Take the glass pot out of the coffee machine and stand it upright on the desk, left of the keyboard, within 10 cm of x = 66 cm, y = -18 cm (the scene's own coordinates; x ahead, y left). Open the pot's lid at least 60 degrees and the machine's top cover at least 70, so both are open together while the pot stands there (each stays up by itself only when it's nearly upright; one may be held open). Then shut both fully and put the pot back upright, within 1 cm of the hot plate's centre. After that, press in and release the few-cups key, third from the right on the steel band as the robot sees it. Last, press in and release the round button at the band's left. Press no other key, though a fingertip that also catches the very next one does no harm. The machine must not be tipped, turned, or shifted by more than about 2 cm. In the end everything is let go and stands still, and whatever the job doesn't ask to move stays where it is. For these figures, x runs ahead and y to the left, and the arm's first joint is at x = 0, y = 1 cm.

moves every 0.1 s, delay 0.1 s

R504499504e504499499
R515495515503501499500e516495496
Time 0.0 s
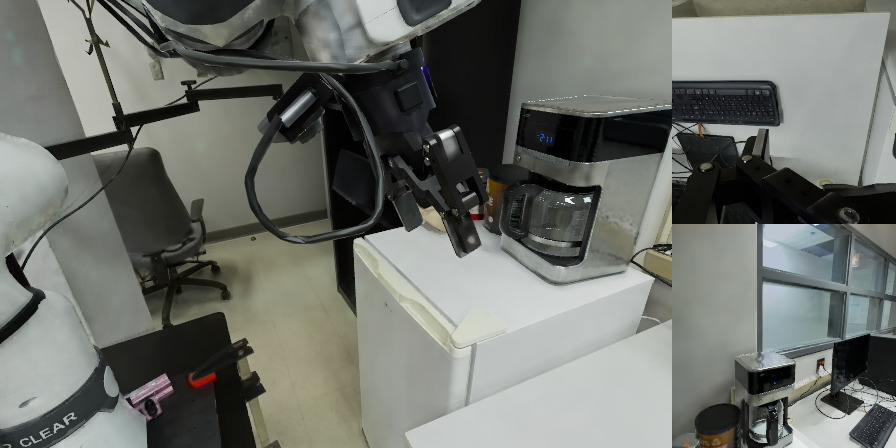C525 R524543322534594491472519594084e392446311

R533490532506502498500e534491494
R553486552509503496500e556487494
R571487571511505496500e579485500
R584491588512507496500e597487513
R592498603511508495500e607493531
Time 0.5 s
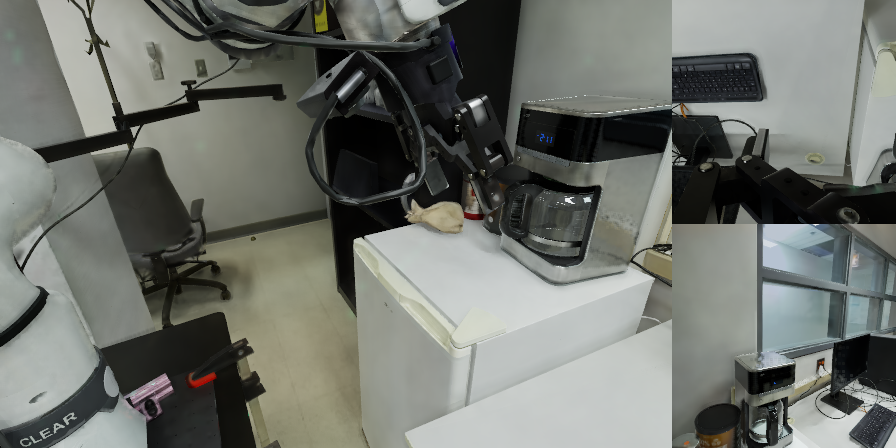C525 R539537341539592500475510596084e405444311

R572503577507506497500e584497531
R571508585505506496500e581505546
R570508598505507493500e575514559
R569506622505506490500e571522573
R550507596503504492500e552520559
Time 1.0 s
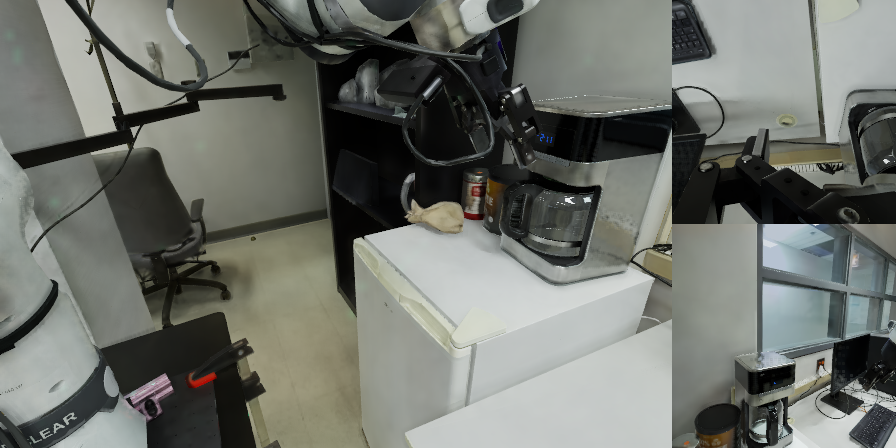C525 R560538372544590506481503598084e430443322

R544507604502503490500e543526569
R538504608502502488500e532531574
R530501611503501486500e523533574
R522500600502500487500e515532566
R517500571501501490500e509526550
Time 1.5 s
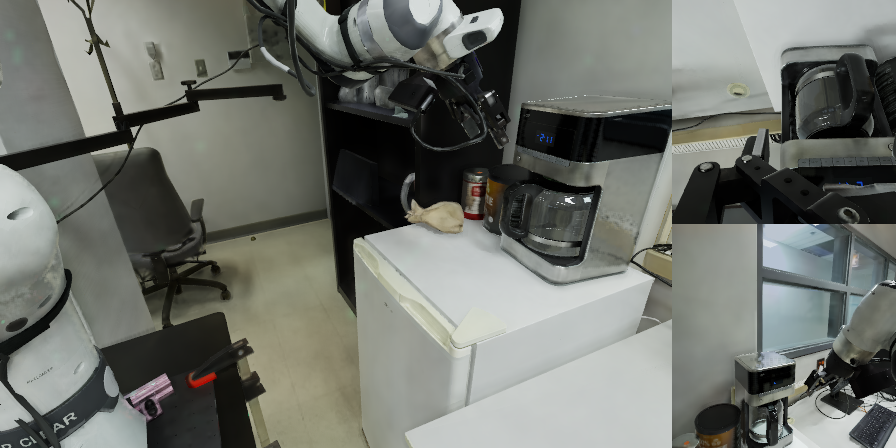C525 R570541414553584511482499598084e443451343

R516498538500501492500e506517531
R516495513500502495500
R514493500500502496500
R510493497500502497500
R507494498
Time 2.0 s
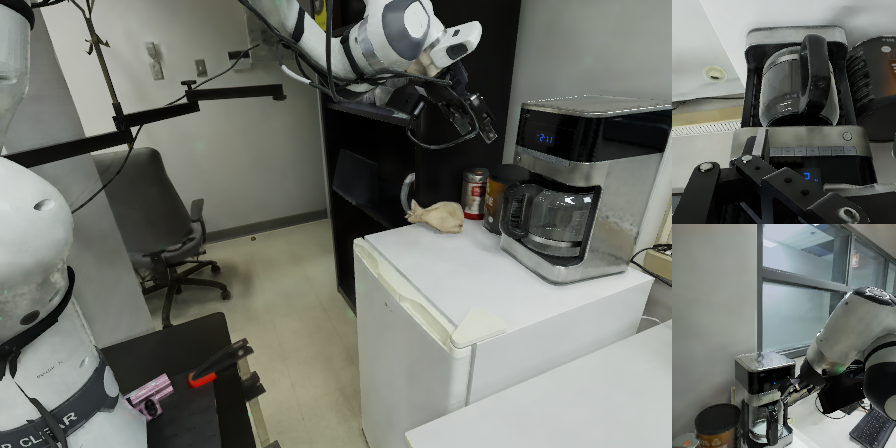C525 R573542428558581511481500598084e445457354

R505496499
R503497500
R502499501
hold
hold
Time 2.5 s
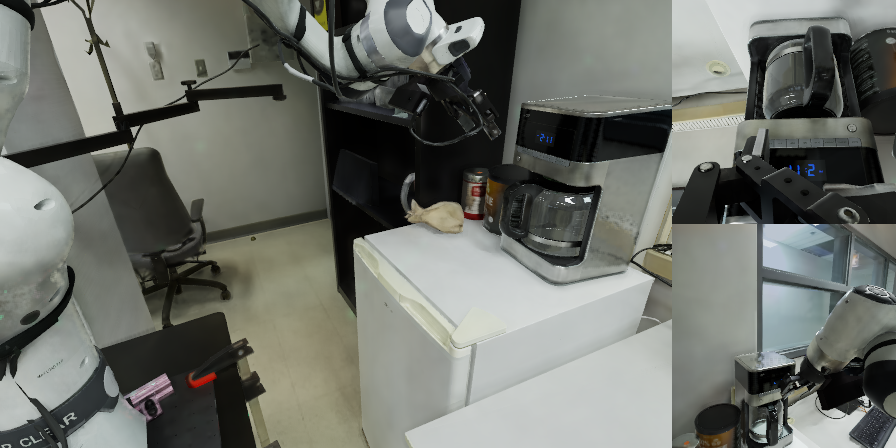C525 R574540427559580510483500598084e445457354

hold
hold
hold
hold
R508511503500502500485
R517522507500504501485
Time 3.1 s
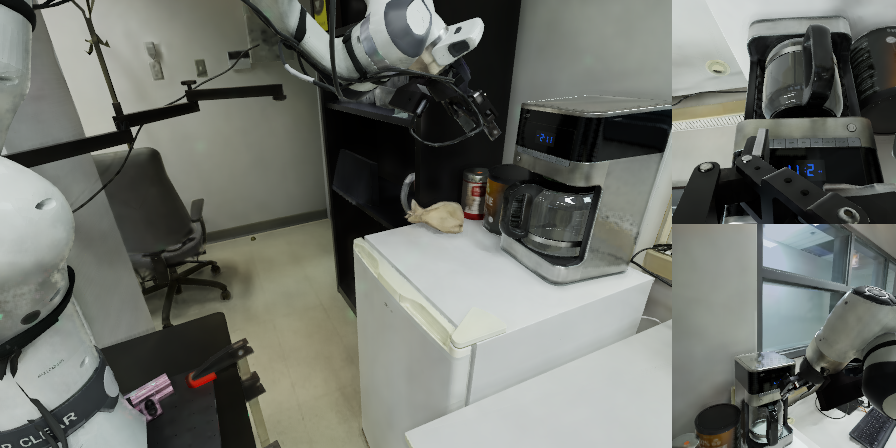C525 R574541428560580510483500599081e446459356

R524531510500506501488
R530538513500507501500
R533541515501508502500
R533540515501508502500
R533540516501508502500
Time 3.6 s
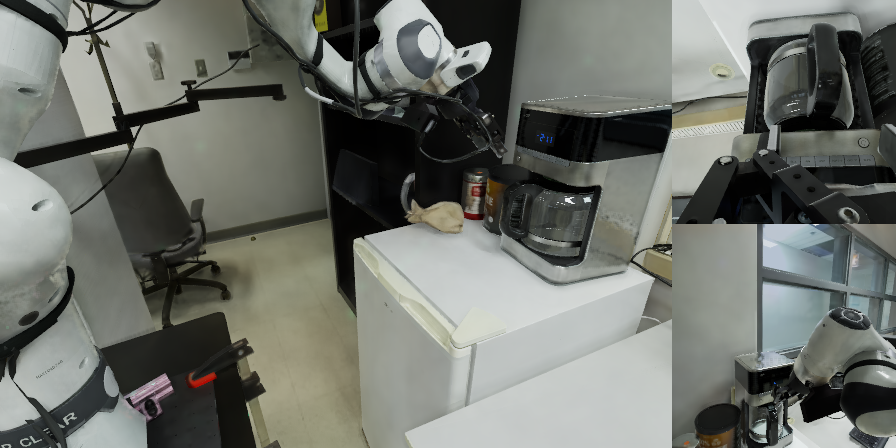C525 R582551430561579505489501599069e451466363

R532540516501508503500
R530539515501508504500
R531539513502508504500
R531540511502507504500
R523529508502505503500
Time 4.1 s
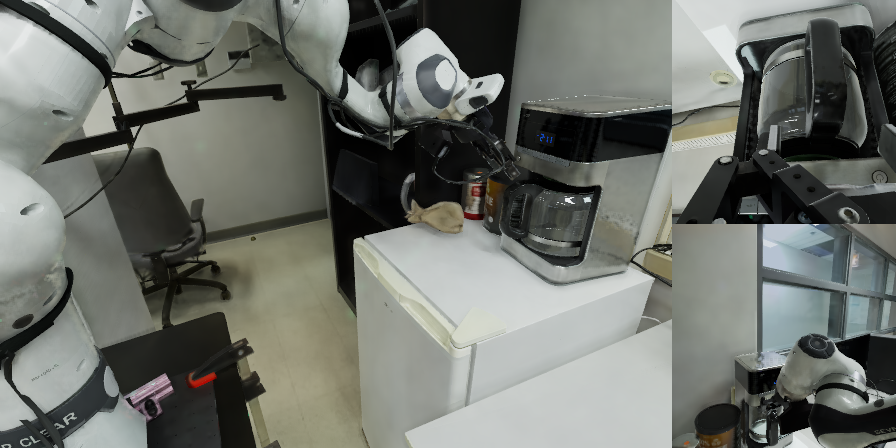C525 R592564435561579500498502600069e459481371

R521528505502503503500
R518526504502502504500
R516523502502502504500
R515522501502502505500
R513520501502502505500
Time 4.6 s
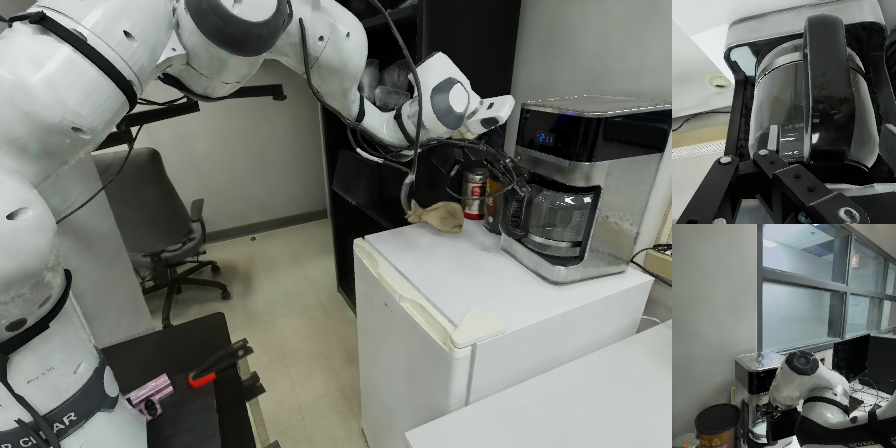C525 R600573436562578499500502600069e466492374

R510517501502501505500
R508514501502501504500
R506513500502501505500
R505512500502501505500
R505512499502501505500
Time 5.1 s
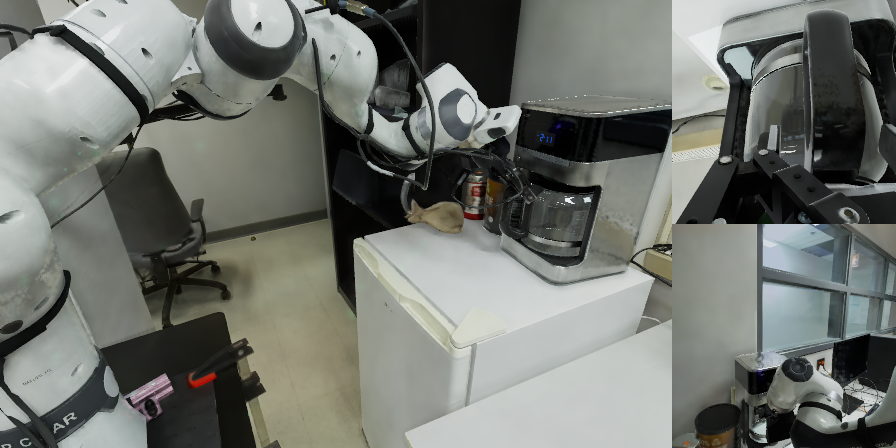C525 R603578436562578498501501600069e469498374

R505512499502501505500
R504512498502501505500
R502510498501501505500
R500507498501501505500
R499505498502501505500
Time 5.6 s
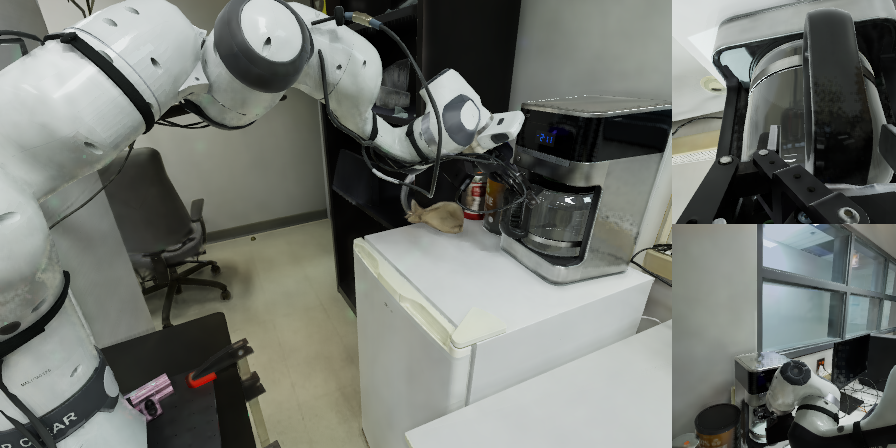C525 R605581437562578498501501600069e471501373

R499504498502501505500
R499504497502501505500
R499503498501500504500
R499502499500499503500
R499502500
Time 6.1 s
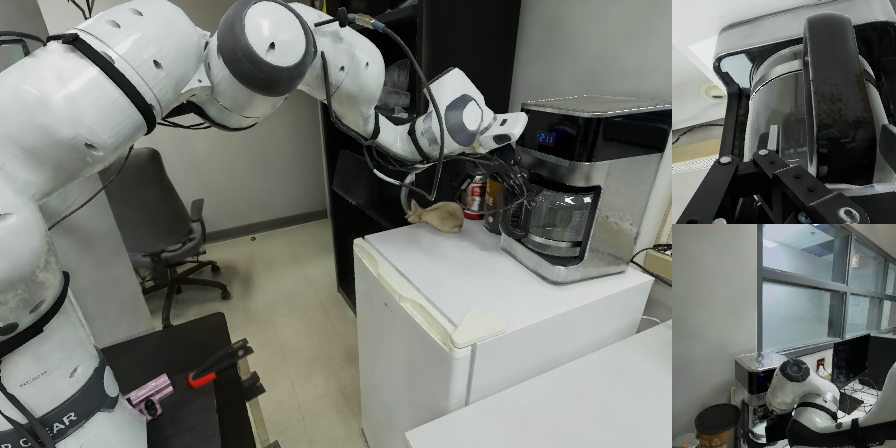C525 R605581436560580499503500600069e472502373

hold
hold
hold
hold
hold
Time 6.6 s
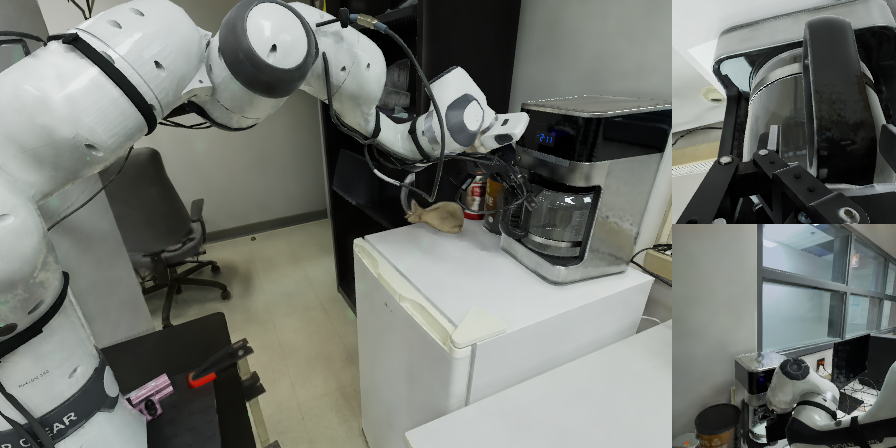C525 R605582436559581499502500600069e472502372

hold
R500499499500500500460
R500499499500500500460
R500499499500500500460
R500499499500500500460
R500499500500500500460
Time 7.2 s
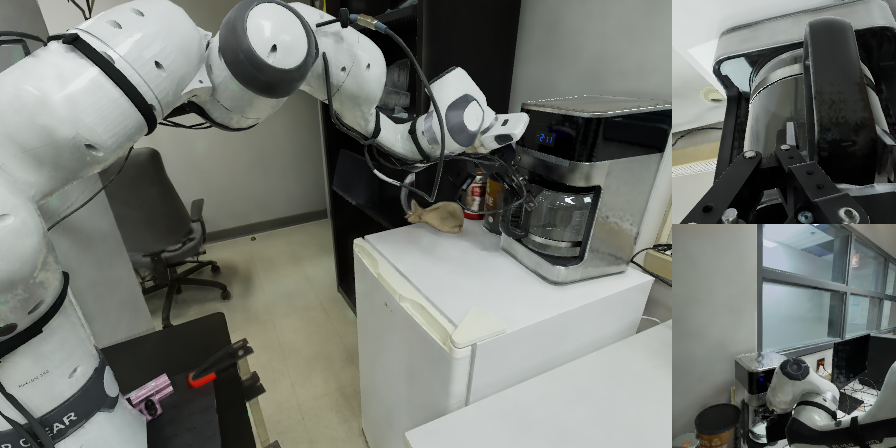C525 R605582436559581499501500600037e472502372

R500499500500500500463
R500499499500500500470
R500499499500500500470
R500499499500500500470
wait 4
R495495498
R489491497
R480490494500498500490
R470488491500497500490
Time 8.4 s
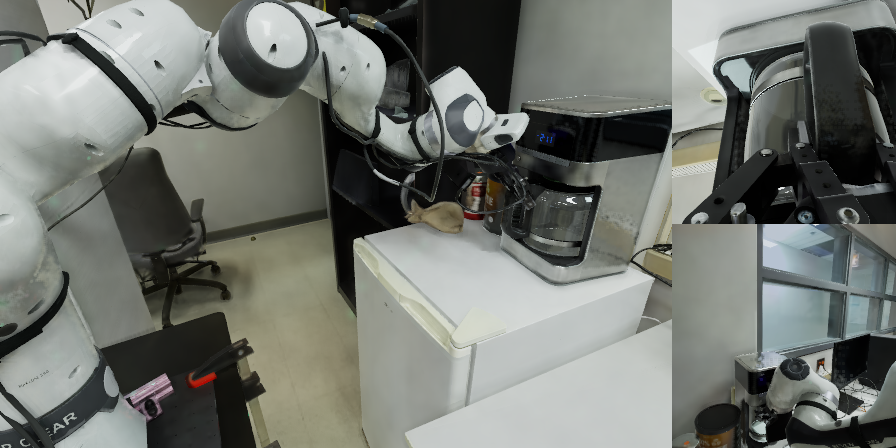C525 R604582436558581499501500600031e471500372

R459487487500494500490
R450487482499492500490
R444488477499489499490
R441487472499486499490
R445487472500486499490
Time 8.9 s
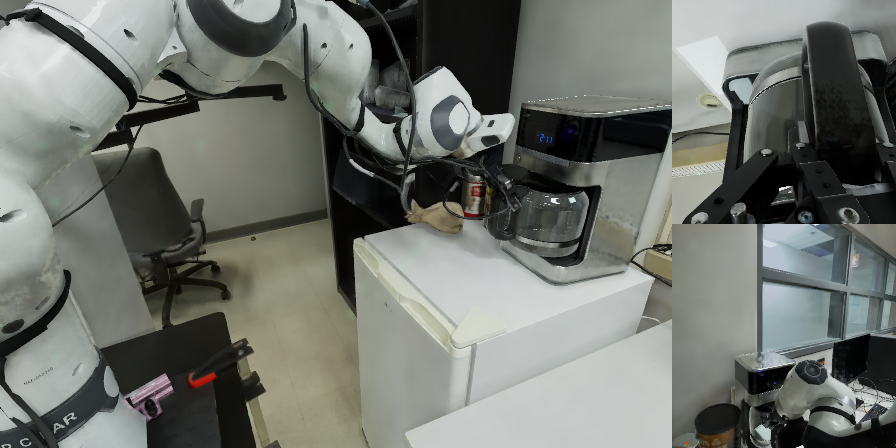C525 R594581434558581504493500600030e466489372

R444487469500485500490
R443487469500483500490
R441487470500482500490
R444487467501483500490
R448487463501485501490
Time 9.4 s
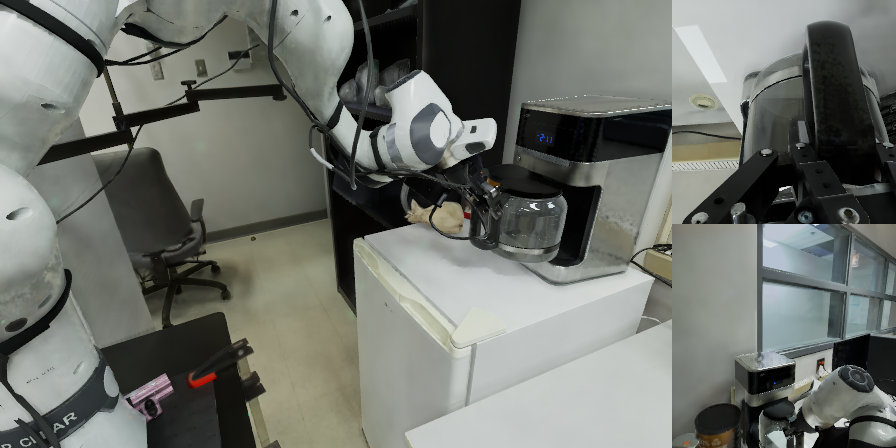C525 R580581424558581514475502597030e459474365

R452487459502486501490
R464487469502490501490
R473487466502494500490
R482486464503497499490
R487484460503498499490
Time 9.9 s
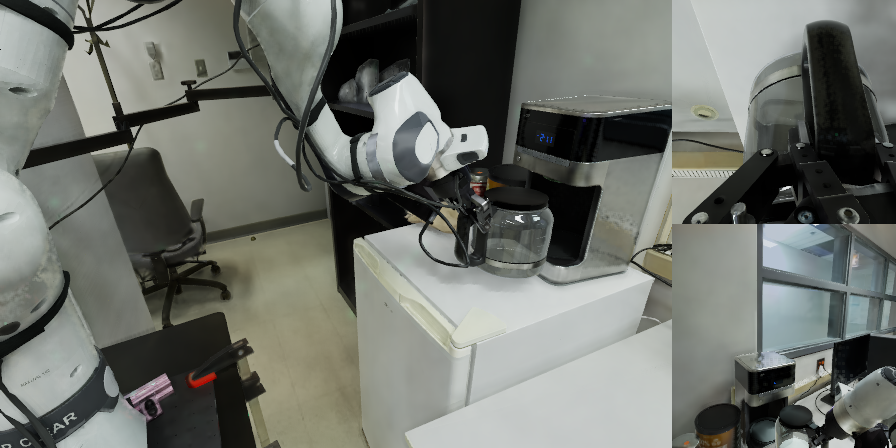C525 R569582410554582519465502594030e457464356

R491483467503499498490
R496482465503501498490
R500481464503503498490
R503482460503504497490
R503482467503503497490
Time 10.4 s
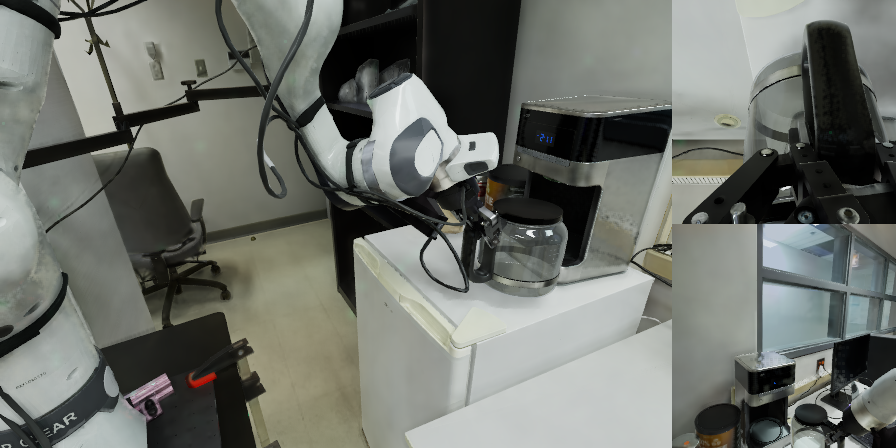C525 R568582395554583517468502595030e457461350

R504482466503503497490
R505483464503504497490
R506482459503504497490
R505482467503503497490
R505483466503503497490
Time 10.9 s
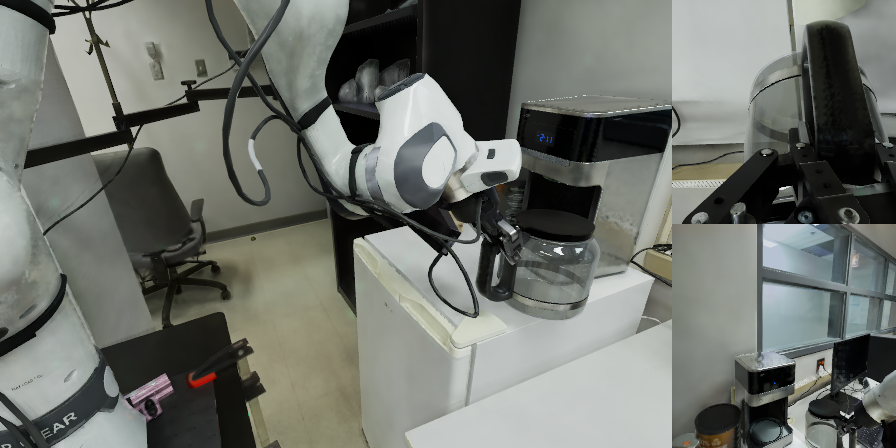C525 R571582380555583512475502597030e458459346

R506483465503504497490
R507484461503505497490
R505484469503503496490
R506489468503503496490
R506494467503504496490
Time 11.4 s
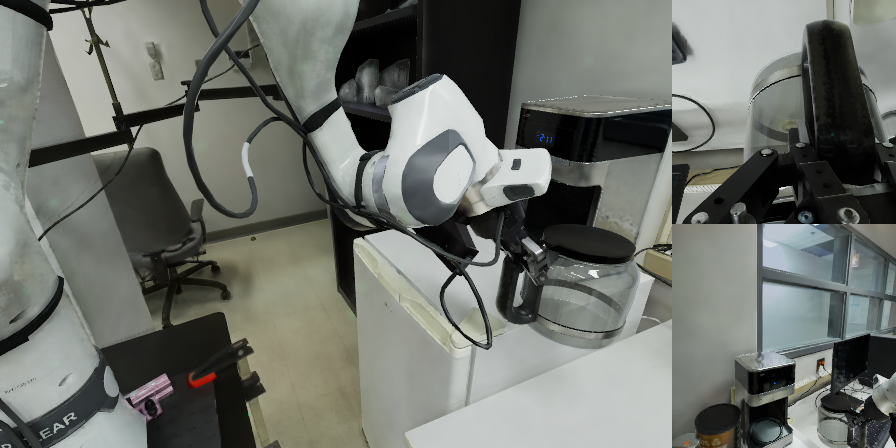C525 R574582365556583508483502598030e459459342

R507499463503504497490
R507498471503503497490
R508508475503502496490
R508517482503502496490
R508525486503501496490
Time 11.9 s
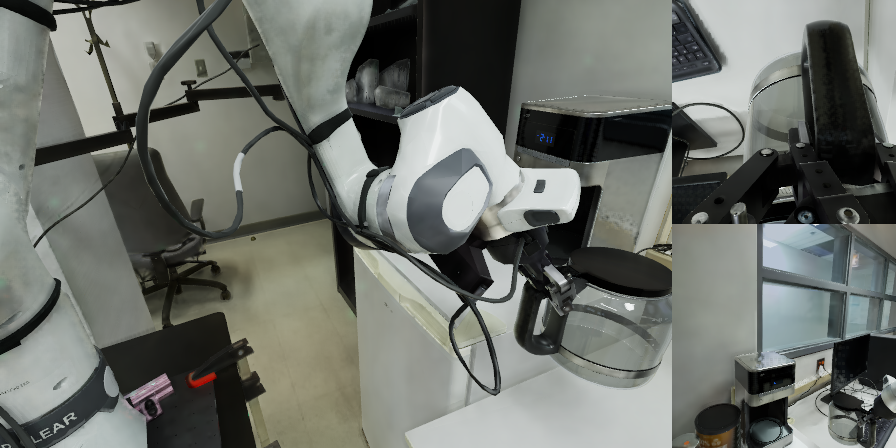C525 R575586351556583504489502599030e464461339

R508533491503501497490
R509537495503501496490
R511536500504501496490
R513538504504502495490
R514539507504502495490
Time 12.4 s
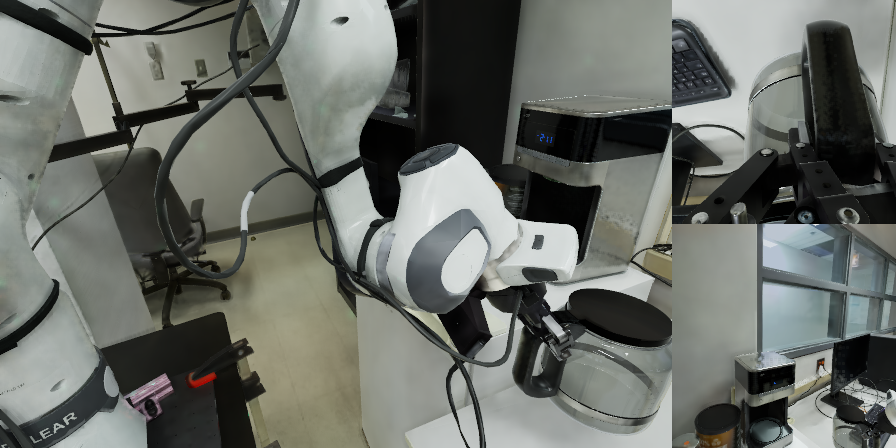C525 R574603346555583503489503599030e472470343

R514538508504502495490
R514535510505501496490
R513530510505501496490
R514523509505501495490
R514513508505502495490
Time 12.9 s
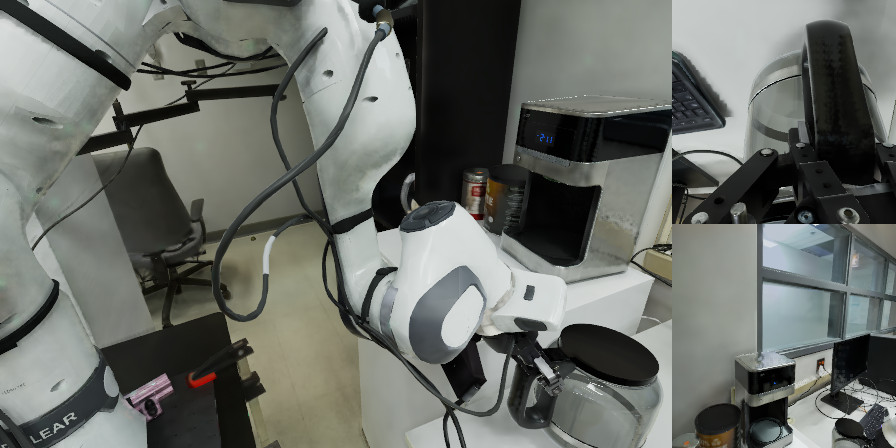C525 R574619346555583503489504599030e480482348

R513509507505502495490
R512506508505502496490
R511504508505502496490
R510500508505502496490
R510499507505502496490
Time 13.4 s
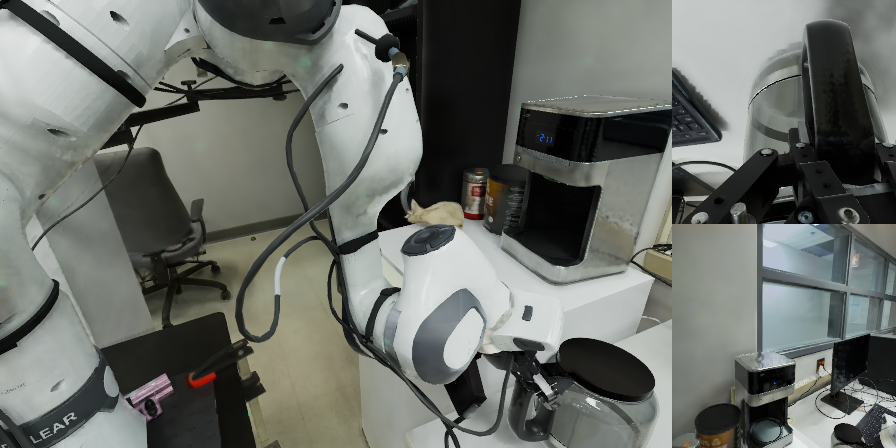C525 R575624346556583503489504599030e482488350

R508500507505502496490e506507496
R507503506505502497490e506508496
R506505506504501497490
R505505504503500497490
R504505504502499498490
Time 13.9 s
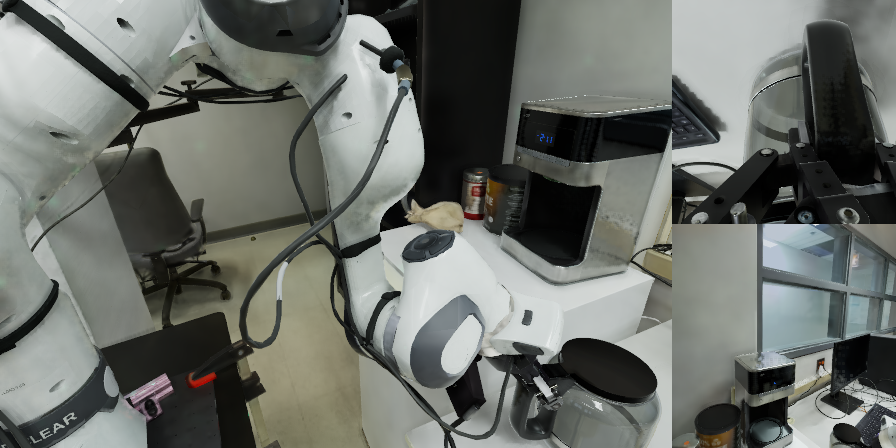C525 R576625347557582504491502600030e483490350

R504504504502499498490
R503503504
R503503504
R502503504
R502503504
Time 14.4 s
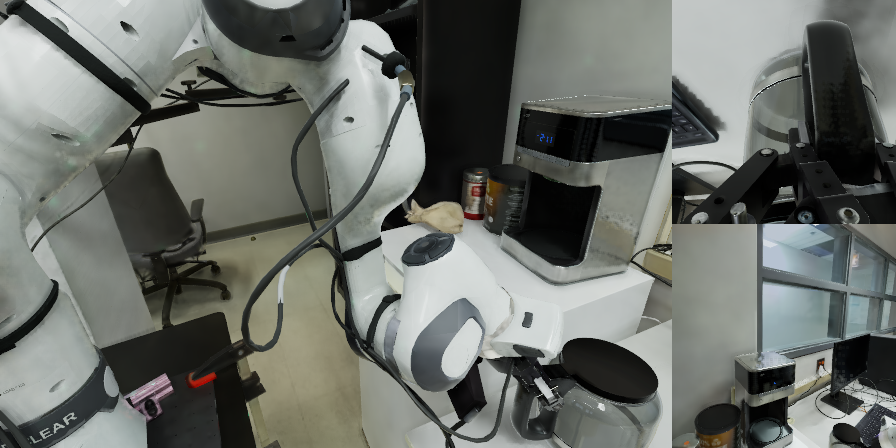C525 R577626347558582504491502600030e484491350

R502502503
R501502503
R501501502
hold
hold
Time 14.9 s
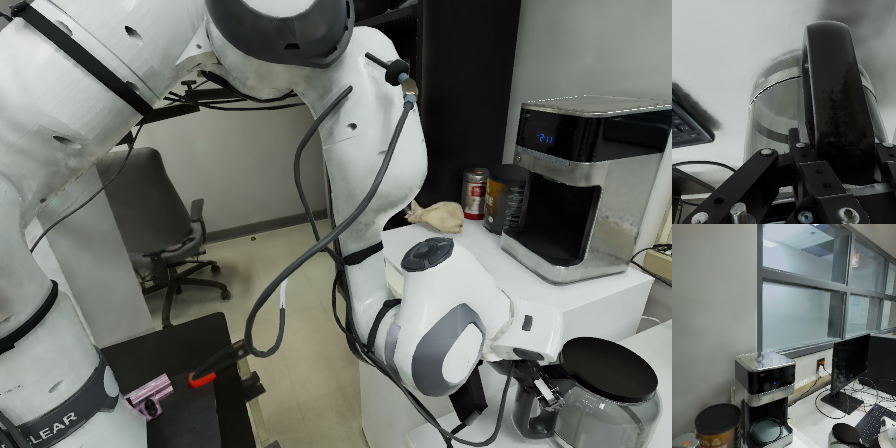C525 R578626348559581505490500600030e484492350

hold
hold
R499500500500501500530
R499500500500501500530
R499500500500501500530
R499500500500501500522
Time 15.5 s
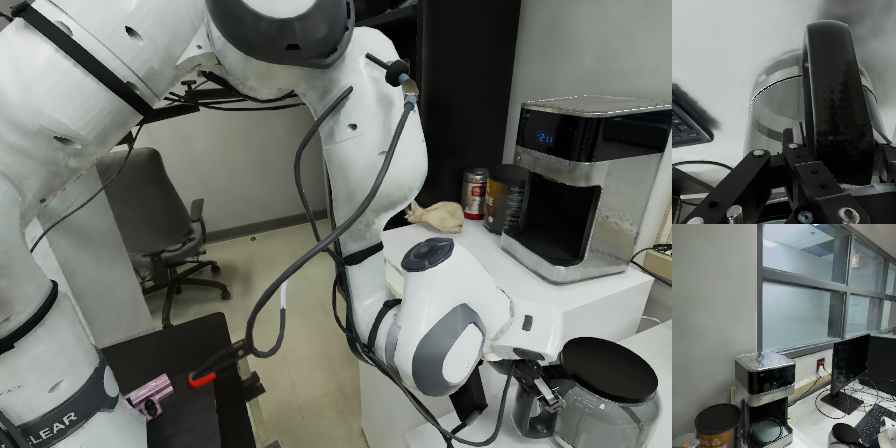C525 R578626348559581506490500600043e484492350

R499500499500501500513
hold
hold
hold
hold
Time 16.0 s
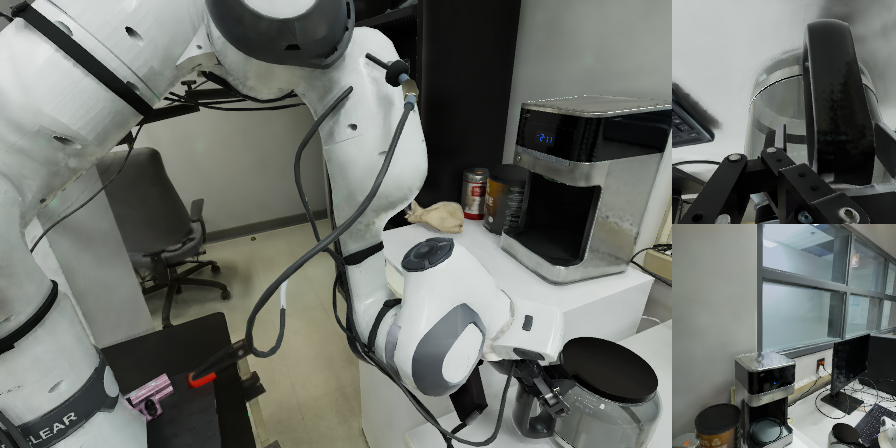C525 R578626348559581505491500600061e484492350

hold
hold
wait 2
R494481499500503504523
R489462499500506508523
R490450501500513511520
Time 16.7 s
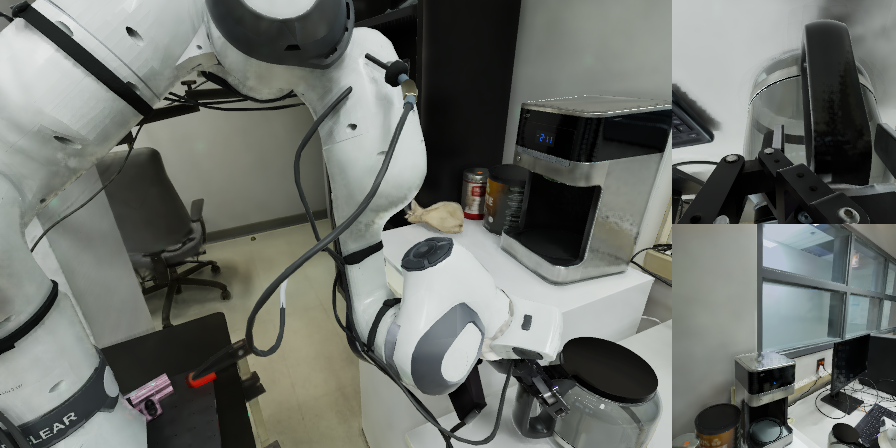C525 R578626348558581505492500600068e483491350

R490441505500518512512
R494448508501522510500
R497460510501525508500
R503475511499526503500
R510486510496526499500
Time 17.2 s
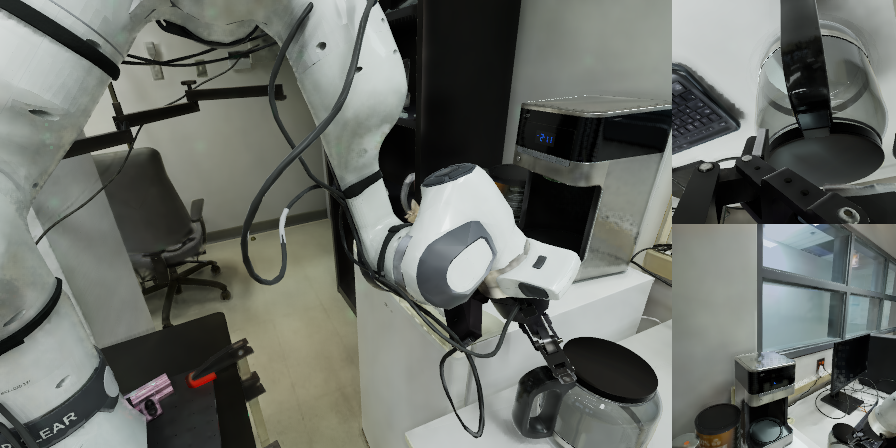C525 R579610350550586493516499599084e473477353

R518494511493521494500
R523500510491516491500
R524505507490512489500
R521506502491508492500
R518508498493505494500
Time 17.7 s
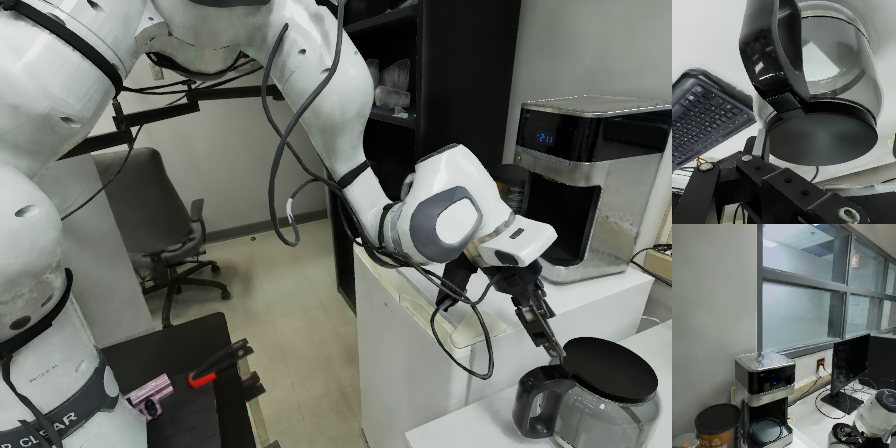C525 R582607355552582476538503592084e463483370

R515509497495504496500
R513508495496503497500
R511508497496503498500
R509509499496502498500
R508509500497502498500
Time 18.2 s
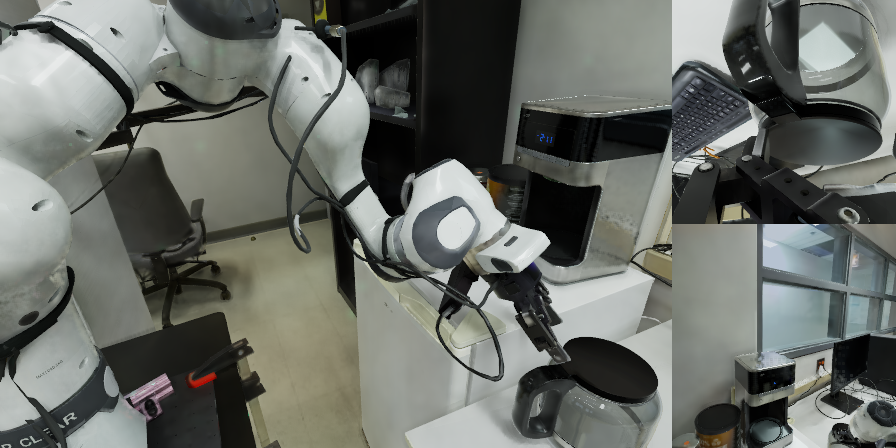C525 R585610355555578470542505591084e462492377

R506507500497502499500
R506504499
R505501498
R505500498
R504499498
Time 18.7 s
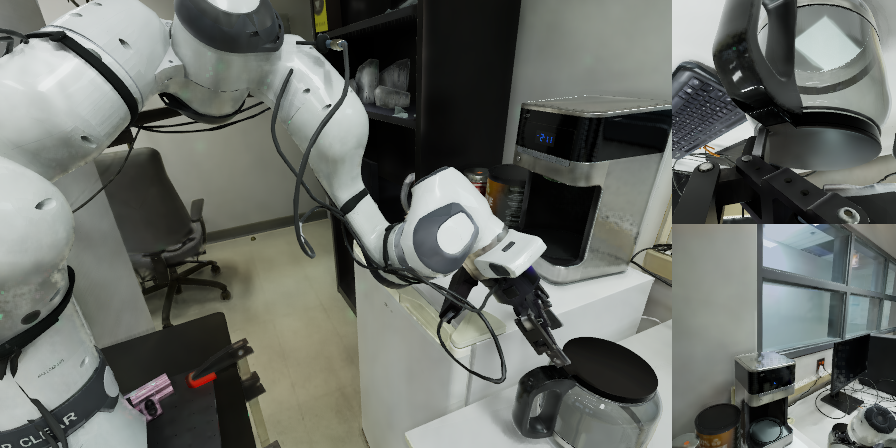C525 R586612356556577469543505590084e462496379

R503500498
R503500499
hold
hold
hold
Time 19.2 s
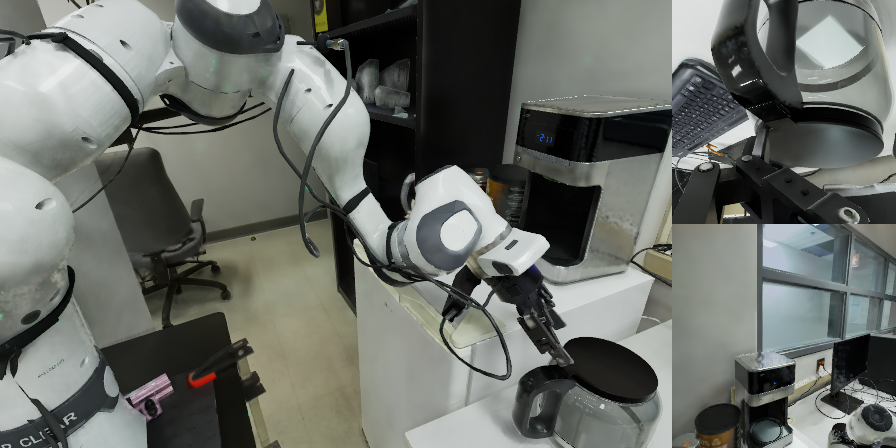C525 R587612355555577467544507590084e462496379

hold
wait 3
R499504500
R498508500
R498508500
R499510500
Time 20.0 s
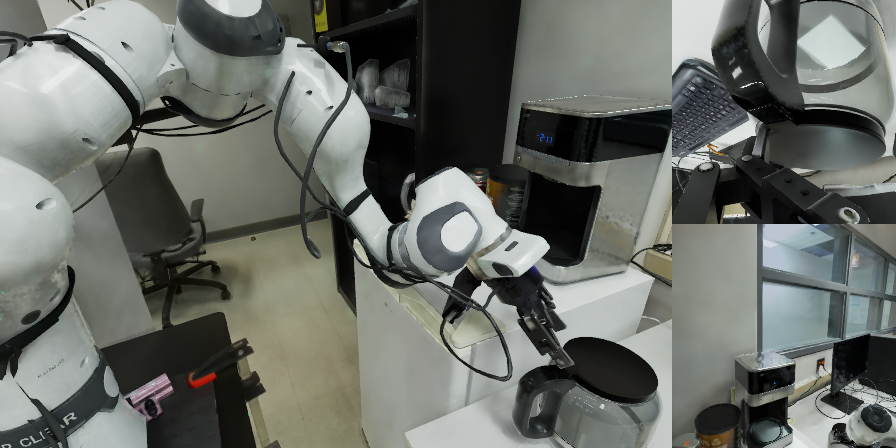C525 R587613355555576467544507589084e462497379

R499511501501501500500
R500511502
R500511502
R501510503
R501508503
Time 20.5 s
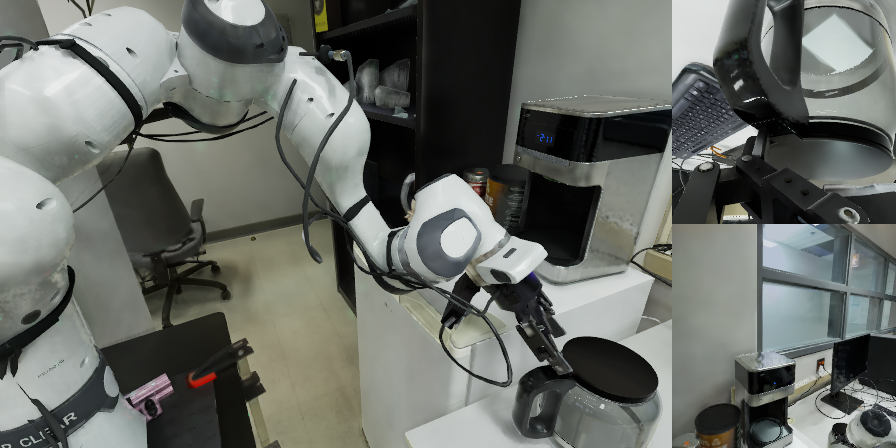C525 R586615354555576465545508589084e462499380

R502507503
R501506503
R501506502
R501506502
R501506502
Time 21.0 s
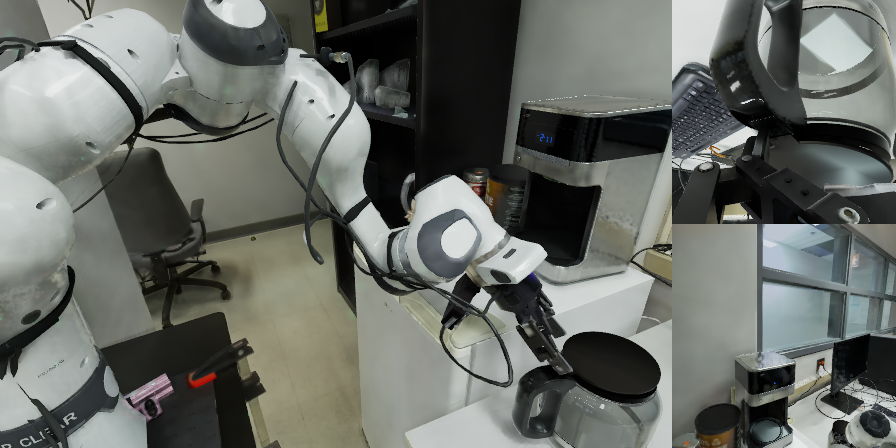C525 R587615354555576465545508589084e462500380

R501506502
R500506502
R500505501
R499504501
R499504501
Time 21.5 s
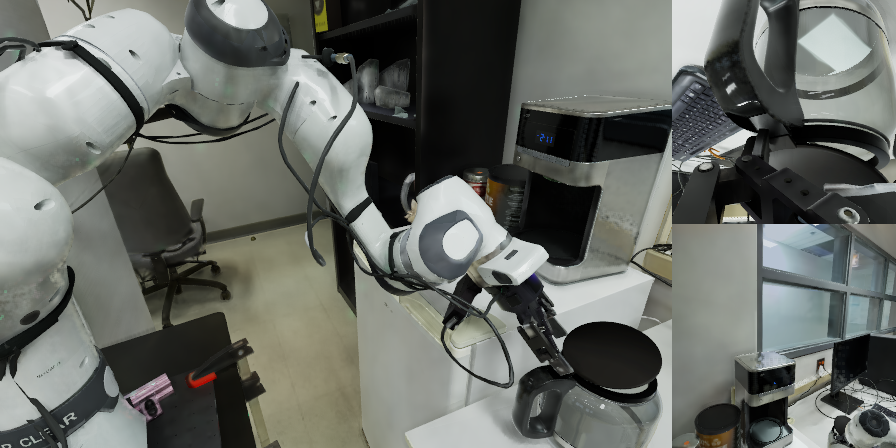C525 R587616355555576466545507589084e463500380

R498504501
R498504501
R498504501
R500503499502507500500
R503502497503514499500
R504502495504520498500
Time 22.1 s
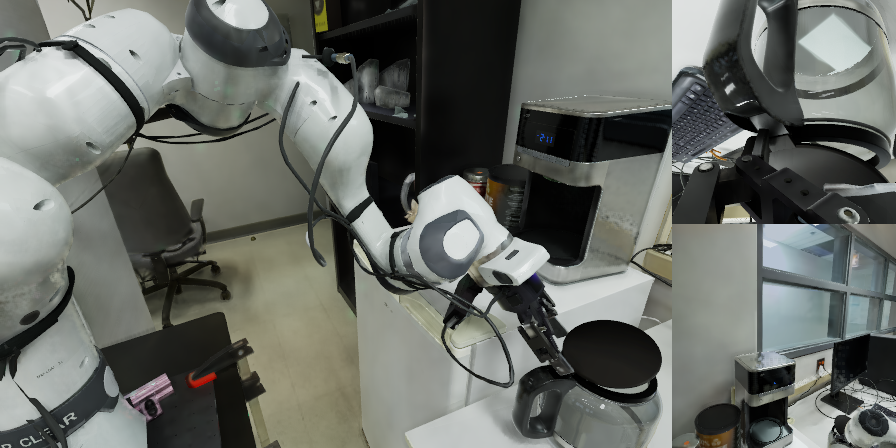C525 R588616354554576465548506587084e463500380

R505501493504523497500
R502493495502519497500
R498486496501514497500
R491480497499512497500
R485474495498511498500
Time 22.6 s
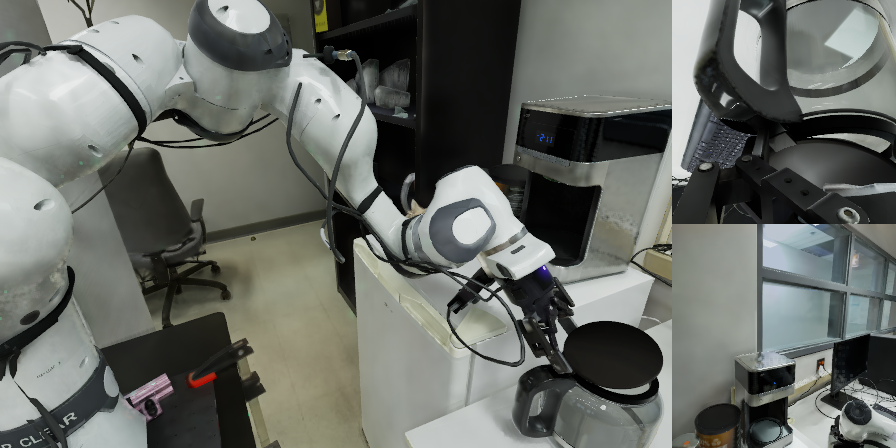C525 R589615353546578458567500574084e463502380

R480470495497511498500
R476469494498511499500
R473472492498511499500
R472474491499510499500
R472477491499508499500
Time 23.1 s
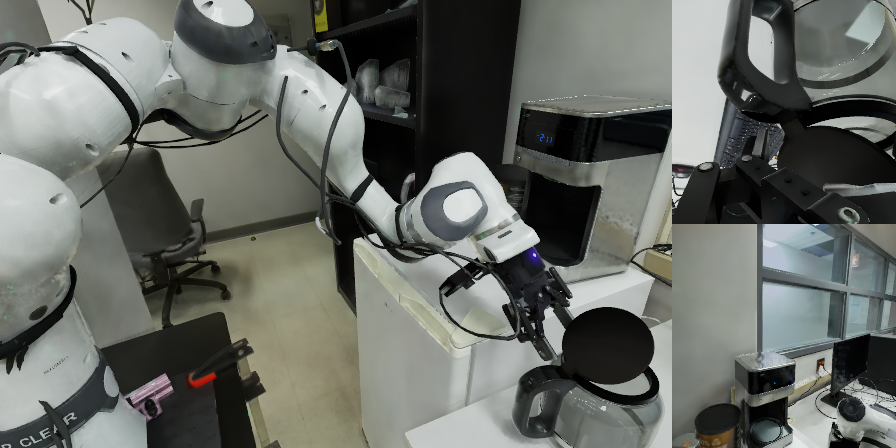C525 R584610354542577452576500565084e458501383

R477480491500506500500
R478482491500504500500
R480484491500503500500
R479484492
R479484493
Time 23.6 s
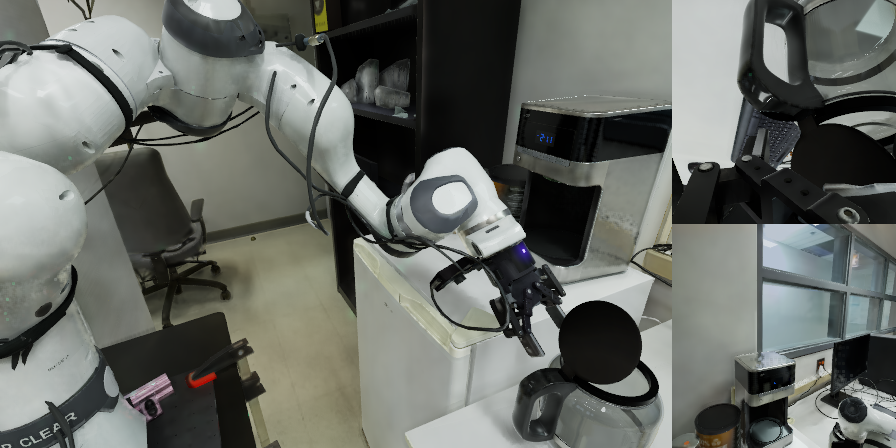C525 R579608353540576449579500562084e454499385

R479484494500502500500
R480484494
R483484494
R486485495
R489485495
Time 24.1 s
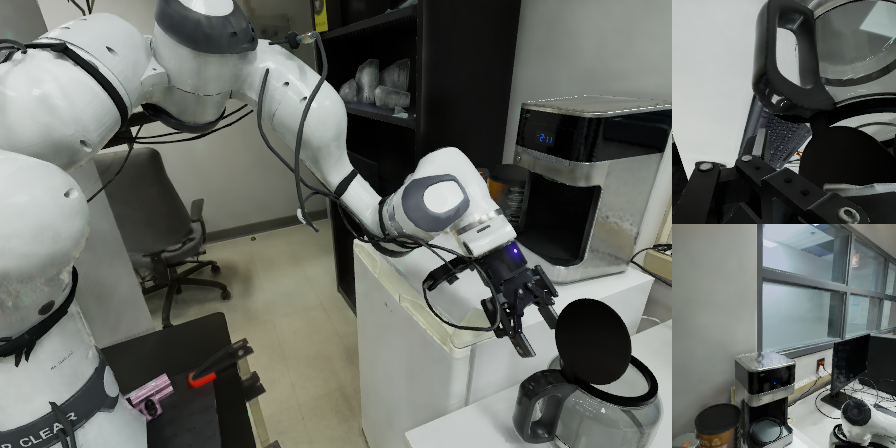C525 R576607352539576448579501561084e451498386

R490486495
R491486495
R491486495
R492487496
R493490498
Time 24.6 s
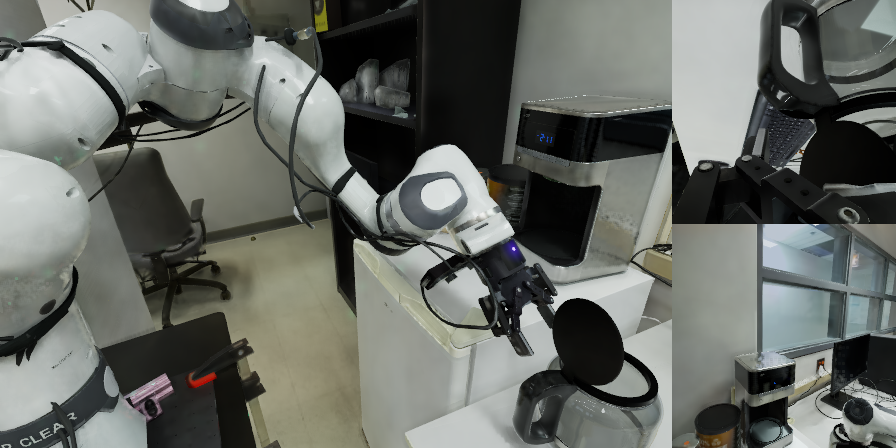C525 R575605351539576448580500560084e450496386

R496495500
hold
hold
R503501500
R503501500
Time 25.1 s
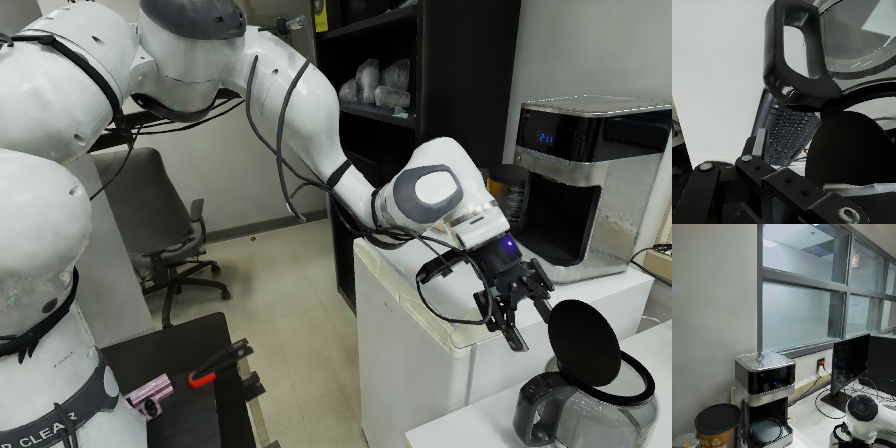C525 R573603351538577449581500559084e448494386

R503501500
R503501500
R503501500
R503501500
R503501500
R503501500
R503502500
R502502500
R502502499
R502501500
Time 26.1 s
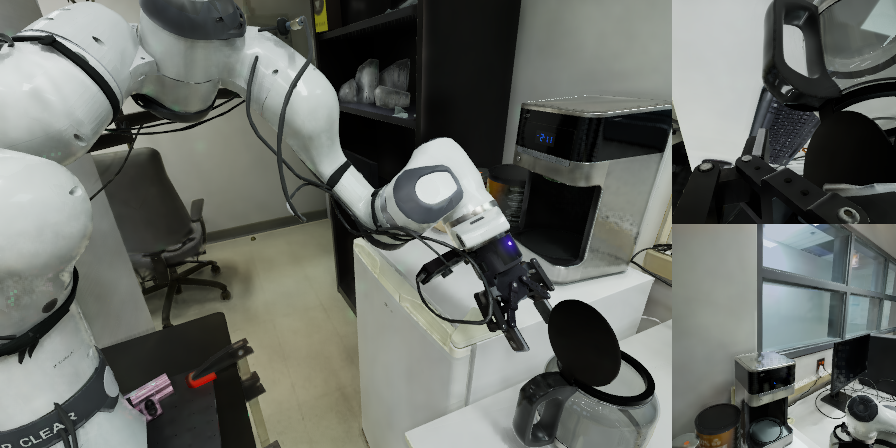C525 R573603351539576448580500560084e448494386

R502501500
hold
hold
hold
hold
hold
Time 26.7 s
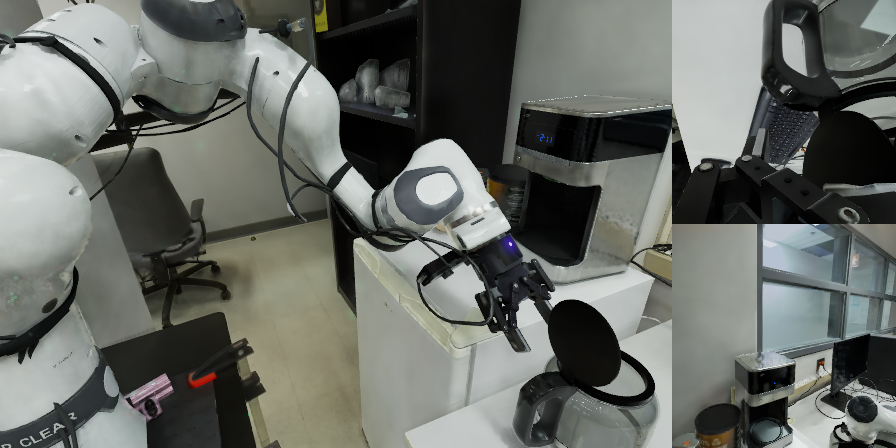C525 R573603351539576448580500560084e449494386

hold
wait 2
R501496512
R503491523
R505478532500495501460
R506467536500490501460
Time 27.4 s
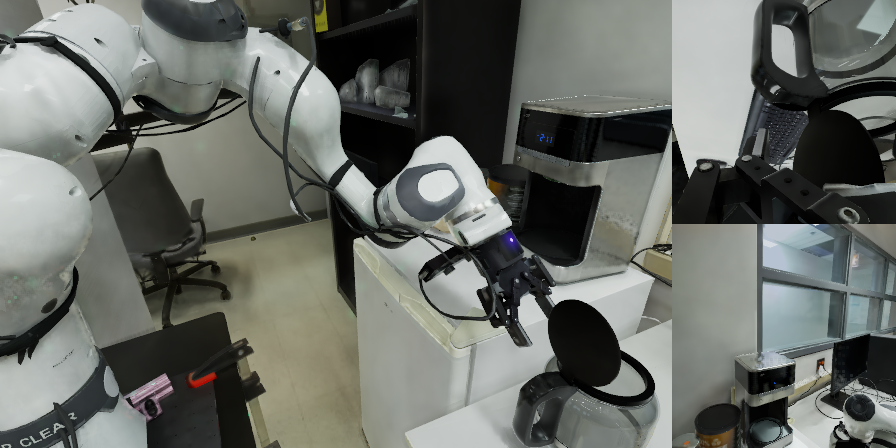C525 R576602356541576450578499562081e448493385

R505454537499484502460
R504444537499479502460
R503438538500477502460
R502437537501475502460
R499439536501475502460
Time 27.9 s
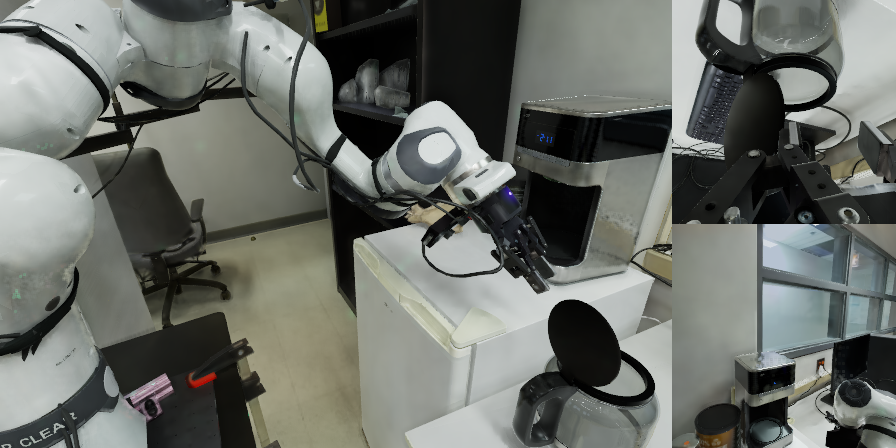C525 R582586370552575458563500578038e445487384

R497442536501475501467
R496446537501475500476
R496450538500474499486
R496453539500474497495
R497456540500475495500
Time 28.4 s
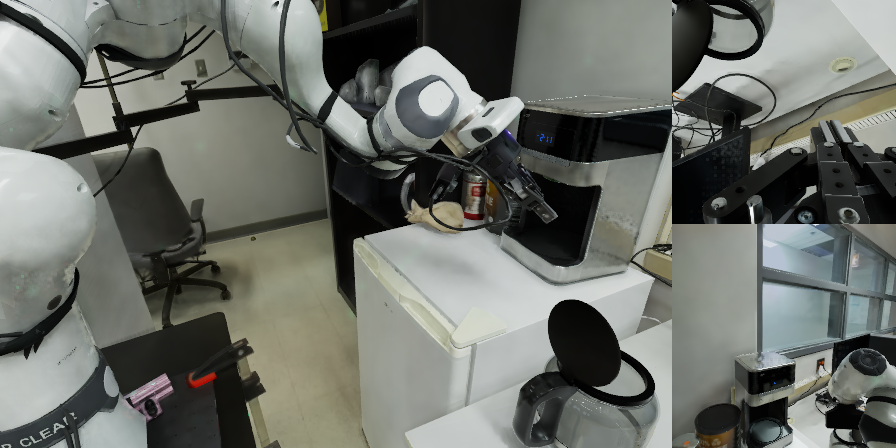C525 R588565386565572477534499594000e443475377

R497459540500476494500
R497462542500476493500
R497465543499476493500
R499466544499476492500
R502466543500476491500
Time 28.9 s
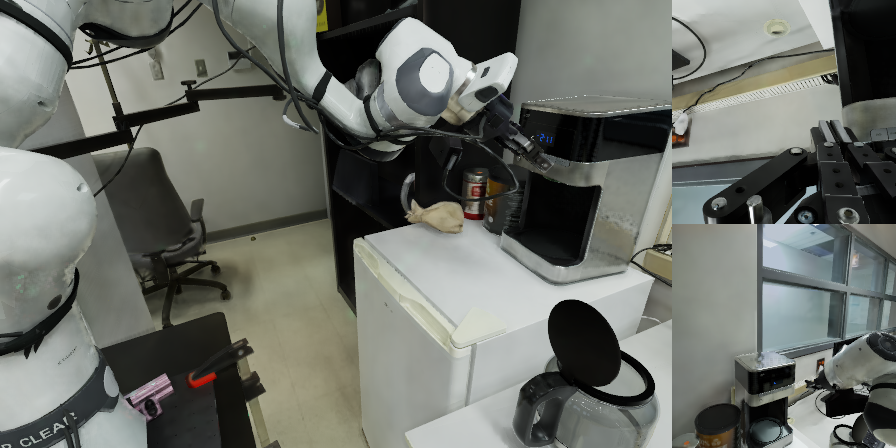C525 R591548402577564498504498600000e442469372

R507465543500476490500
R514470537500480489500
R518476530501485489500
R514486521500490491500
R516495515500494492500
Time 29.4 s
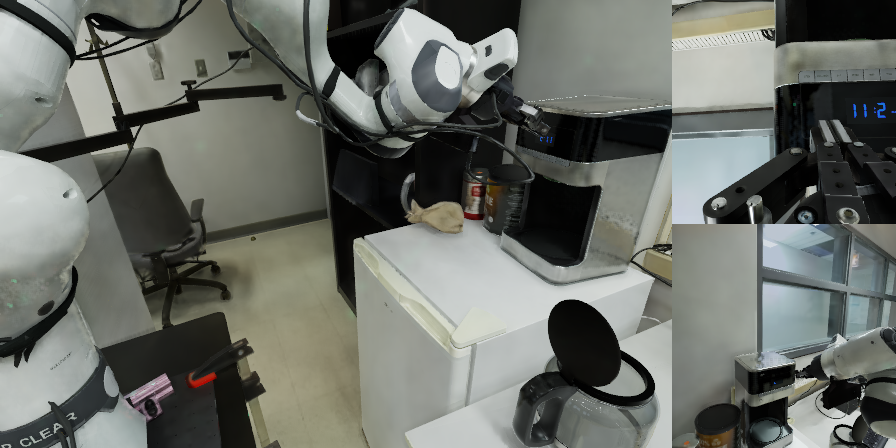C525 R597535416584551520478499598000e448469369

R517502513500496492500
R517506511500498492500
R515507510501499494500
R514506508502500496500
R513503507502501497500
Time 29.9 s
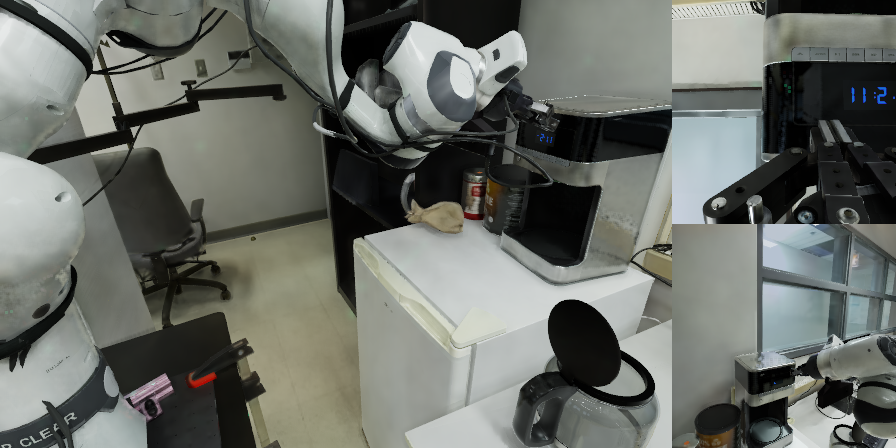C525 R602535418587544523474502597000e452474371

R511501507502501498500
R510501507503501499500
R510503508503501499500
R509504507503501500500
R507505506
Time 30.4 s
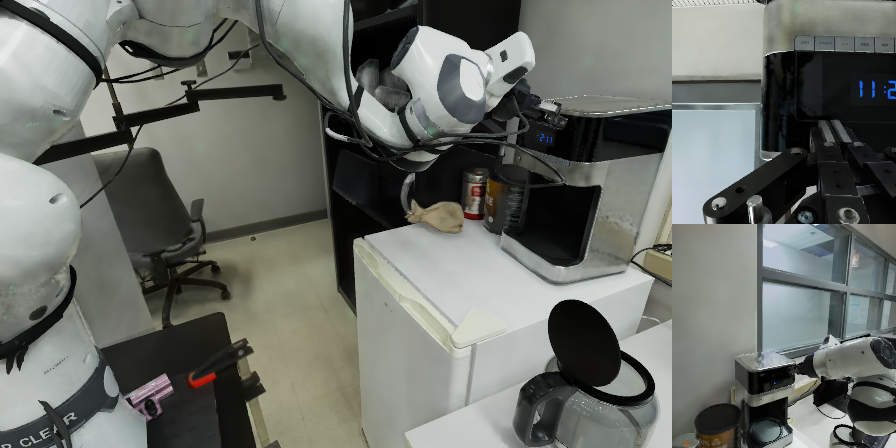C525 R606535419588542523474502596000e454476372

R504505506
R501505505
R500505505
R499505505
R499505505
R499505505
R499505505
R500499506
R501494506
R501488506503501500500
R502482506503501499500
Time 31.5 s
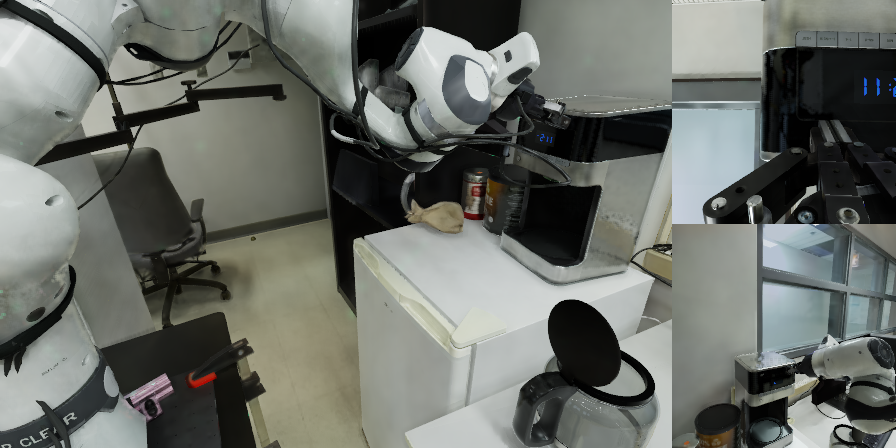C525 R607534419588542523474502596000e455477372

R503472506503501497500
R504464504504501494500
R506457504504502493500
R507455504504502491500
R509456505504502491500
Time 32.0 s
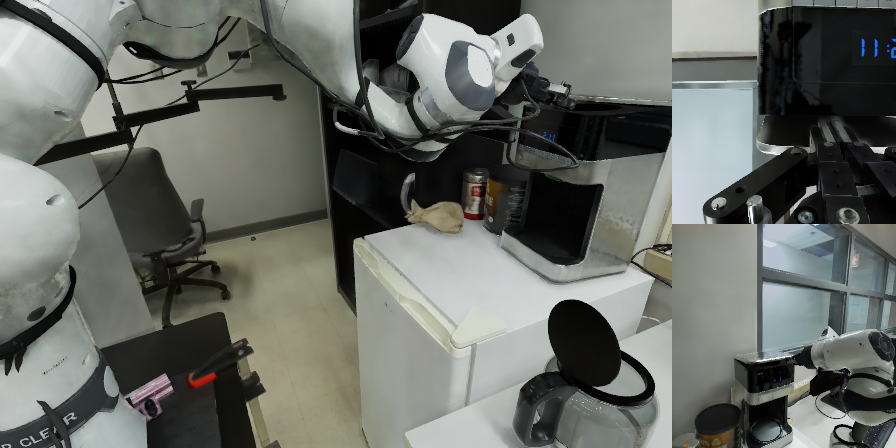C525 R609523420590536524474501596000e455477371

R510458506504501491500
R517457507504499490500
R523455507504498489500
R534452505504495491500
R542452504503493493500
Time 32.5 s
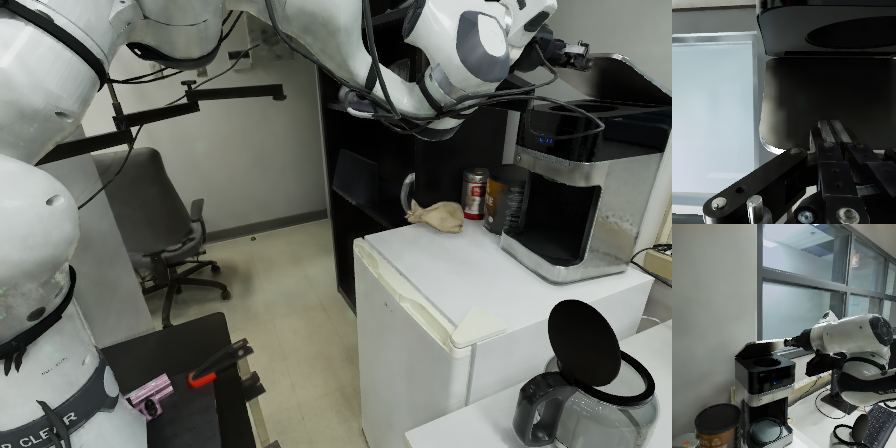C525 R615508420593526526473500596000e458477369

R550455504502490495500
R550459504501490498500
R540464501500493498500
R532470504500495499500
R524482510500496500500
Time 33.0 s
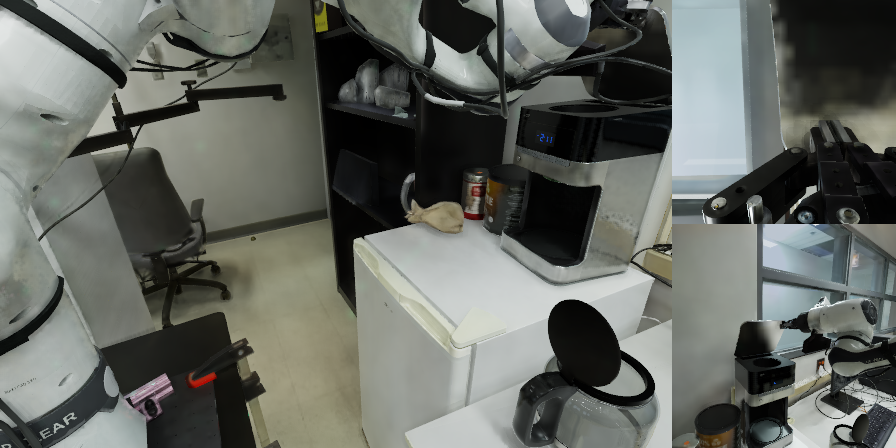C525 R631494418591520536463500593000e475480353

R519494517499496501500
R517502517499496501500
R516508515499497501500
R514511513
R513512512
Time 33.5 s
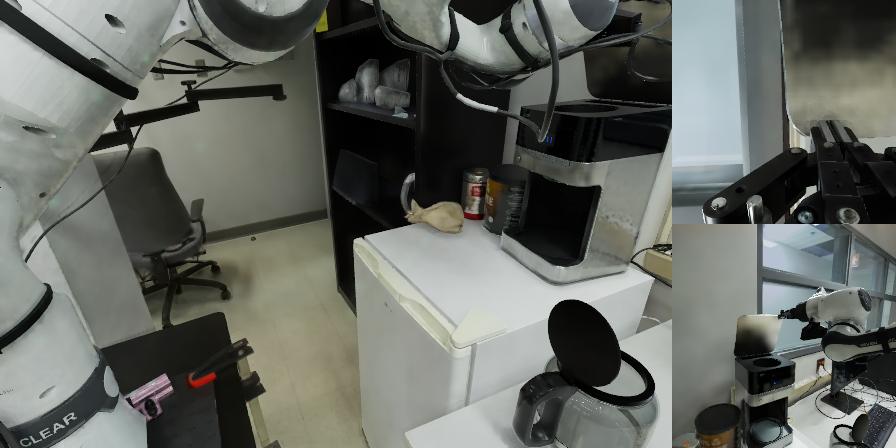C525 R638485419590519540459499591000e484487345

R511512513498498501500
R510512513498498502500
R509513513499498502500
R506514512
R503516512
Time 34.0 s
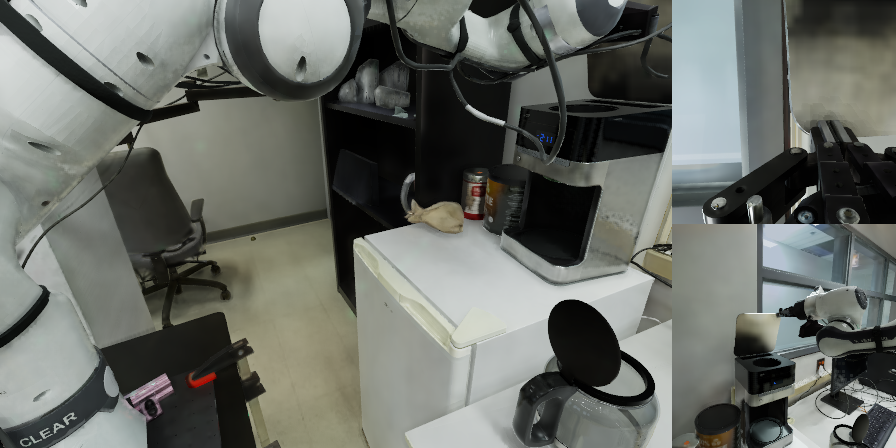C525 R641484419589519541458500591000e487493344

R501518513499499503500
R499519513498499503500
R498519513498499503500
R498519513498499503500
R498516513499499503500
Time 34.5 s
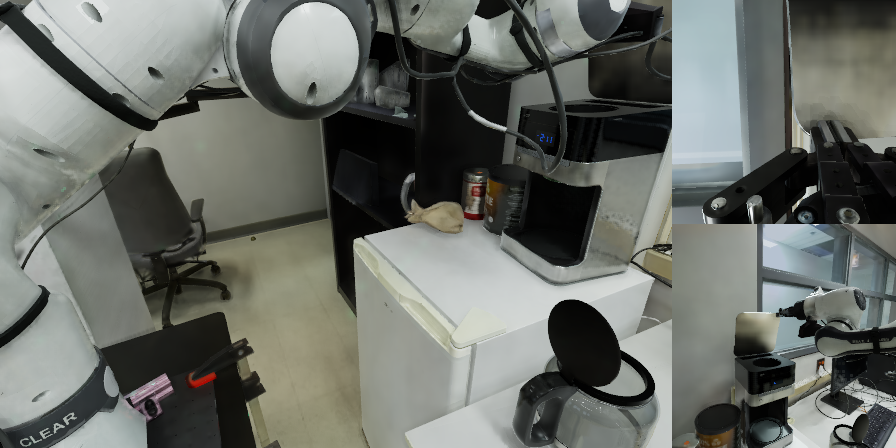C525 R642485420589519541458500591000e489497344

R498511511
R498505507
R499500502
R500498499
R501498498
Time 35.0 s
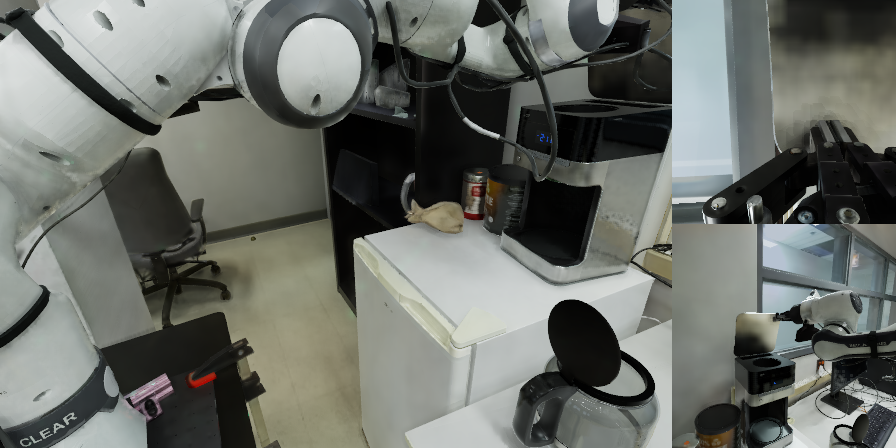C525 R641489423588521542457500590000e489499346

R500498498
hold
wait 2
R488506499499502500500
R487507497
R475512496500504501500
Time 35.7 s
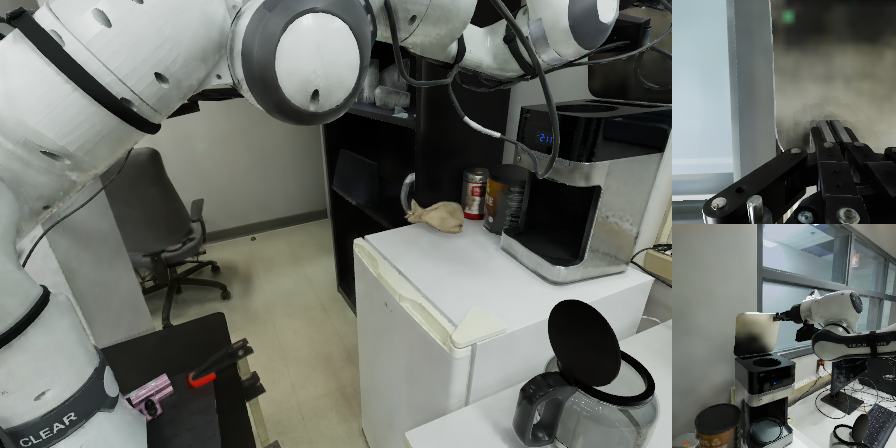C525 R641489423589520541458501591000e488497346

R477510492501503502500
R469514489502505503500
R472511487502504503500
R477509488503503503500
R471516489503504504500
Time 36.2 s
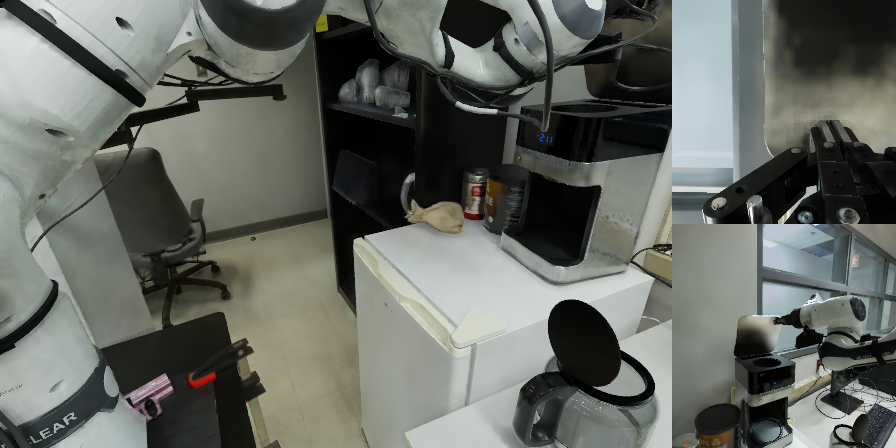C525 R635492424591519537462504592000e481488352

R464524491503505504500
R455533495503506504500
R462528497504505504500
R462532496504505505500
R464536494503505505500
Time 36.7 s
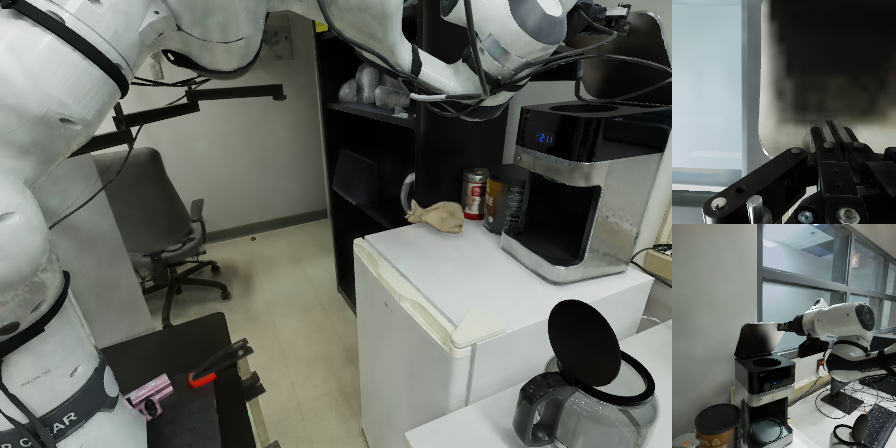C525 R626498423593520530468504595000e468482364

R463542494503506505500
R470534497503504504500
R472538498502502506500
R474541497501501508500
R474545494500500509500
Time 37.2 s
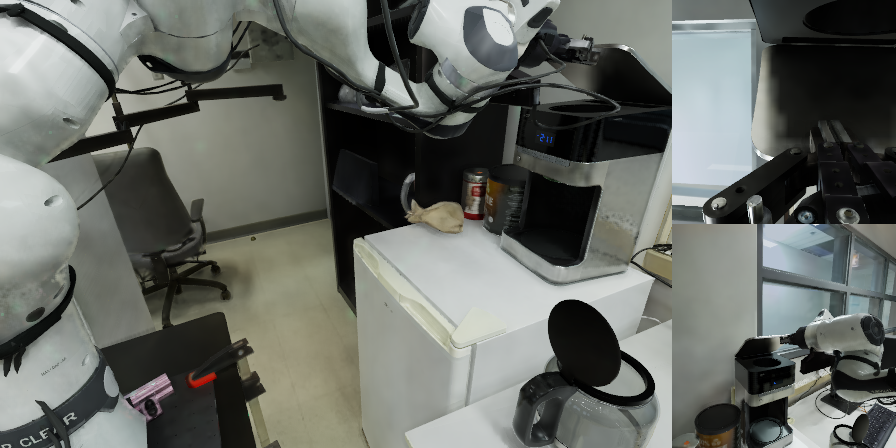C525 R616509423594525524475502597000e457480373

R478534495501500508500
R477536496501500509500
R476539497501499511500
R479533498501499510500
R478531500501498511500
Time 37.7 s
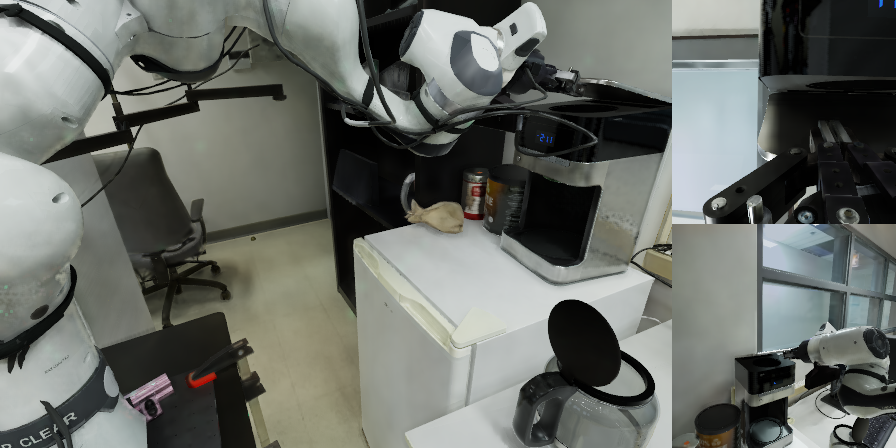C525 R612522420592533522476503597000e455480374

R477528500500498512500
R473525499500499512500
R470522497500499512500
R470523487504503515540
R469524478507506518540
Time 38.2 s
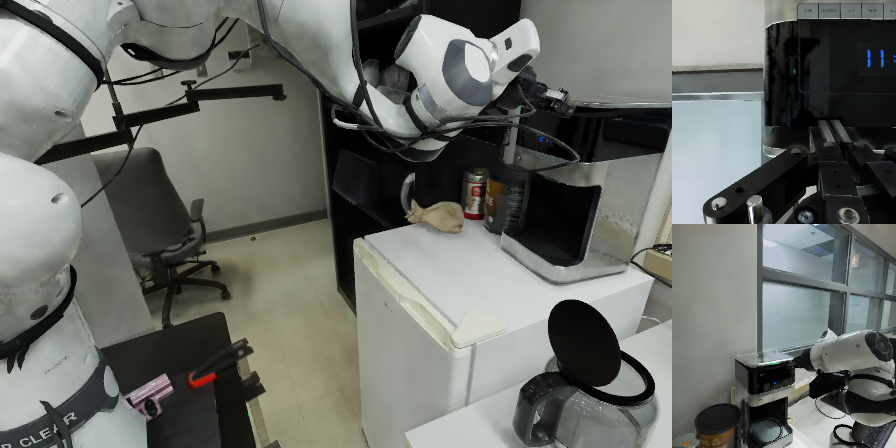C525 R607531418588543519479500598003e454475371

R471522470510509520540
R472520465513512521540
R473519464515513521535
R473518464516514521526
R473519466517515520518
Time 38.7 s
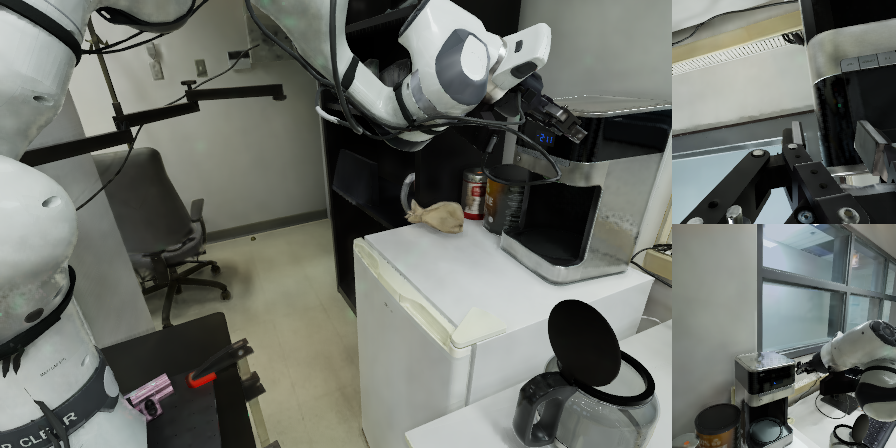C525 R603538404581558511494488599043e453467363

R473518466516515520509
R473518467516516520500
R474518467515516520500
R474517467514516520500
R475517467514517519500
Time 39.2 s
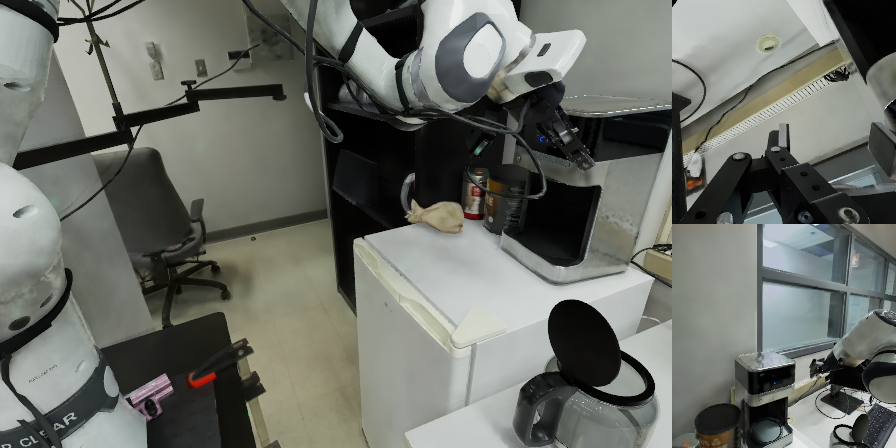C525 R598545388567574506520474594057e454460352

R476517466512517519500
R476517466511518519500
R477518466510519519500
R479517466510519519500
R482517467509520518500
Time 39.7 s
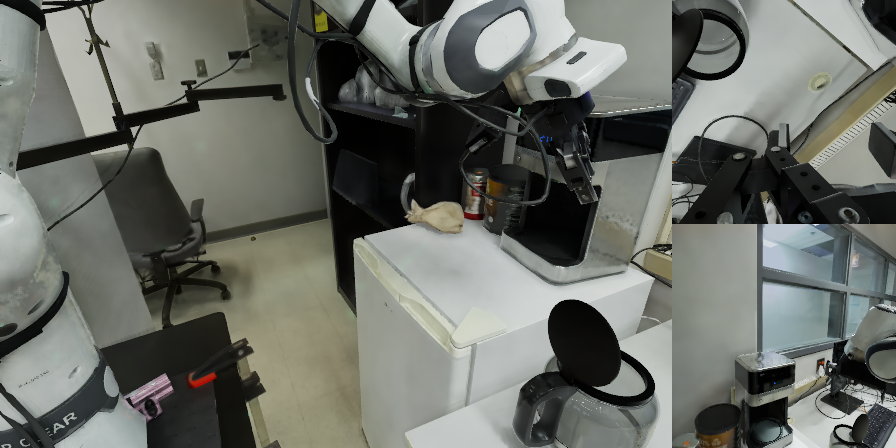C525 R592552372548588502547472584057e455457345

R485516467507520518500
R486516467506521518500
R488517467505521518500
R491519466505521518500
R493522465504521518500
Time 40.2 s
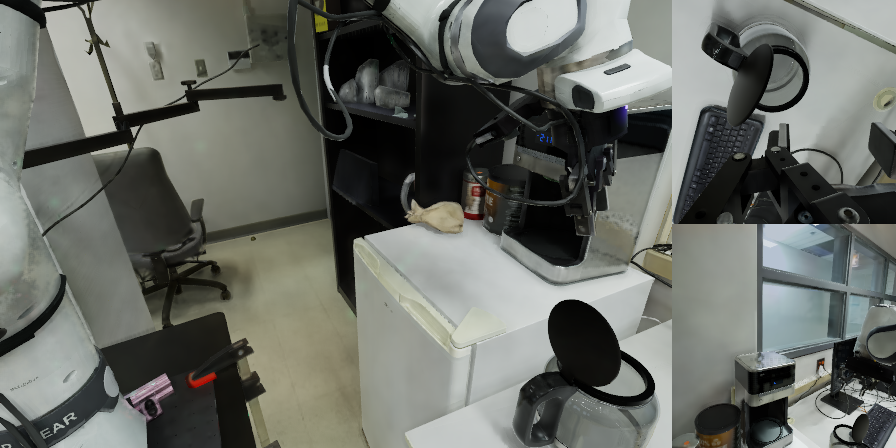C525 R585558357525597500571481567057e458457342

R496527468503520516500
R498529474501517514500
R500528480501515511500
R502521490500511508500
R504519496500508505500
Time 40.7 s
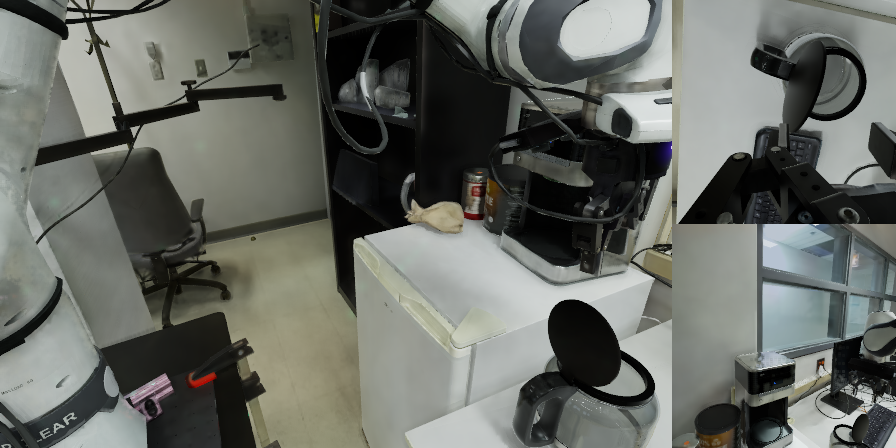C525 R582567345507600501585494552057e464461341

R504518500500506502500
R503517502500505501500
R503516501499504501500
R504515501499504500500
R505514500500504500500
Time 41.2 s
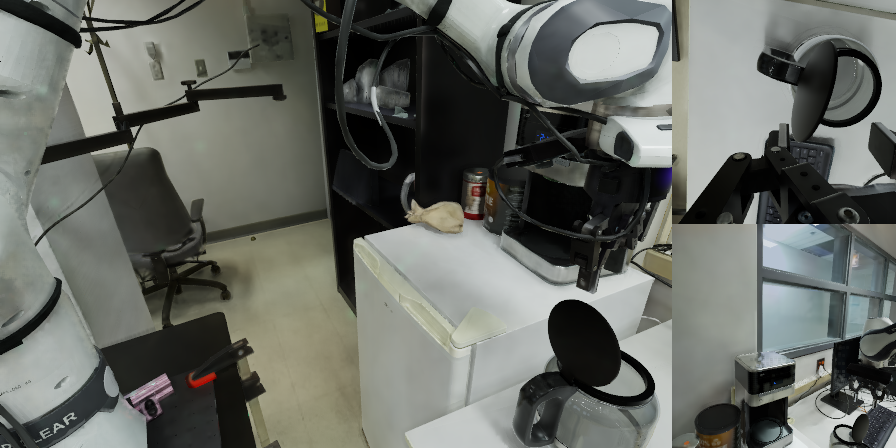C525 R581572345503600501586497550057e467464342

R506514500500504499500
R507513499500504499500
R507511499500504499500
R507509500500504498500
R507506500499503498500
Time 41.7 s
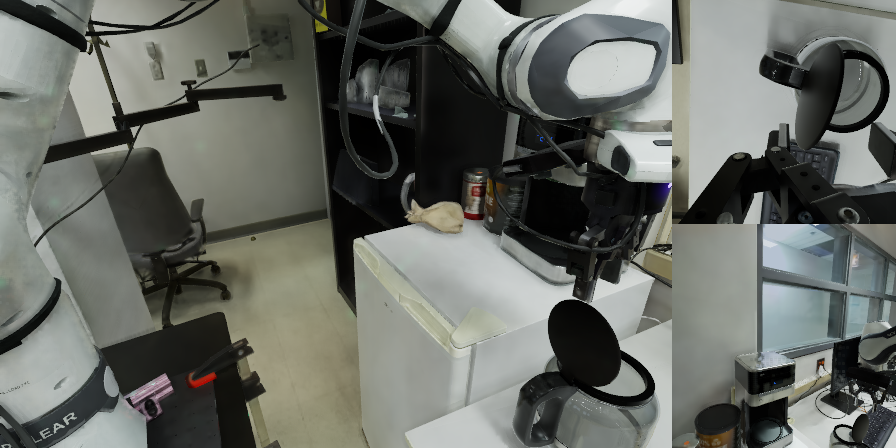C525 R581576344502600501587498549057e468466342

R507505500499503498500
R506504500499503498500
R506504500499503498500
R505504500499503499500
R503503499
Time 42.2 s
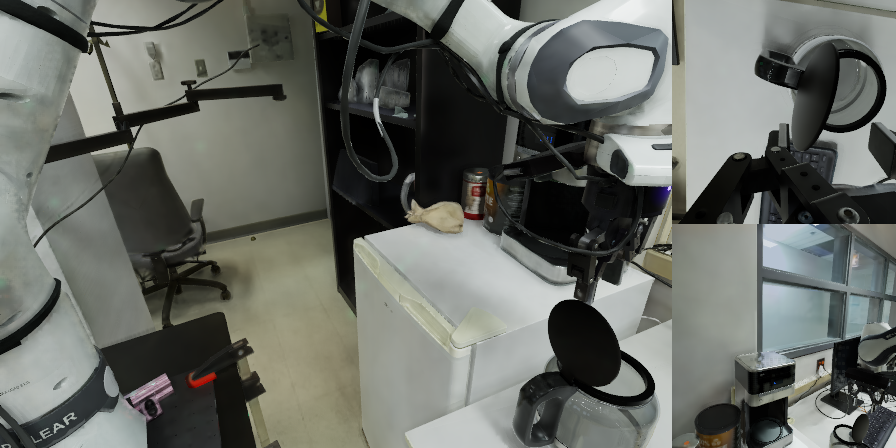C525 R582577345503600502588497548057e469466342

R502501498
R501500497
R500499498
hold
hold
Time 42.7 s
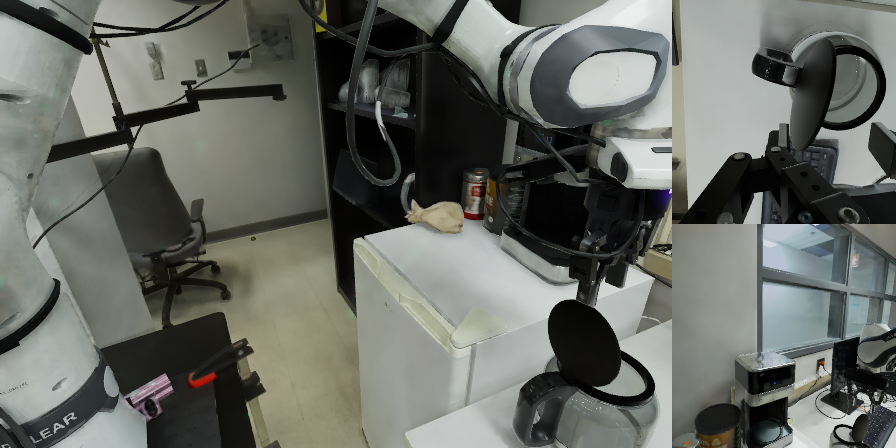C525 R583577344503600500588497547057e470467342

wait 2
R499513500
R499527500
R503538501
R505546501
R516543504
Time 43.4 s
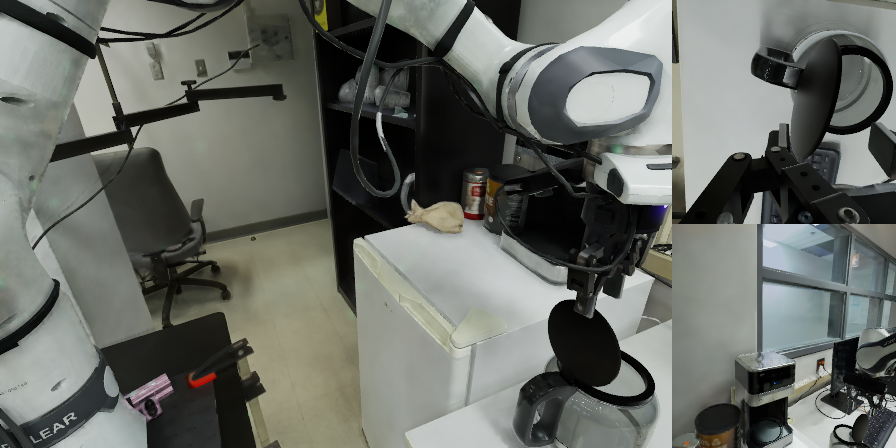C525 R583583344503600499588498547057e472470343

R528537508
R539531510
R545528512
R544530512
R542532513
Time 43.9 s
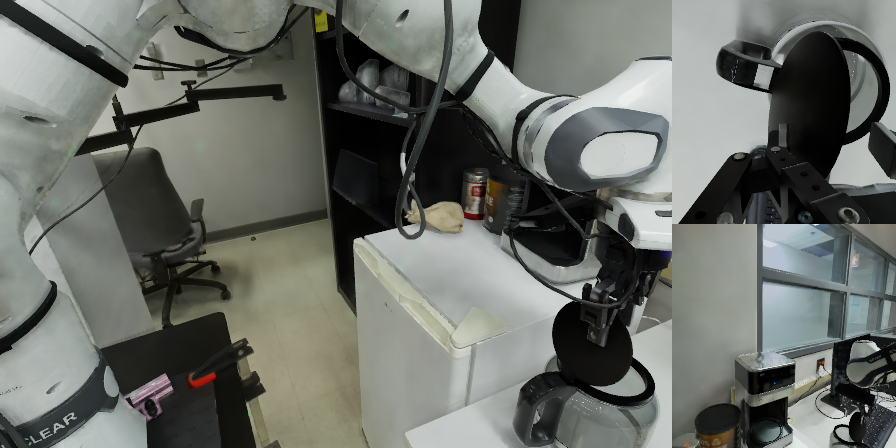C525 R592596346504600498588497547057e481481344

R537535513
R534538513
R532529513
R531519513
R520492511502499501500
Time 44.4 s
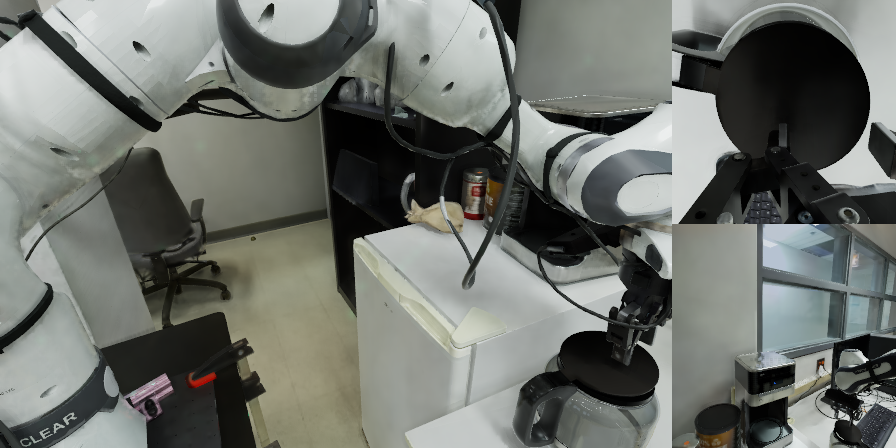C525 R606608348504600498588497546057e490498342

R508469509502497500500
R490465506501490496500
R474467502500484494500
R460479498499478492500
R448489495497475491500
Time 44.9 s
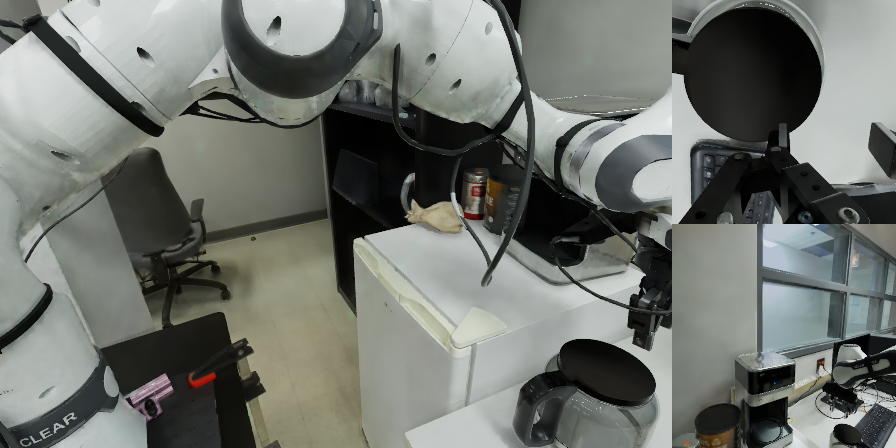C525 R610601349512599500584490553057e490497342

R441496494496474491500
R438498493496473491500
R438498493496473491500
R440496492496473491500
R442495490495473491500
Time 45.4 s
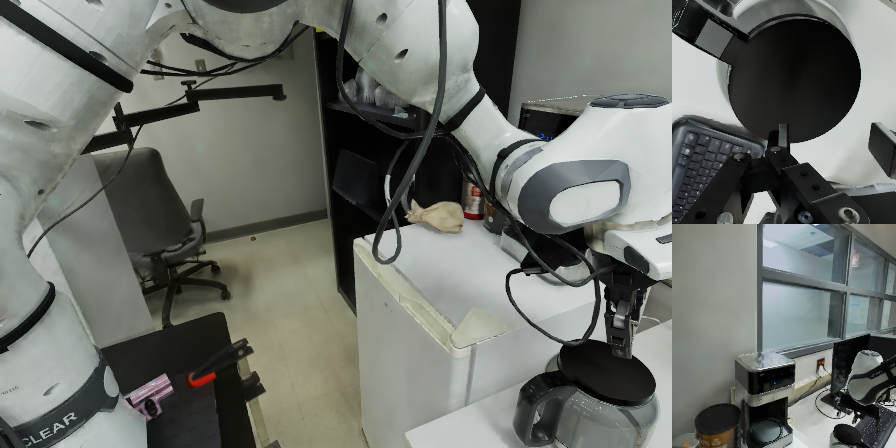C525 R598602348528596501561482577057e481480343

R444495490494473491500
R447495489494473491512
R450496488493473491512
R453497487492473491509
R455497486491474491500
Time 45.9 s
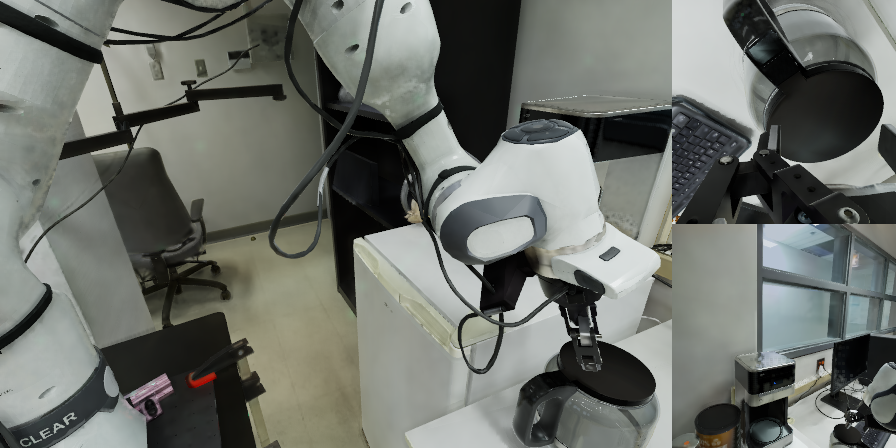C525 R586603347539592505535481592068e476471338

R456498485490474492500
R457499485489474492500
R466498487491481495500
R468498487492483495500
R471498489492483495500
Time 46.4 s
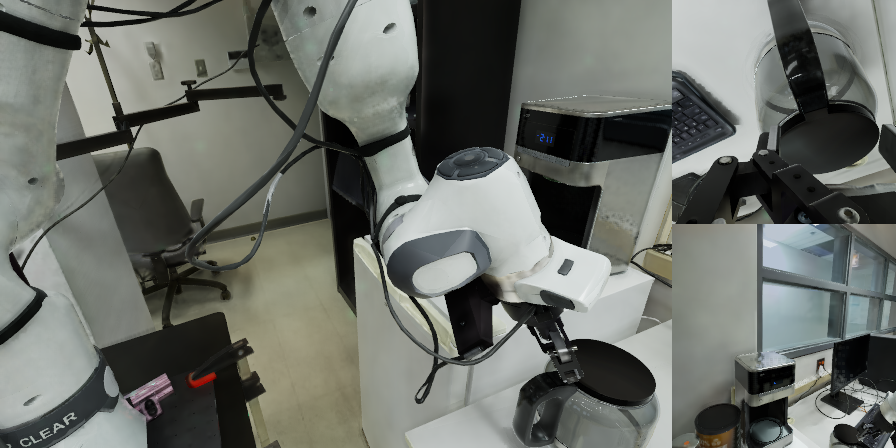C525 R575604345547588508507487599069e475468329

R472498489492483495500
R476499488493488497500
R478498487494489497500
R480498489494490497500
R480498489494489497500
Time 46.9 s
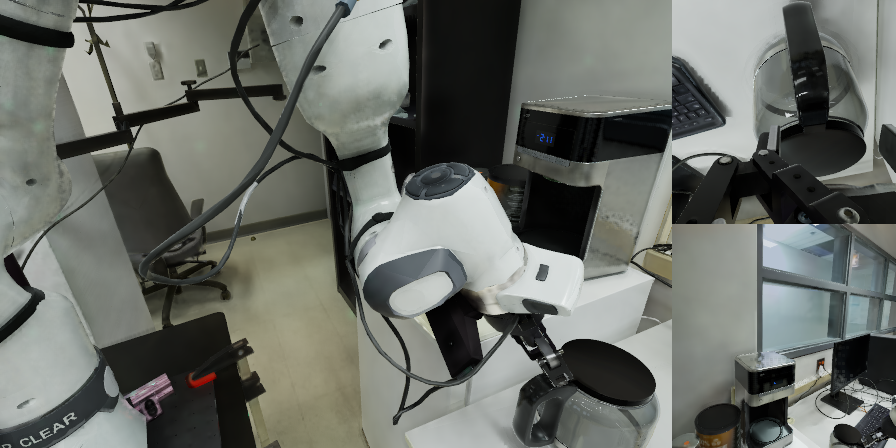C525 R570605345551585511490493599069e476468325

R480499488494490497500
R480500488494489497500
R481500488494491498500
R484500488495493499500
R487499489495495500500
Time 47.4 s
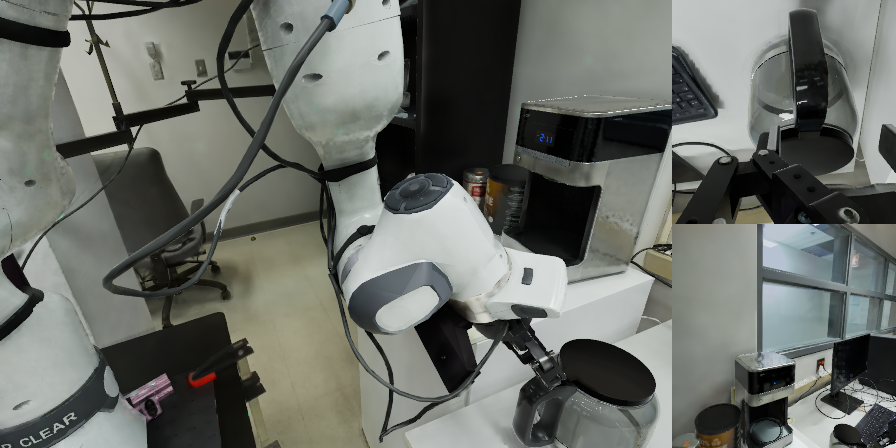C525 R567605344553583513481496598069e476468323

R489499490496497500500
R490498490496497500500
R490498490496498500500
R490498490496498500500
R492498491497498500500
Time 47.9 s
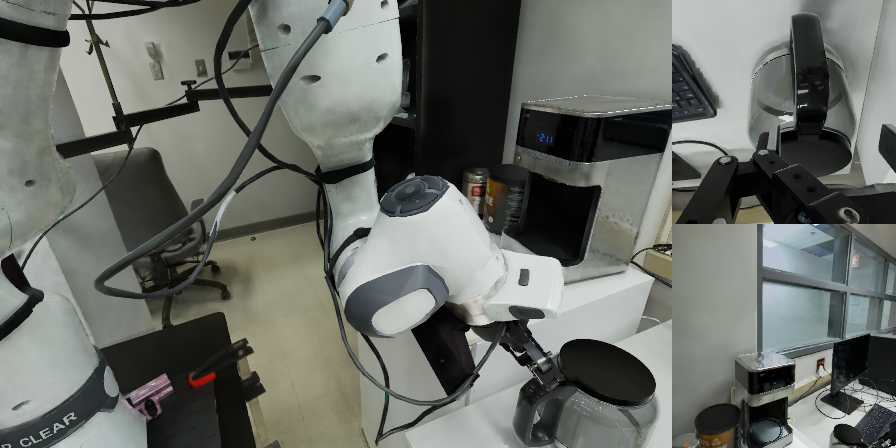C525 R566605344553583514479498598069e476467323

R494498491
R497498493
R499498495
hold
hold
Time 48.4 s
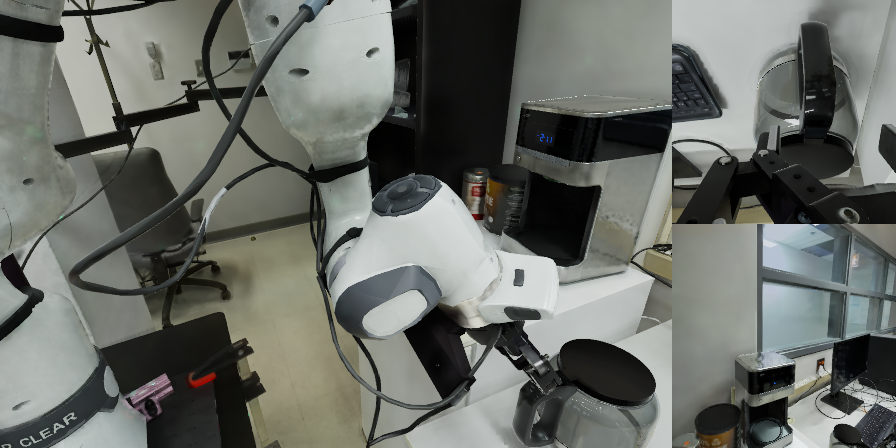C525 R564604341553584512477500597069e475466322

R501501501
R501502501
R501502501
R501502501
R501502502
R501502502
R501502502
R501502502
R501502502
R501502502
R501502501
R501502501
R502501500
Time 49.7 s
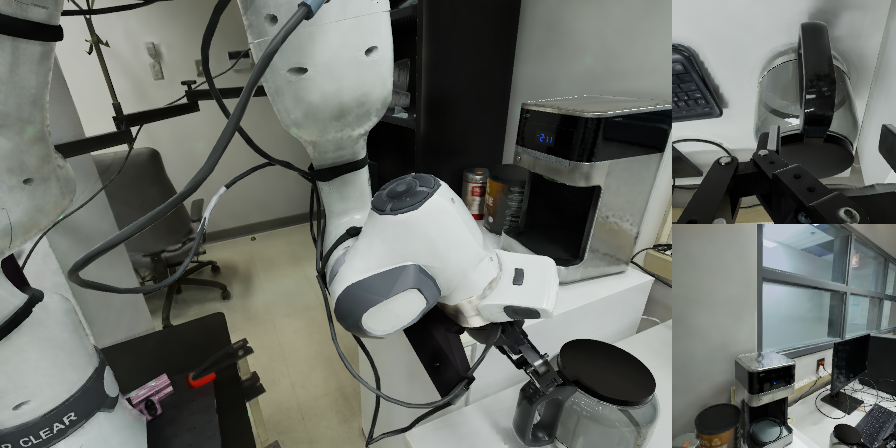C525 R563604342553584512477500597069e475466322

R502501500
R502500500
R502500500
hold
hold
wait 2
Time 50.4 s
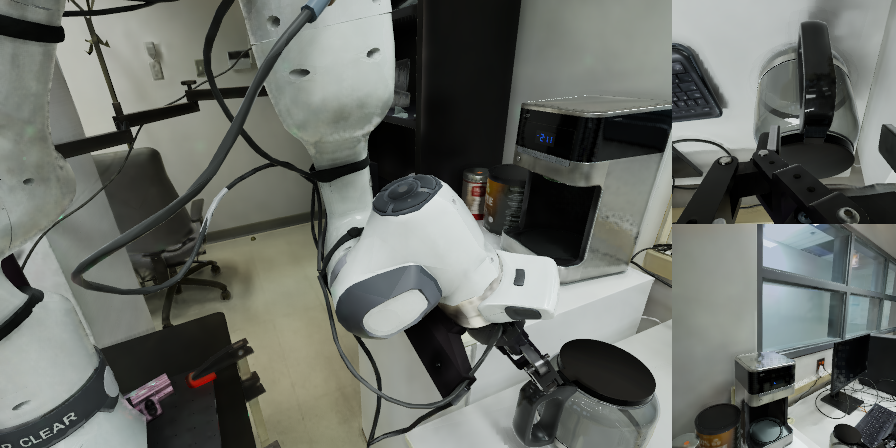C525 R564605342553584512477500597069e476467323

hold
R506510501500501500500
R512521503500502499500
R517530504500503498500
R521536505500503498500
R523536505500503497500
R523533504501502496500
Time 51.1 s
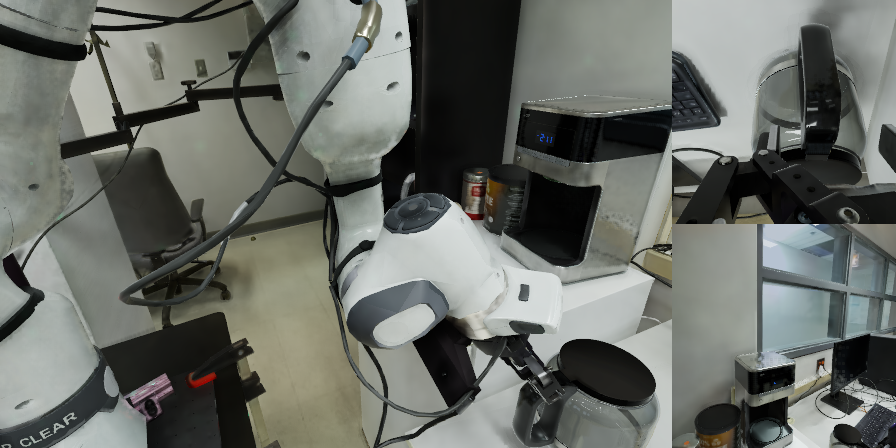C525 R568614343553584511480500598069e481474325

R521526503501502496500
R518521501501502497500
R516516501501502497500
R514512501501502497500
R511509502500502497500
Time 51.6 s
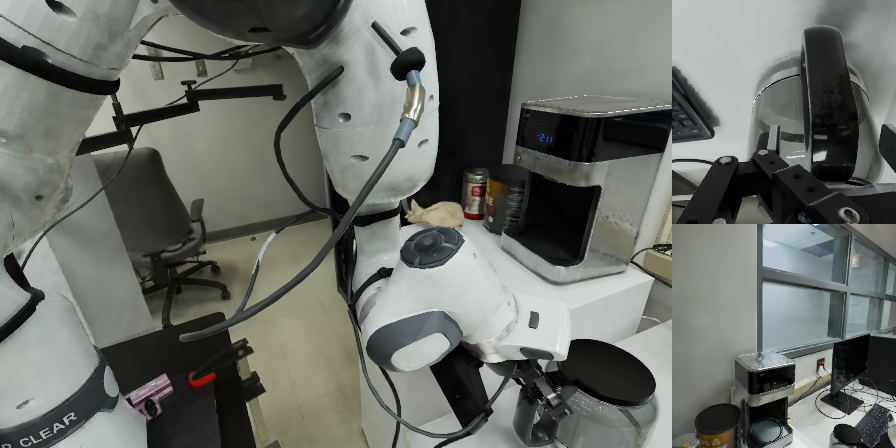C525 R573622344555583511481500598069e487483326

R509507501
R508507502
R508506502
R508507500
R507505499
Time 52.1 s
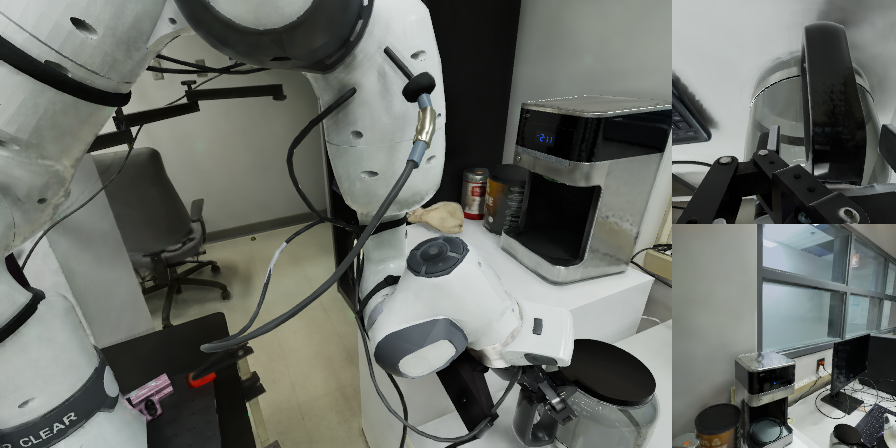C525 R575625345555583510481501598069e489486328

R505503499
R503501499
R502500500
hold
hold
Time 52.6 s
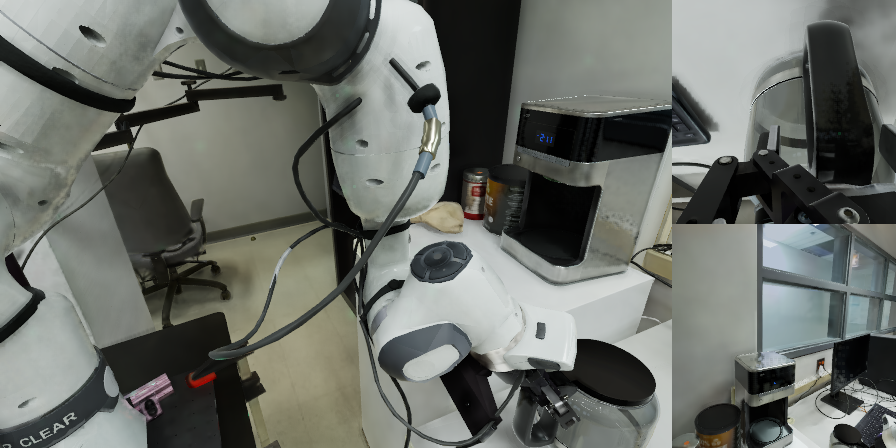C525 R577626345556583510481501598069e489488328

hold
hold
hold
hold
hold
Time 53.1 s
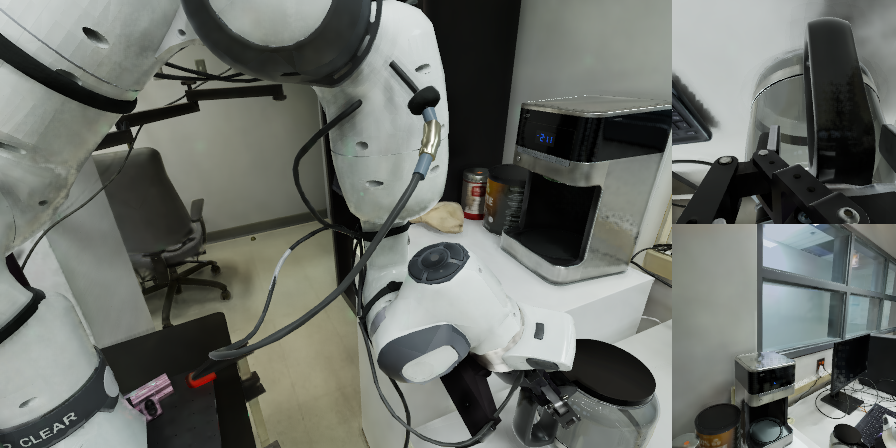C525 R577626345557582510482501598069e489489329

hold
hold
R500499500501500500460
R500499500501500500460
R500500500500499500460
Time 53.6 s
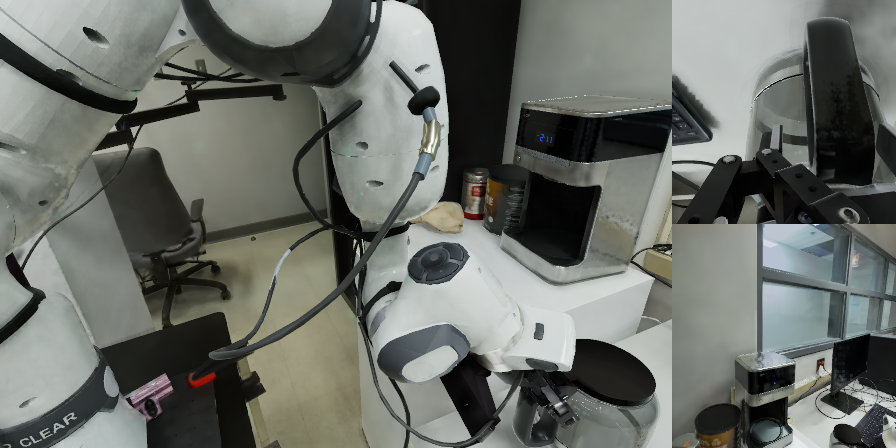C525 R577626345557582510483500599056e489489329

R499500500500499500460
R499500500500499500460
R500500500500499500463
R500500500500499500470
R500500500500499500470
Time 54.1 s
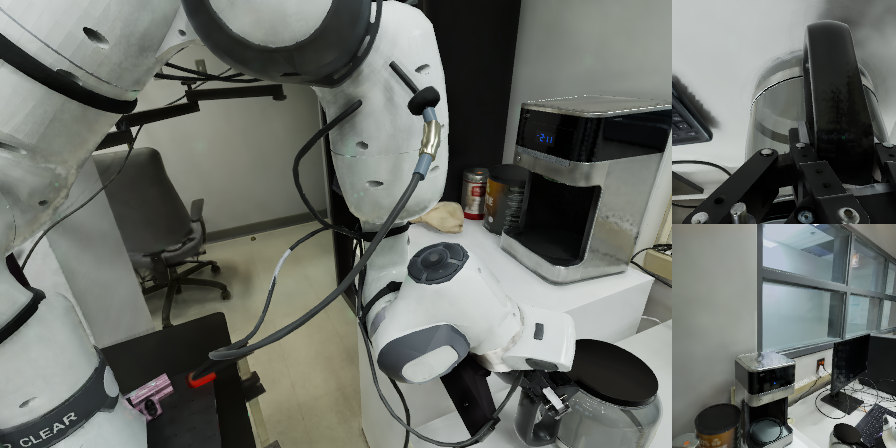C525 R577626345557582510483500599030e489489329

R500500500500499500470
hold
hold
hold
hold
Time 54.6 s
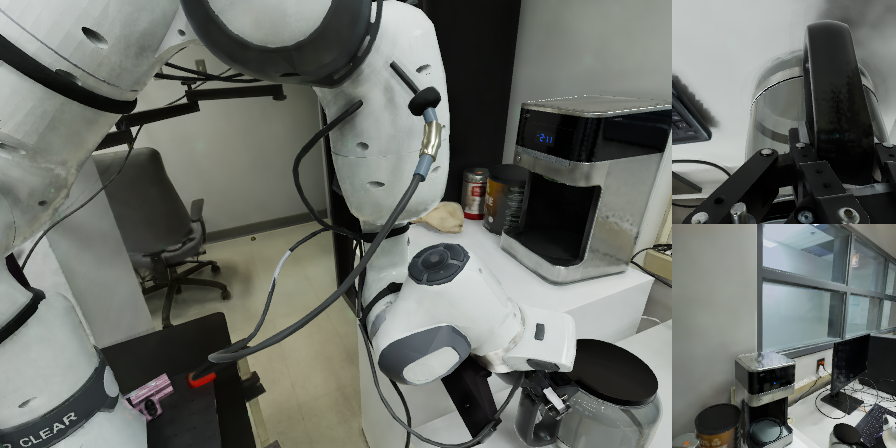C525 R577626345557582510482500598030e489488328

R499491500
R499482500
R499466500
R499449500
R498428500
R497413500
R495427499
R491424500
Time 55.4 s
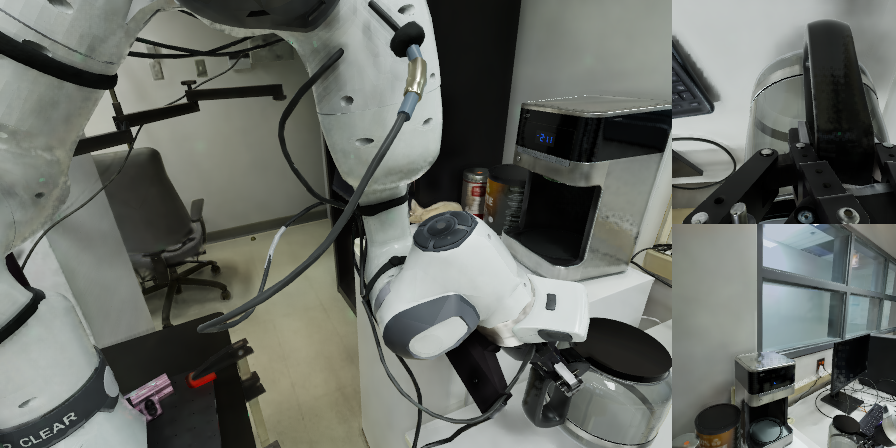C525 R579613345558581511481500598030e484479328

R489424501
R487421512
R486417523500499501490
R485434522
R483448529
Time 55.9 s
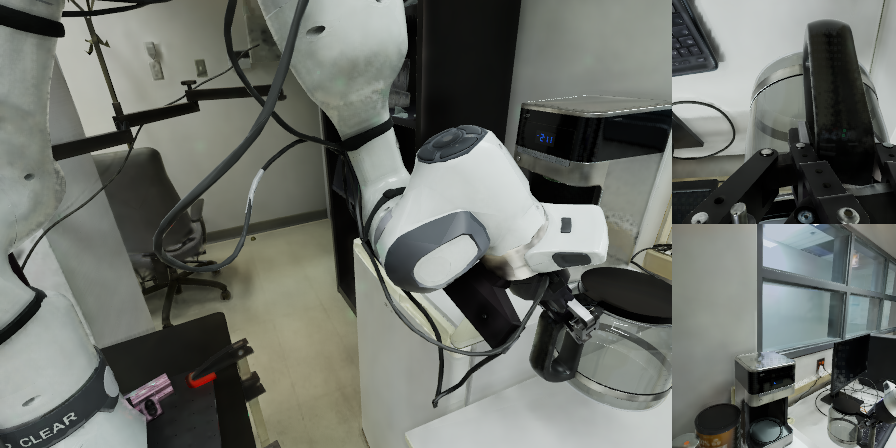C525 R579590348557582511479501598030e471464328

R482462532501500501490
R484468538
R487473532
R489476535502500500490
R489479538502499500490
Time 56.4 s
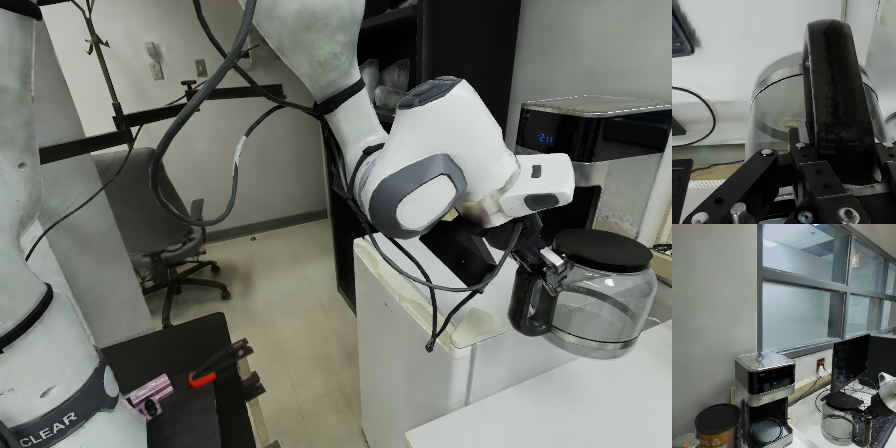C525 R575581361556582512476502597030e461458335

R489481542
R492482534503500500490
R493483538503500500490
R495484540503499500490
R497485545
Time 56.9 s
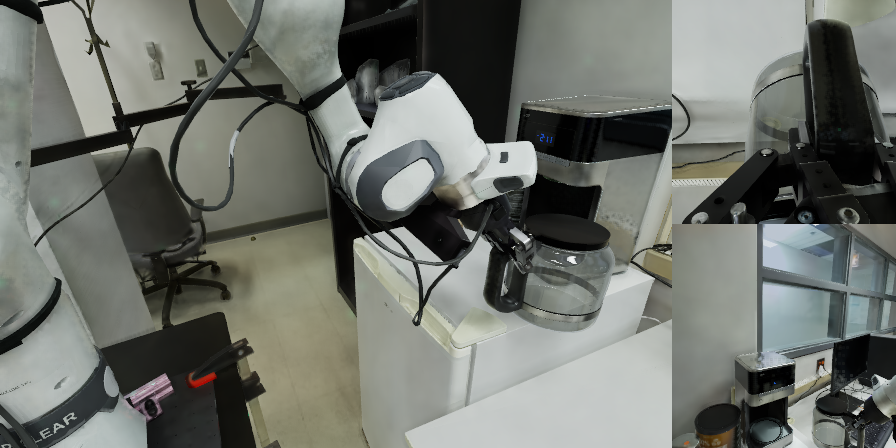C525 R570580375554583514472502596030e457457343

R499485538502500499490
R500487541502500499490
R500489543502499499490
R500490548
R502489539
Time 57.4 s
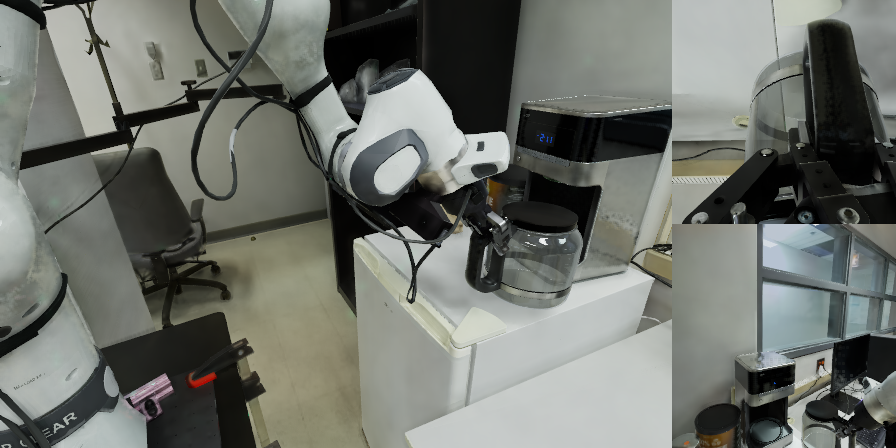C525 R567580388554583516469502595030e454458349

R501489542502500499490
R501489544502499499490
R501489546
R502489540503500499490
R502489537503500499490
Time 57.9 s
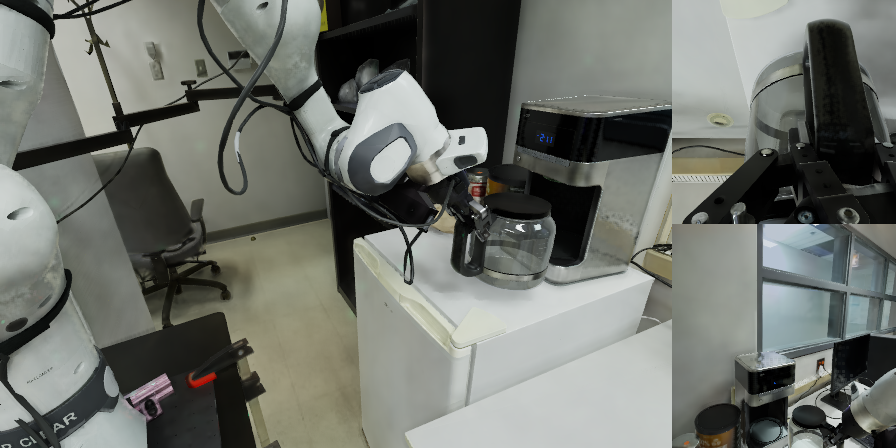C525 R564580402553583518465502594030e451461356

R503489532
R503488529502500499490
R503488527
R503488525
R503488522
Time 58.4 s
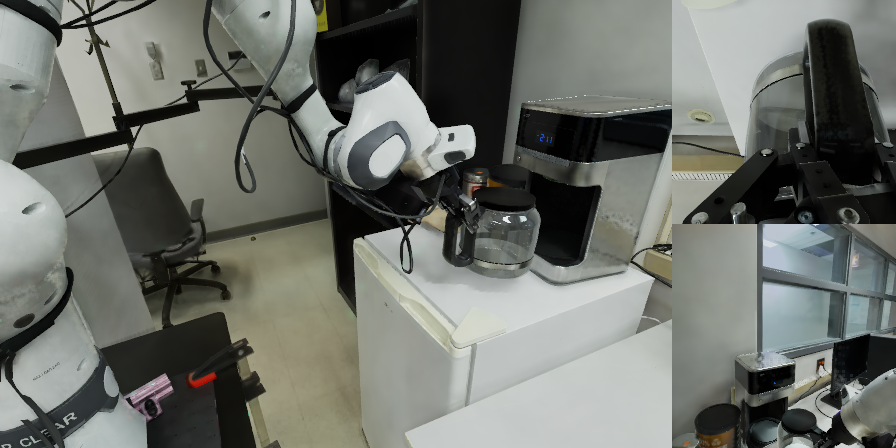C525 R563581412553582520463502593030e450463360

R503488519
R503487518502501500490
R503487518
R503487518
R503487516503501499490
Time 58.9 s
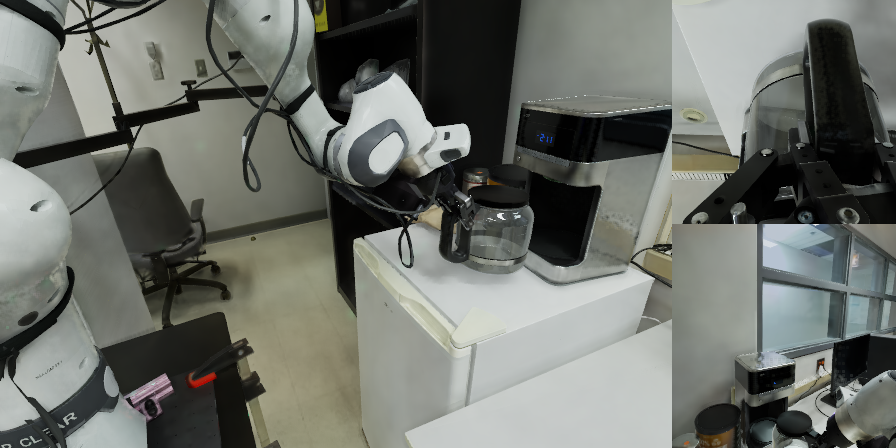C525 R562581415553583520462502592030e449464362

R504487513503502499490
R504487510503502499490
R504487509503502499490
R504487509503502499490
R504487509503502499490
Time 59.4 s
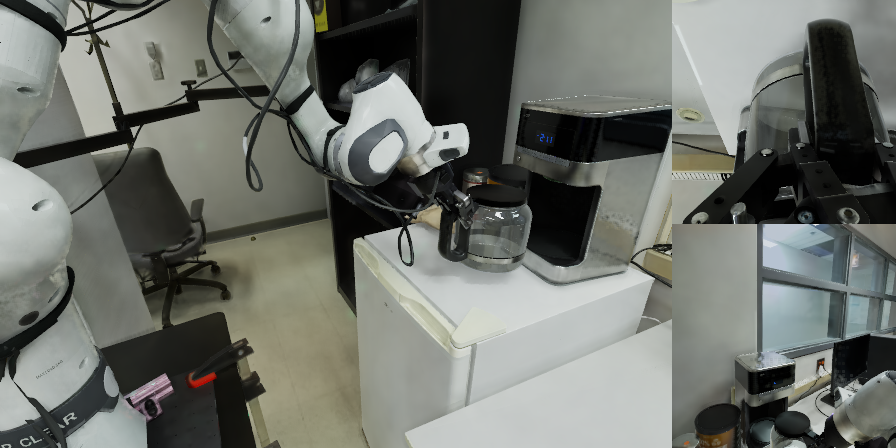C525 R562581417553583520462502593030e449464363

R503488508
R501492506
R500496502
hold
R499500498
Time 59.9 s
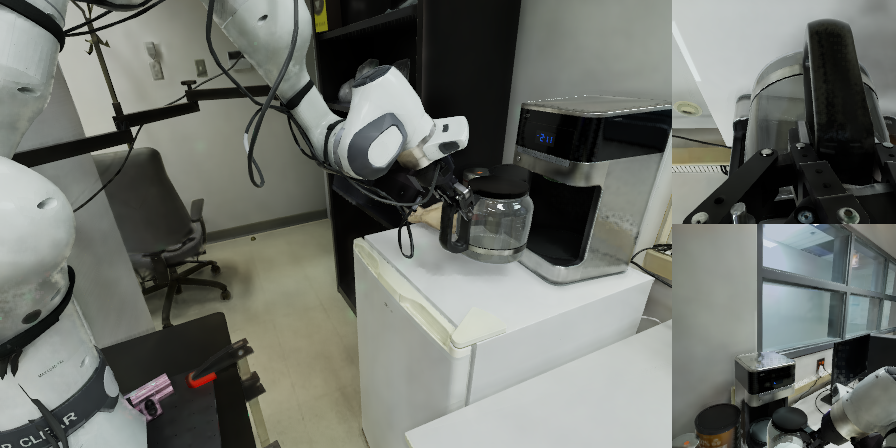C525 R563578420554581521463500593030e448464364

R499500498
hold
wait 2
R513500503
R528500506
R532500507
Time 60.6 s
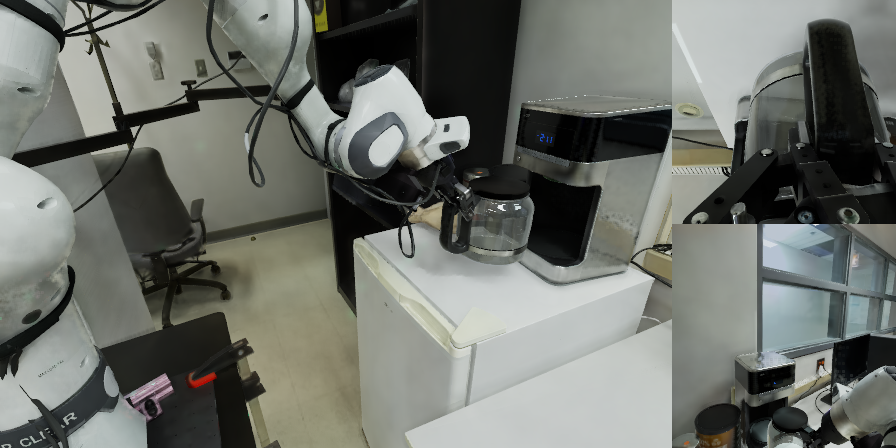C525 R564578419554582521464500593030e449465364

R542502509
R548505511
R542507512
R546508513499497499490
R548508514499497499490
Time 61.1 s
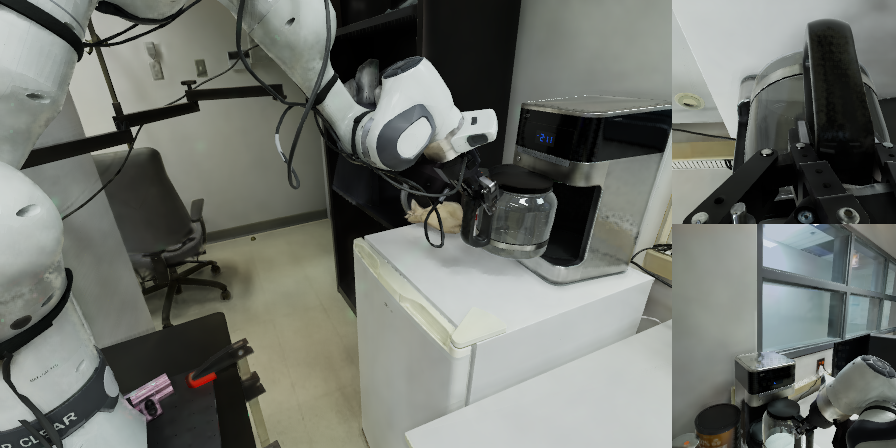C525 R577576421553582521466499594030e455469364

R541507513499497499490
R542505513499497498490
R542506512499497499490
R543506513499497499490
R542507512
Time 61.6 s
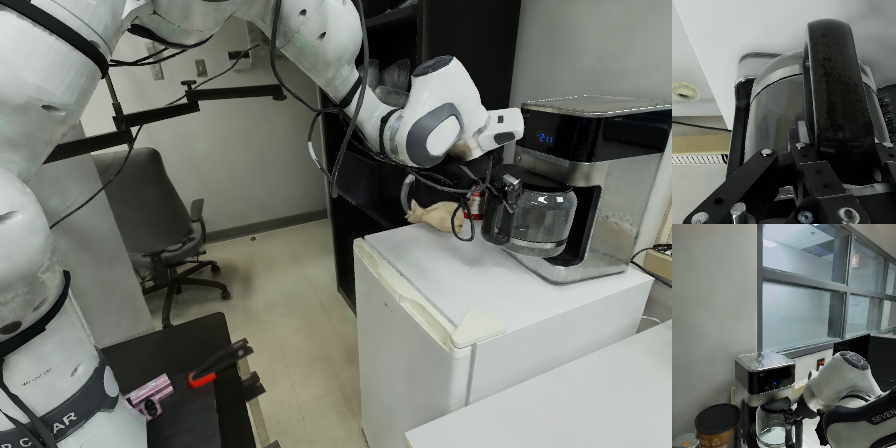C525 R589577424553583520465499594030e462477365

R537507510
R532508509
R527508508
R524508507
R521508505
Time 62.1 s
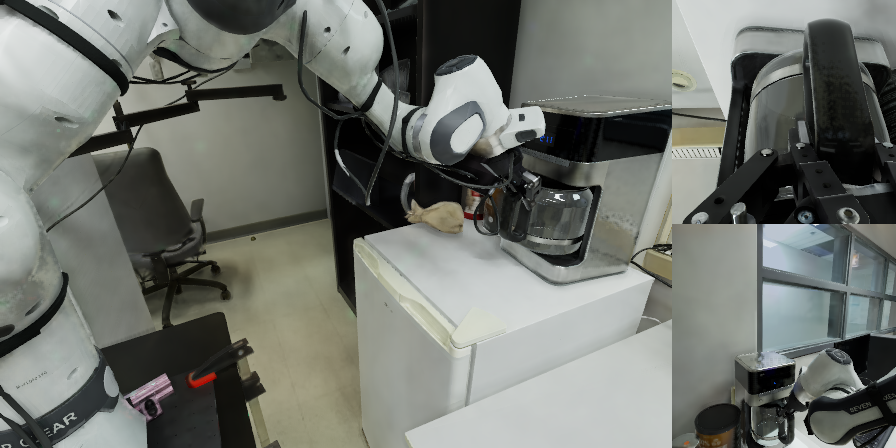C525 R598578427553582520465499594030e468484366

R518510504
R516511503
R512511502
R511512502
R511513501
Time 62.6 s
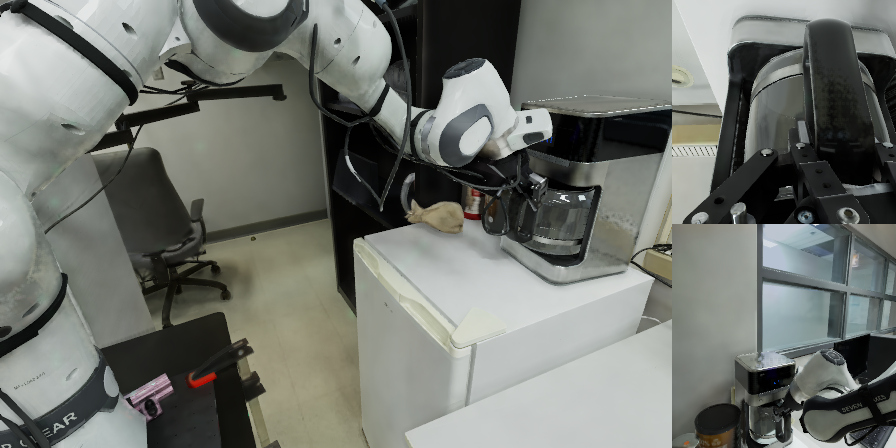C525 R602579428553582520465499594030e471488366

R510511501
R508509500
R507508500
R506507499
R506507499
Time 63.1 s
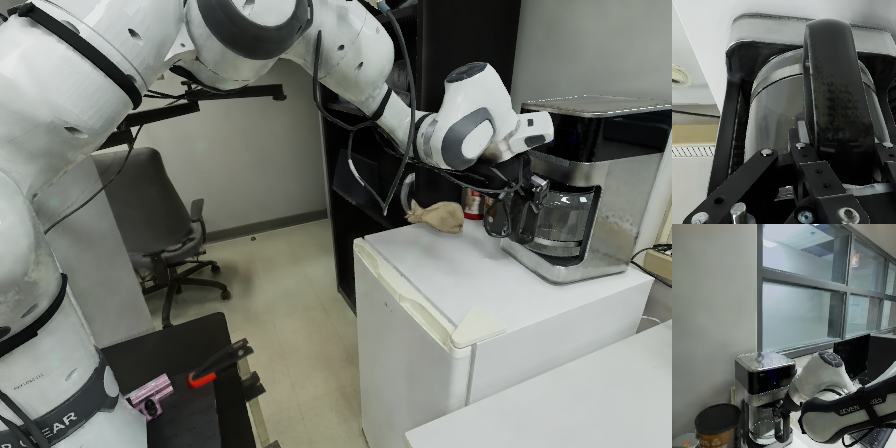C525 R603580429553582521465500594030e472490366

R505507499
R505507499
R503507499
R501507499
R499506499
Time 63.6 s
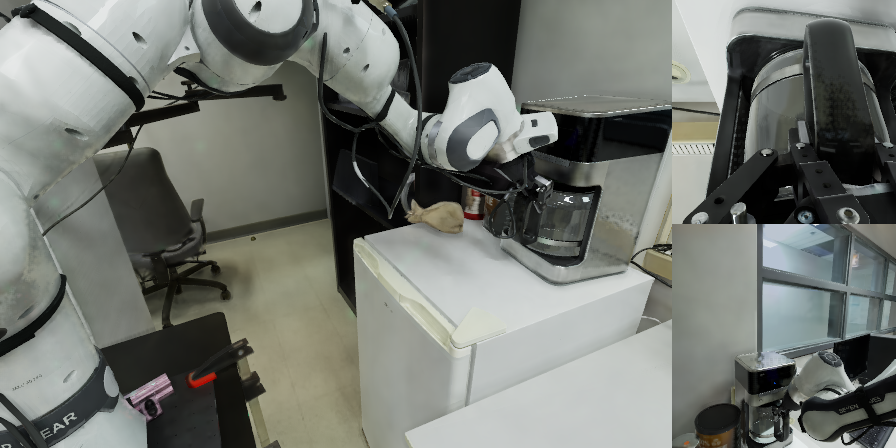C525 R605581428553582521463500593030e473491366

R498506500
R498505500500500500527
R498505500500500500527
R498505500500500500527
R498504500500500500519
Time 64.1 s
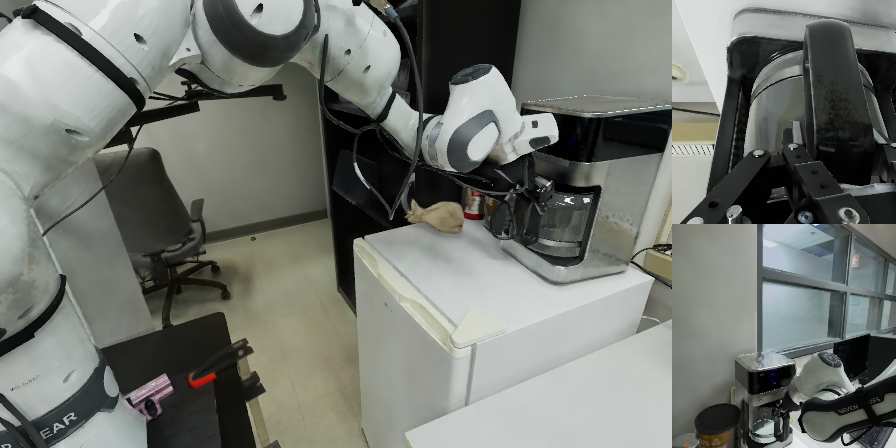C525 R605581428553582521463500593043e474492365

R499502499500500500510
hold
hold
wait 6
R491490497
R483481494
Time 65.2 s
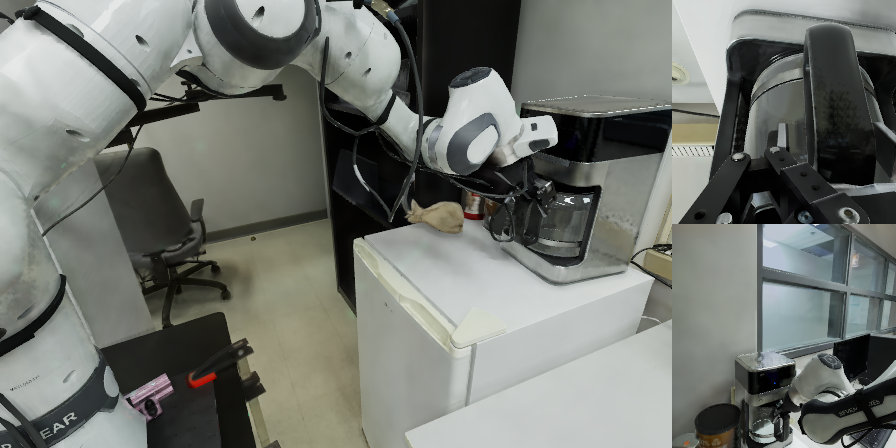C525 R605582428554582521463500593057e473491365

R475473492
R467467490
R462461490500501500500
R459457489500502499500
R457453489500503498500
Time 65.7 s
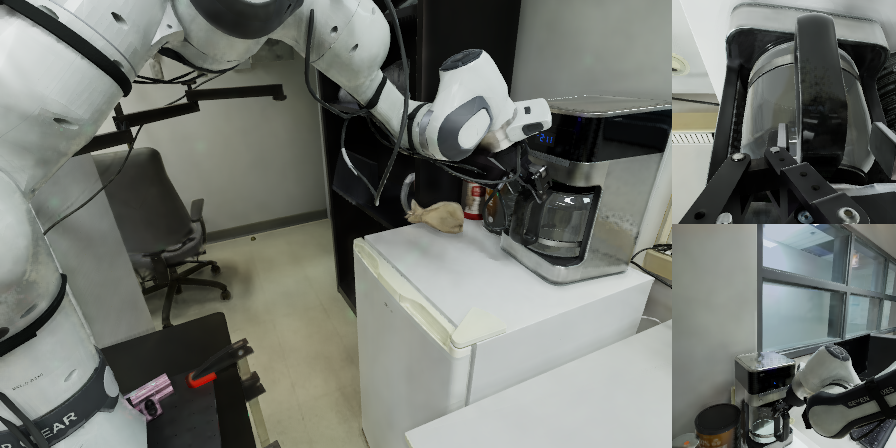C525 R600572428555580523462499592057e469483364

R455450490500504497500
R455448490501506497500
R455448491502506497500
R465464490503506499500
R475480489503505500500
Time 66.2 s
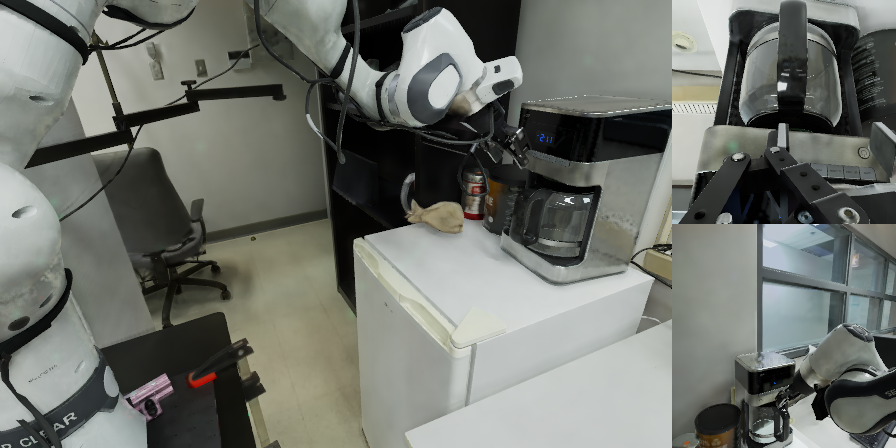C525 R588554429560577523463502593057e456469363

R485493487502504501500
R492499488501504501500
R495500491501504500500
R496498493501504500500
R496497496
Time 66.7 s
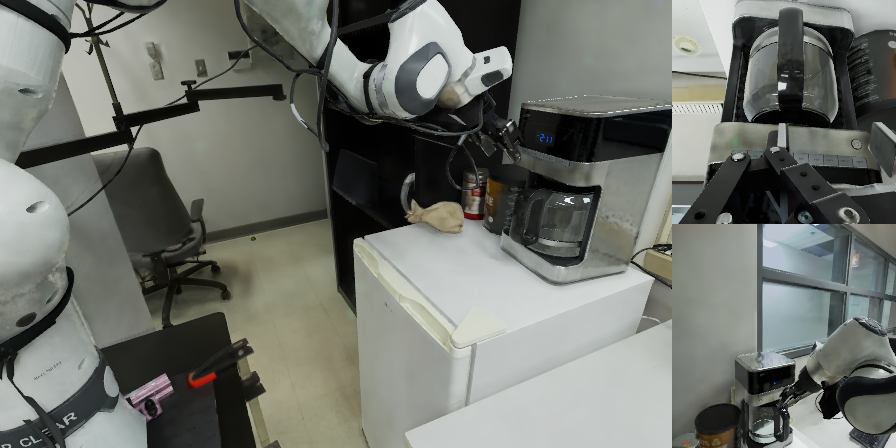C525 R585551427561576522465501594057e451465362

R496497498
R498497499
R499498499
hold
hold
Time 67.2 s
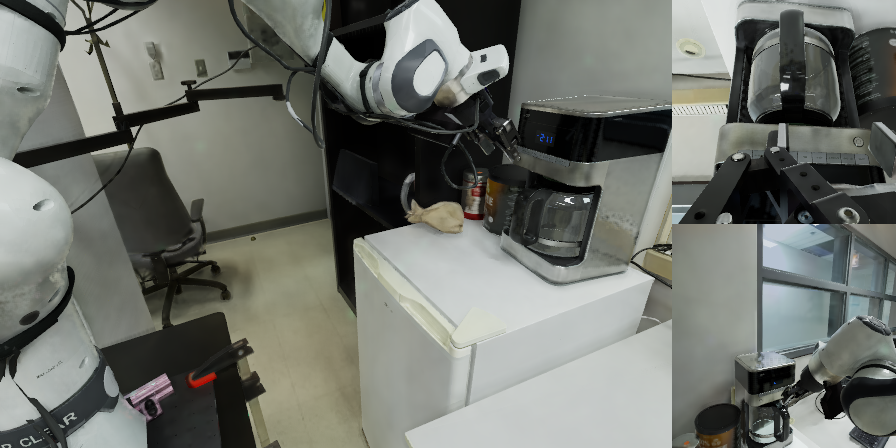C525 R583550426561576521467500594057e450464361

hold
hold
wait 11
R513505497501497498460
R525508492502494496460
R525508493502494495460
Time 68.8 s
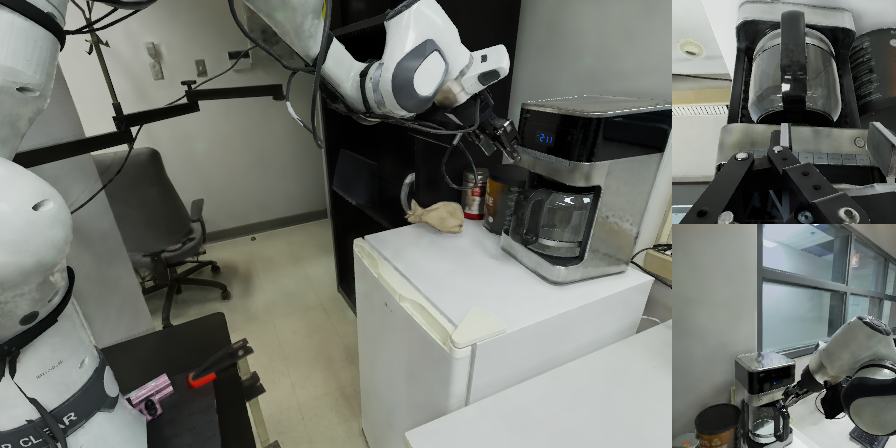C525 R584551426561576522466500594050e451464361

R532507491502494494460
R532506494502494494465
R530505499503494494475
R529504501503496495484
R527503503502497496493
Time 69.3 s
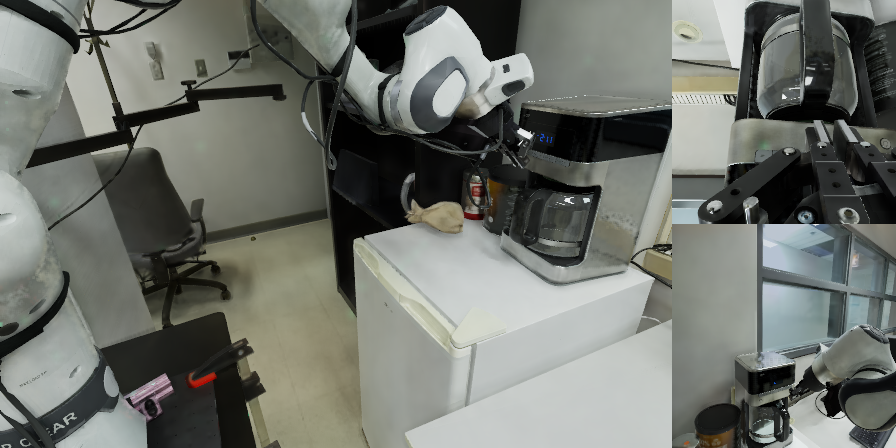C525 R593554421563573527460501592000e459467357

R525501505502497497500
R519500506502498497500
R518500505502498498500
R517501505
R517501505
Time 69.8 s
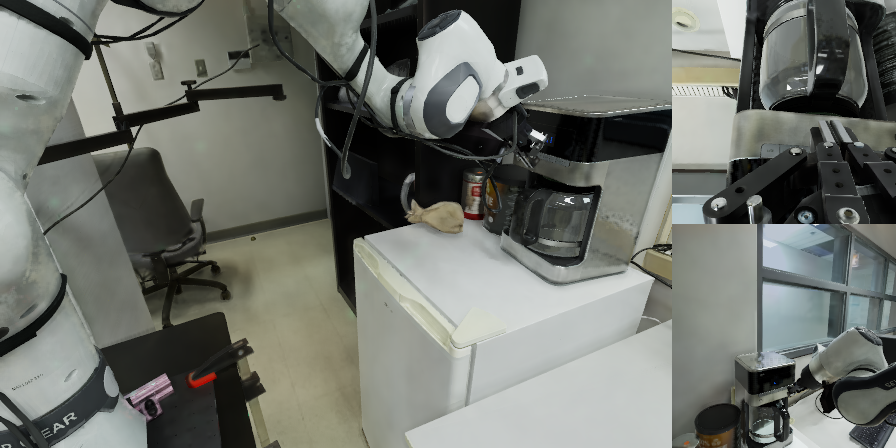C525 R597554422564572528459501591001e463469357

R518501504
R517502503
R514502503
R511503502
R509503502
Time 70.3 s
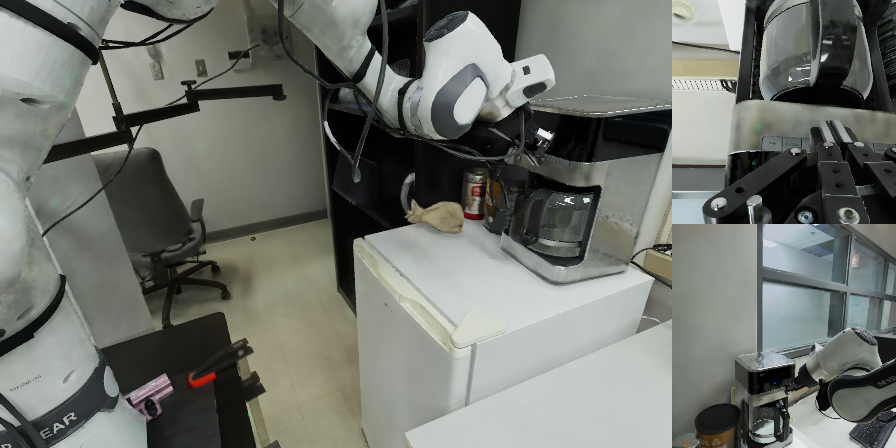C525 R600553423565571529459501591001e465471357

R507503502
R506502501
R506502501
R506502500
R504502500
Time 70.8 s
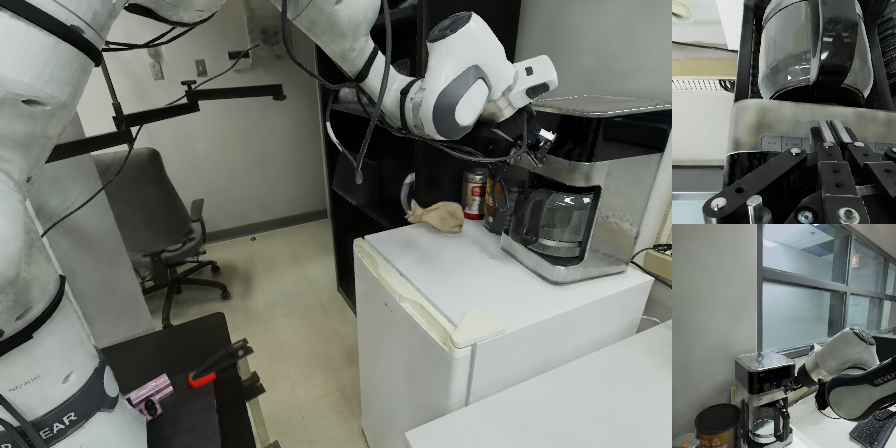C525 R601554423564571529458500591001e466472357

R502501500
hold
hold
R500499501
R501499500
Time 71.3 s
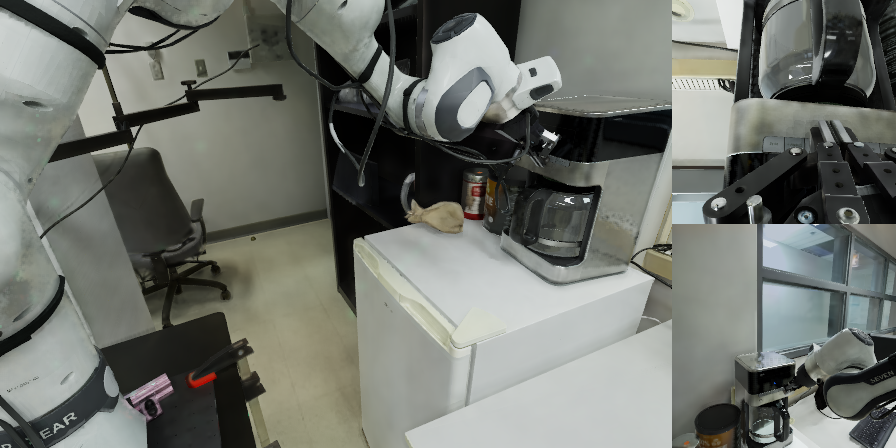C525 R603554424564571530458500591001e467473357

R503500500
R504500500
R504500500
R505500500
R504500501
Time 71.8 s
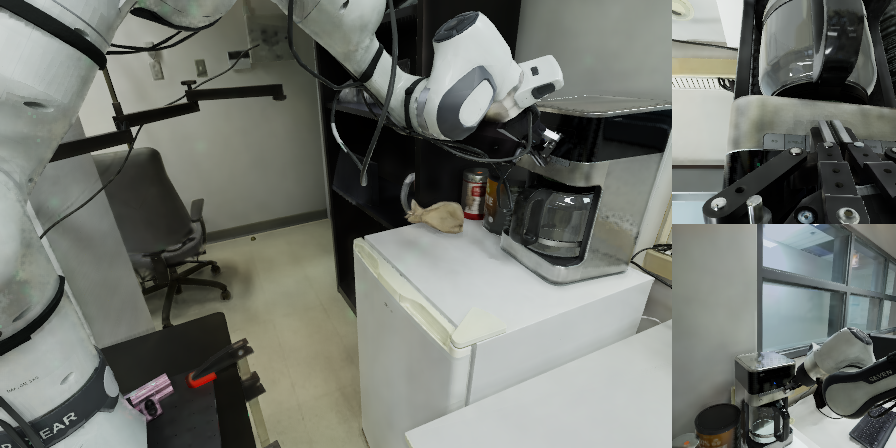C525 R603554424564571530458500591001e467473357

R505501501
R504501501
R505501501
R504500500
R503500500
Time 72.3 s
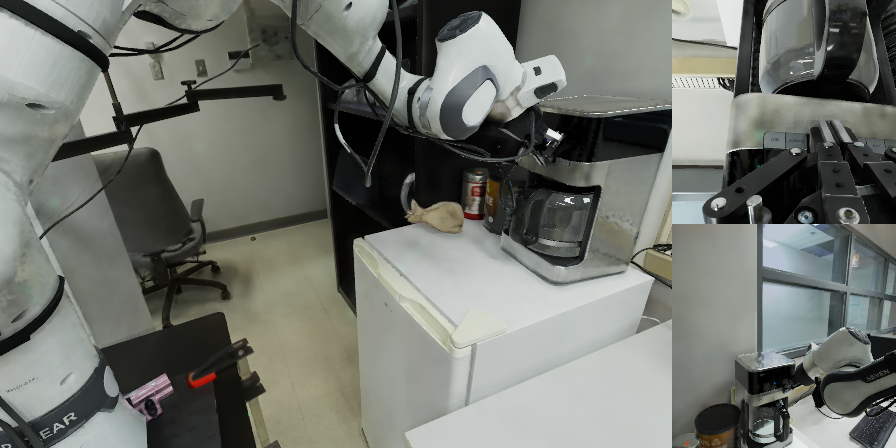C525 R604554424564571530458500591001e468474357

R503500500
R503500500
R503500500
R503500500
R503500500
R503500500
R492501498
R481502495
R473504501
R466505507500501499500
R467504520500503499500
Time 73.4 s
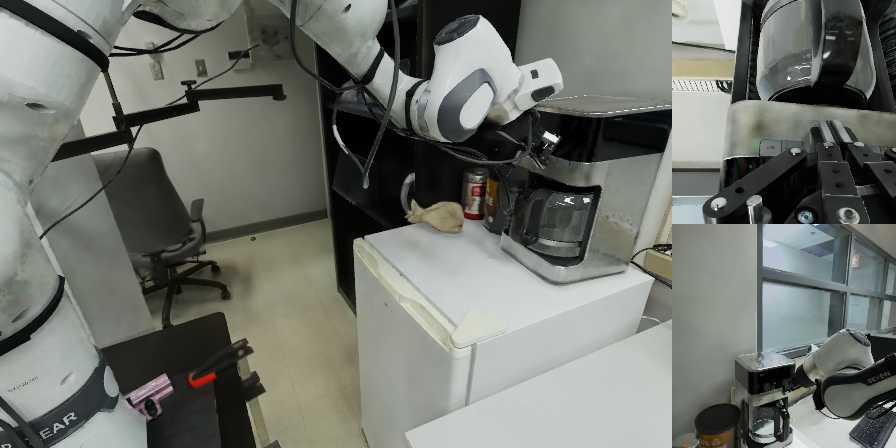C525 R603556425563571530457500590001e467474358

R471503530501505499500
R478501530501505499500
R484504530501505499500
R491505527501506500500
R496504524501506500500
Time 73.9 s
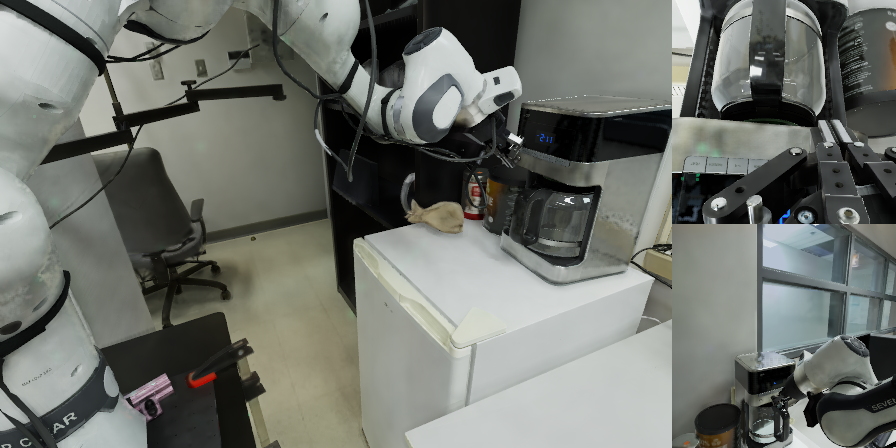C525 R593558438564571529458500591001e461476366

R499502520501506499500
R503501517501505499500
R506500514501505499500
R508499511501504499500
R508498507500504499500
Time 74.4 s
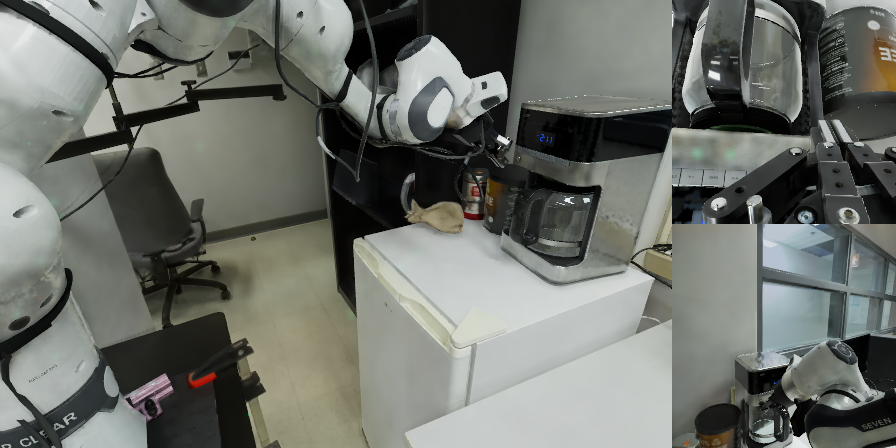C525 R593560446564571528460500592001e460481371

R508497504500504499500
R509497503501504499500
R510496502501504499500
R511497501501503500500
R510497500501503500500
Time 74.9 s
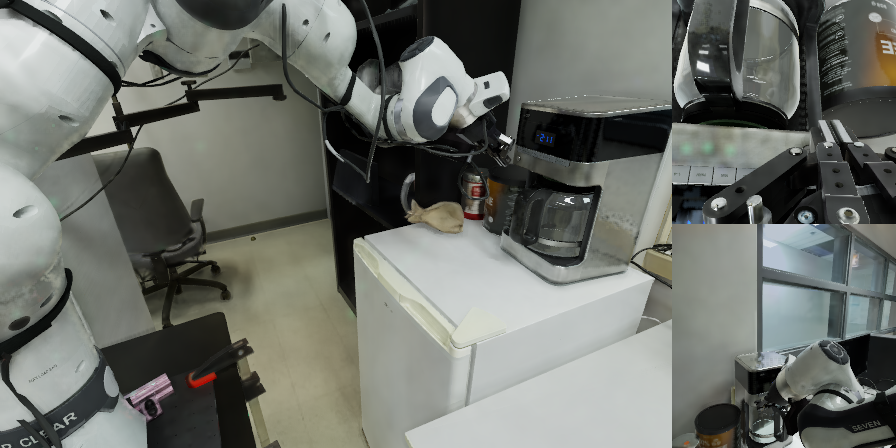C525 R595560447565571527460501592001e461483372

R508497499501503500500
R504497500501503500500
R501498500
R500498500
R500498500502503500500
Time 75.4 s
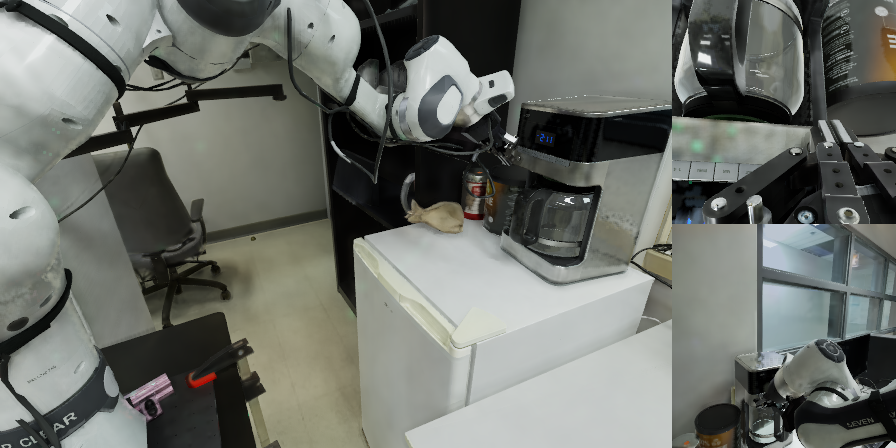C525 R597560448565571527461501592001e463485372

R500498499
hold
hold
hold
hold
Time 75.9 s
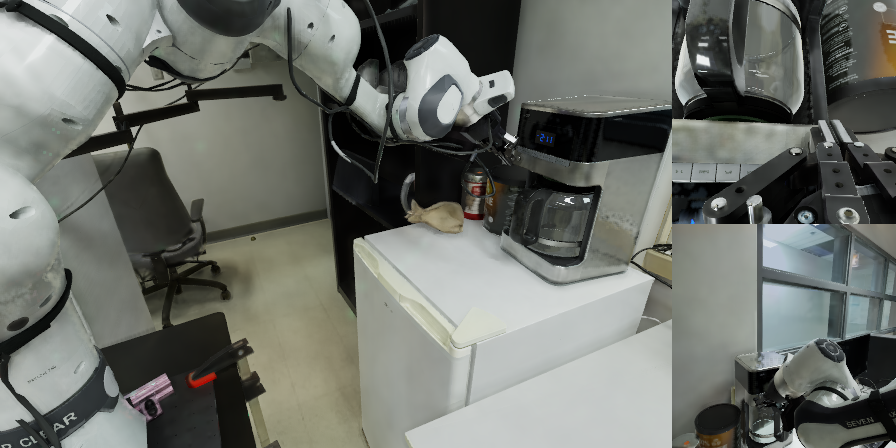C525 R598559447565571527463499593001e462485372

hold
R500501500
R502501500
R504500500
R505499500
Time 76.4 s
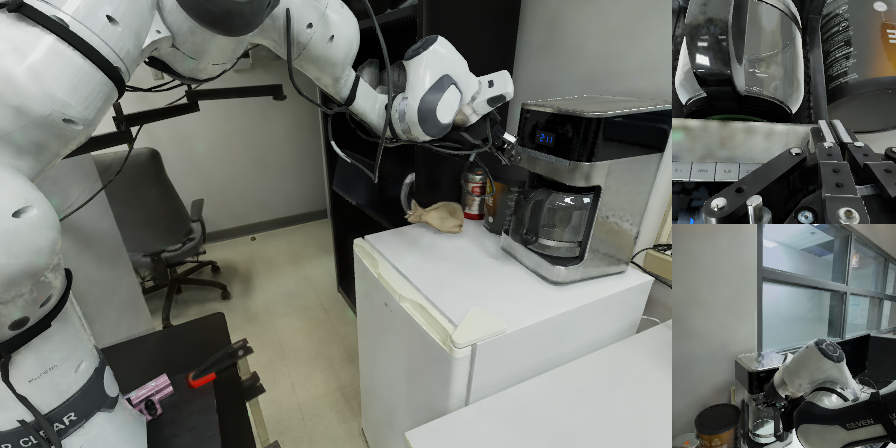C525 R598559447566571526463499593001e462485373

R506499501
R507499501
R508499501
R509499501
R508499501
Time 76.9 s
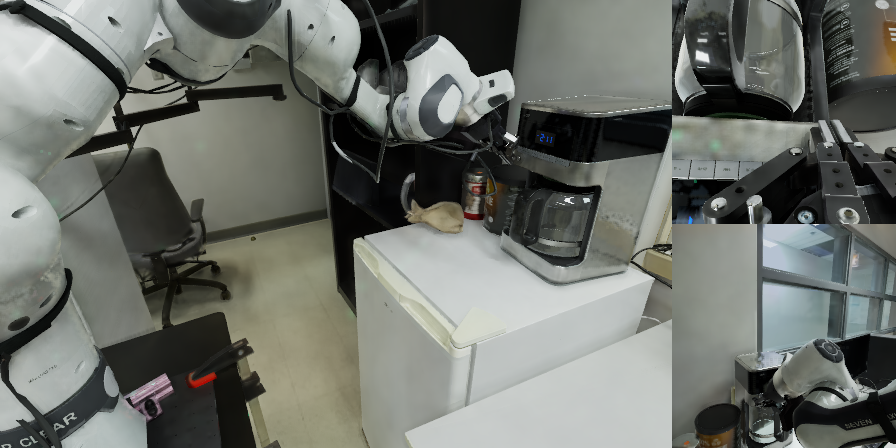C525 R598559448566571526463500593001e463486373

R507500501
R505500501
R505500500
R505499500
R505499500
R505499500
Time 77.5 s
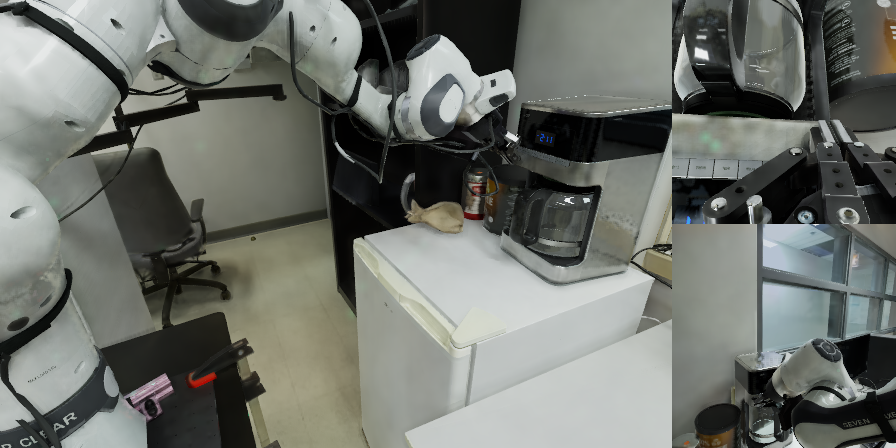C525 R599559448566571526463500593001e463487373

R504499500
R504499500
R504499500
R504499500
R493498497
R482497495
R471491488500502501540
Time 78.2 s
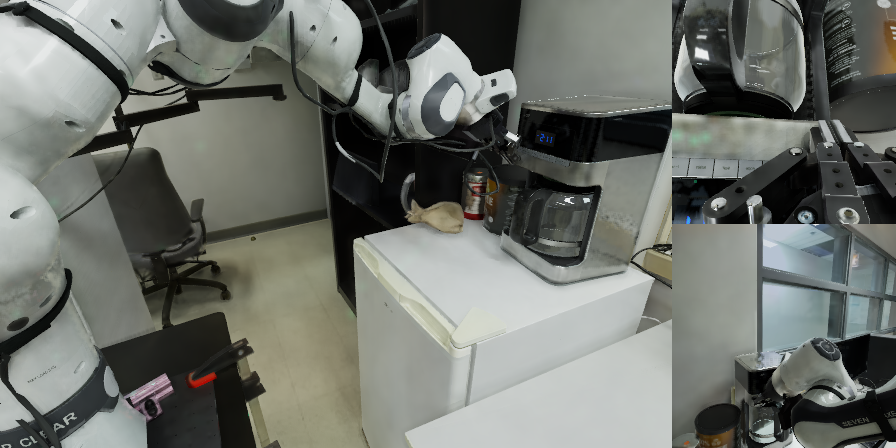C525 R599559448566571526464500593001e462486373

R461486481499504502540
R453478473499506505540
R451475469499507506540
R452478466499508508540
R460486471499506507540
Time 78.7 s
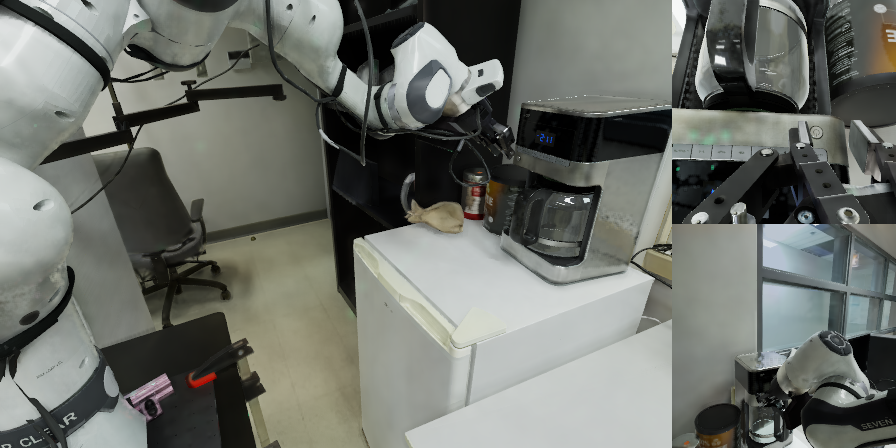C525 R591552443566572520470501595039e455478373

R464490474499505507540
R467494476499504506535
R470495478499504506527
R471495481499503505518
R473495484499503505509
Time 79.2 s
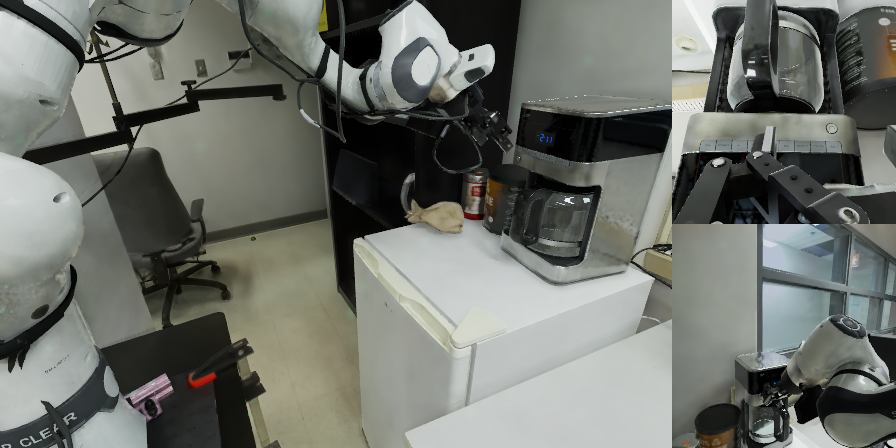C525 R585549438564575516476500597079e448471371

R474495485500502505500
R476496486500502505500
R476496486500502504500
R477496486500502504500
R478497489500501504500
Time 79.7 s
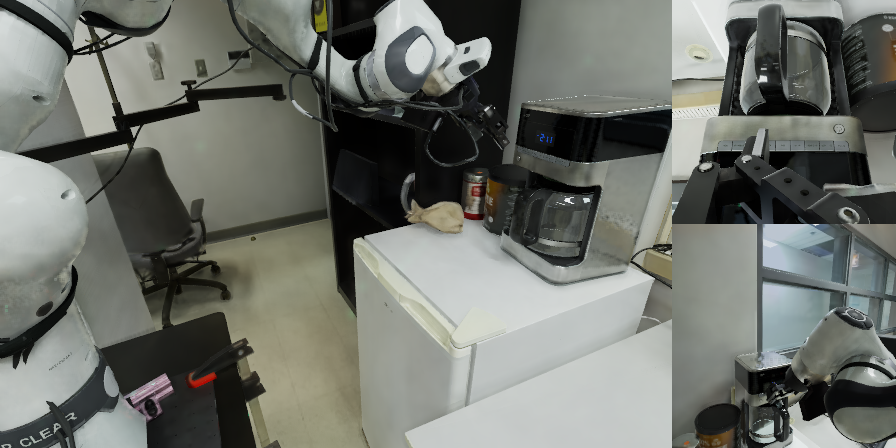C525 R582547435563577513479501598084e445468369

R480499491500500504500
R482500492500500503500
R484501493
R484502493
R484501494
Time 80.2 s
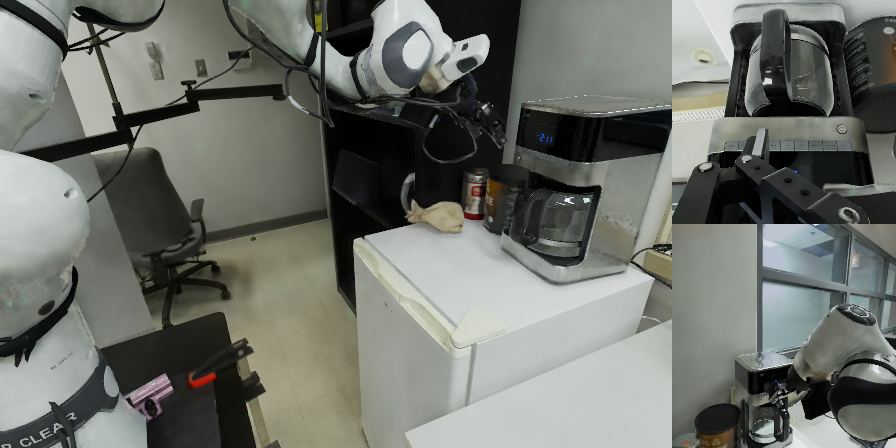C525 R580546433562577512480501598084e444466368

R486501494
R490501495
R494501496
R498501498
hold
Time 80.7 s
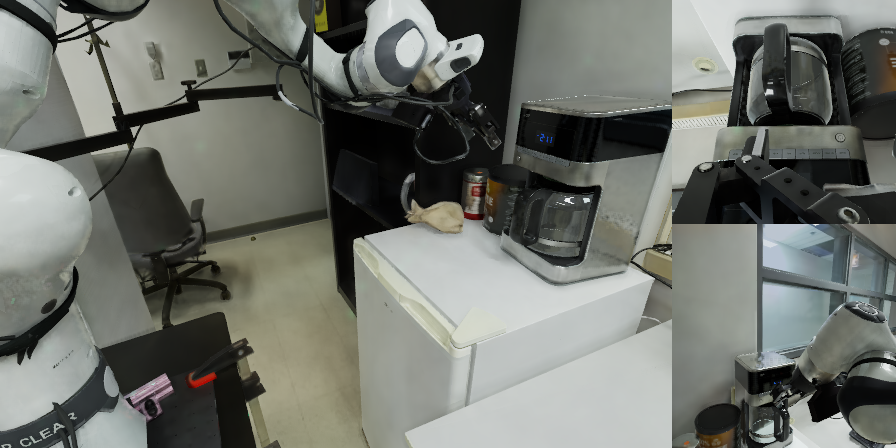C525 R576546432560579513480500598084e442464367

R502500501
R503500502
R503500502
R503500502
R503500502
R503500502
R503500502
R503500502
R503500502
R503500502
R503500502
R503501501
R502501500
R502500500
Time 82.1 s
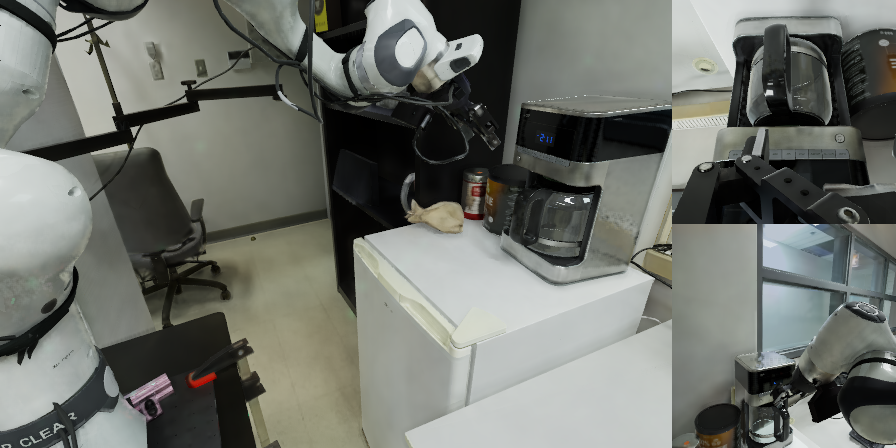C525 R576546432560579512480500598084e442464367

hold
hold
hold
hold
hold
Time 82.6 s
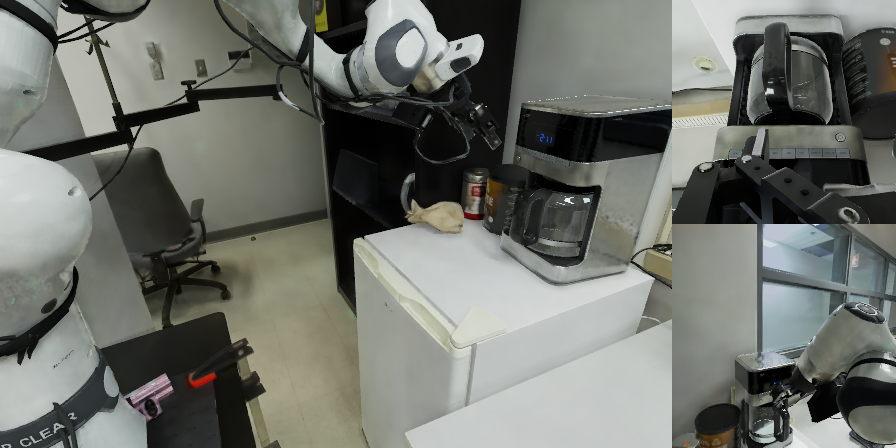C525 R577546432561579512480500598084e442464367

hold
hold
hold
hold
hold
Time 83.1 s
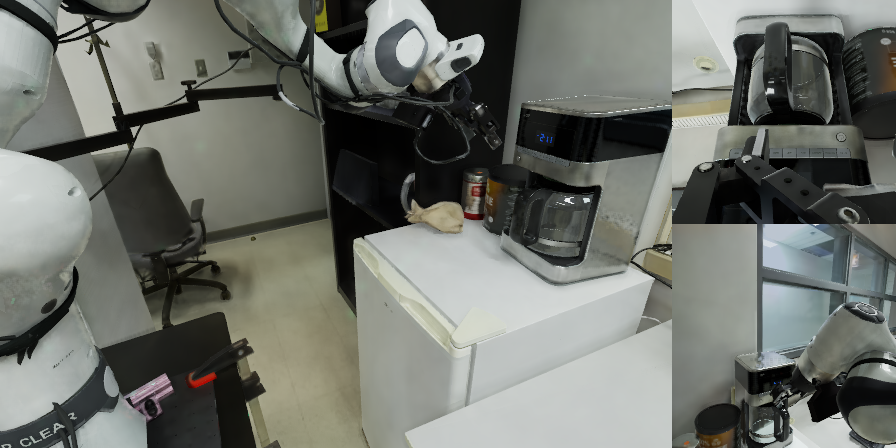C525 R577546432561579512480500598084e442464367

hold
hold
hold
hold
hold
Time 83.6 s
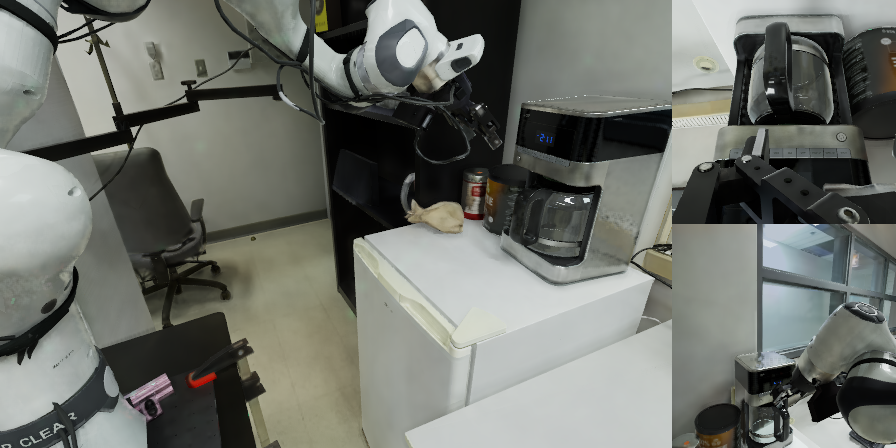C525 R577546432561579512480500598084e442464367

done
